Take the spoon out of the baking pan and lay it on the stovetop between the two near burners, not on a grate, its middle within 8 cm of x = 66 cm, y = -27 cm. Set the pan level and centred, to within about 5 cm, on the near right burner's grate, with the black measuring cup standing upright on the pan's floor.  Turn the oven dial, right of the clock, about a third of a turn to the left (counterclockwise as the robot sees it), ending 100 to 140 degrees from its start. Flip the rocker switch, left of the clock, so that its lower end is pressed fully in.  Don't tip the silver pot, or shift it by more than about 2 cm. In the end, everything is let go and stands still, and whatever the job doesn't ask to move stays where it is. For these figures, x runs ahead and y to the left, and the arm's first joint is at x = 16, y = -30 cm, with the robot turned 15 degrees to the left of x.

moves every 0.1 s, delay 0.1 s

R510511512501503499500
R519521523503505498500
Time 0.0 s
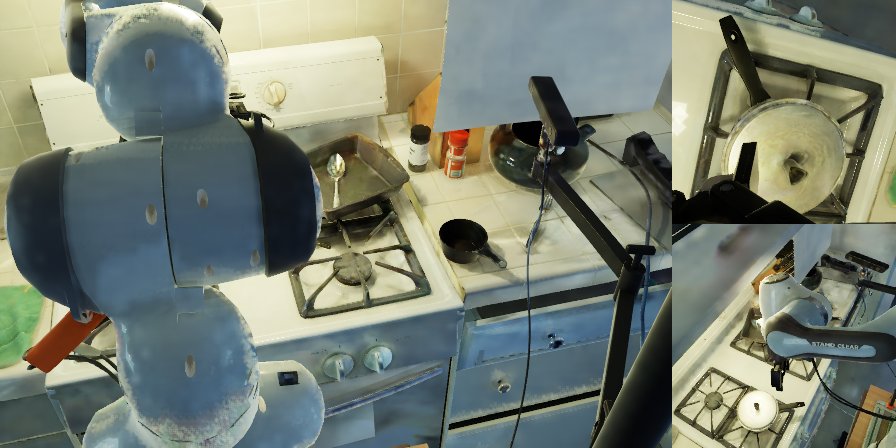C543 R439670436484597480415476453085e474586335

R534535540505509497500
R545546552506512495500
R553549560507513494500
R556548564507513494500
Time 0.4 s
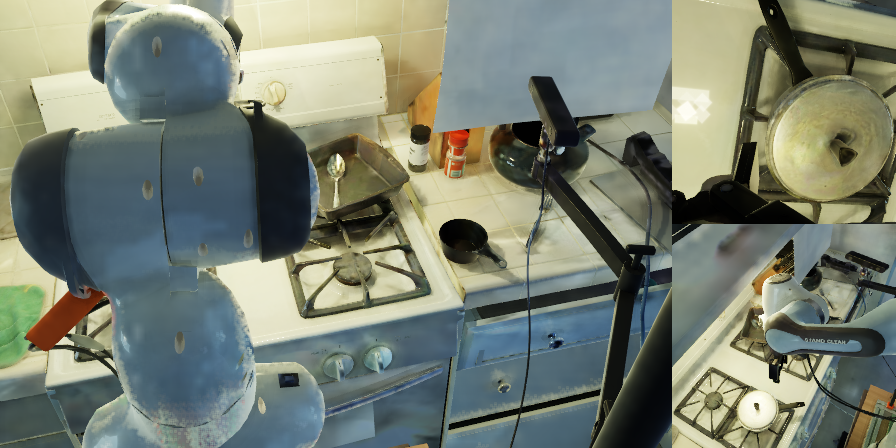C543 R447679447484598486411480460085e473586340

R557542567507513494500
R558535570507513494500
R560526574507512493500
R561520577507512493500
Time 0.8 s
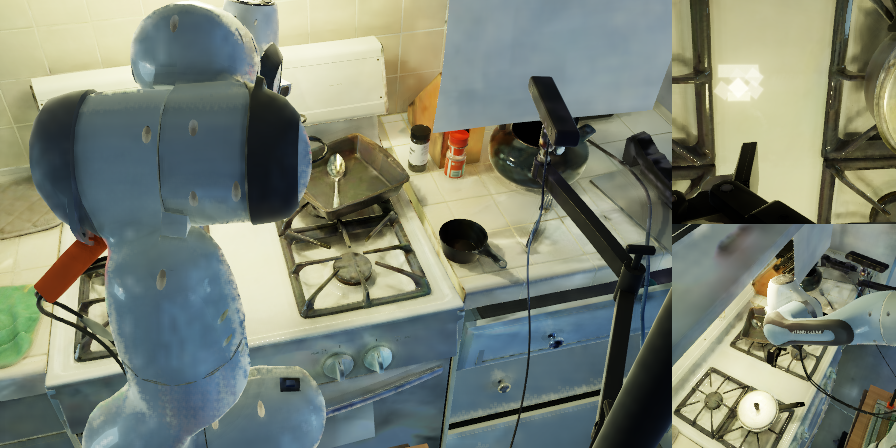C543 R463692465487599496405486472085e471587354

R562515580507512493500
R562512581507513494500
R561510582507513494500
R561509583507514495500
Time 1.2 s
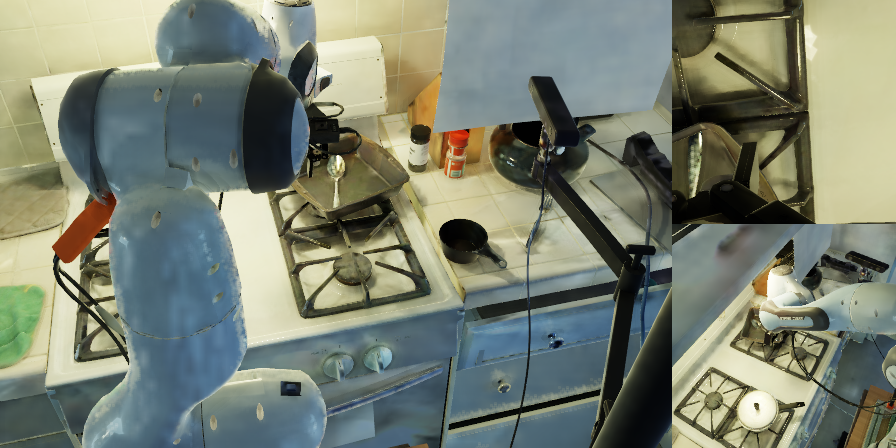C543 R483697487494600506401495485085e471593371

R557508580507513495500
R554508578507513496500
R536506557505509497500
R521503539503506498500
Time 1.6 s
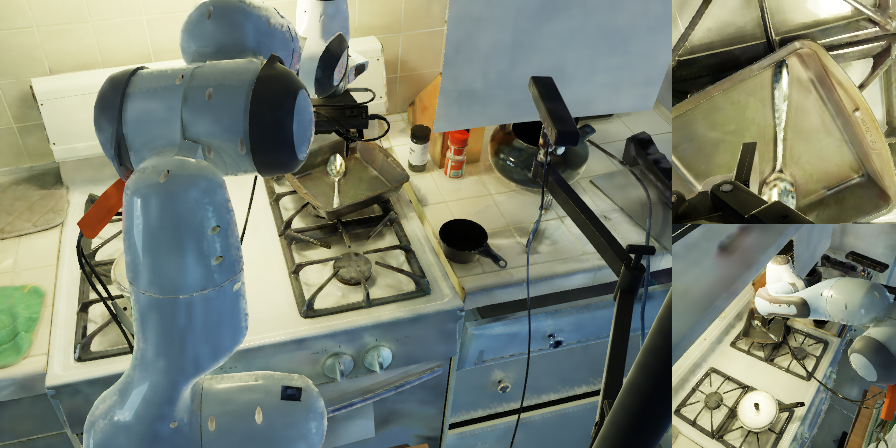C543 R498700506499599512400500496085e471600385

R508500523502503499500
R502496514
R501494509
R501494507
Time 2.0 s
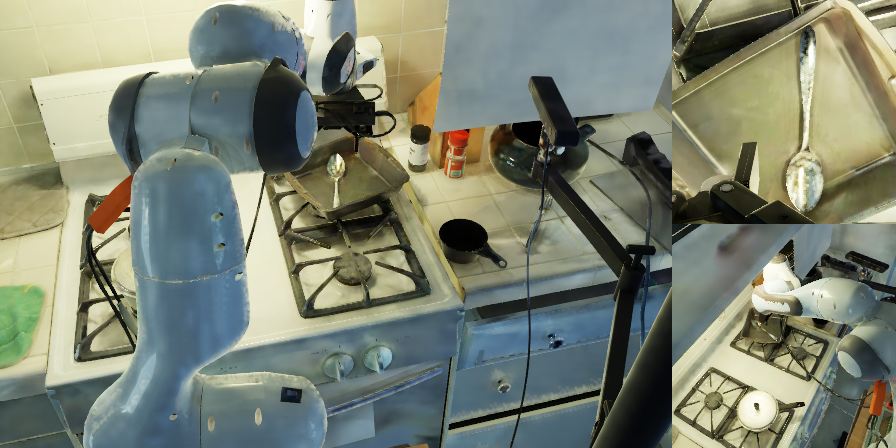C543 R500701511501599513400501497085e471604390

R501496505
R501499503
hold
hold
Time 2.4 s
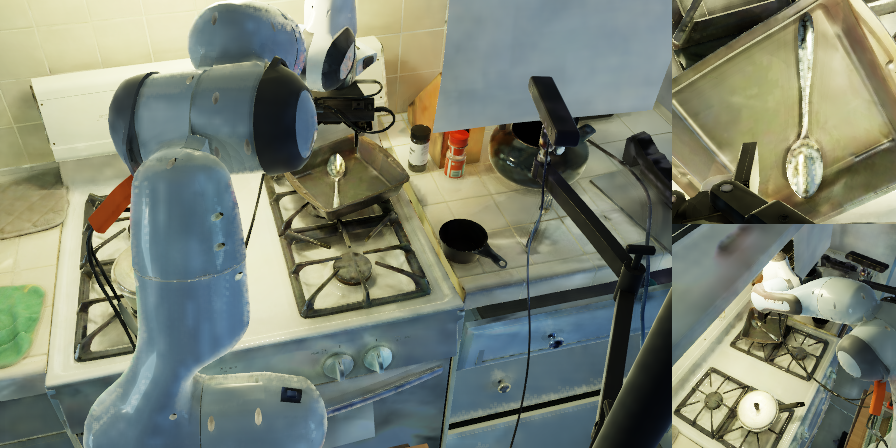C543 R500700512500599515400501499085e471604390

hold
hold
hold
R499498499
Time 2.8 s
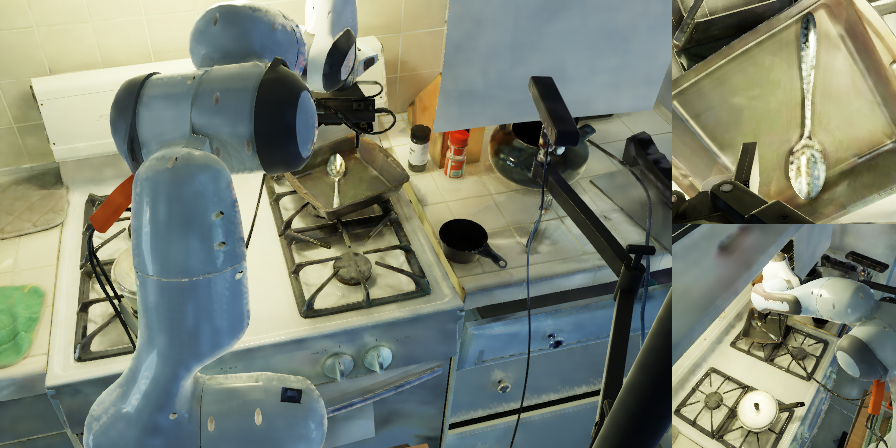C543 R500700512500599515400501499085e471604391

R499498499
hold
hold
hold
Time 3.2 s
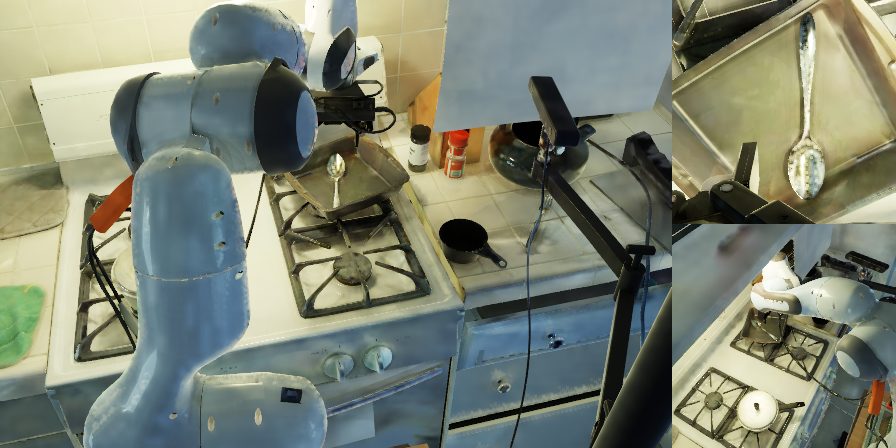C543 R500700512500599514400500499085e471604391

hold
R501512508500500500460
R501523517500500500460
R503542531500500500460
R504556544500500500464
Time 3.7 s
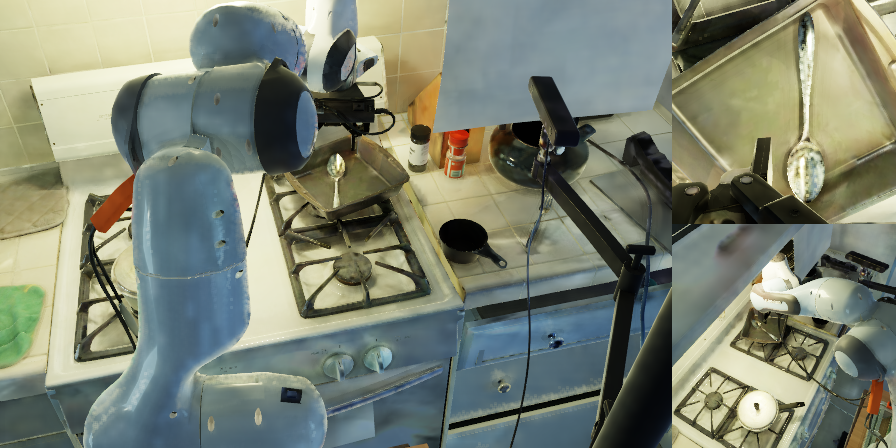C543 R500703514500599513400500499063e472608394

R505565548501500500473
R506569549501499499482
R506564541502499499491
R505558533502499499500
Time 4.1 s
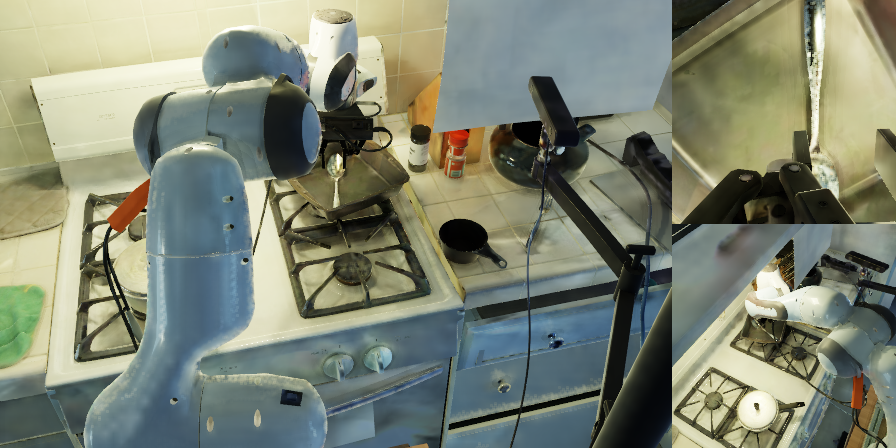C543 R500720522500599511400500500036e472618404

R503544524503499499500
R502531518503499500500
R501520514503499500500
R501514511503499500500
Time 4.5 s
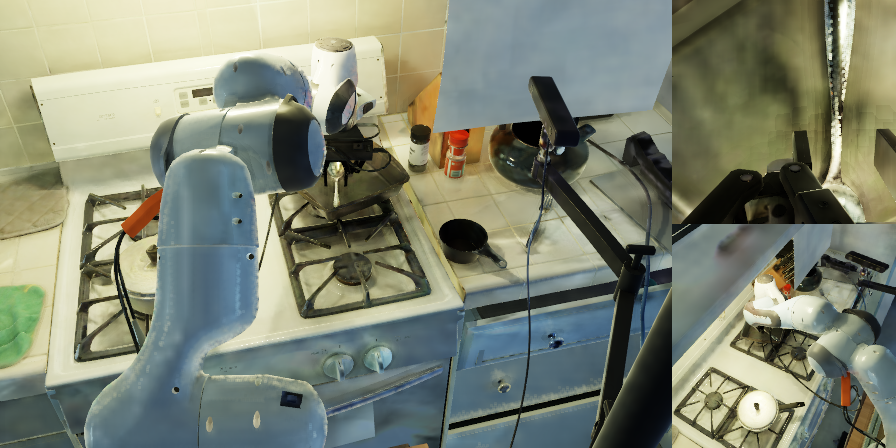C543 R501734527500599511400500500036e473628411

R501508510504499500500
R500505508503499500500
R500503507503498500500
R500501507503498500500
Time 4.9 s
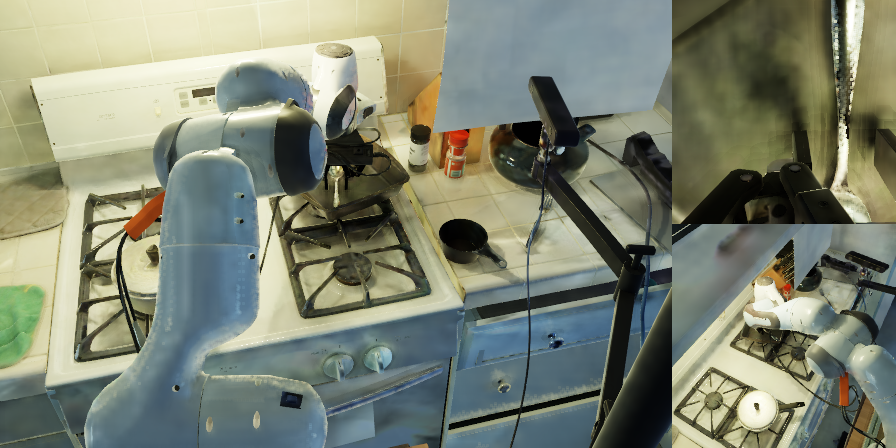C543 R502737528501599511400501500036e473630412

R500501507503498500464
R500501507503498500464
R500502505502498500467
R500502503501499500476
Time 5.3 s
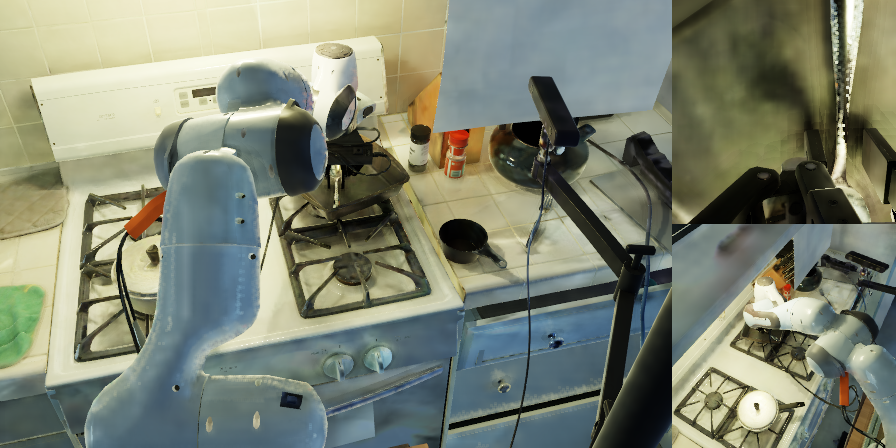C543 R501737529500599513400500500019e473631412

R500501501501499500486
R500501501500500500493
R500501500500500500493
R500501500500500500493
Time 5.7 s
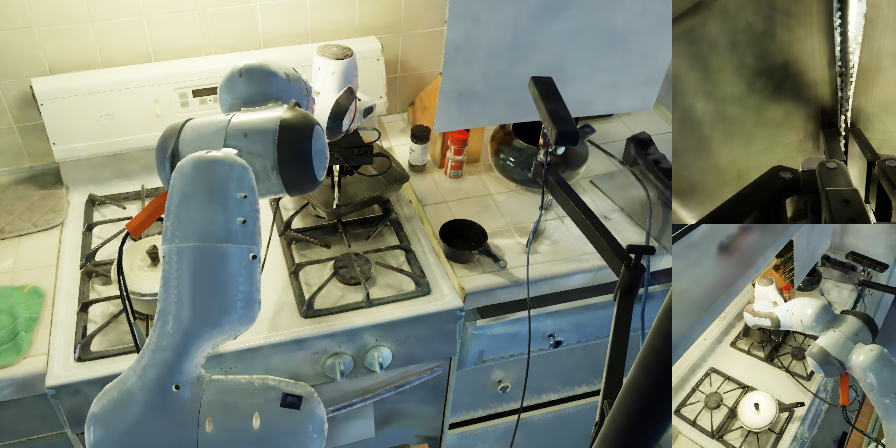C543 R501737530500599514400500499007e474631412

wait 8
R500484500
R500468500
R500445499
R500425496
R500435492
R501452489
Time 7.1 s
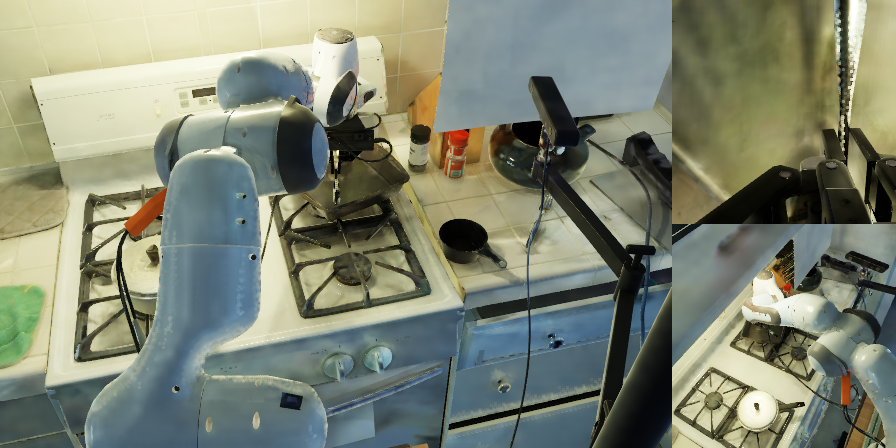C543 R501726533499599516400500499007e474629410

R501475487497501499493
R502490487496501498493
R502496487496501498493
R502496487496501498493
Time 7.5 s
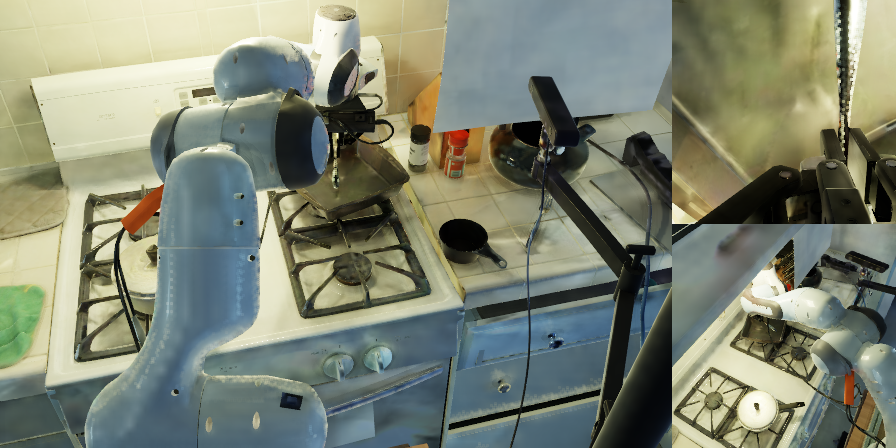C543 R501718532499599516400499498007e474625408

R502495490497501499493
R501494492
R499493494
R498494496
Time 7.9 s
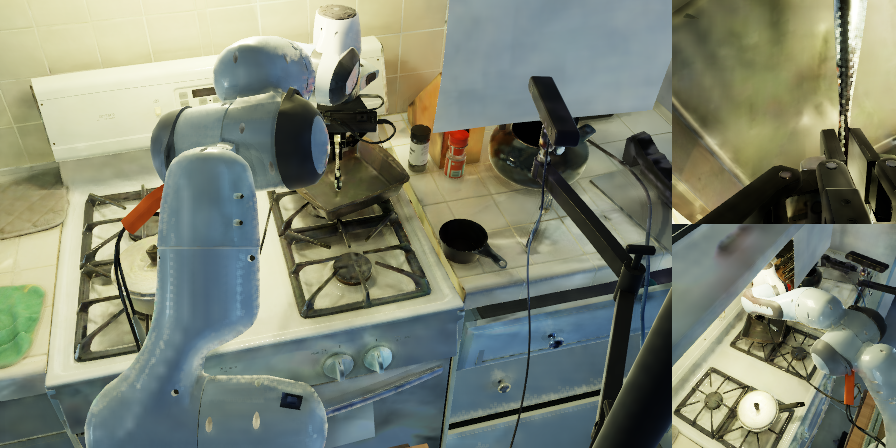C543 R502718530500599514400500499007e474624408

R497497497
R498500497
R500502498
R501502500
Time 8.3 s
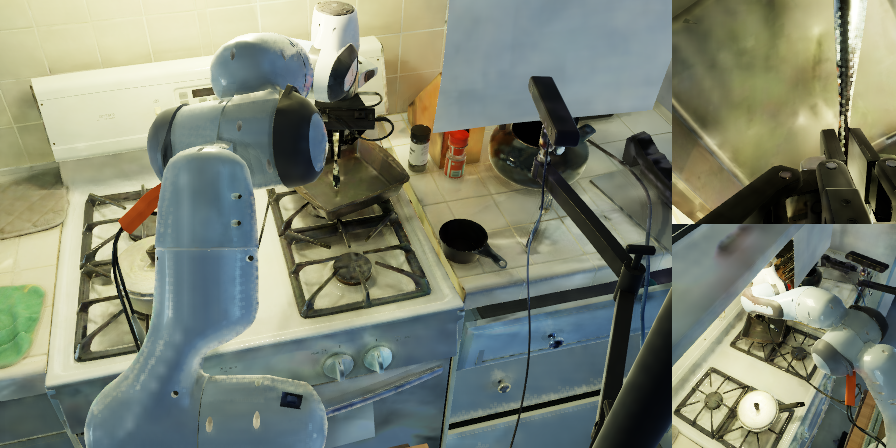C543 R501717529500599513400500499007e474623407

hold
R501500502
R500500502
R500500502
R500500502
R500500502
R500500502
R491501487501498500493
R481502471501496500493
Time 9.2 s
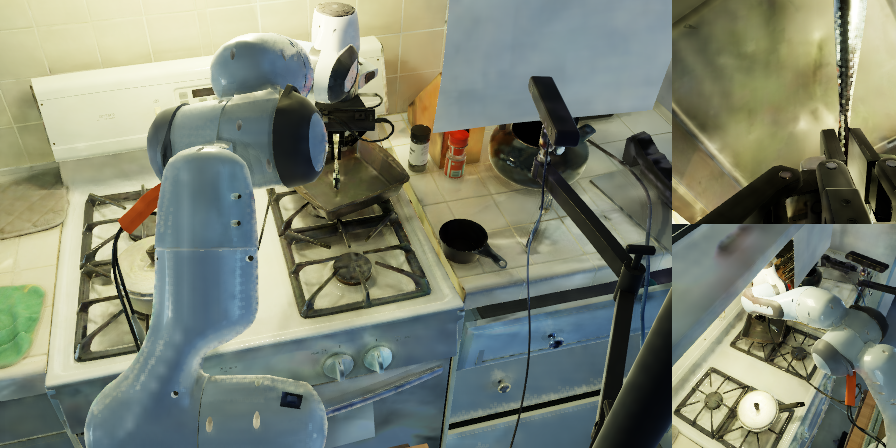C543 R501717529500599513400500499007e473622407

R466503447501493500493
R455502428500491500493
R448500414499490500493
R446499406499489501493
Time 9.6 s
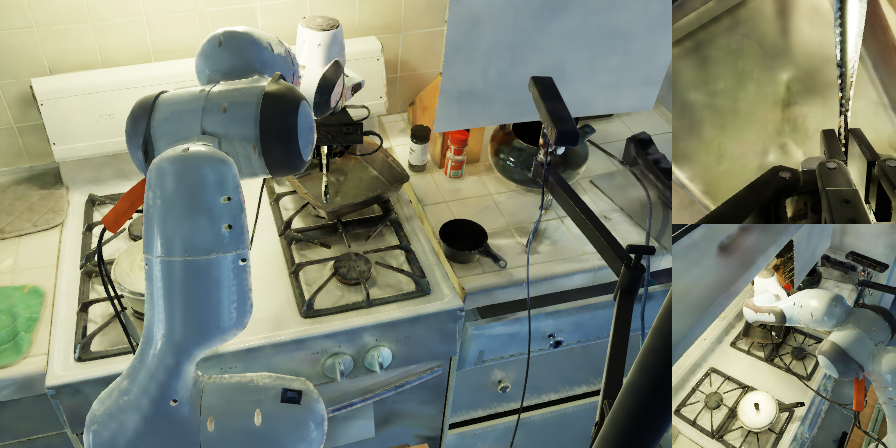C543 R493719519500599514400501495007e470614400

R447499403500489501493
R450499403500489501493
R451501404501488501493
R452502407501489501493
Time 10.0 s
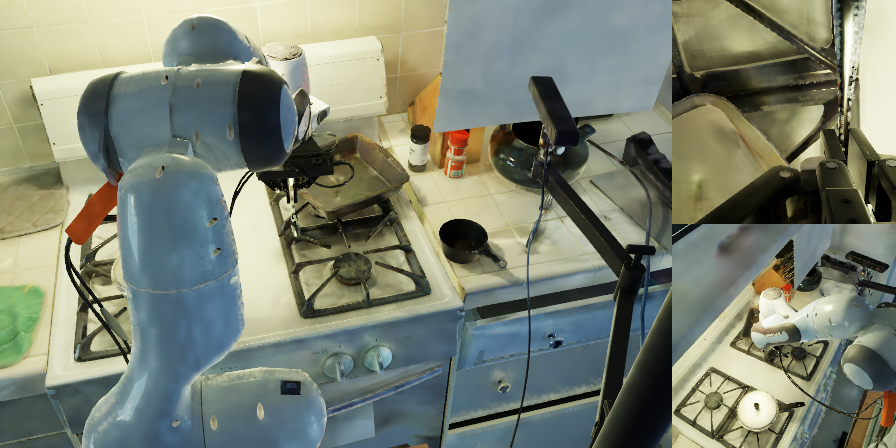C543 R478721494499599512401501485007e466599384

R459513421502491501493
R466524435502493501493
R479537457502496501493
R489547475
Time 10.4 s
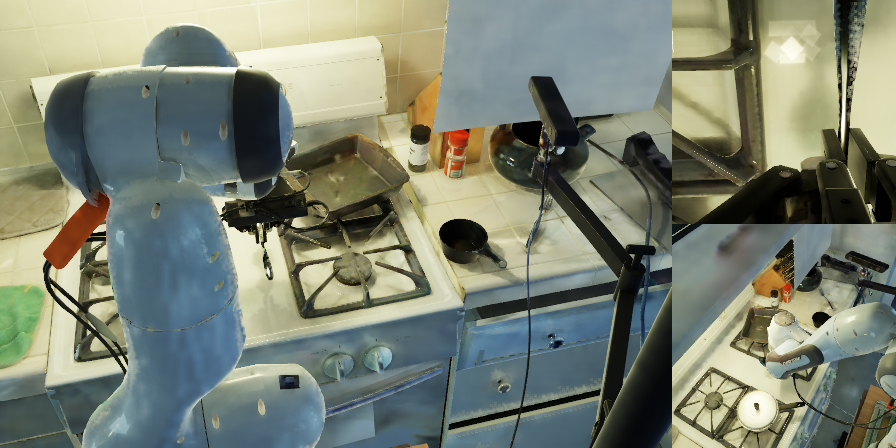C543 R464728469497599513403500475007e466592371

R496546491
R500544502
R503536509
R504529512
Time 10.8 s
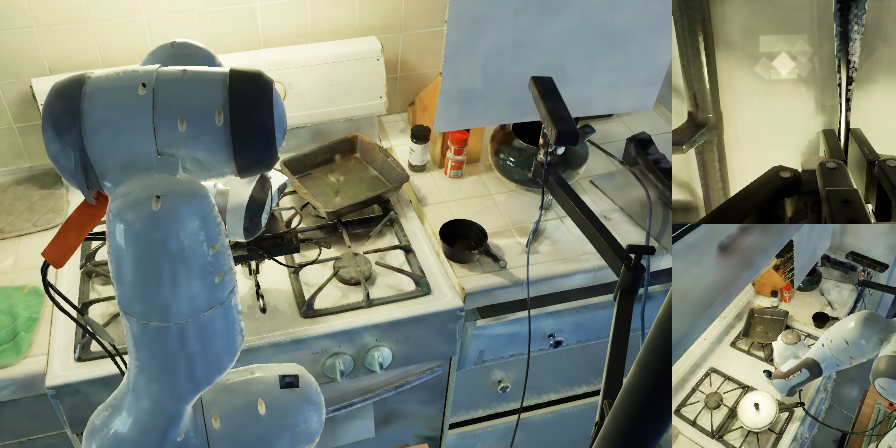C543 R463738464497599513403500474007e465593373

R504519513
R504510514
R503505515501500500523
R503502515501500501523
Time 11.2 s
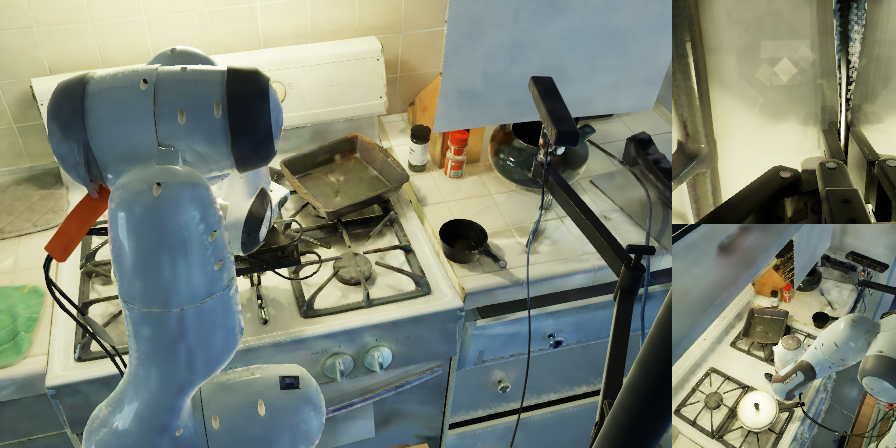C543 R463744463497599513403501474008e463596378

R502502515501500501521
R502502514500500501513
R502503512
R502504508
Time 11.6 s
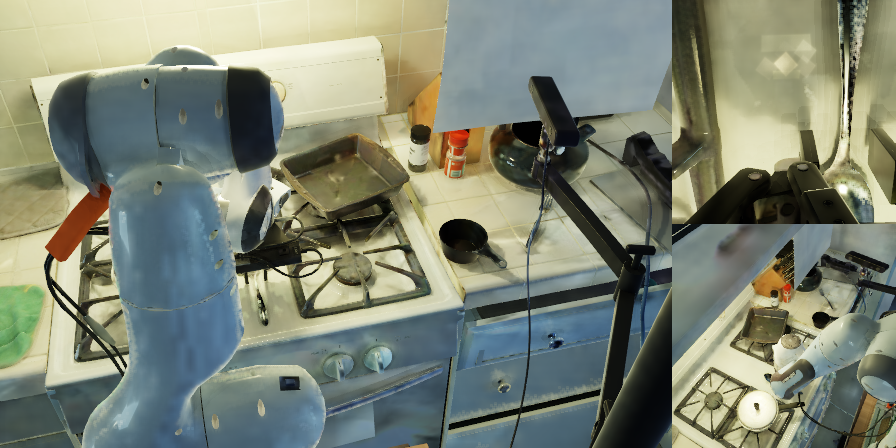C543 R463743465497599514403500474030e463596378

R501504504
R500503500
R499500498
R499498497
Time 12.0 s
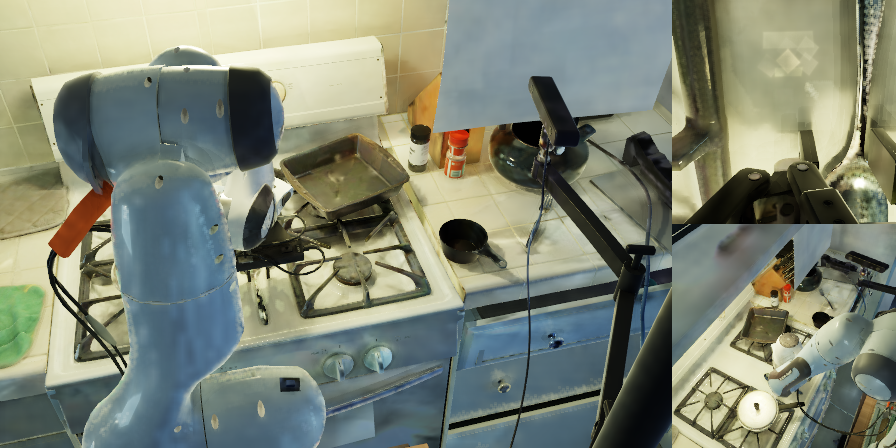C543 R464745467497599513403500474030e463597381

R499497498
R499497498
R499497498
R500497498
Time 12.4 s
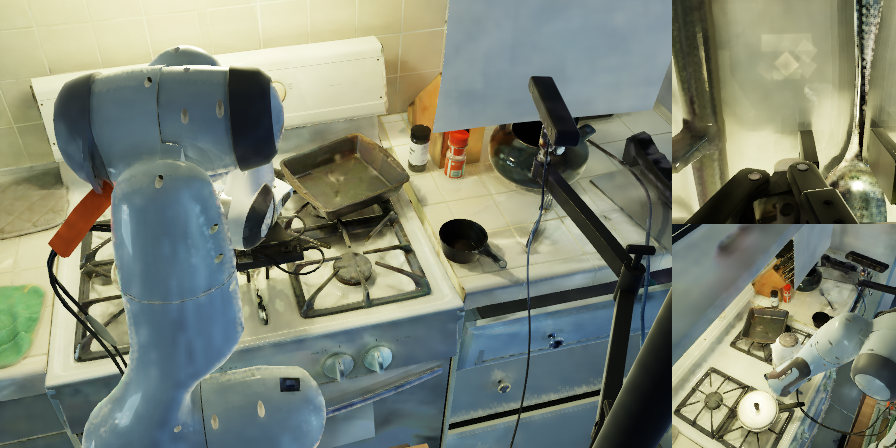C543 R464745467496599513403500474030e463598381

R500497498
R500497498
R500497498
R500498498
R500499498
R500500498
R500500497
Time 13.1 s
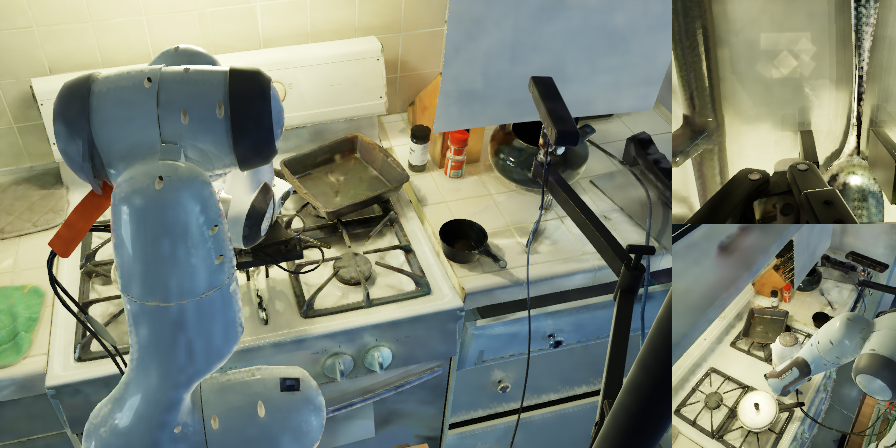C543 R463744467496599513403500474030e463597380

R500501497
R500500498
hold
hold
R500482500
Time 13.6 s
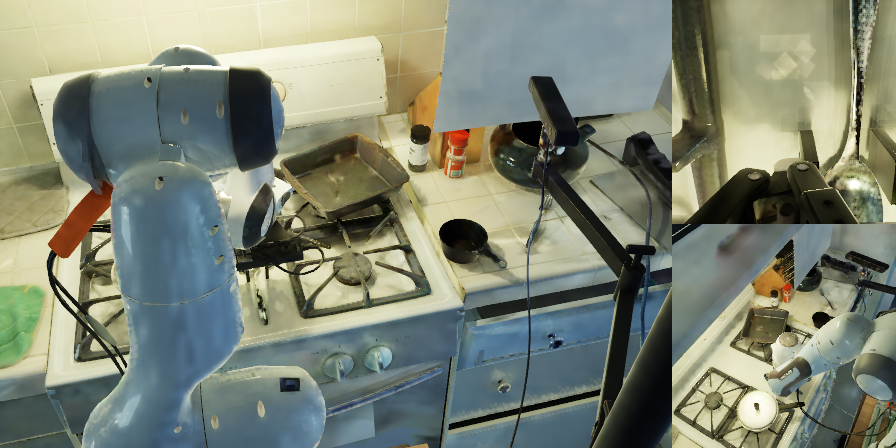C543 R463744467496599513403500474030e464597380

R501464500
R508441506501507502500
R515424511501514505500
R528422518501521509515
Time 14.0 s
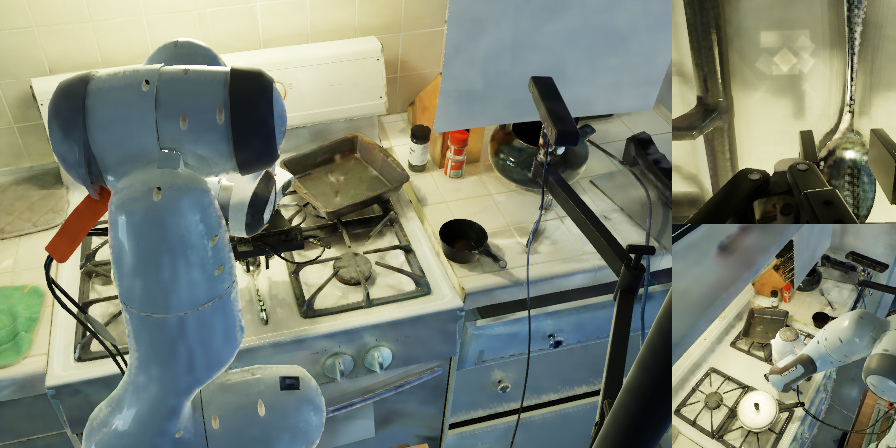C543 R464736468495599513403498477030e465594374

R538426524501526511515
R550446529502531513512
R557464533501535514500
R563481536501537515500
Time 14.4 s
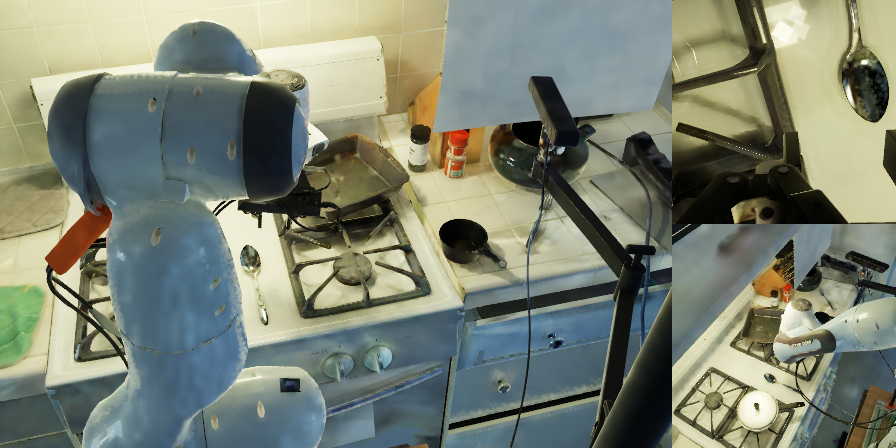C543 R475714473487598518401487501045e471589362

R567491539500538515500
R570497543500539515500
R573500545499539515500
R574501547499538516500
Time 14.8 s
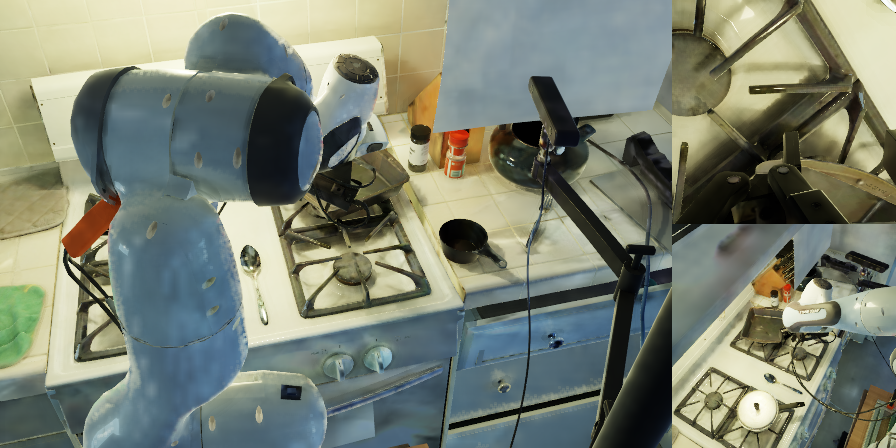C543 R494707481479594527412470537045e474590365

R575501548499538516500
R573501548499537515500
R571502547499536515500
R550505537498525510500
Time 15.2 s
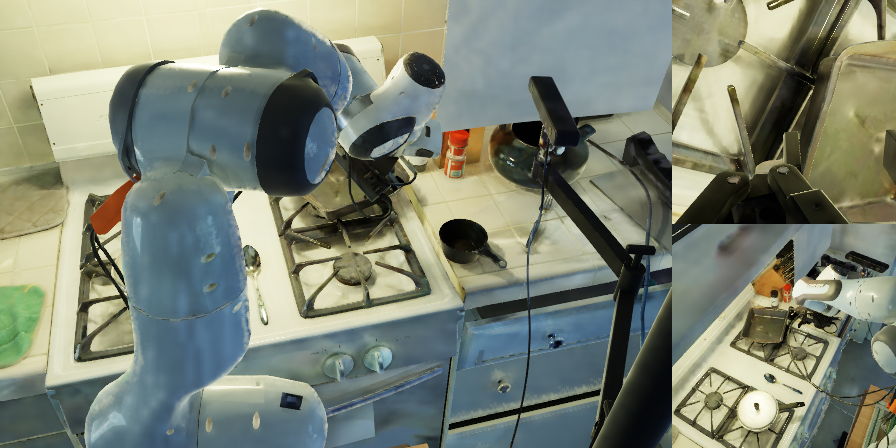C543 R517704491475589538442455568045e478594374

R530508528498515506500
R514509520498507502500
R505509516498504501500
R504508513498502500500
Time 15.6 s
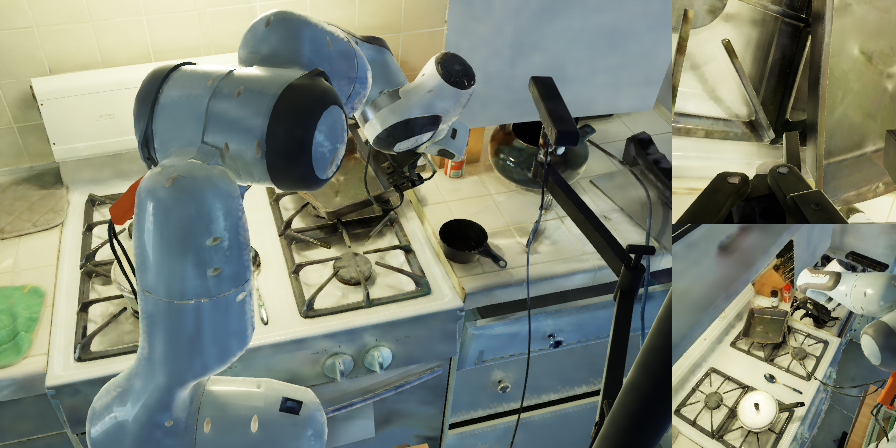C543 R524704495475588540452452574045e480597379

R503507512
R503507510
R503506508
R502504504
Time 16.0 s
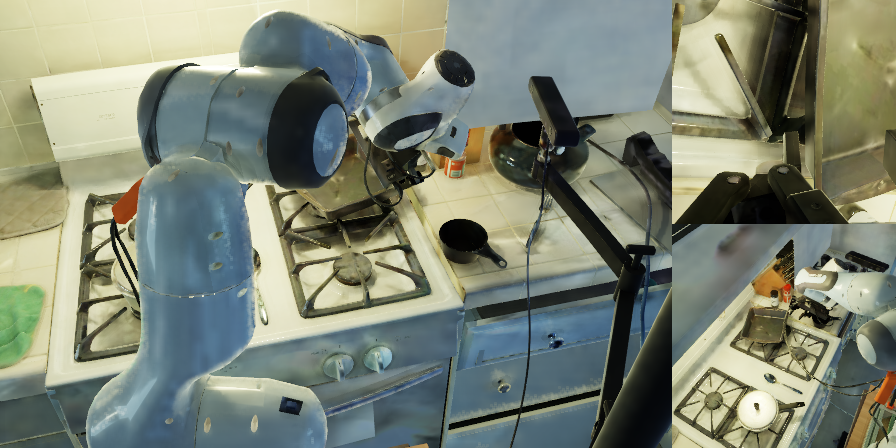C543 R525705498475588540453453575045e480599382

R501501501
hold
R500497498
R499497498
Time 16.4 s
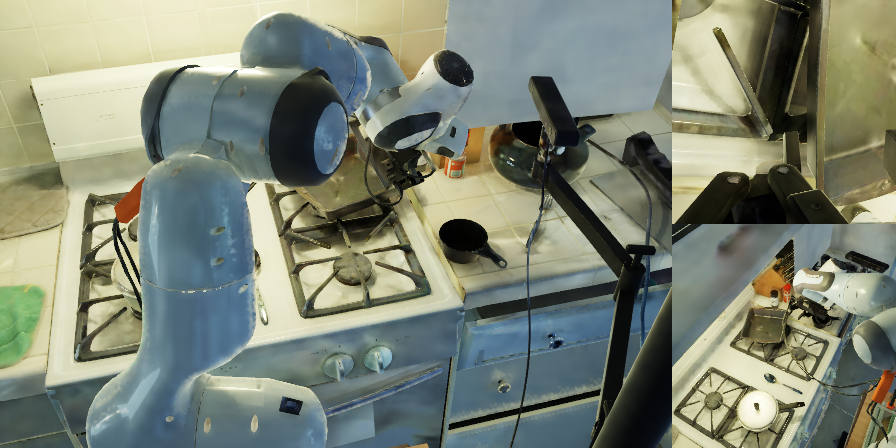C543 R525706499476589539453454575045e480600384

R499498497
R499498497
R499498497
R499498497
R499498497
R499498497
R499499497
R499500497
R499501497
R499501497
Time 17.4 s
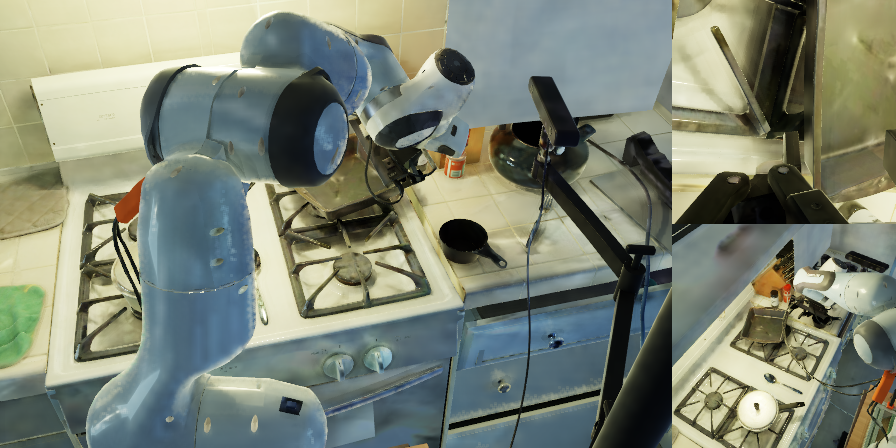C543 R525706499476589540453454575045e480600383

R499501498
hold
hold
hold
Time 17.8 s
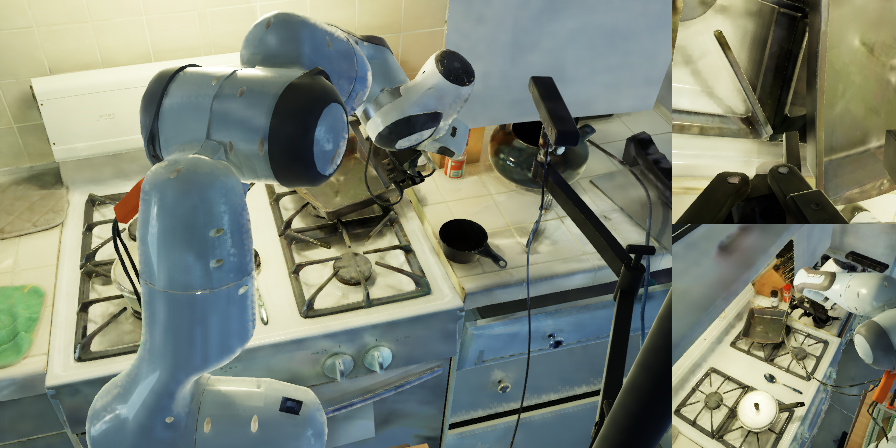C543 R525706498475589539453454575045e480599383

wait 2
R496516508
R492532515
R488551524
R488566532
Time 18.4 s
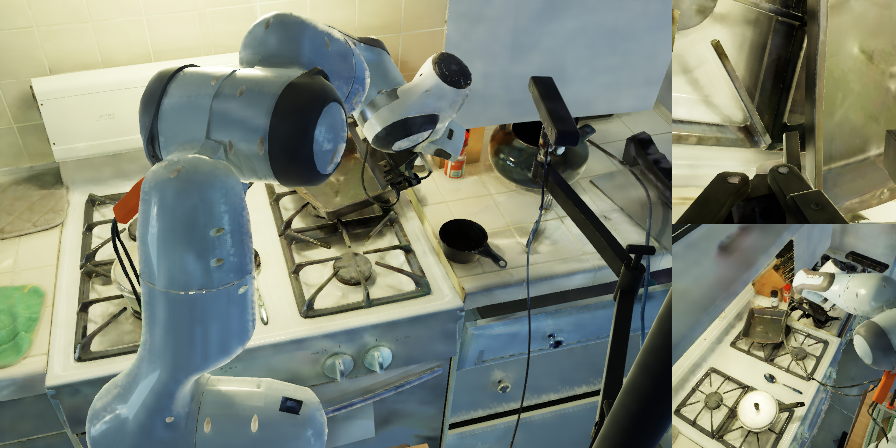C543 R522708499474588539454453575045e480600384

R491568534
R495564536
R500548533
R503535529
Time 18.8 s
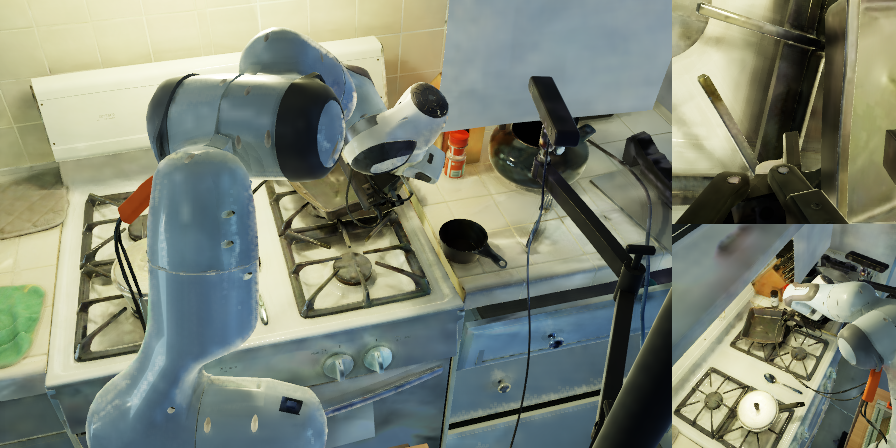C543 R516725504474589538454454576045e479607393

R506521524
R508511519
R508506516
R508505514
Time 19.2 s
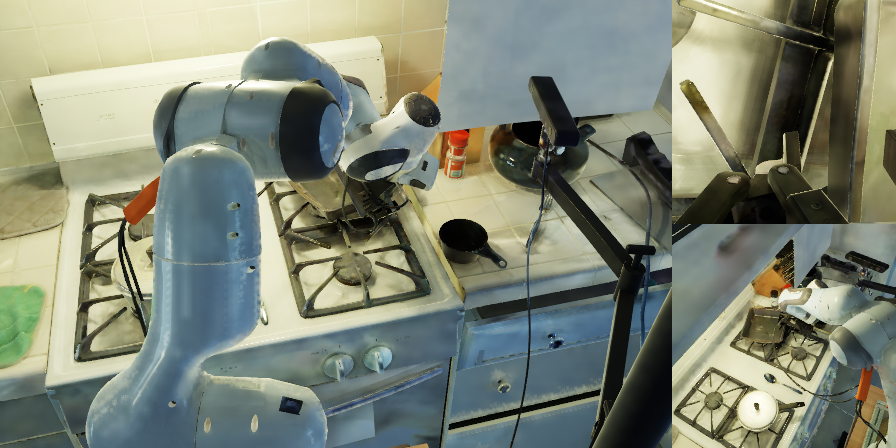C543 R516731507475589537453455576045e479612398

R507506512502501500460
R507507511502501500460
R506507510502501500460
R505506508501500500468
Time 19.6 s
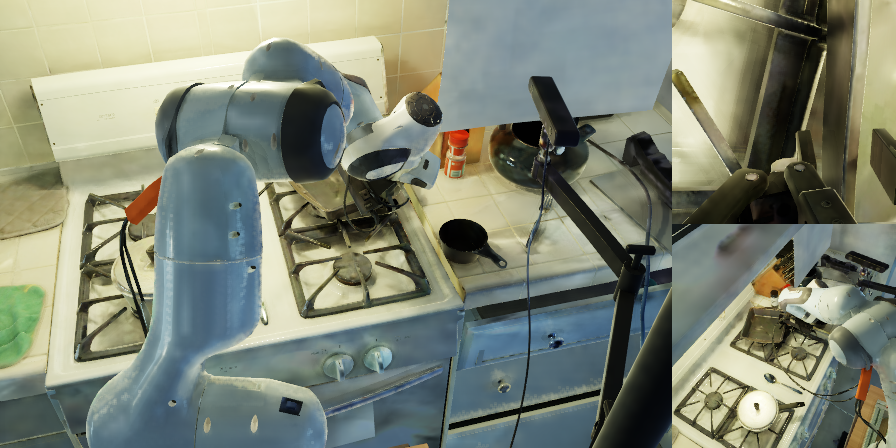C543 R517731509475589539454454576028e479612398

R502504505501500500477
R501501503500500500486
R500500499500500500491
R500500498500500500491
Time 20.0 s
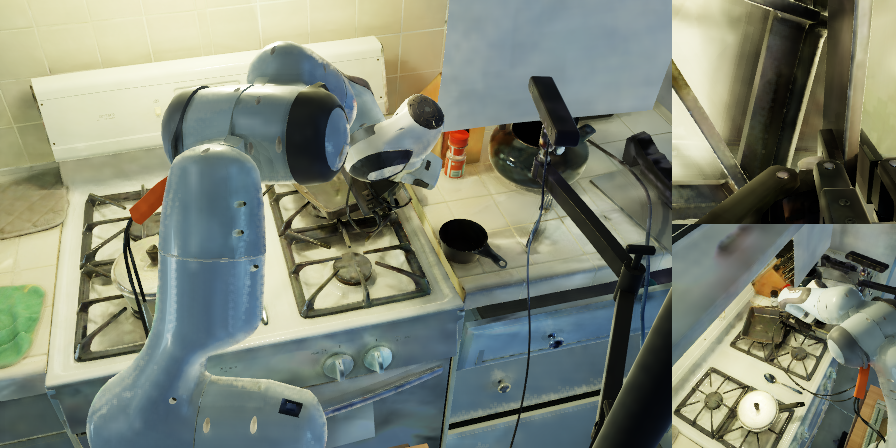C543 R518732511475588540454453575009e480614400

R499500498500500500491
R499500498
R499500498
R499500498
R499500498
R499500498
R499500498
R499500498
R499500498
R499500498
R499500498
R499500498
R499500498
R499500498
R499500498
R499500498
R499500498
R499500498
R499491498
R499482498
R500469498
R500456500
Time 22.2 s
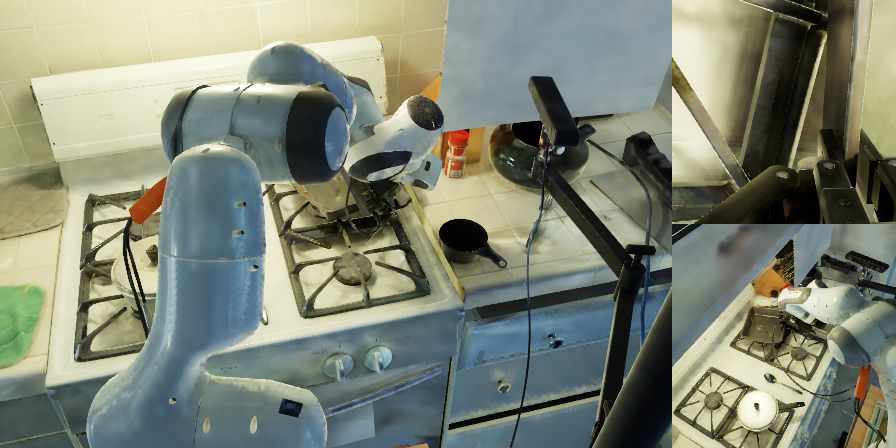C543 R518732510476588540453453575009e480613399

R500457501
R498463501
R497474499
R497482499
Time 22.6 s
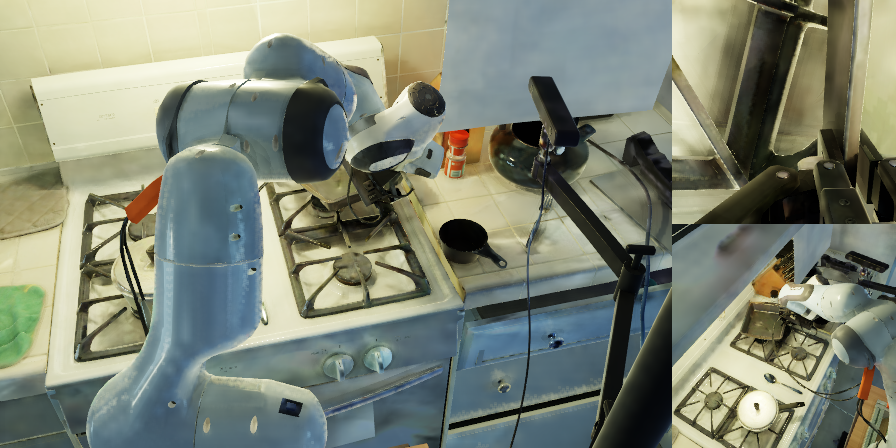C543 R518725511476588541452453574009e480610397

R498486499498501502491
R498486500
R499486502
R500488503
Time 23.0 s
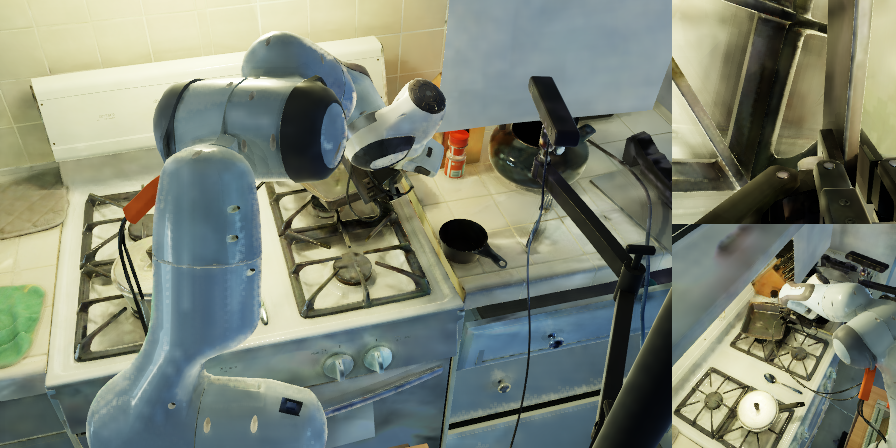C543 R518724510476588540453453575009e480610396

R500492503
R501497503
R501501503
R501503503
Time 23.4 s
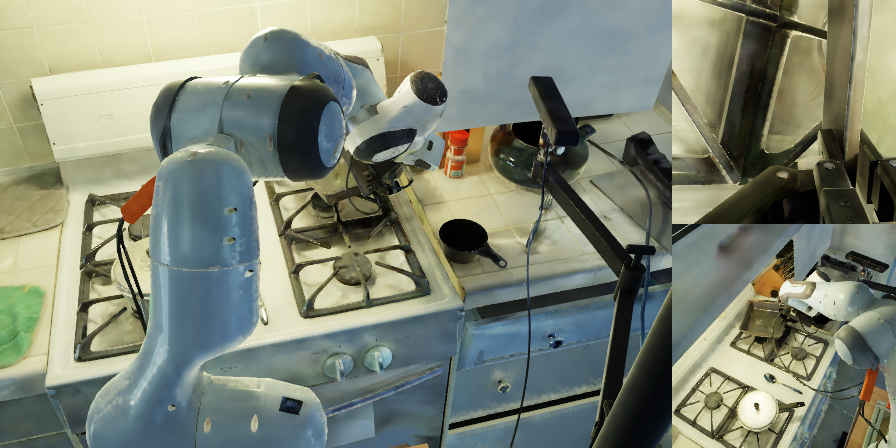C543 R517720510475588540454453575009e479608394

R501503503
R501503503
R501503503
R502503503
R502503503
R501503502
R501502502
hold
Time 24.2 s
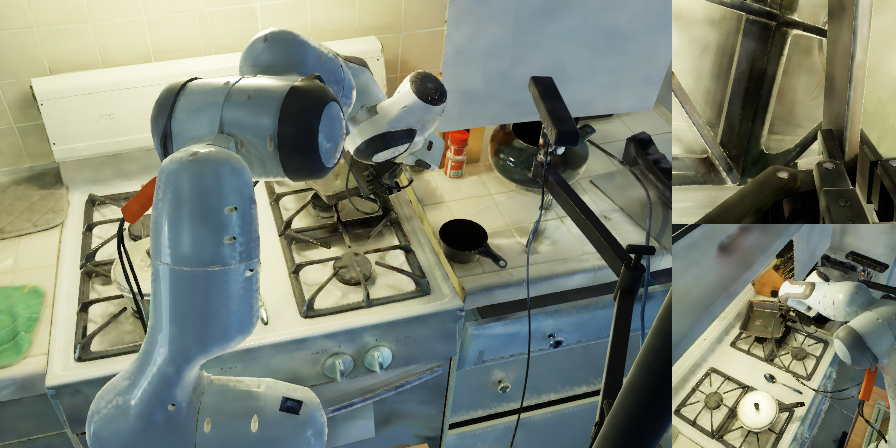C543 R517721510475588540454453575009e479609395

hold
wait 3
R500499481500503500491
R499499464500506500491
R497498437500509500491
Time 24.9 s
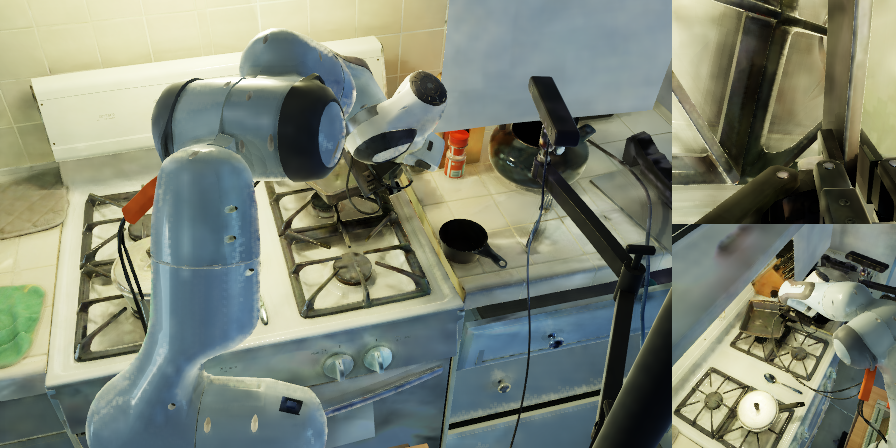C543 R518722510476589539454454576009e479608394

R493495416500512500491
R488491400501514500491
R484488392502514501491
R481487389502513501491
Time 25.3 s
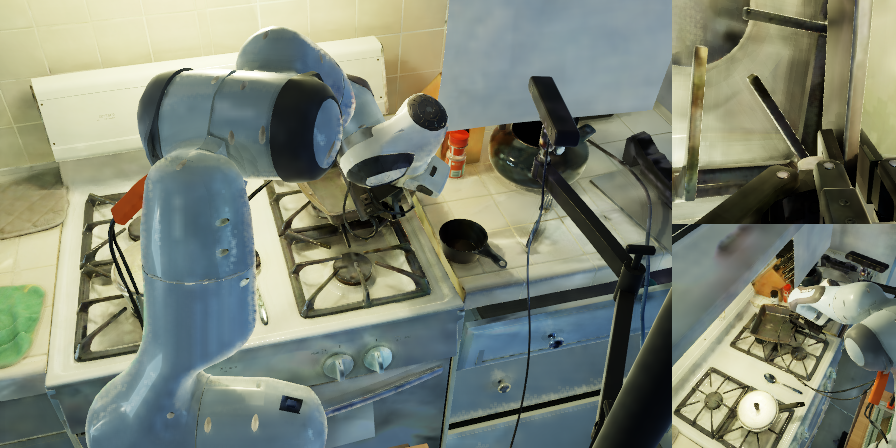C543 R521723489482590541465455582009e478600383

R480488389502512501491
R481496404503510500491
R481505421503508500491
R484515445503504500491
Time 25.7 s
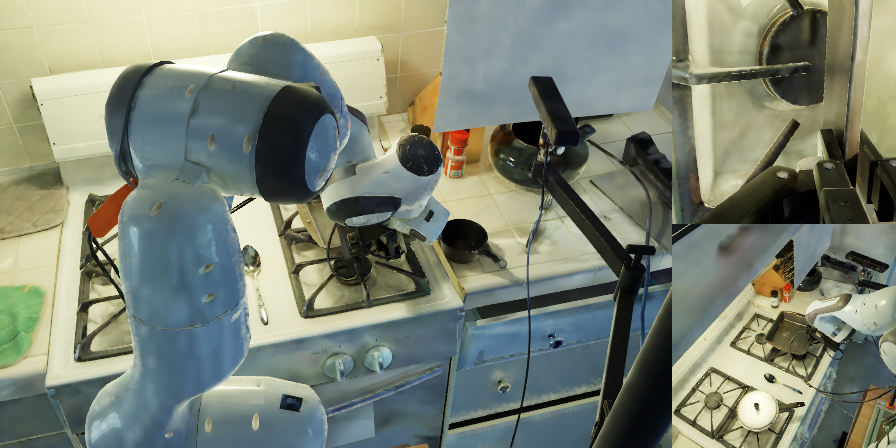C543 R519723464487589544477454586009e478591368

R488523464
R493523479
R497521487500499497491
R499515491499499496491
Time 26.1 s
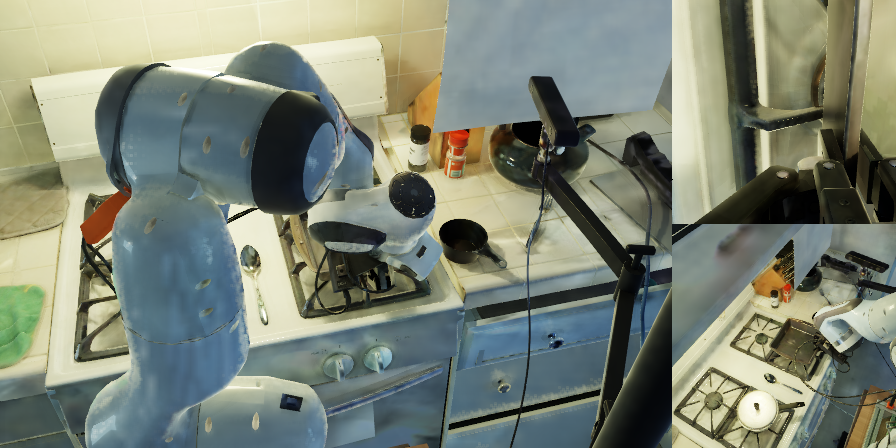C543 R516728457485588545479452585009e478590364

R500510493499499496491
R500505495500499496531
R501502496501499497531
R501501497501500497529
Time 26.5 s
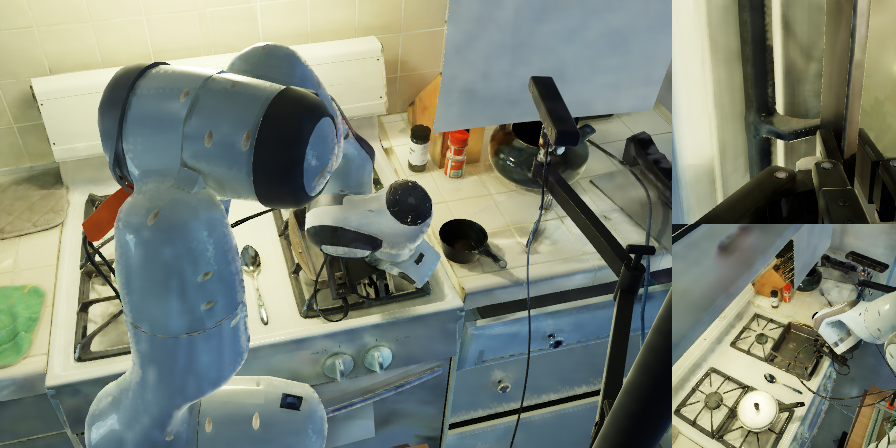C543 R516731456486588545479453586015e477591366

R501503495500500497520
R499504493499499498512
R498504493
R497504493
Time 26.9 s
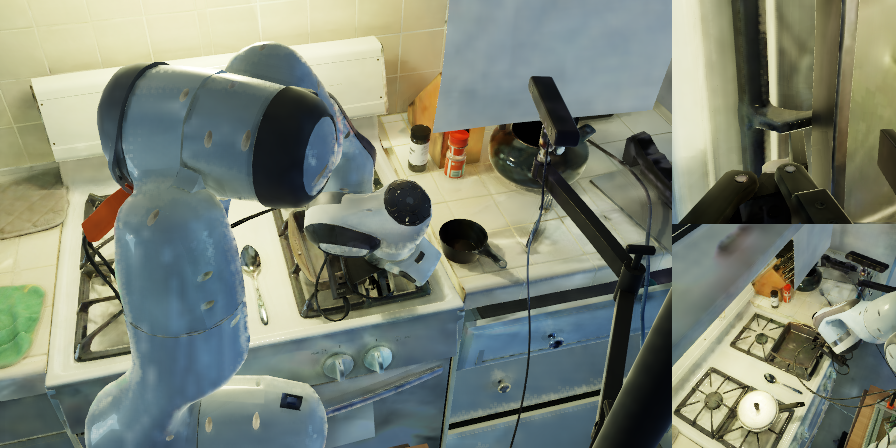C543 R517730456488588546478453585040e477591366

R498504494
R498502496
R499501498
hold
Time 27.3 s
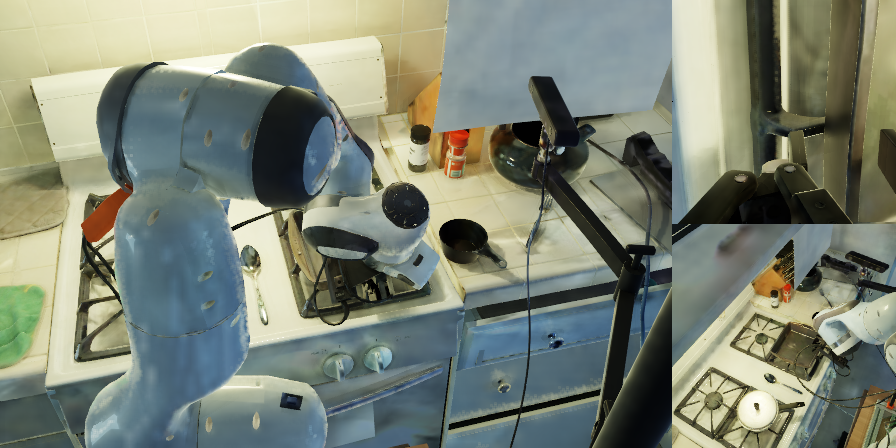C543 R516731455488589545477454586040e477591366

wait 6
R502485493
R504472486
R508453480
R510439476
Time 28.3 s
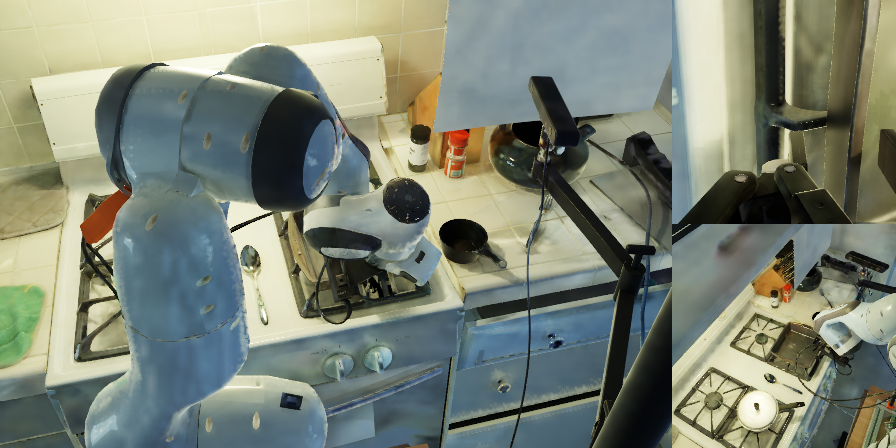C543 R517729454488590543475456586040e477590363

R518446496496498496500
R524459515491492491500
R531479538485489486500
R538496555480487484500
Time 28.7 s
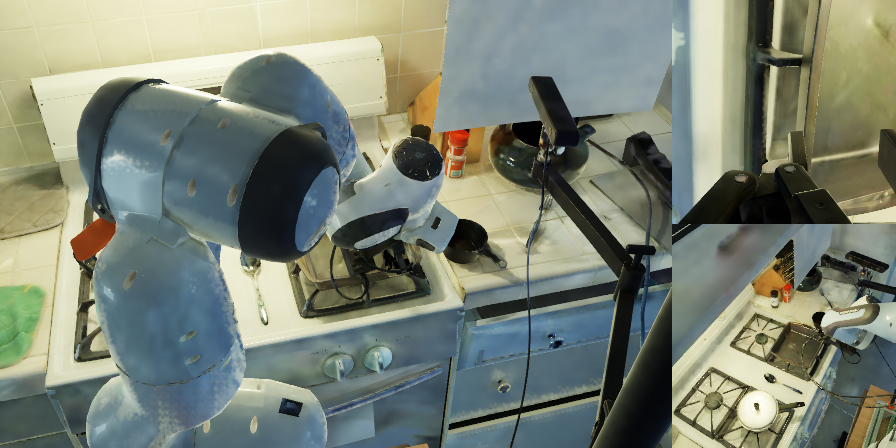C543 R524712455495592538463463585040e479587352

R546507566477487482500
R553515572475487481500
R558518574475488480500
R558517576475487479500
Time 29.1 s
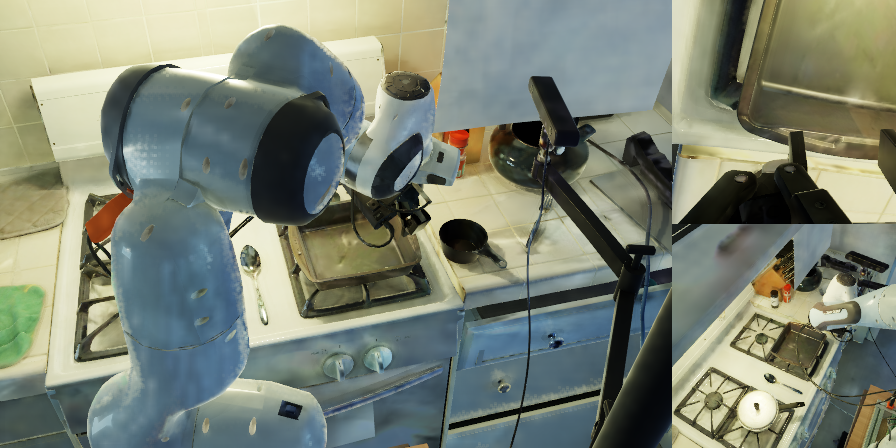C543 R533710470507597523446484583040e479591364

R555515573477488480500
R552512569478489481500
R540510549484494486500
R529508531489498491500
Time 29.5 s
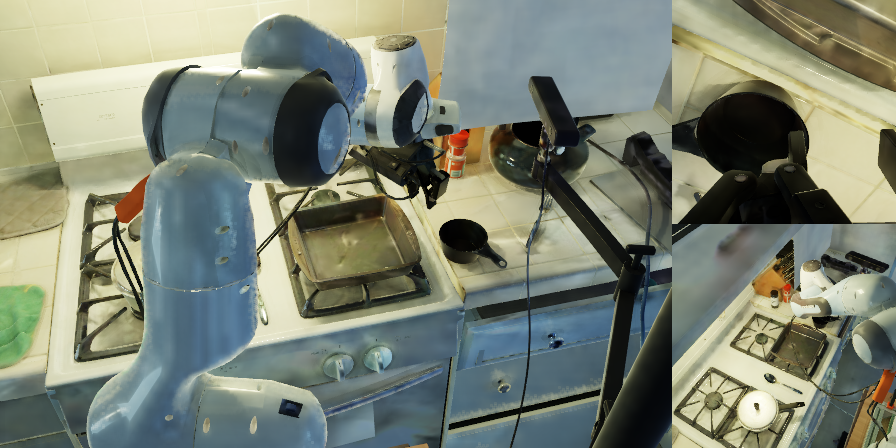C543 R546712491524597505433513574040e481602386

R519506515493500495500
R514503505495501497500
R510500500496501498500
R508500498496501498500
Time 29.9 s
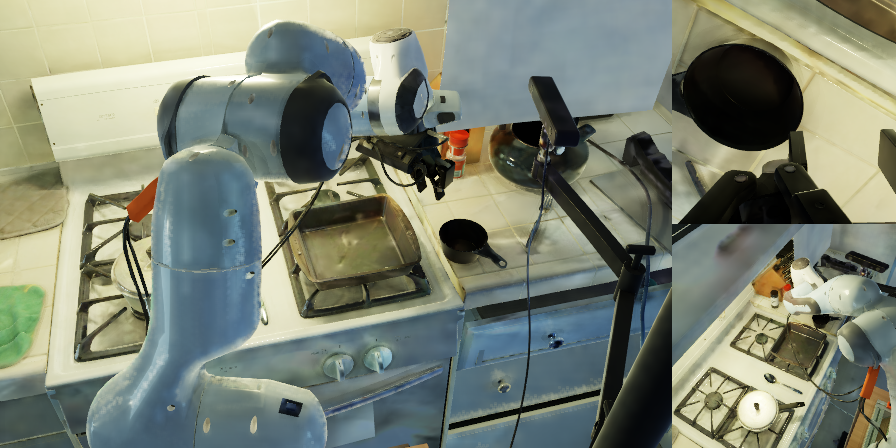C543 R549714495528596503433517572040e481608393

R506501499497501498500
R503503500
R501503501
R500503501
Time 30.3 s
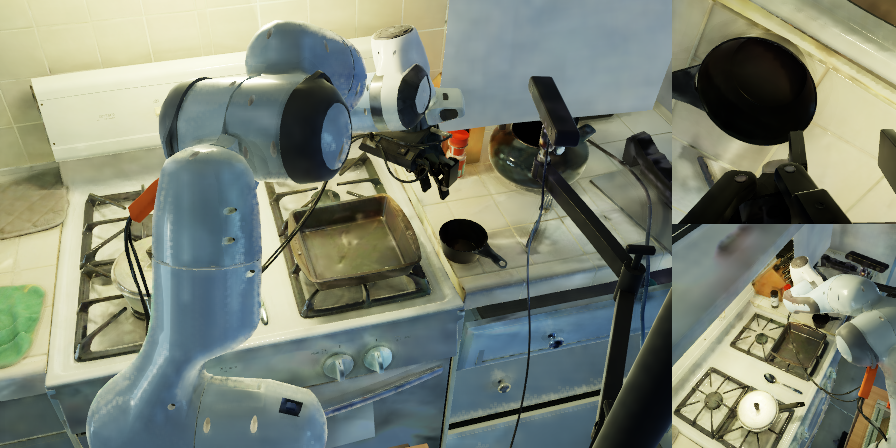C543 R551713494529596500434520572040e481609394

hold
hold
hold
R499498499
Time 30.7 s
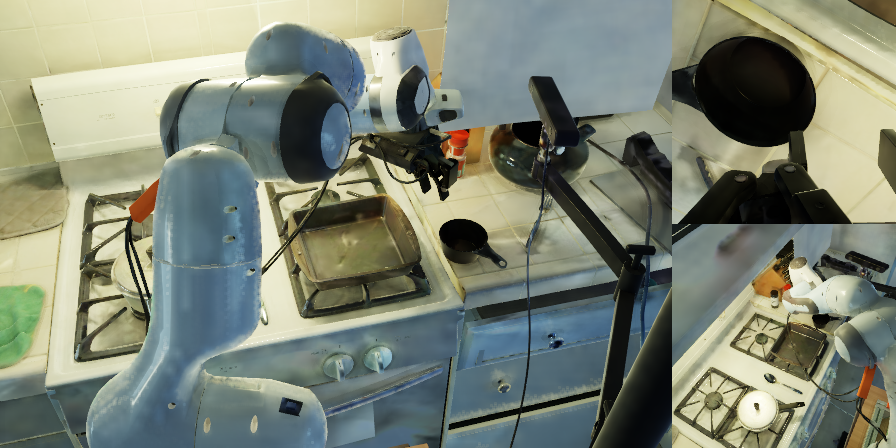C543 R551714495530596499434521572040e481609395

R499499499
R499499499
R499499499
R499499499
R499499499
R504513497
R509527496
R515543495
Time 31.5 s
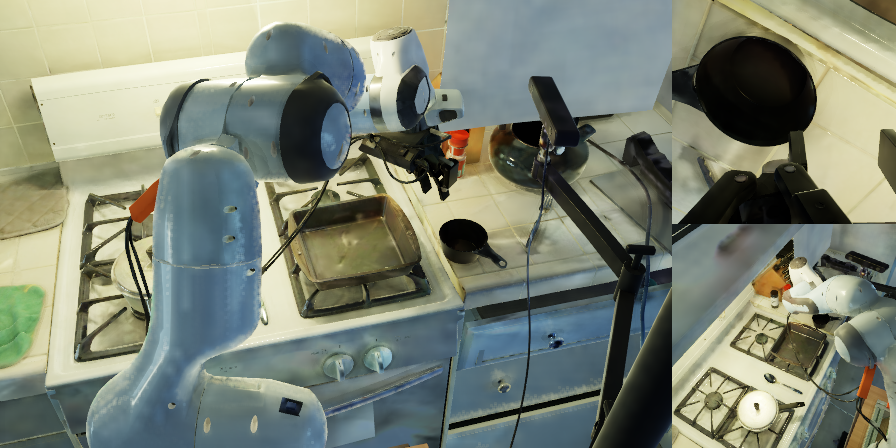C543 R551715494530596499435521573040e481610396

R520556496
R520558498
R517554500
R511542503502499502500
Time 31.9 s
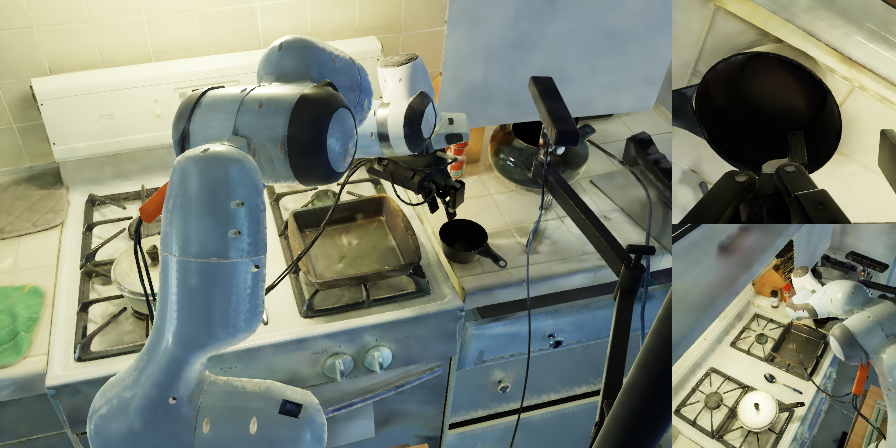C543 R556727492531595497435523573040e483614400

R507531505503499503500
R503518508503499503500
R502510509503498503500
R501505509503498502500
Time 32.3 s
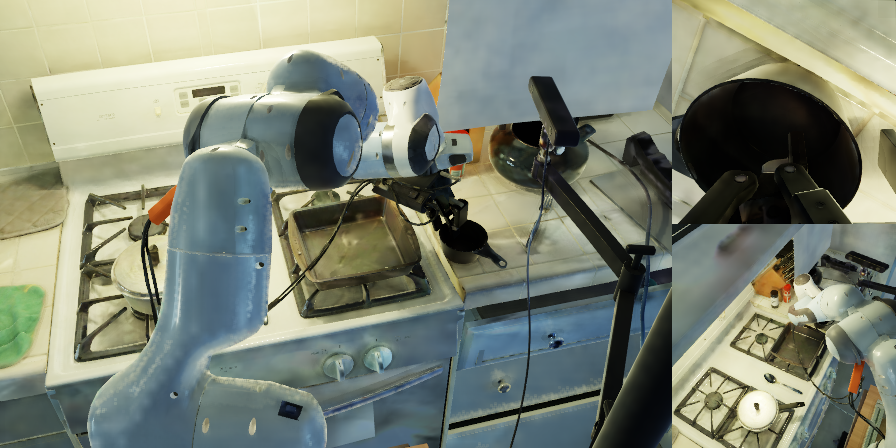C543 R558736491531595496436524573040e484619403

R501505508503498502500
R501505507503498503460
R501506507503498503460
R502505506502498502464
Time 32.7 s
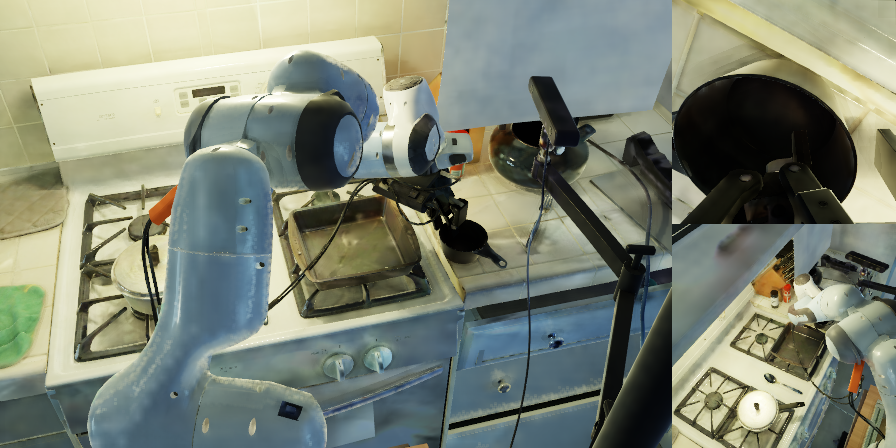C543 R558736492530595498435522573027e485619403

R502504504501499501473
R501503503501499501482
R499502502500500500491
R498502501500500500495
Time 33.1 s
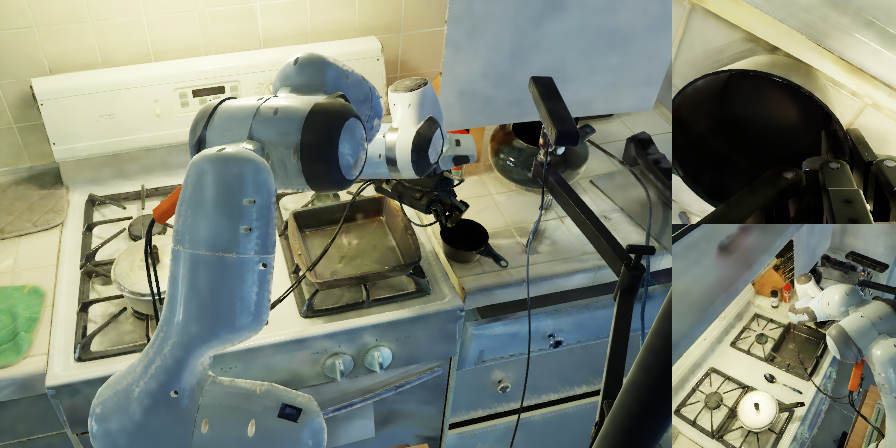C543 R559737493529596499434521572005e486620403

R498502500500500500495
R498502500500500500495
R498502500
R498502500
R498502500
R498502500
R498502500
R498502500
R499502500
R499502500
R499502500
R499502500
R499502500
R499502500
R499502500
R499502500
R499502500
R499502500
R499502500
R499489499
R499476499
R499456499
R500436498
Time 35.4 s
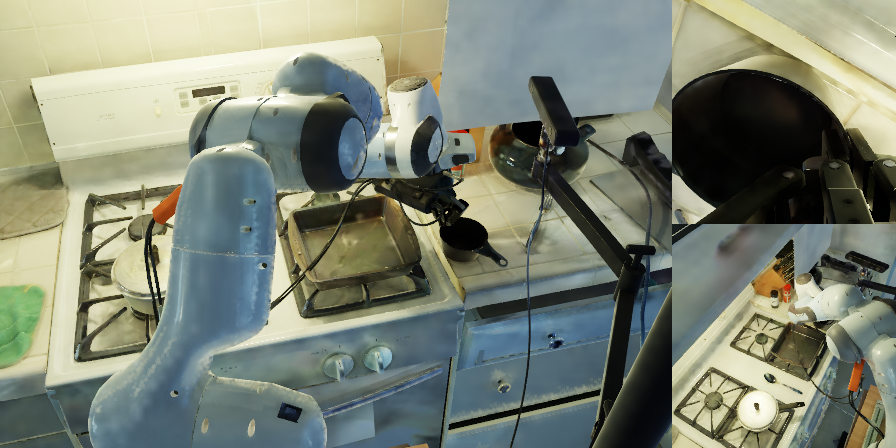C543 R559736494529596500434520572005e486619403

R501421494
R502413490
R502431487
R503453485497501500495
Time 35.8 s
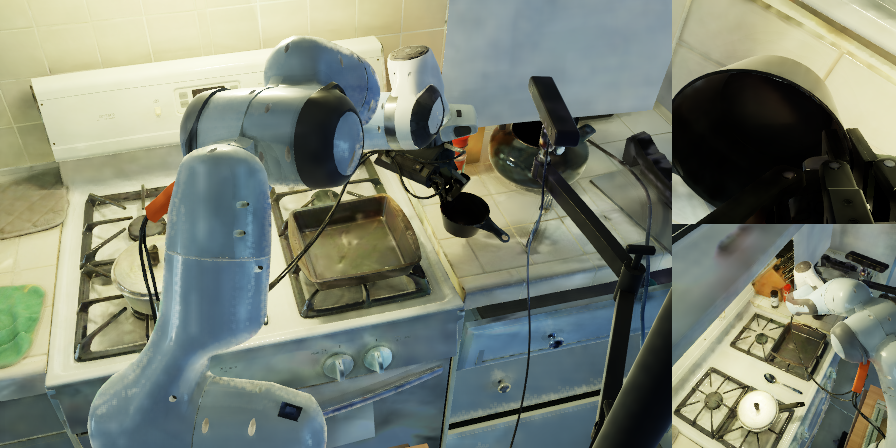C543 R558720497529596502434518573005e485614399

R503474484497501500495
R505486485496501499495
R505488486496500499495
R505488486497500499495
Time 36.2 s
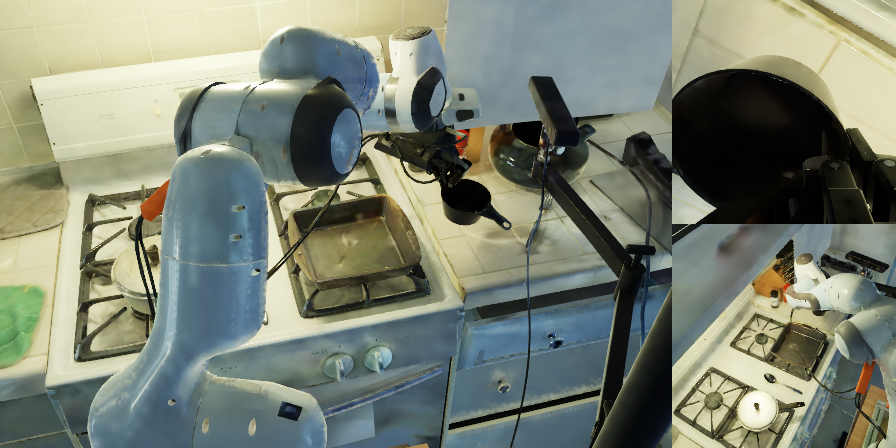C543 R557714496528596502434518573005e484611396

R505488489
R503488491
R500491494
R498495496
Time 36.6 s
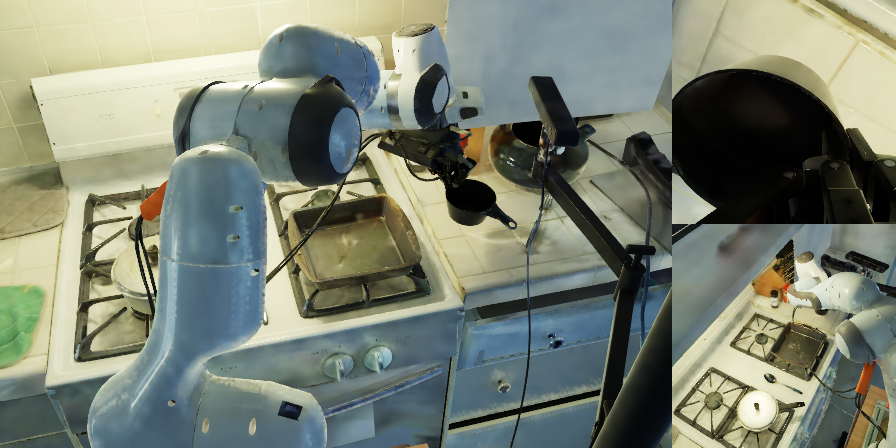C543 R559712494529596500434520573005e484611396

R498499497
R498502498
R499503499
R500502500
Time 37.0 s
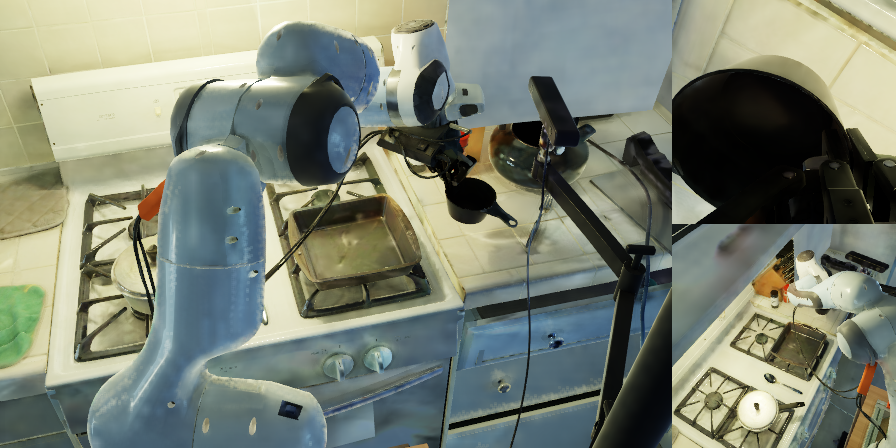C543 R559711493529596499434520572005e484610395

hold
R501500502
R501500502
R501500502
R501500502
R501500502
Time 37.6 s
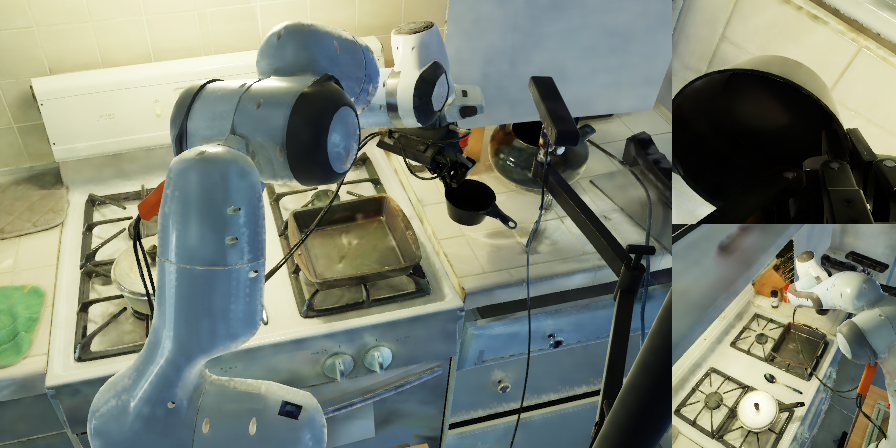C543 R559711493529596499434520572005e484609395

hold
hold
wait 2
R484500497500496500495
R468500494500490500495
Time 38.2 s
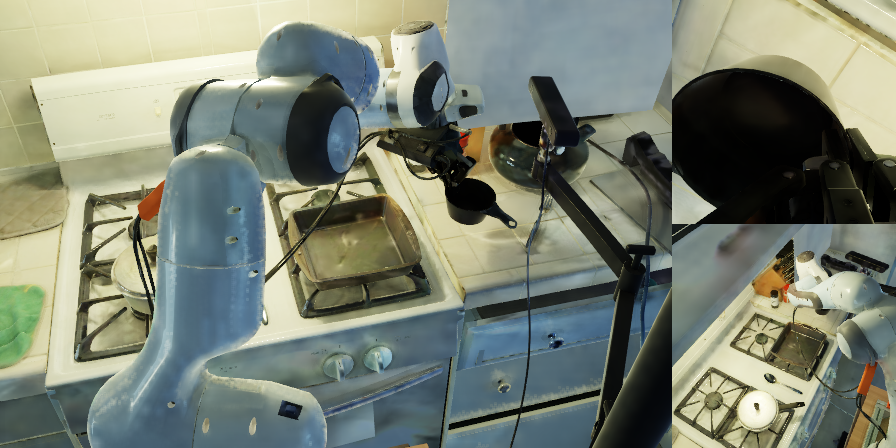C543 R559711493529596500434520572005e483609394

R443499489499483500495
R424497484499478501495
R412496480500475501495
R408494476500473502495
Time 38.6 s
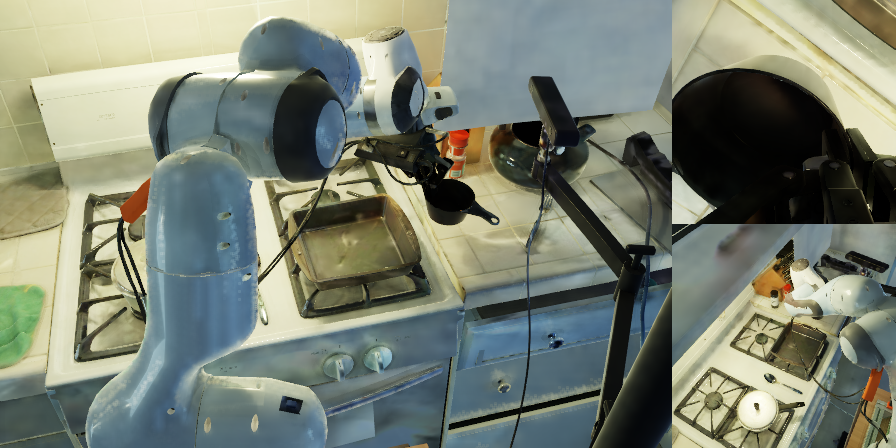C543 R545712492530595504424522561005e479604390

R408494473500473502495
R411494472500472502495
R414495473500472501495
R416496475500473501495
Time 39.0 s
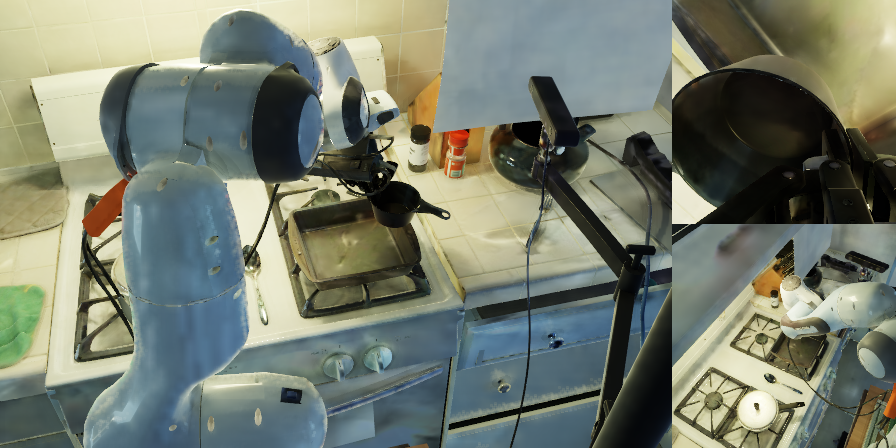C543 R517711487527596511410521537005e473596378

R433507479500478501495
R448518483500483501495
R473531489500490500495
R490541494500494500495
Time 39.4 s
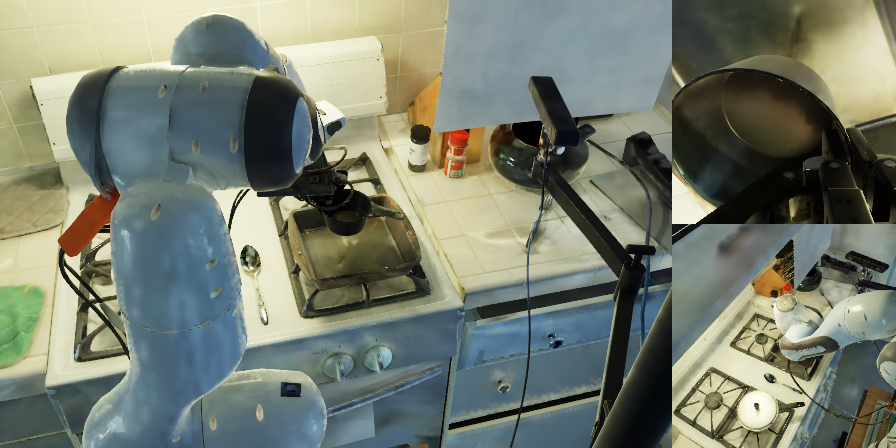C543 R496714481523596517403520517005e471592370

R500540500
R505538504
R507531507
R509525508
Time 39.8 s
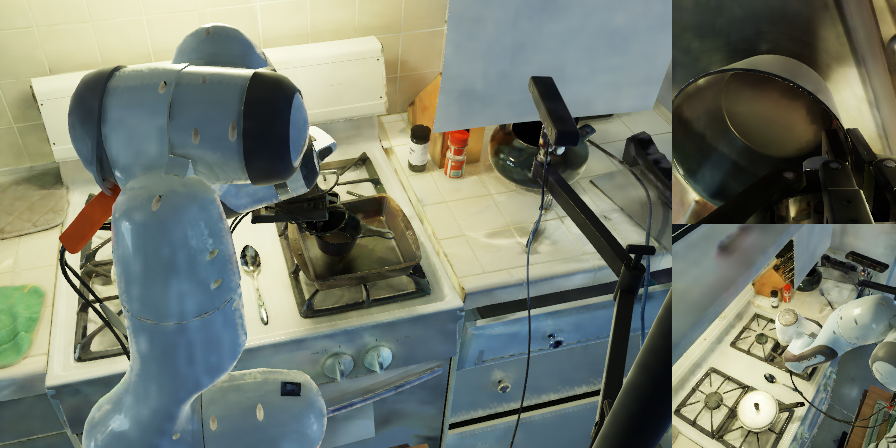C543 R492726478521596518403520511005e470593374

R509515509
R509508508
R509504509501503499525
R509502509501503499525
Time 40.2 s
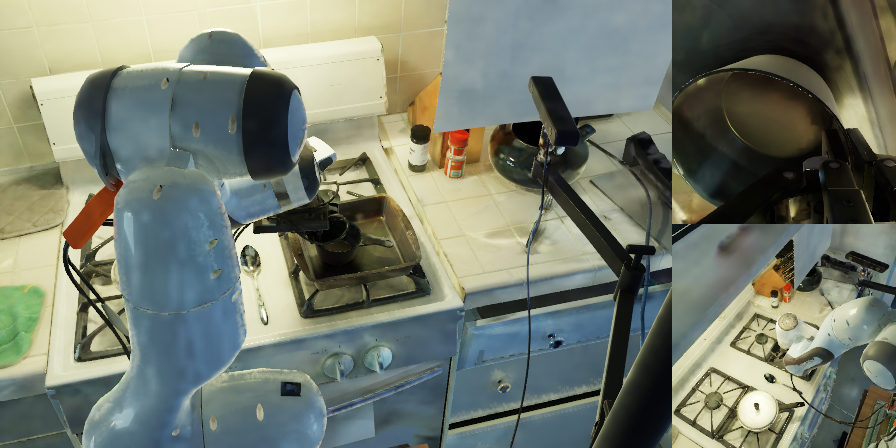C543 R492729478521596518403520511006e469595377

R509501508501503499523
R509502508501503499514
R508502508501502499506
R506502508
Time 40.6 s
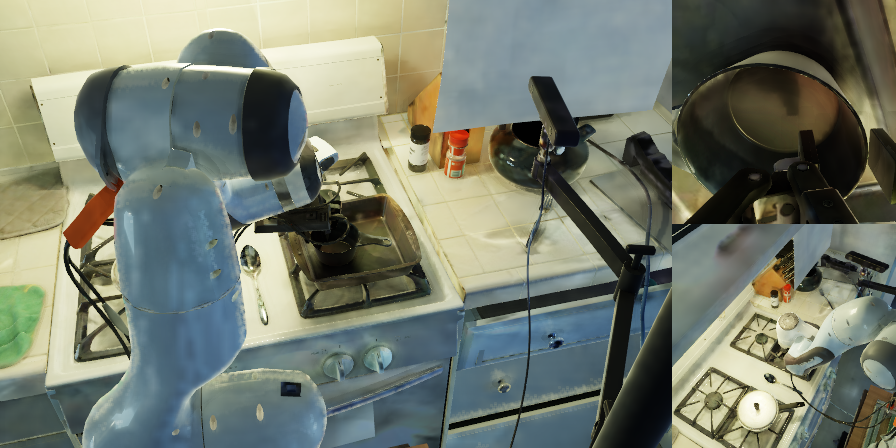C543 R494729479522596518403520513030e470595377

R503502506
R501502504
R499501502
hold
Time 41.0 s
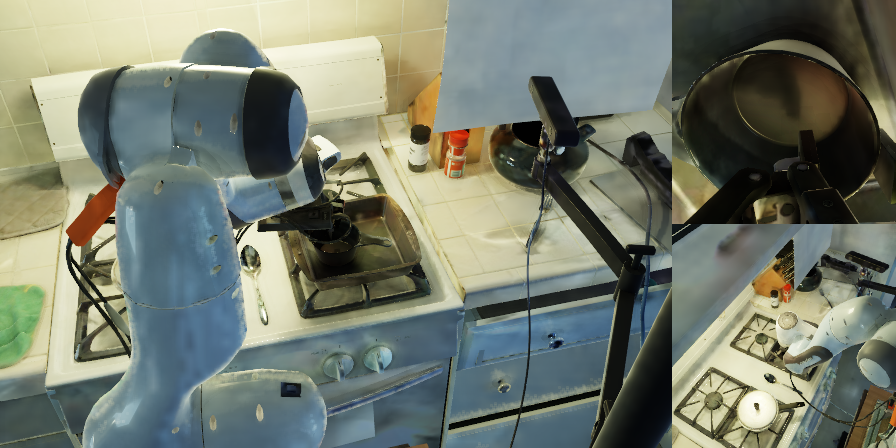C543 R495730480523596518403520513030e470596378

R498499499
R498499499
R498499499
R498499499
R498499498
R498499498
R498499498
R498499498
R499499498
R499499498
R499499498
R499499498
R499499498
R500499498
R500499498
R500481498
R500464498
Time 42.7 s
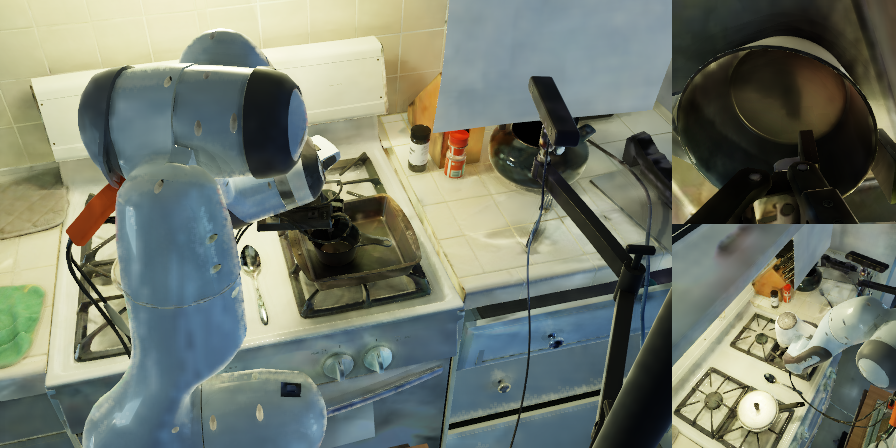C543 R494730481523596519403520513030e470596378

R492442502501500501500
R484427506502498502500
R463435519508494505500
R445450531514491508500
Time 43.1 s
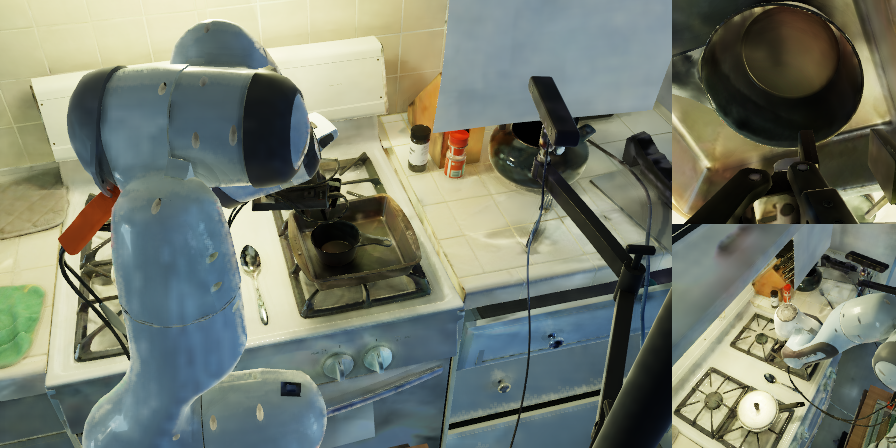C543 R492715483522595523403519514030e470592371

R433470538517488510500
R427485543518487510500
R427493545519487510500
R429495548520488510500
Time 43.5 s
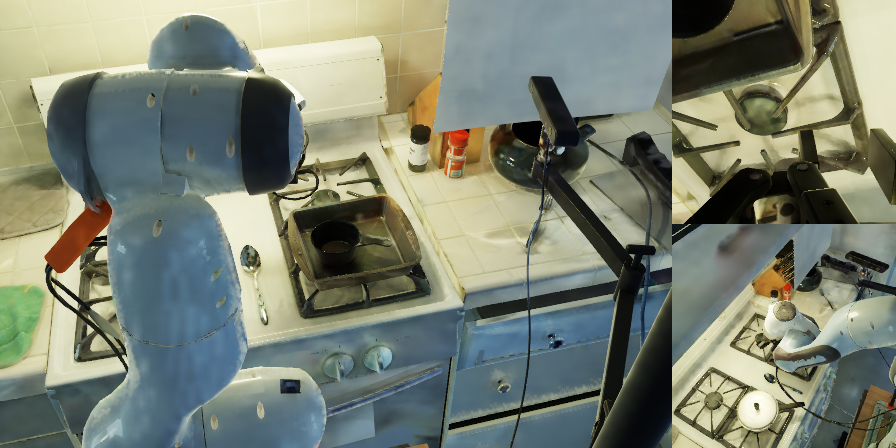C543 R468701495507589544400506505030e468590366

R432498549521486510470
R438501548520485509470
R460504538515489506474
R471507535513489505483
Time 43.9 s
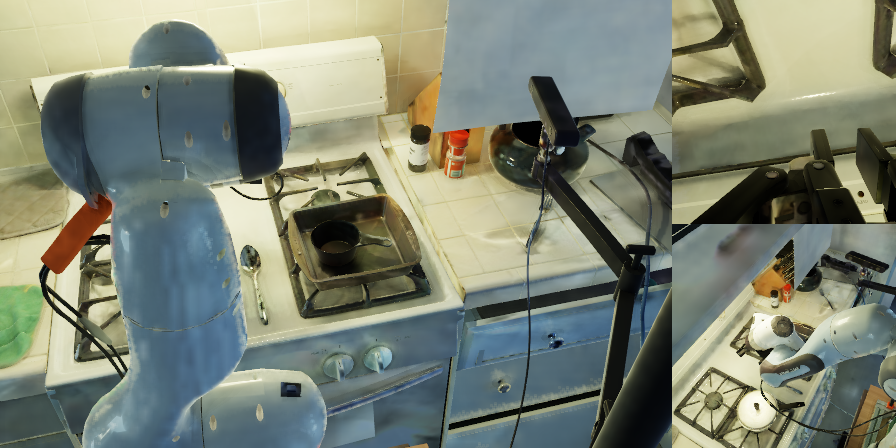C543 R446699505490578562401494491008e467593372

R481504533512491504492
R471501540517487507500
R458499547521483510500
R448500553525480513500
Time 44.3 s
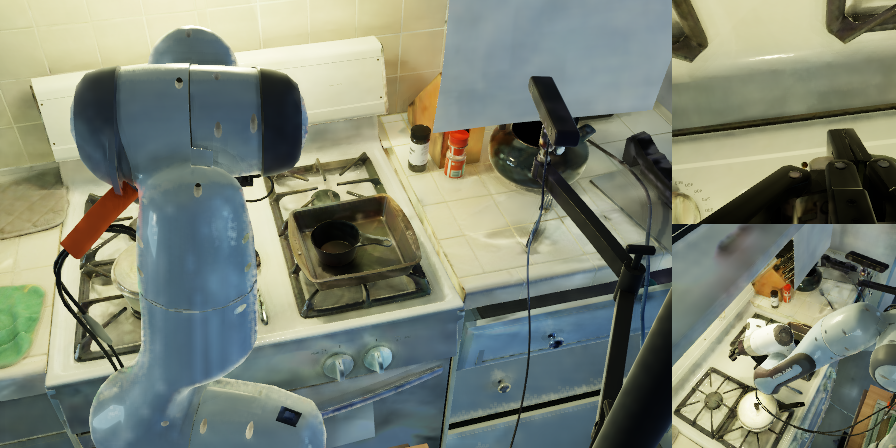C543 R438698510480570569402493480000e471597379

R444500558526479515500
R444501562527479516500
R447500563527480516500
R450500563527482516500
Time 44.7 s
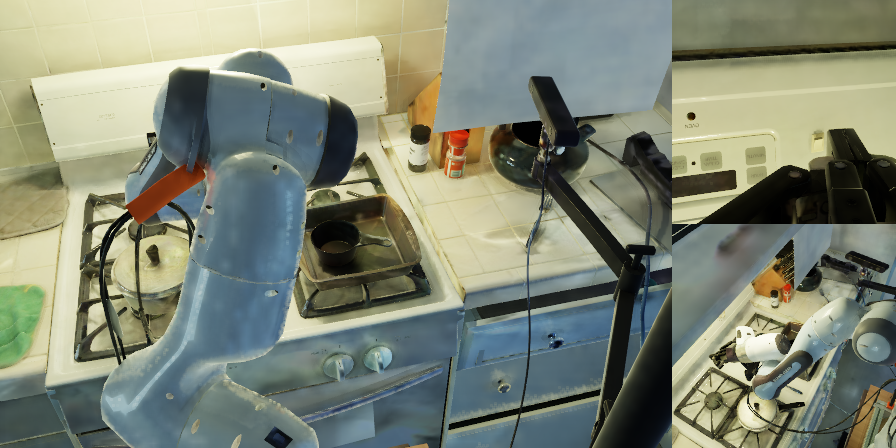C543 R418696519456550575412489455000e484610395

R472502553520489513500
R492504542513496509500e526572533
R507504532508501506500
R510500523505502503500
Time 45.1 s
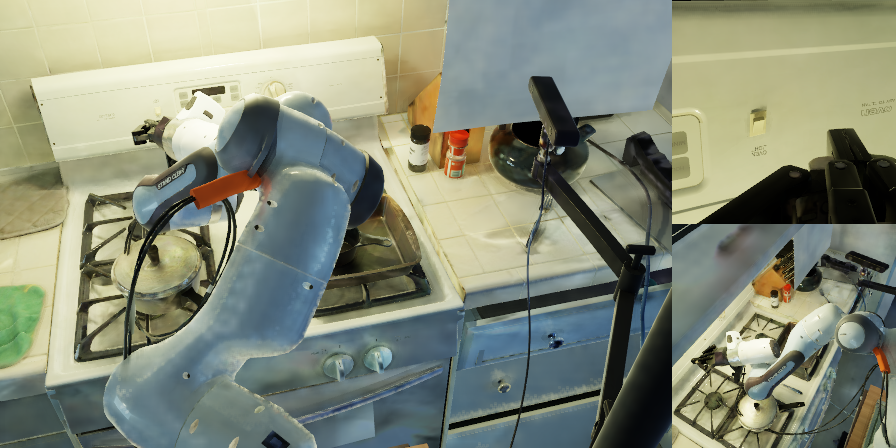C543 R405697529440531574421488441000e493631408

R510498517504502501500
R510499513503502500500
R509502510
R506505506
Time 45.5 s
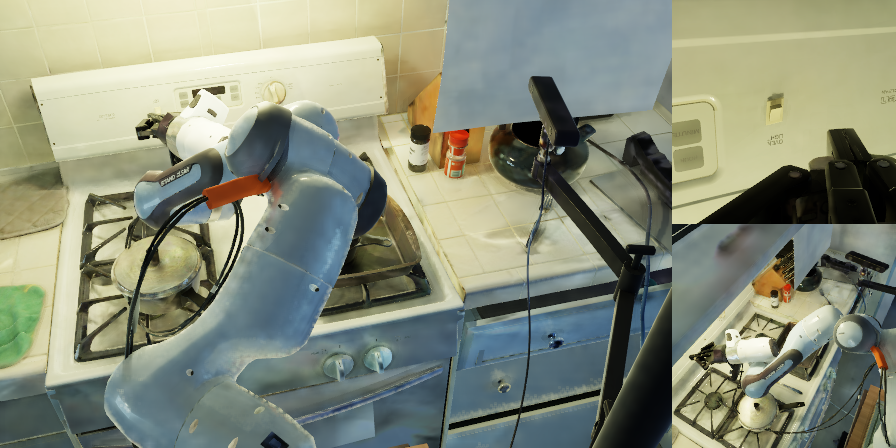C543 R406695532440528575420489441000e494636410

R503505503
R500503501
hold
hold
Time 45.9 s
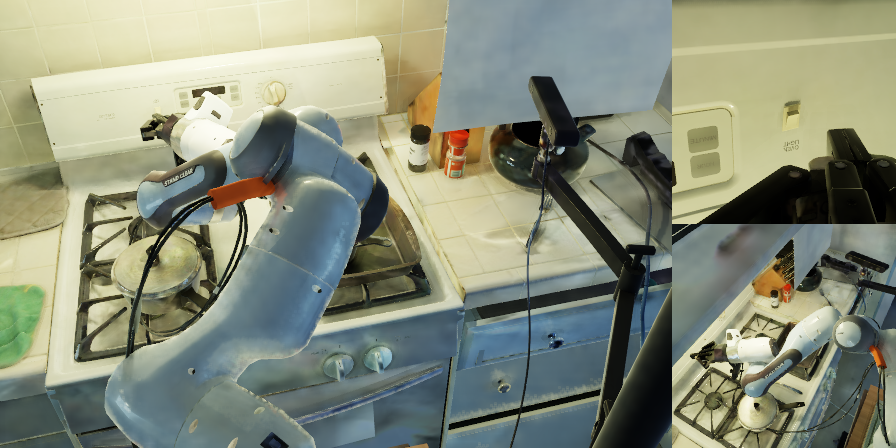C543 R408697534441527576420489441000e495638410

hold
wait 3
R500503508
R499505516
R498506518
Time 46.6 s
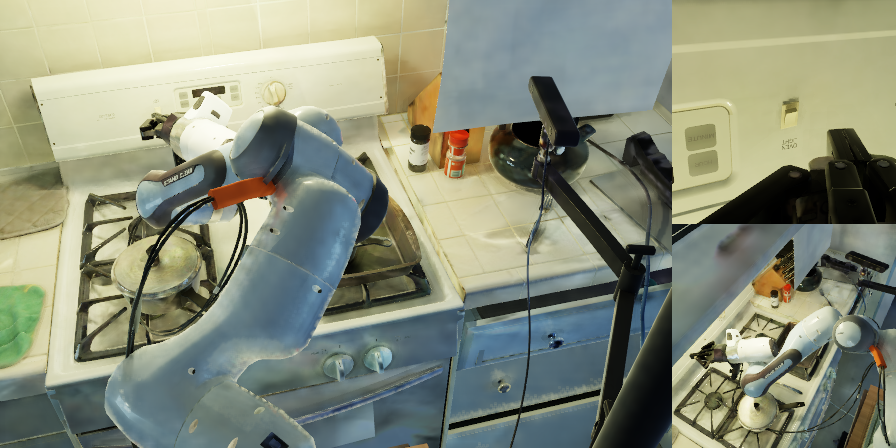C543 R408696534441527576420489442000e495638411

R495509520
R493510520
R492510519
R493509517
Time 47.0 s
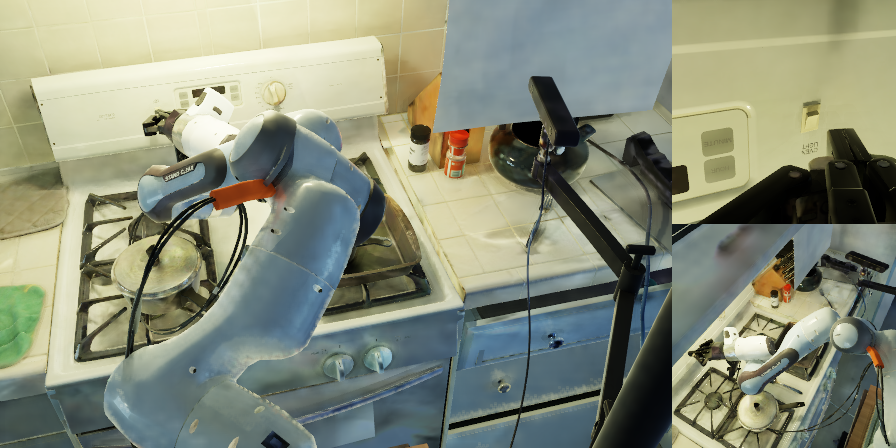C543 R408697539442527577419489442000e494641412

R493508514
R494508511
R494508509e502518505
R494508508e502517504
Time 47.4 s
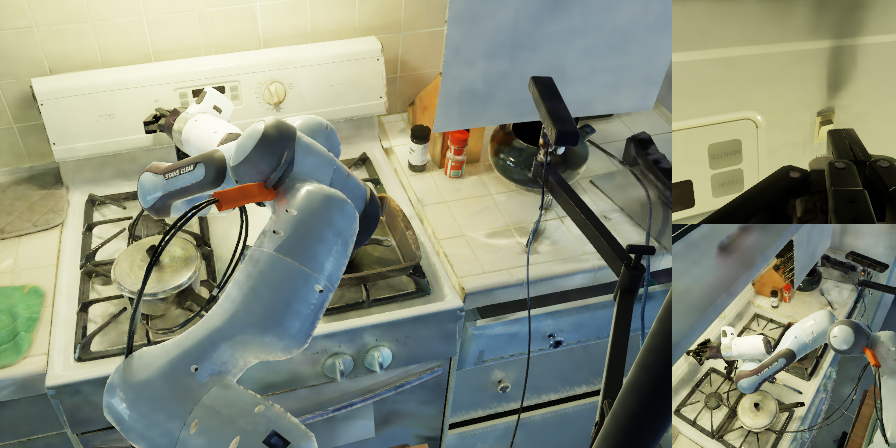C543 R407698542442527577419489442000e494645414

R495508507
R497509507
R499510507
R499508505
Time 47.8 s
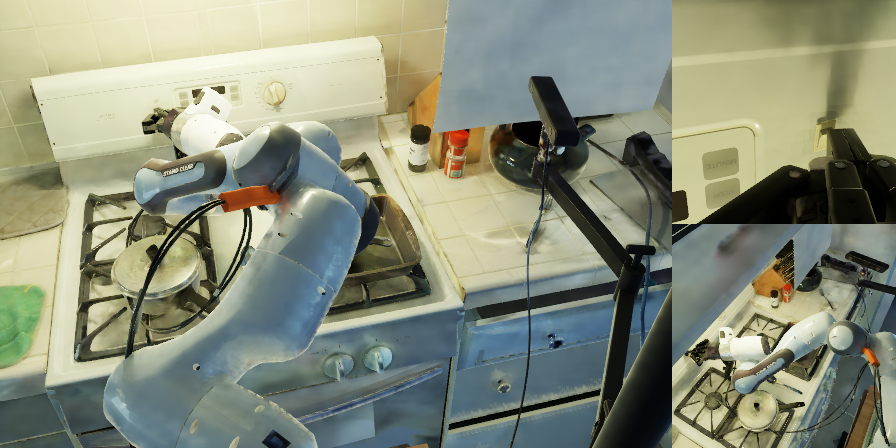C543 R406699543441526577419490442000e494648414

R498507504
R497505503
R497505502
R497504502
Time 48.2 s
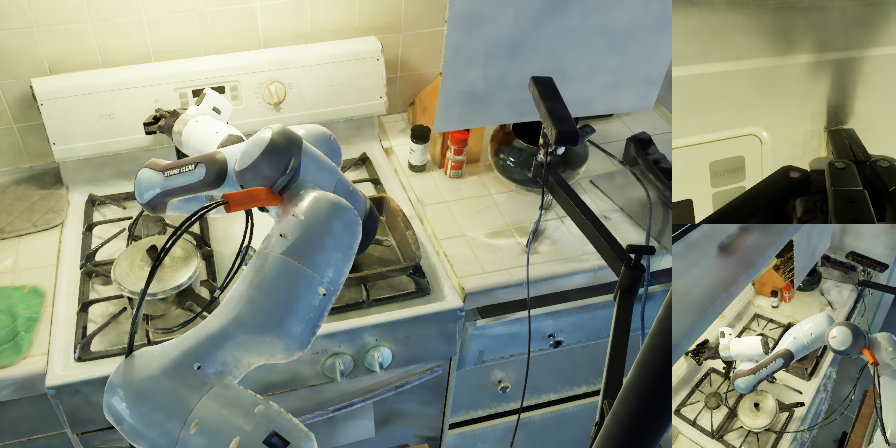C543 R406700544442526577419489442000e494649415

R497505502
R498504502
R498503502
R498503501
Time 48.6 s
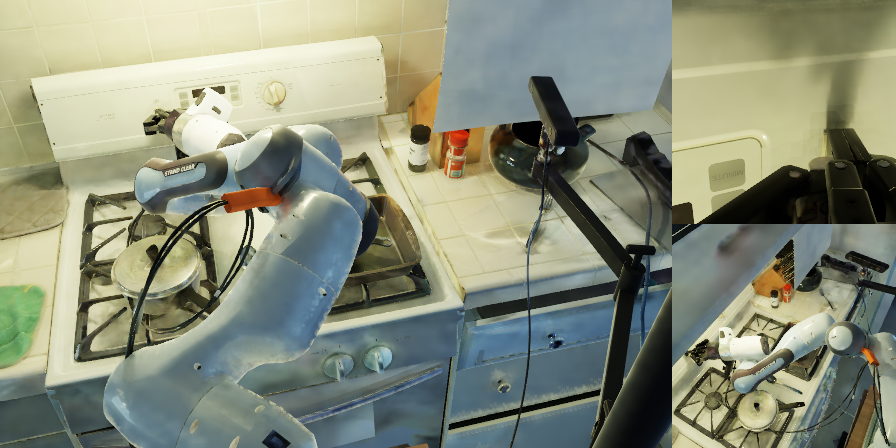C543 R406701544441527576419489442000e494649415

R498502501
R498501501
R498501501
R498501501
R498501501
R498501501
R498501501
R498501501
R498501501
R498501501
R498501501
R503497489
R507493478
R517484468
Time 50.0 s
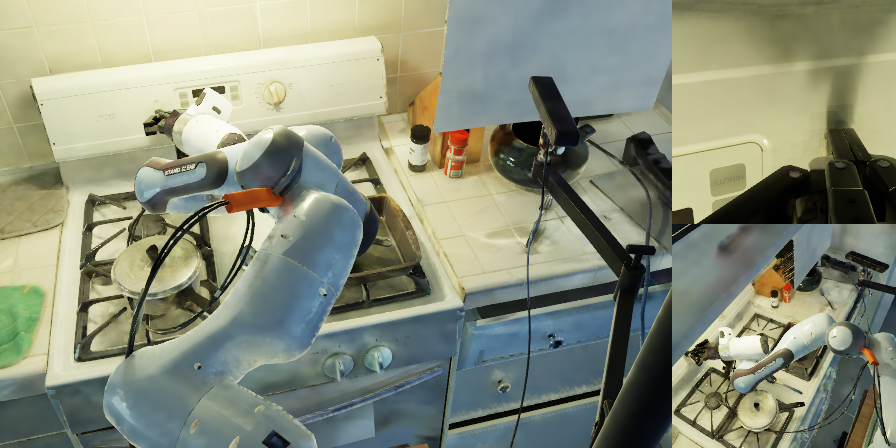C543 R406701544441527576419489442000e495648414

R527476459
R526479463
R520485469
R511493475
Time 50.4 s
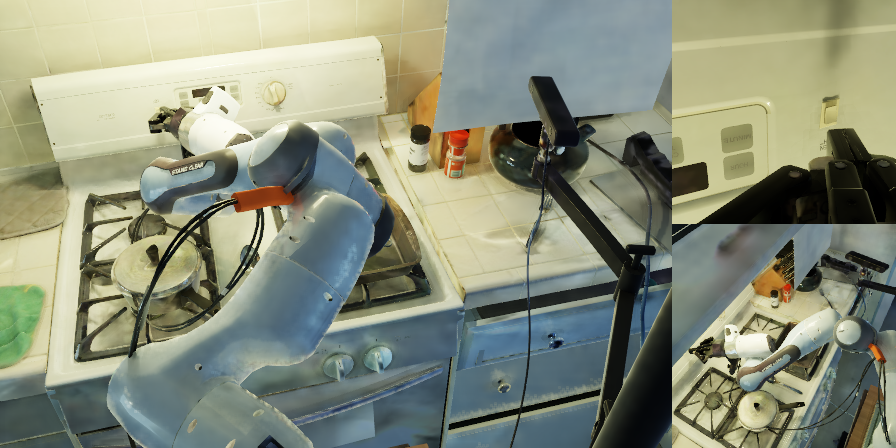C543 R411696540441526577419488442000e499645412

R503497480
R501498483
R502498485
R504498487
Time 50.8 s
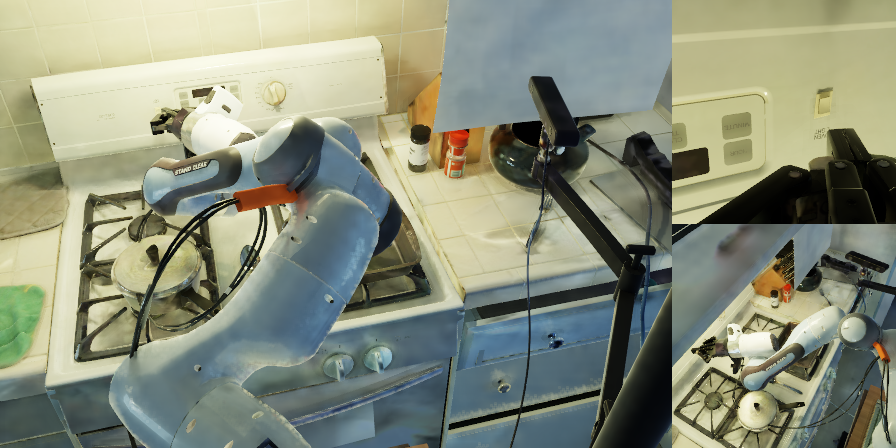C543 R412695537441526576420489441000e501642410

R504499491
R504500494
R501500497
hold
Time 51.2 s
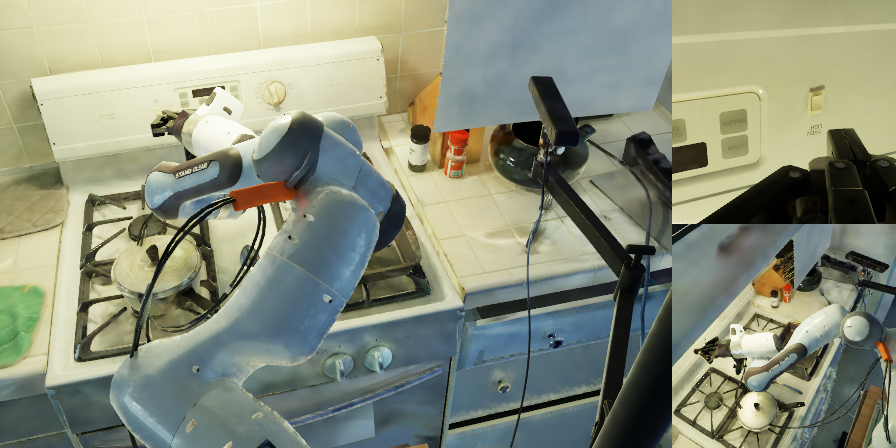C543 R413695534441528576420489442000e502639408

R498500501
R498500502
R498500503
R499500503
R499501503
R499501503
R499501503
R499501503
R515500507501503499535
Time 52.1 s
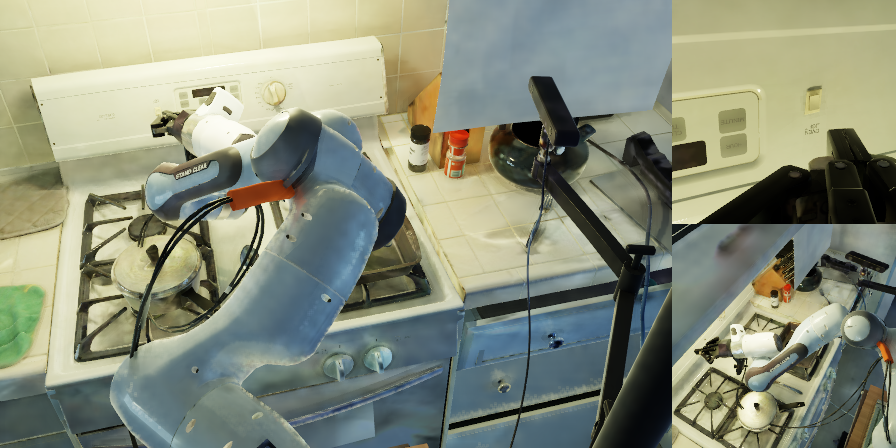C543 R413694533441528576420489441000e502638408

R532500511501506498535
R556499517502510496531
R574498520502513493523
R585496521502515492514
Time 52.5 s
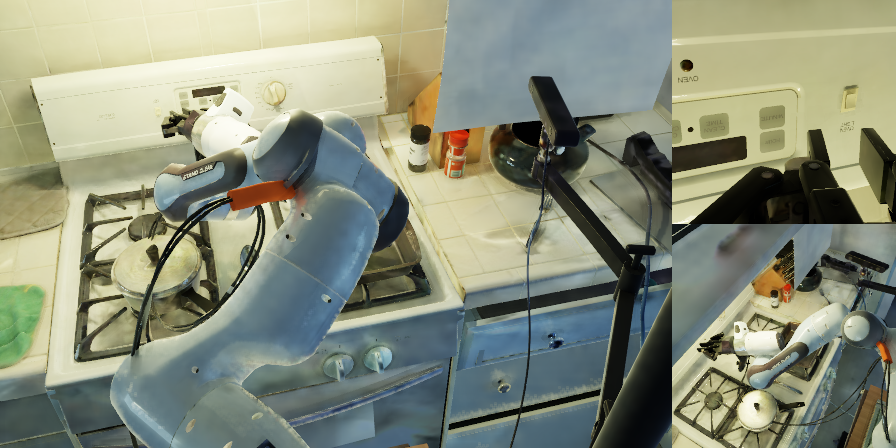C543 R422695537446527579416491446025e502638407

R589494520502515490506
R588494519502515490500
R587494519502515489500
R581496518502514490500
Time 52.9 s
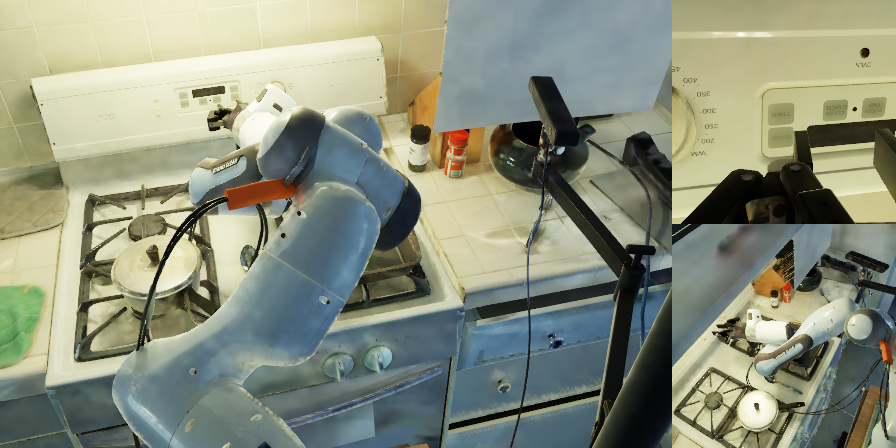C543 R448695544461528587409499459035e505635405

R575496517502513490500e506496495
R550498511501509493500e505499496
R528499506500505495500
R510501502500502497500
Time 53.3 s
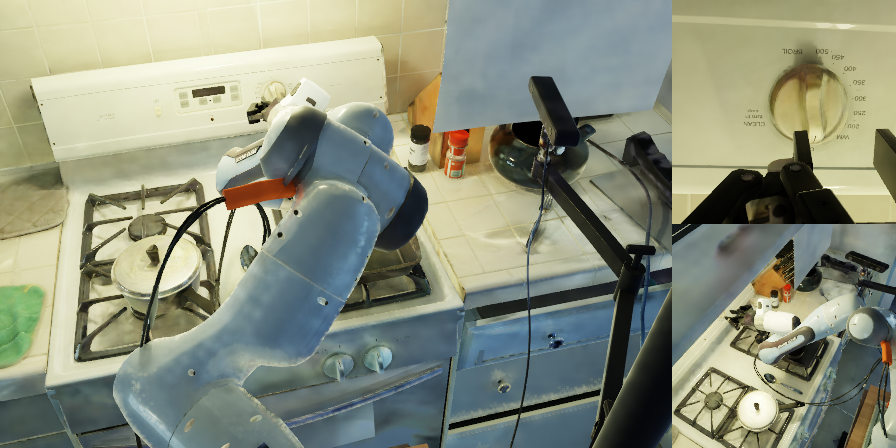C543 R469693549474528592405506471035e506633403

R503502501
R501502500
R501502500
hold
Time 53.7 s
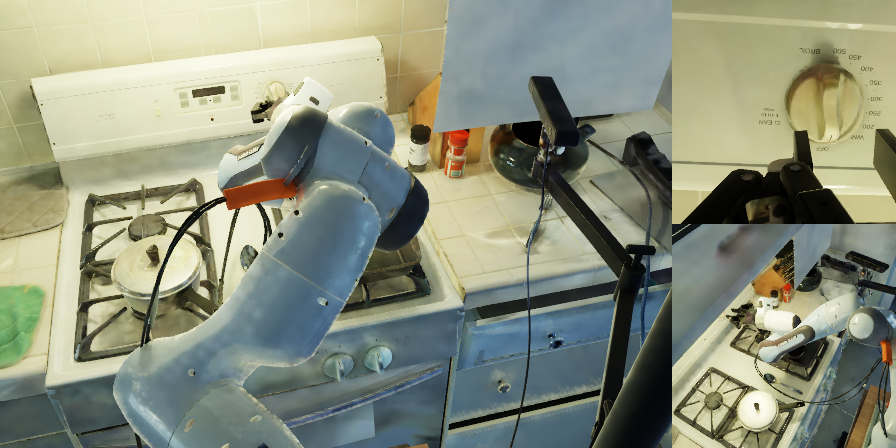C543 R470693549475529593404508472035e506633403

R499502500
R498503499
R499503499
R499504498
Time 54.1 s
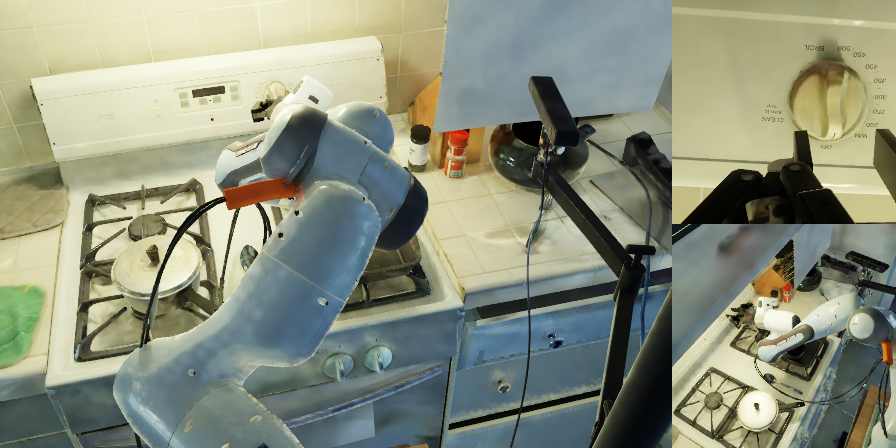C543 R470693549476529593404509472035e506633403

R499503499
R500502499
hold
hold
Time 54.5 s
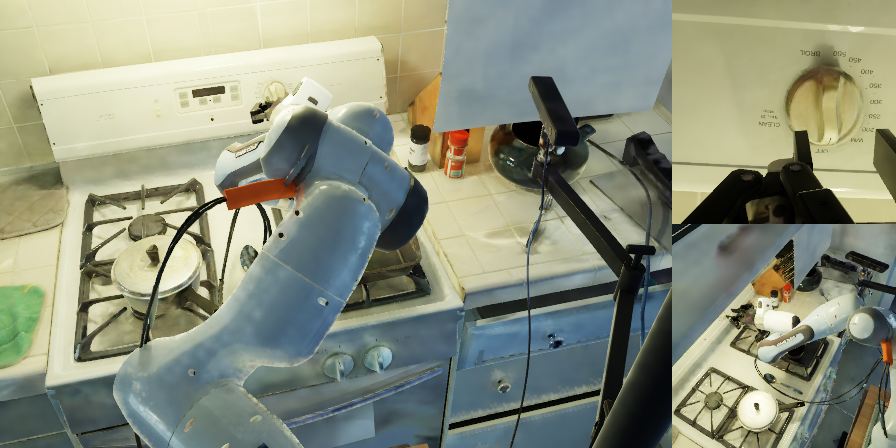C543 R470694549476529593404508472035e506633403

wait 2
R499503508
R497505515
R496506520
R496505524
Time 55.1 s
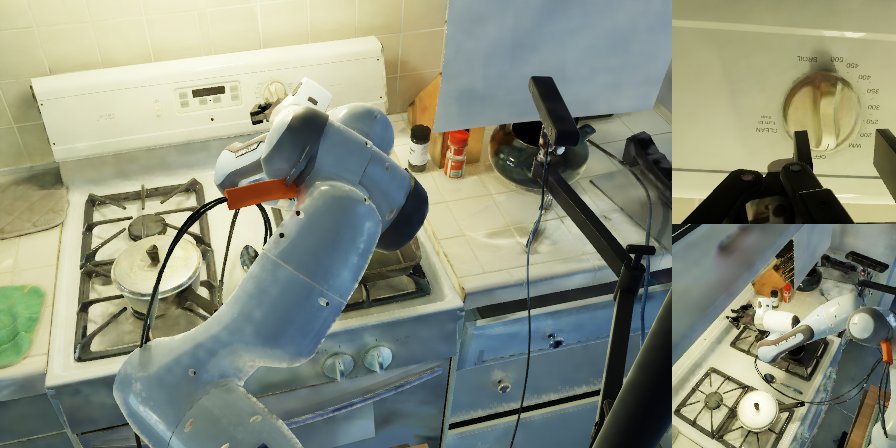C543 R469695550475530592405508471035e506634404

R496504525
R496503523
R497502521
R498502519
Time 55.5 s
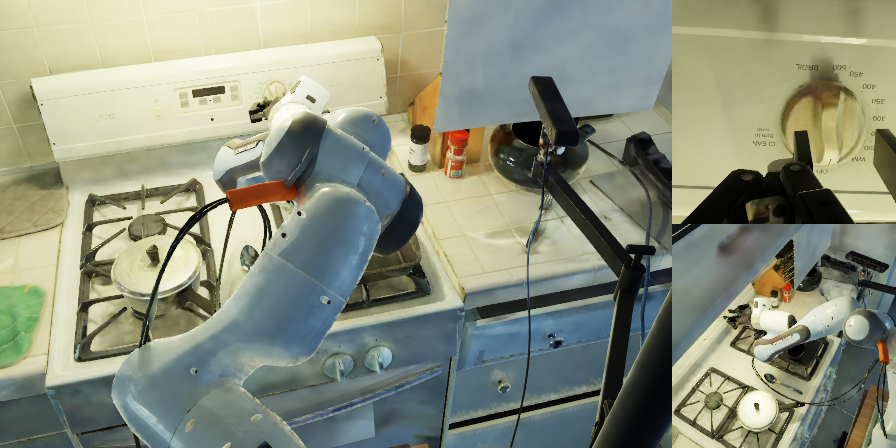C543 R468696554475530592405508471035e505637406

R499501519
R499501519
R499501517
R499500514
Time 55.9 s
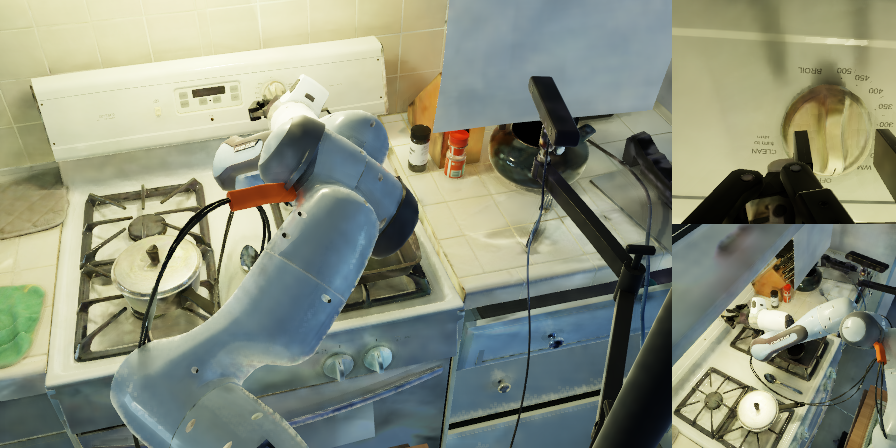C543 R467697556475530592405507471035e504640407

R500500511
R500500509
R500499508
R500499508
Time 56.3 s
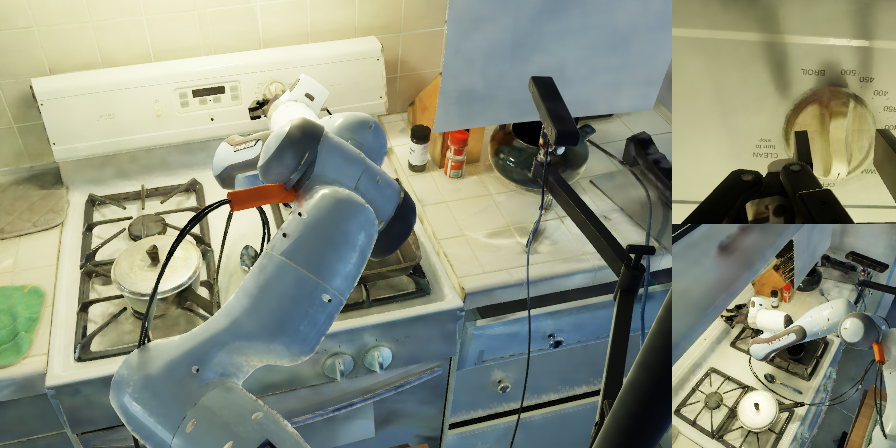C543 R467697558475530592404507471035e504641408

R499499507
R500501505
R501501503
R501501501
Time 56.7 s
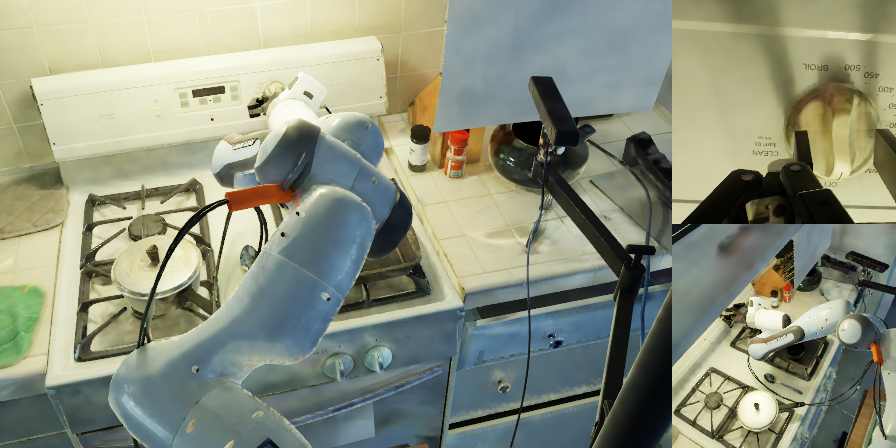C543 R467697559475529592404508472035e503642409

hold
hold
hold
R500500499499500500465
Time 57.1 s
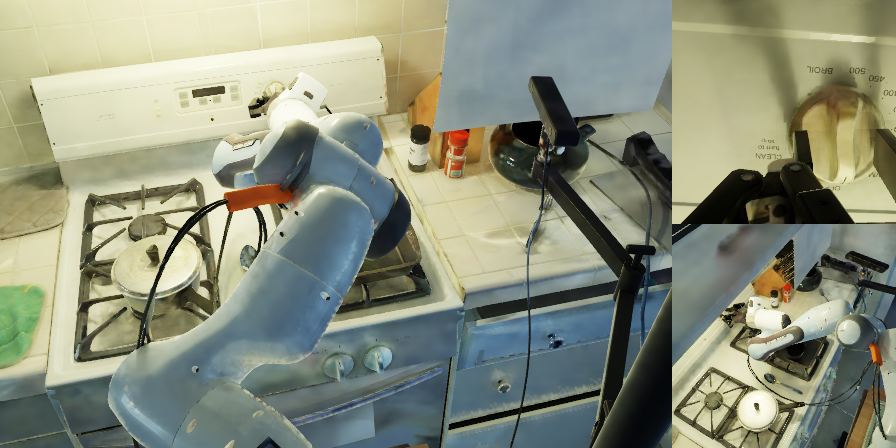C543 R467697560476529593404509472035e502642409

R500499499499500500465
R500499499499500500468
R499499499500500500477
R501499499500500500486
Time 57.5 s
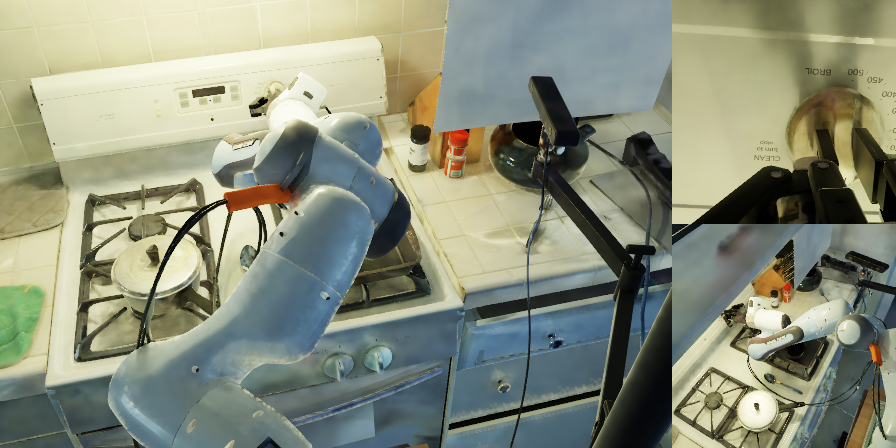C543 R467698560475529592404508472013e502642409

R501499499500500500488
R501499499500500500488
R501499499500500500488
R501499499
R501499499
R501499499
R501499499
R501499499502497491490
R501499499504494481490
R501499499509488463490
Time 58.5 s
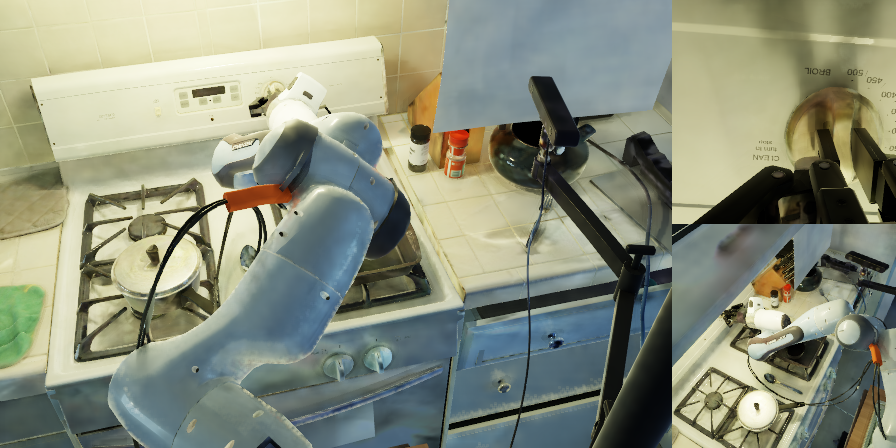C543 R467698560475529592405511471012e502642409

R501499499513484449490
R501499499515481440490
R501498499516480436490
R501499499517480435490
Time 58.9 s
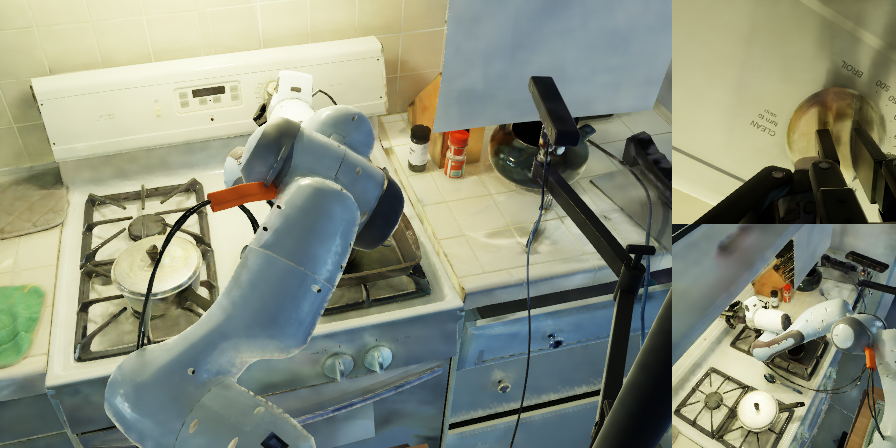C543 R467698560475530592427556462013e498640410

R501499499517479434490
R500499499517479434490
R500499499517479434490
R500499498516480439490e486499504
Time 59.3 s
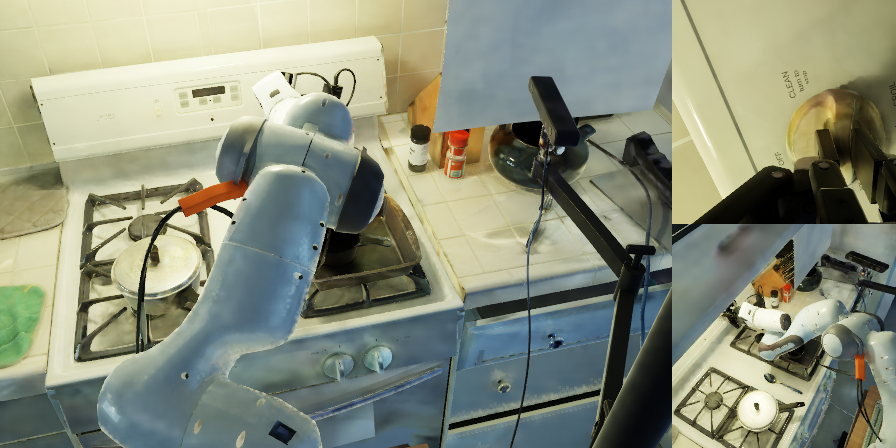C543 R467698560476530592495594467013e491638412

R500499498515481444490e494500502
R500499498513484454490
R500499498511486461490
R500499498508489472490
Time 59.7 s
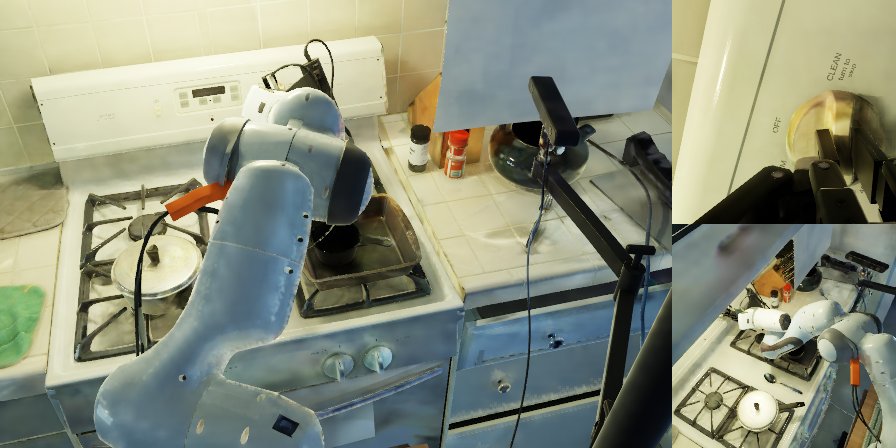C543 R467697560477531592542589481013e488637412

R500500498506492480490
R500500498504495488490
R500500498503497493490
R500500498502498496490
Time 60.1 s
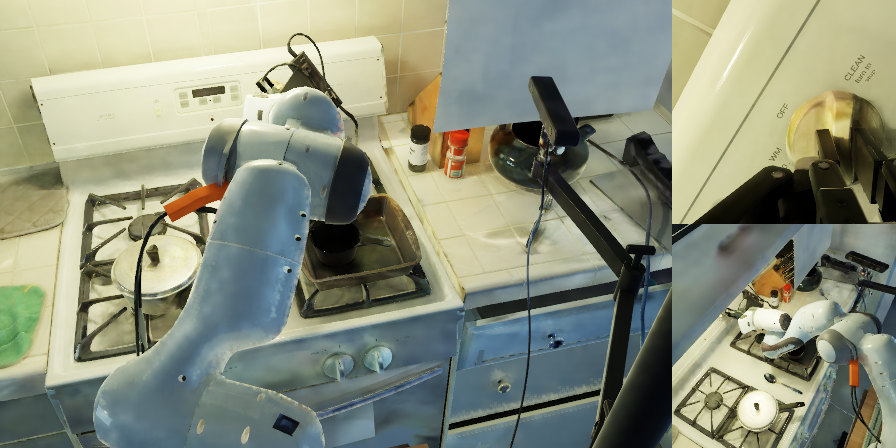C543 R467697560476531592560580489013e487637413

R500500498502498498490
R500500498501499499522
R500500498501499500522
R500500498501499500522
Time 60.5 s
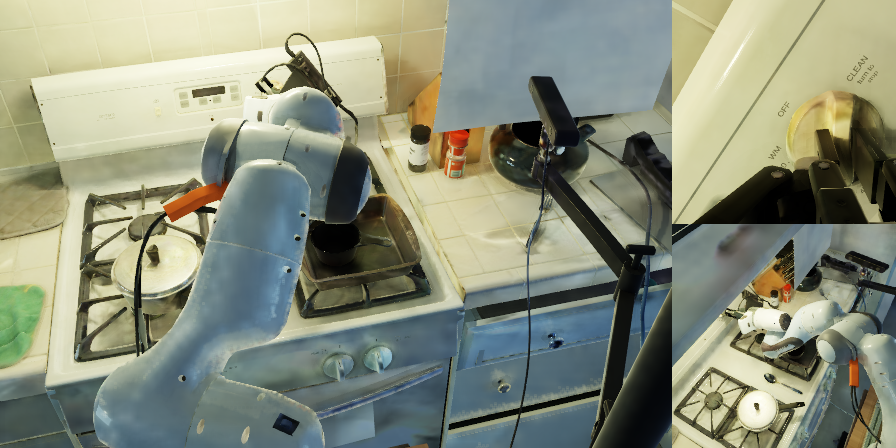C543 R467697560476530592562578490017e487637413

R499501498501499500513
R498503498500499500505
R497504498
R497504498
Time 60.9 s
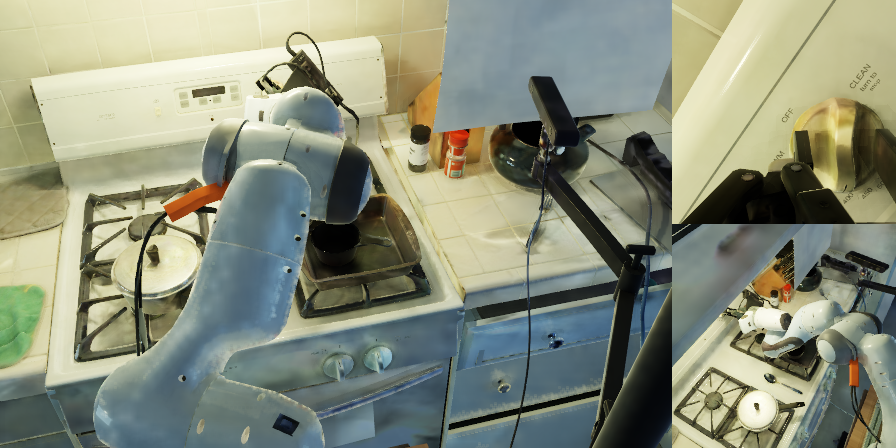C543 R468696560476529593562578491035e487637412

R497504498
R498504498
R498503498
R498502499
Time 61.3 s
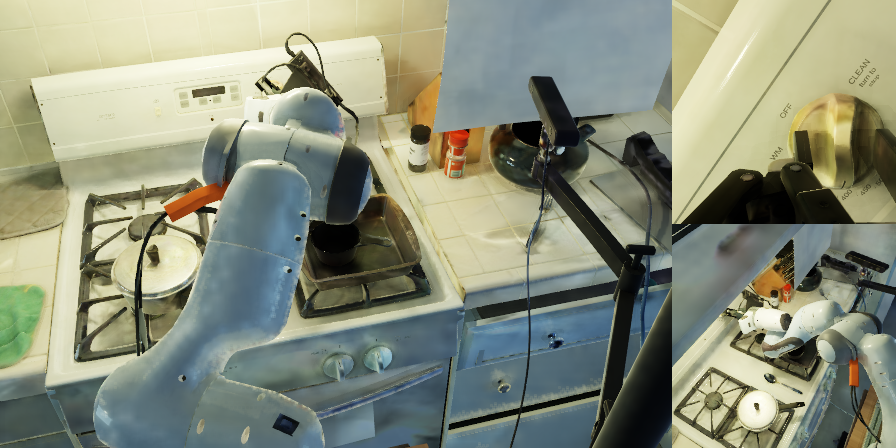C543 R468697560476530592562578491035e487637413

hold
hold
hold
hold
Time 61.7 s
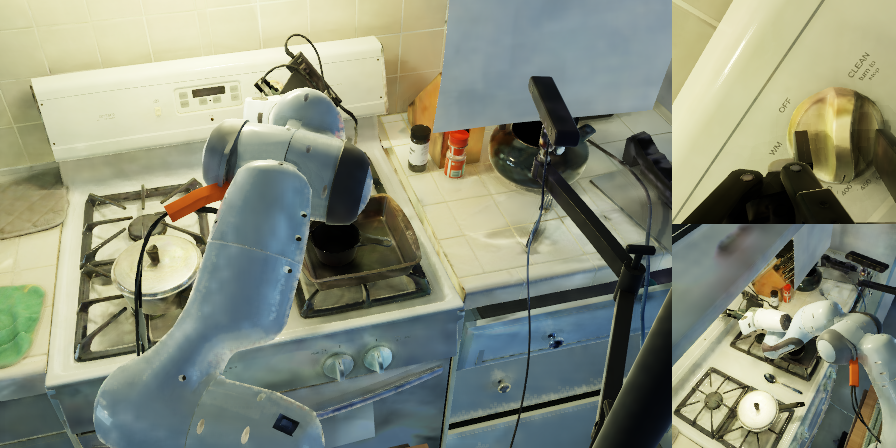C543 R467697560476530592562578491035e488637412

hold
R503496488
R506492477
R511484461494500499540
R514477448488501497540
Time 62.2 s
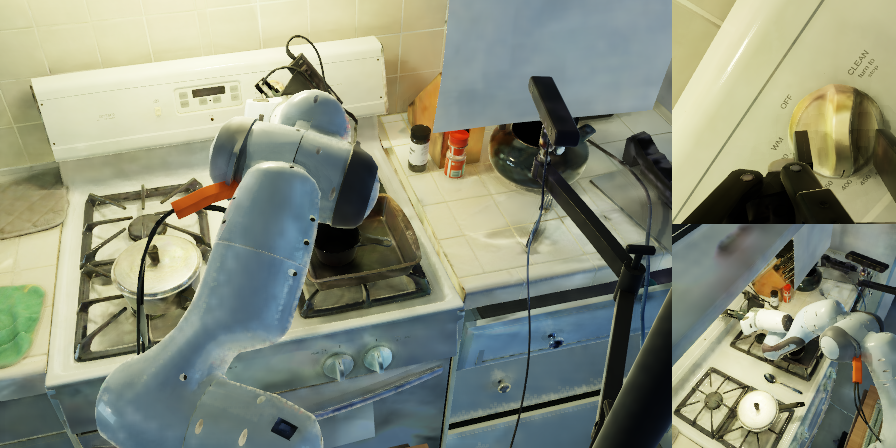C543 R468696557474528592561579493039e492634409

R515472442482501495540
R513472439479501493538e514423438
R510481451482502494529
R508492463487502496521
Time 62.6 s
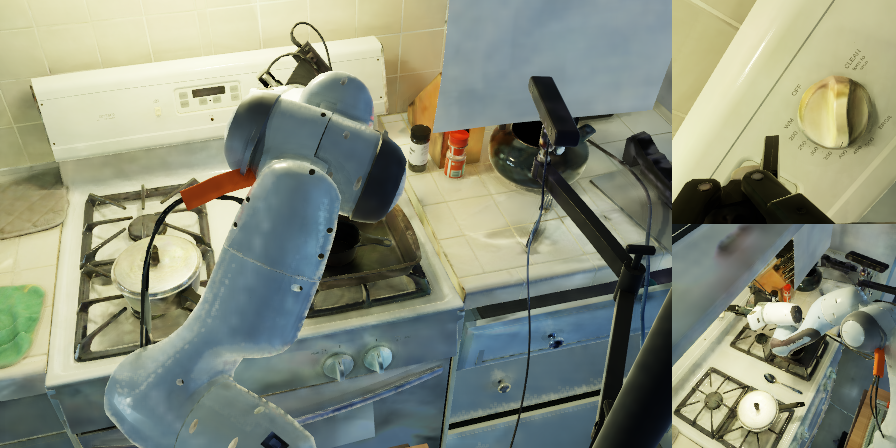C543 R471688547474538589563576486069e497622401

R504504476491502498512
R502509486493502499500
R502509492495502500500
R504505495496502500500
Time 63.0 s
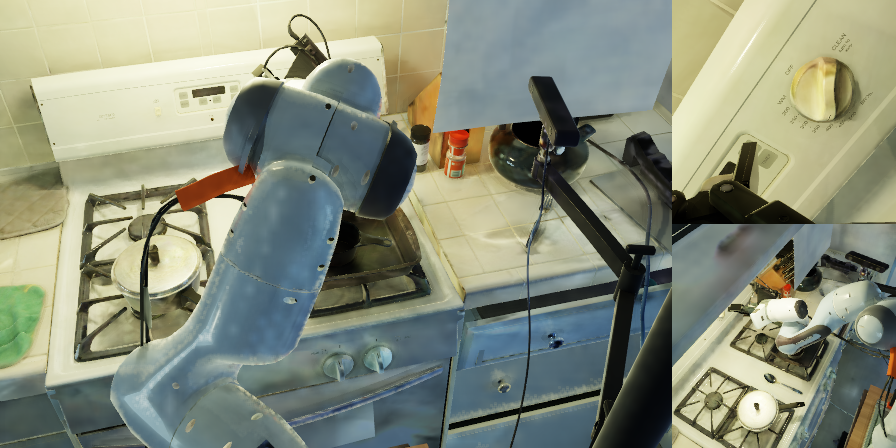C543 R472687540476544586566573481085e499615394

R505500497497502500500
R505498498
R503497499
R501498499
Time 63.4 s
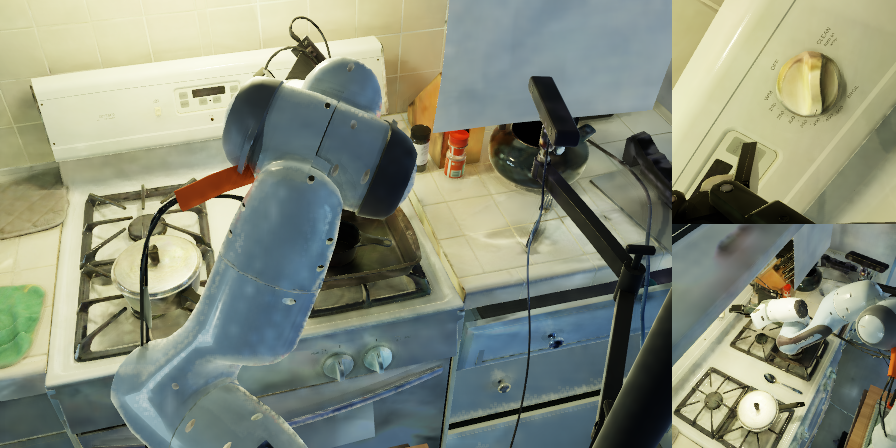C543 R473688539477547585565572478085e499614393

hold
hold
hold
hold
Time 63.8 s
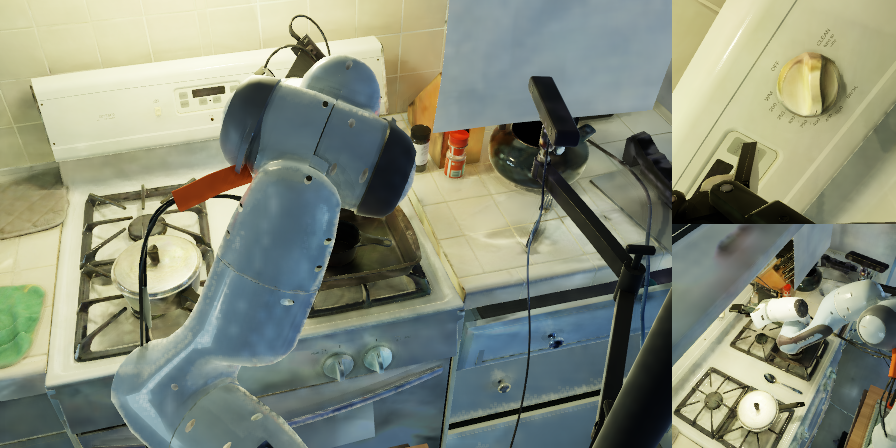C543 R473687539477548585566572477085e499613393

hold
hold
hold
hold
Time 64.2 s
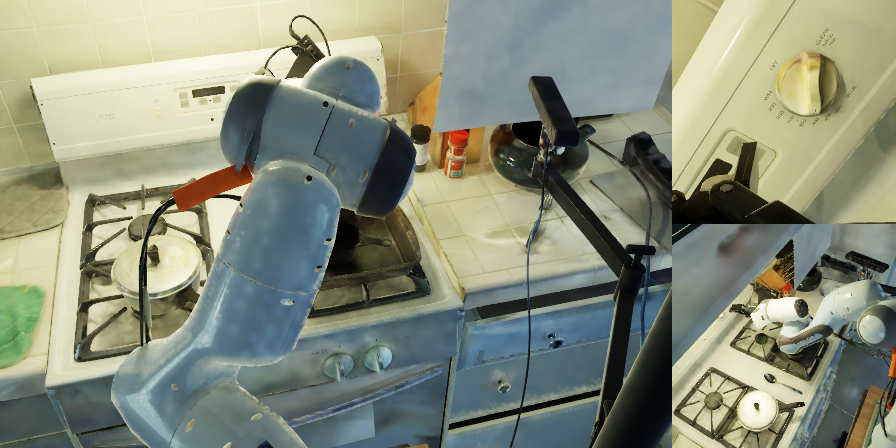C543 R473687539477548585566572477085e499613393

hold
hold
hold
hold
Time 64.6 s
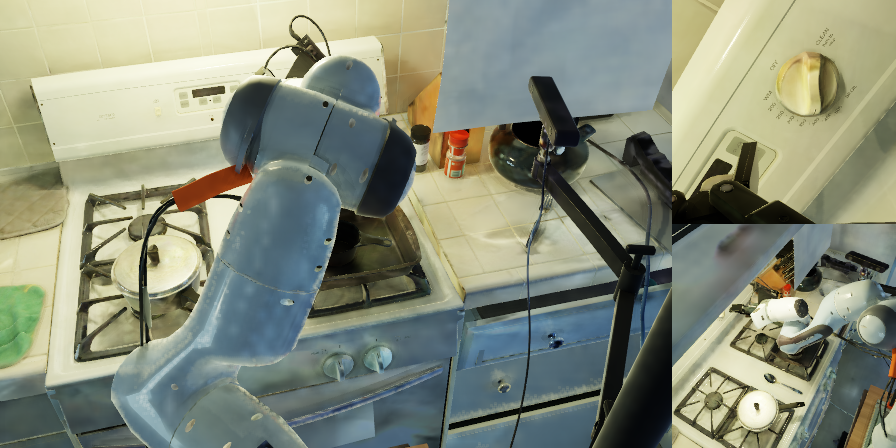C543 R473687539477548585566572477085e499613393

hold
hold
hold
hold
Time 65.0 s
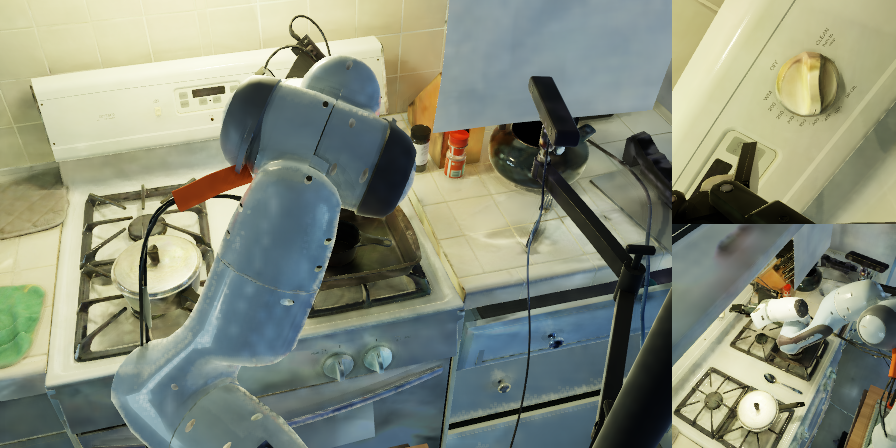C543 R473687539477548585566572477085e499613393

done
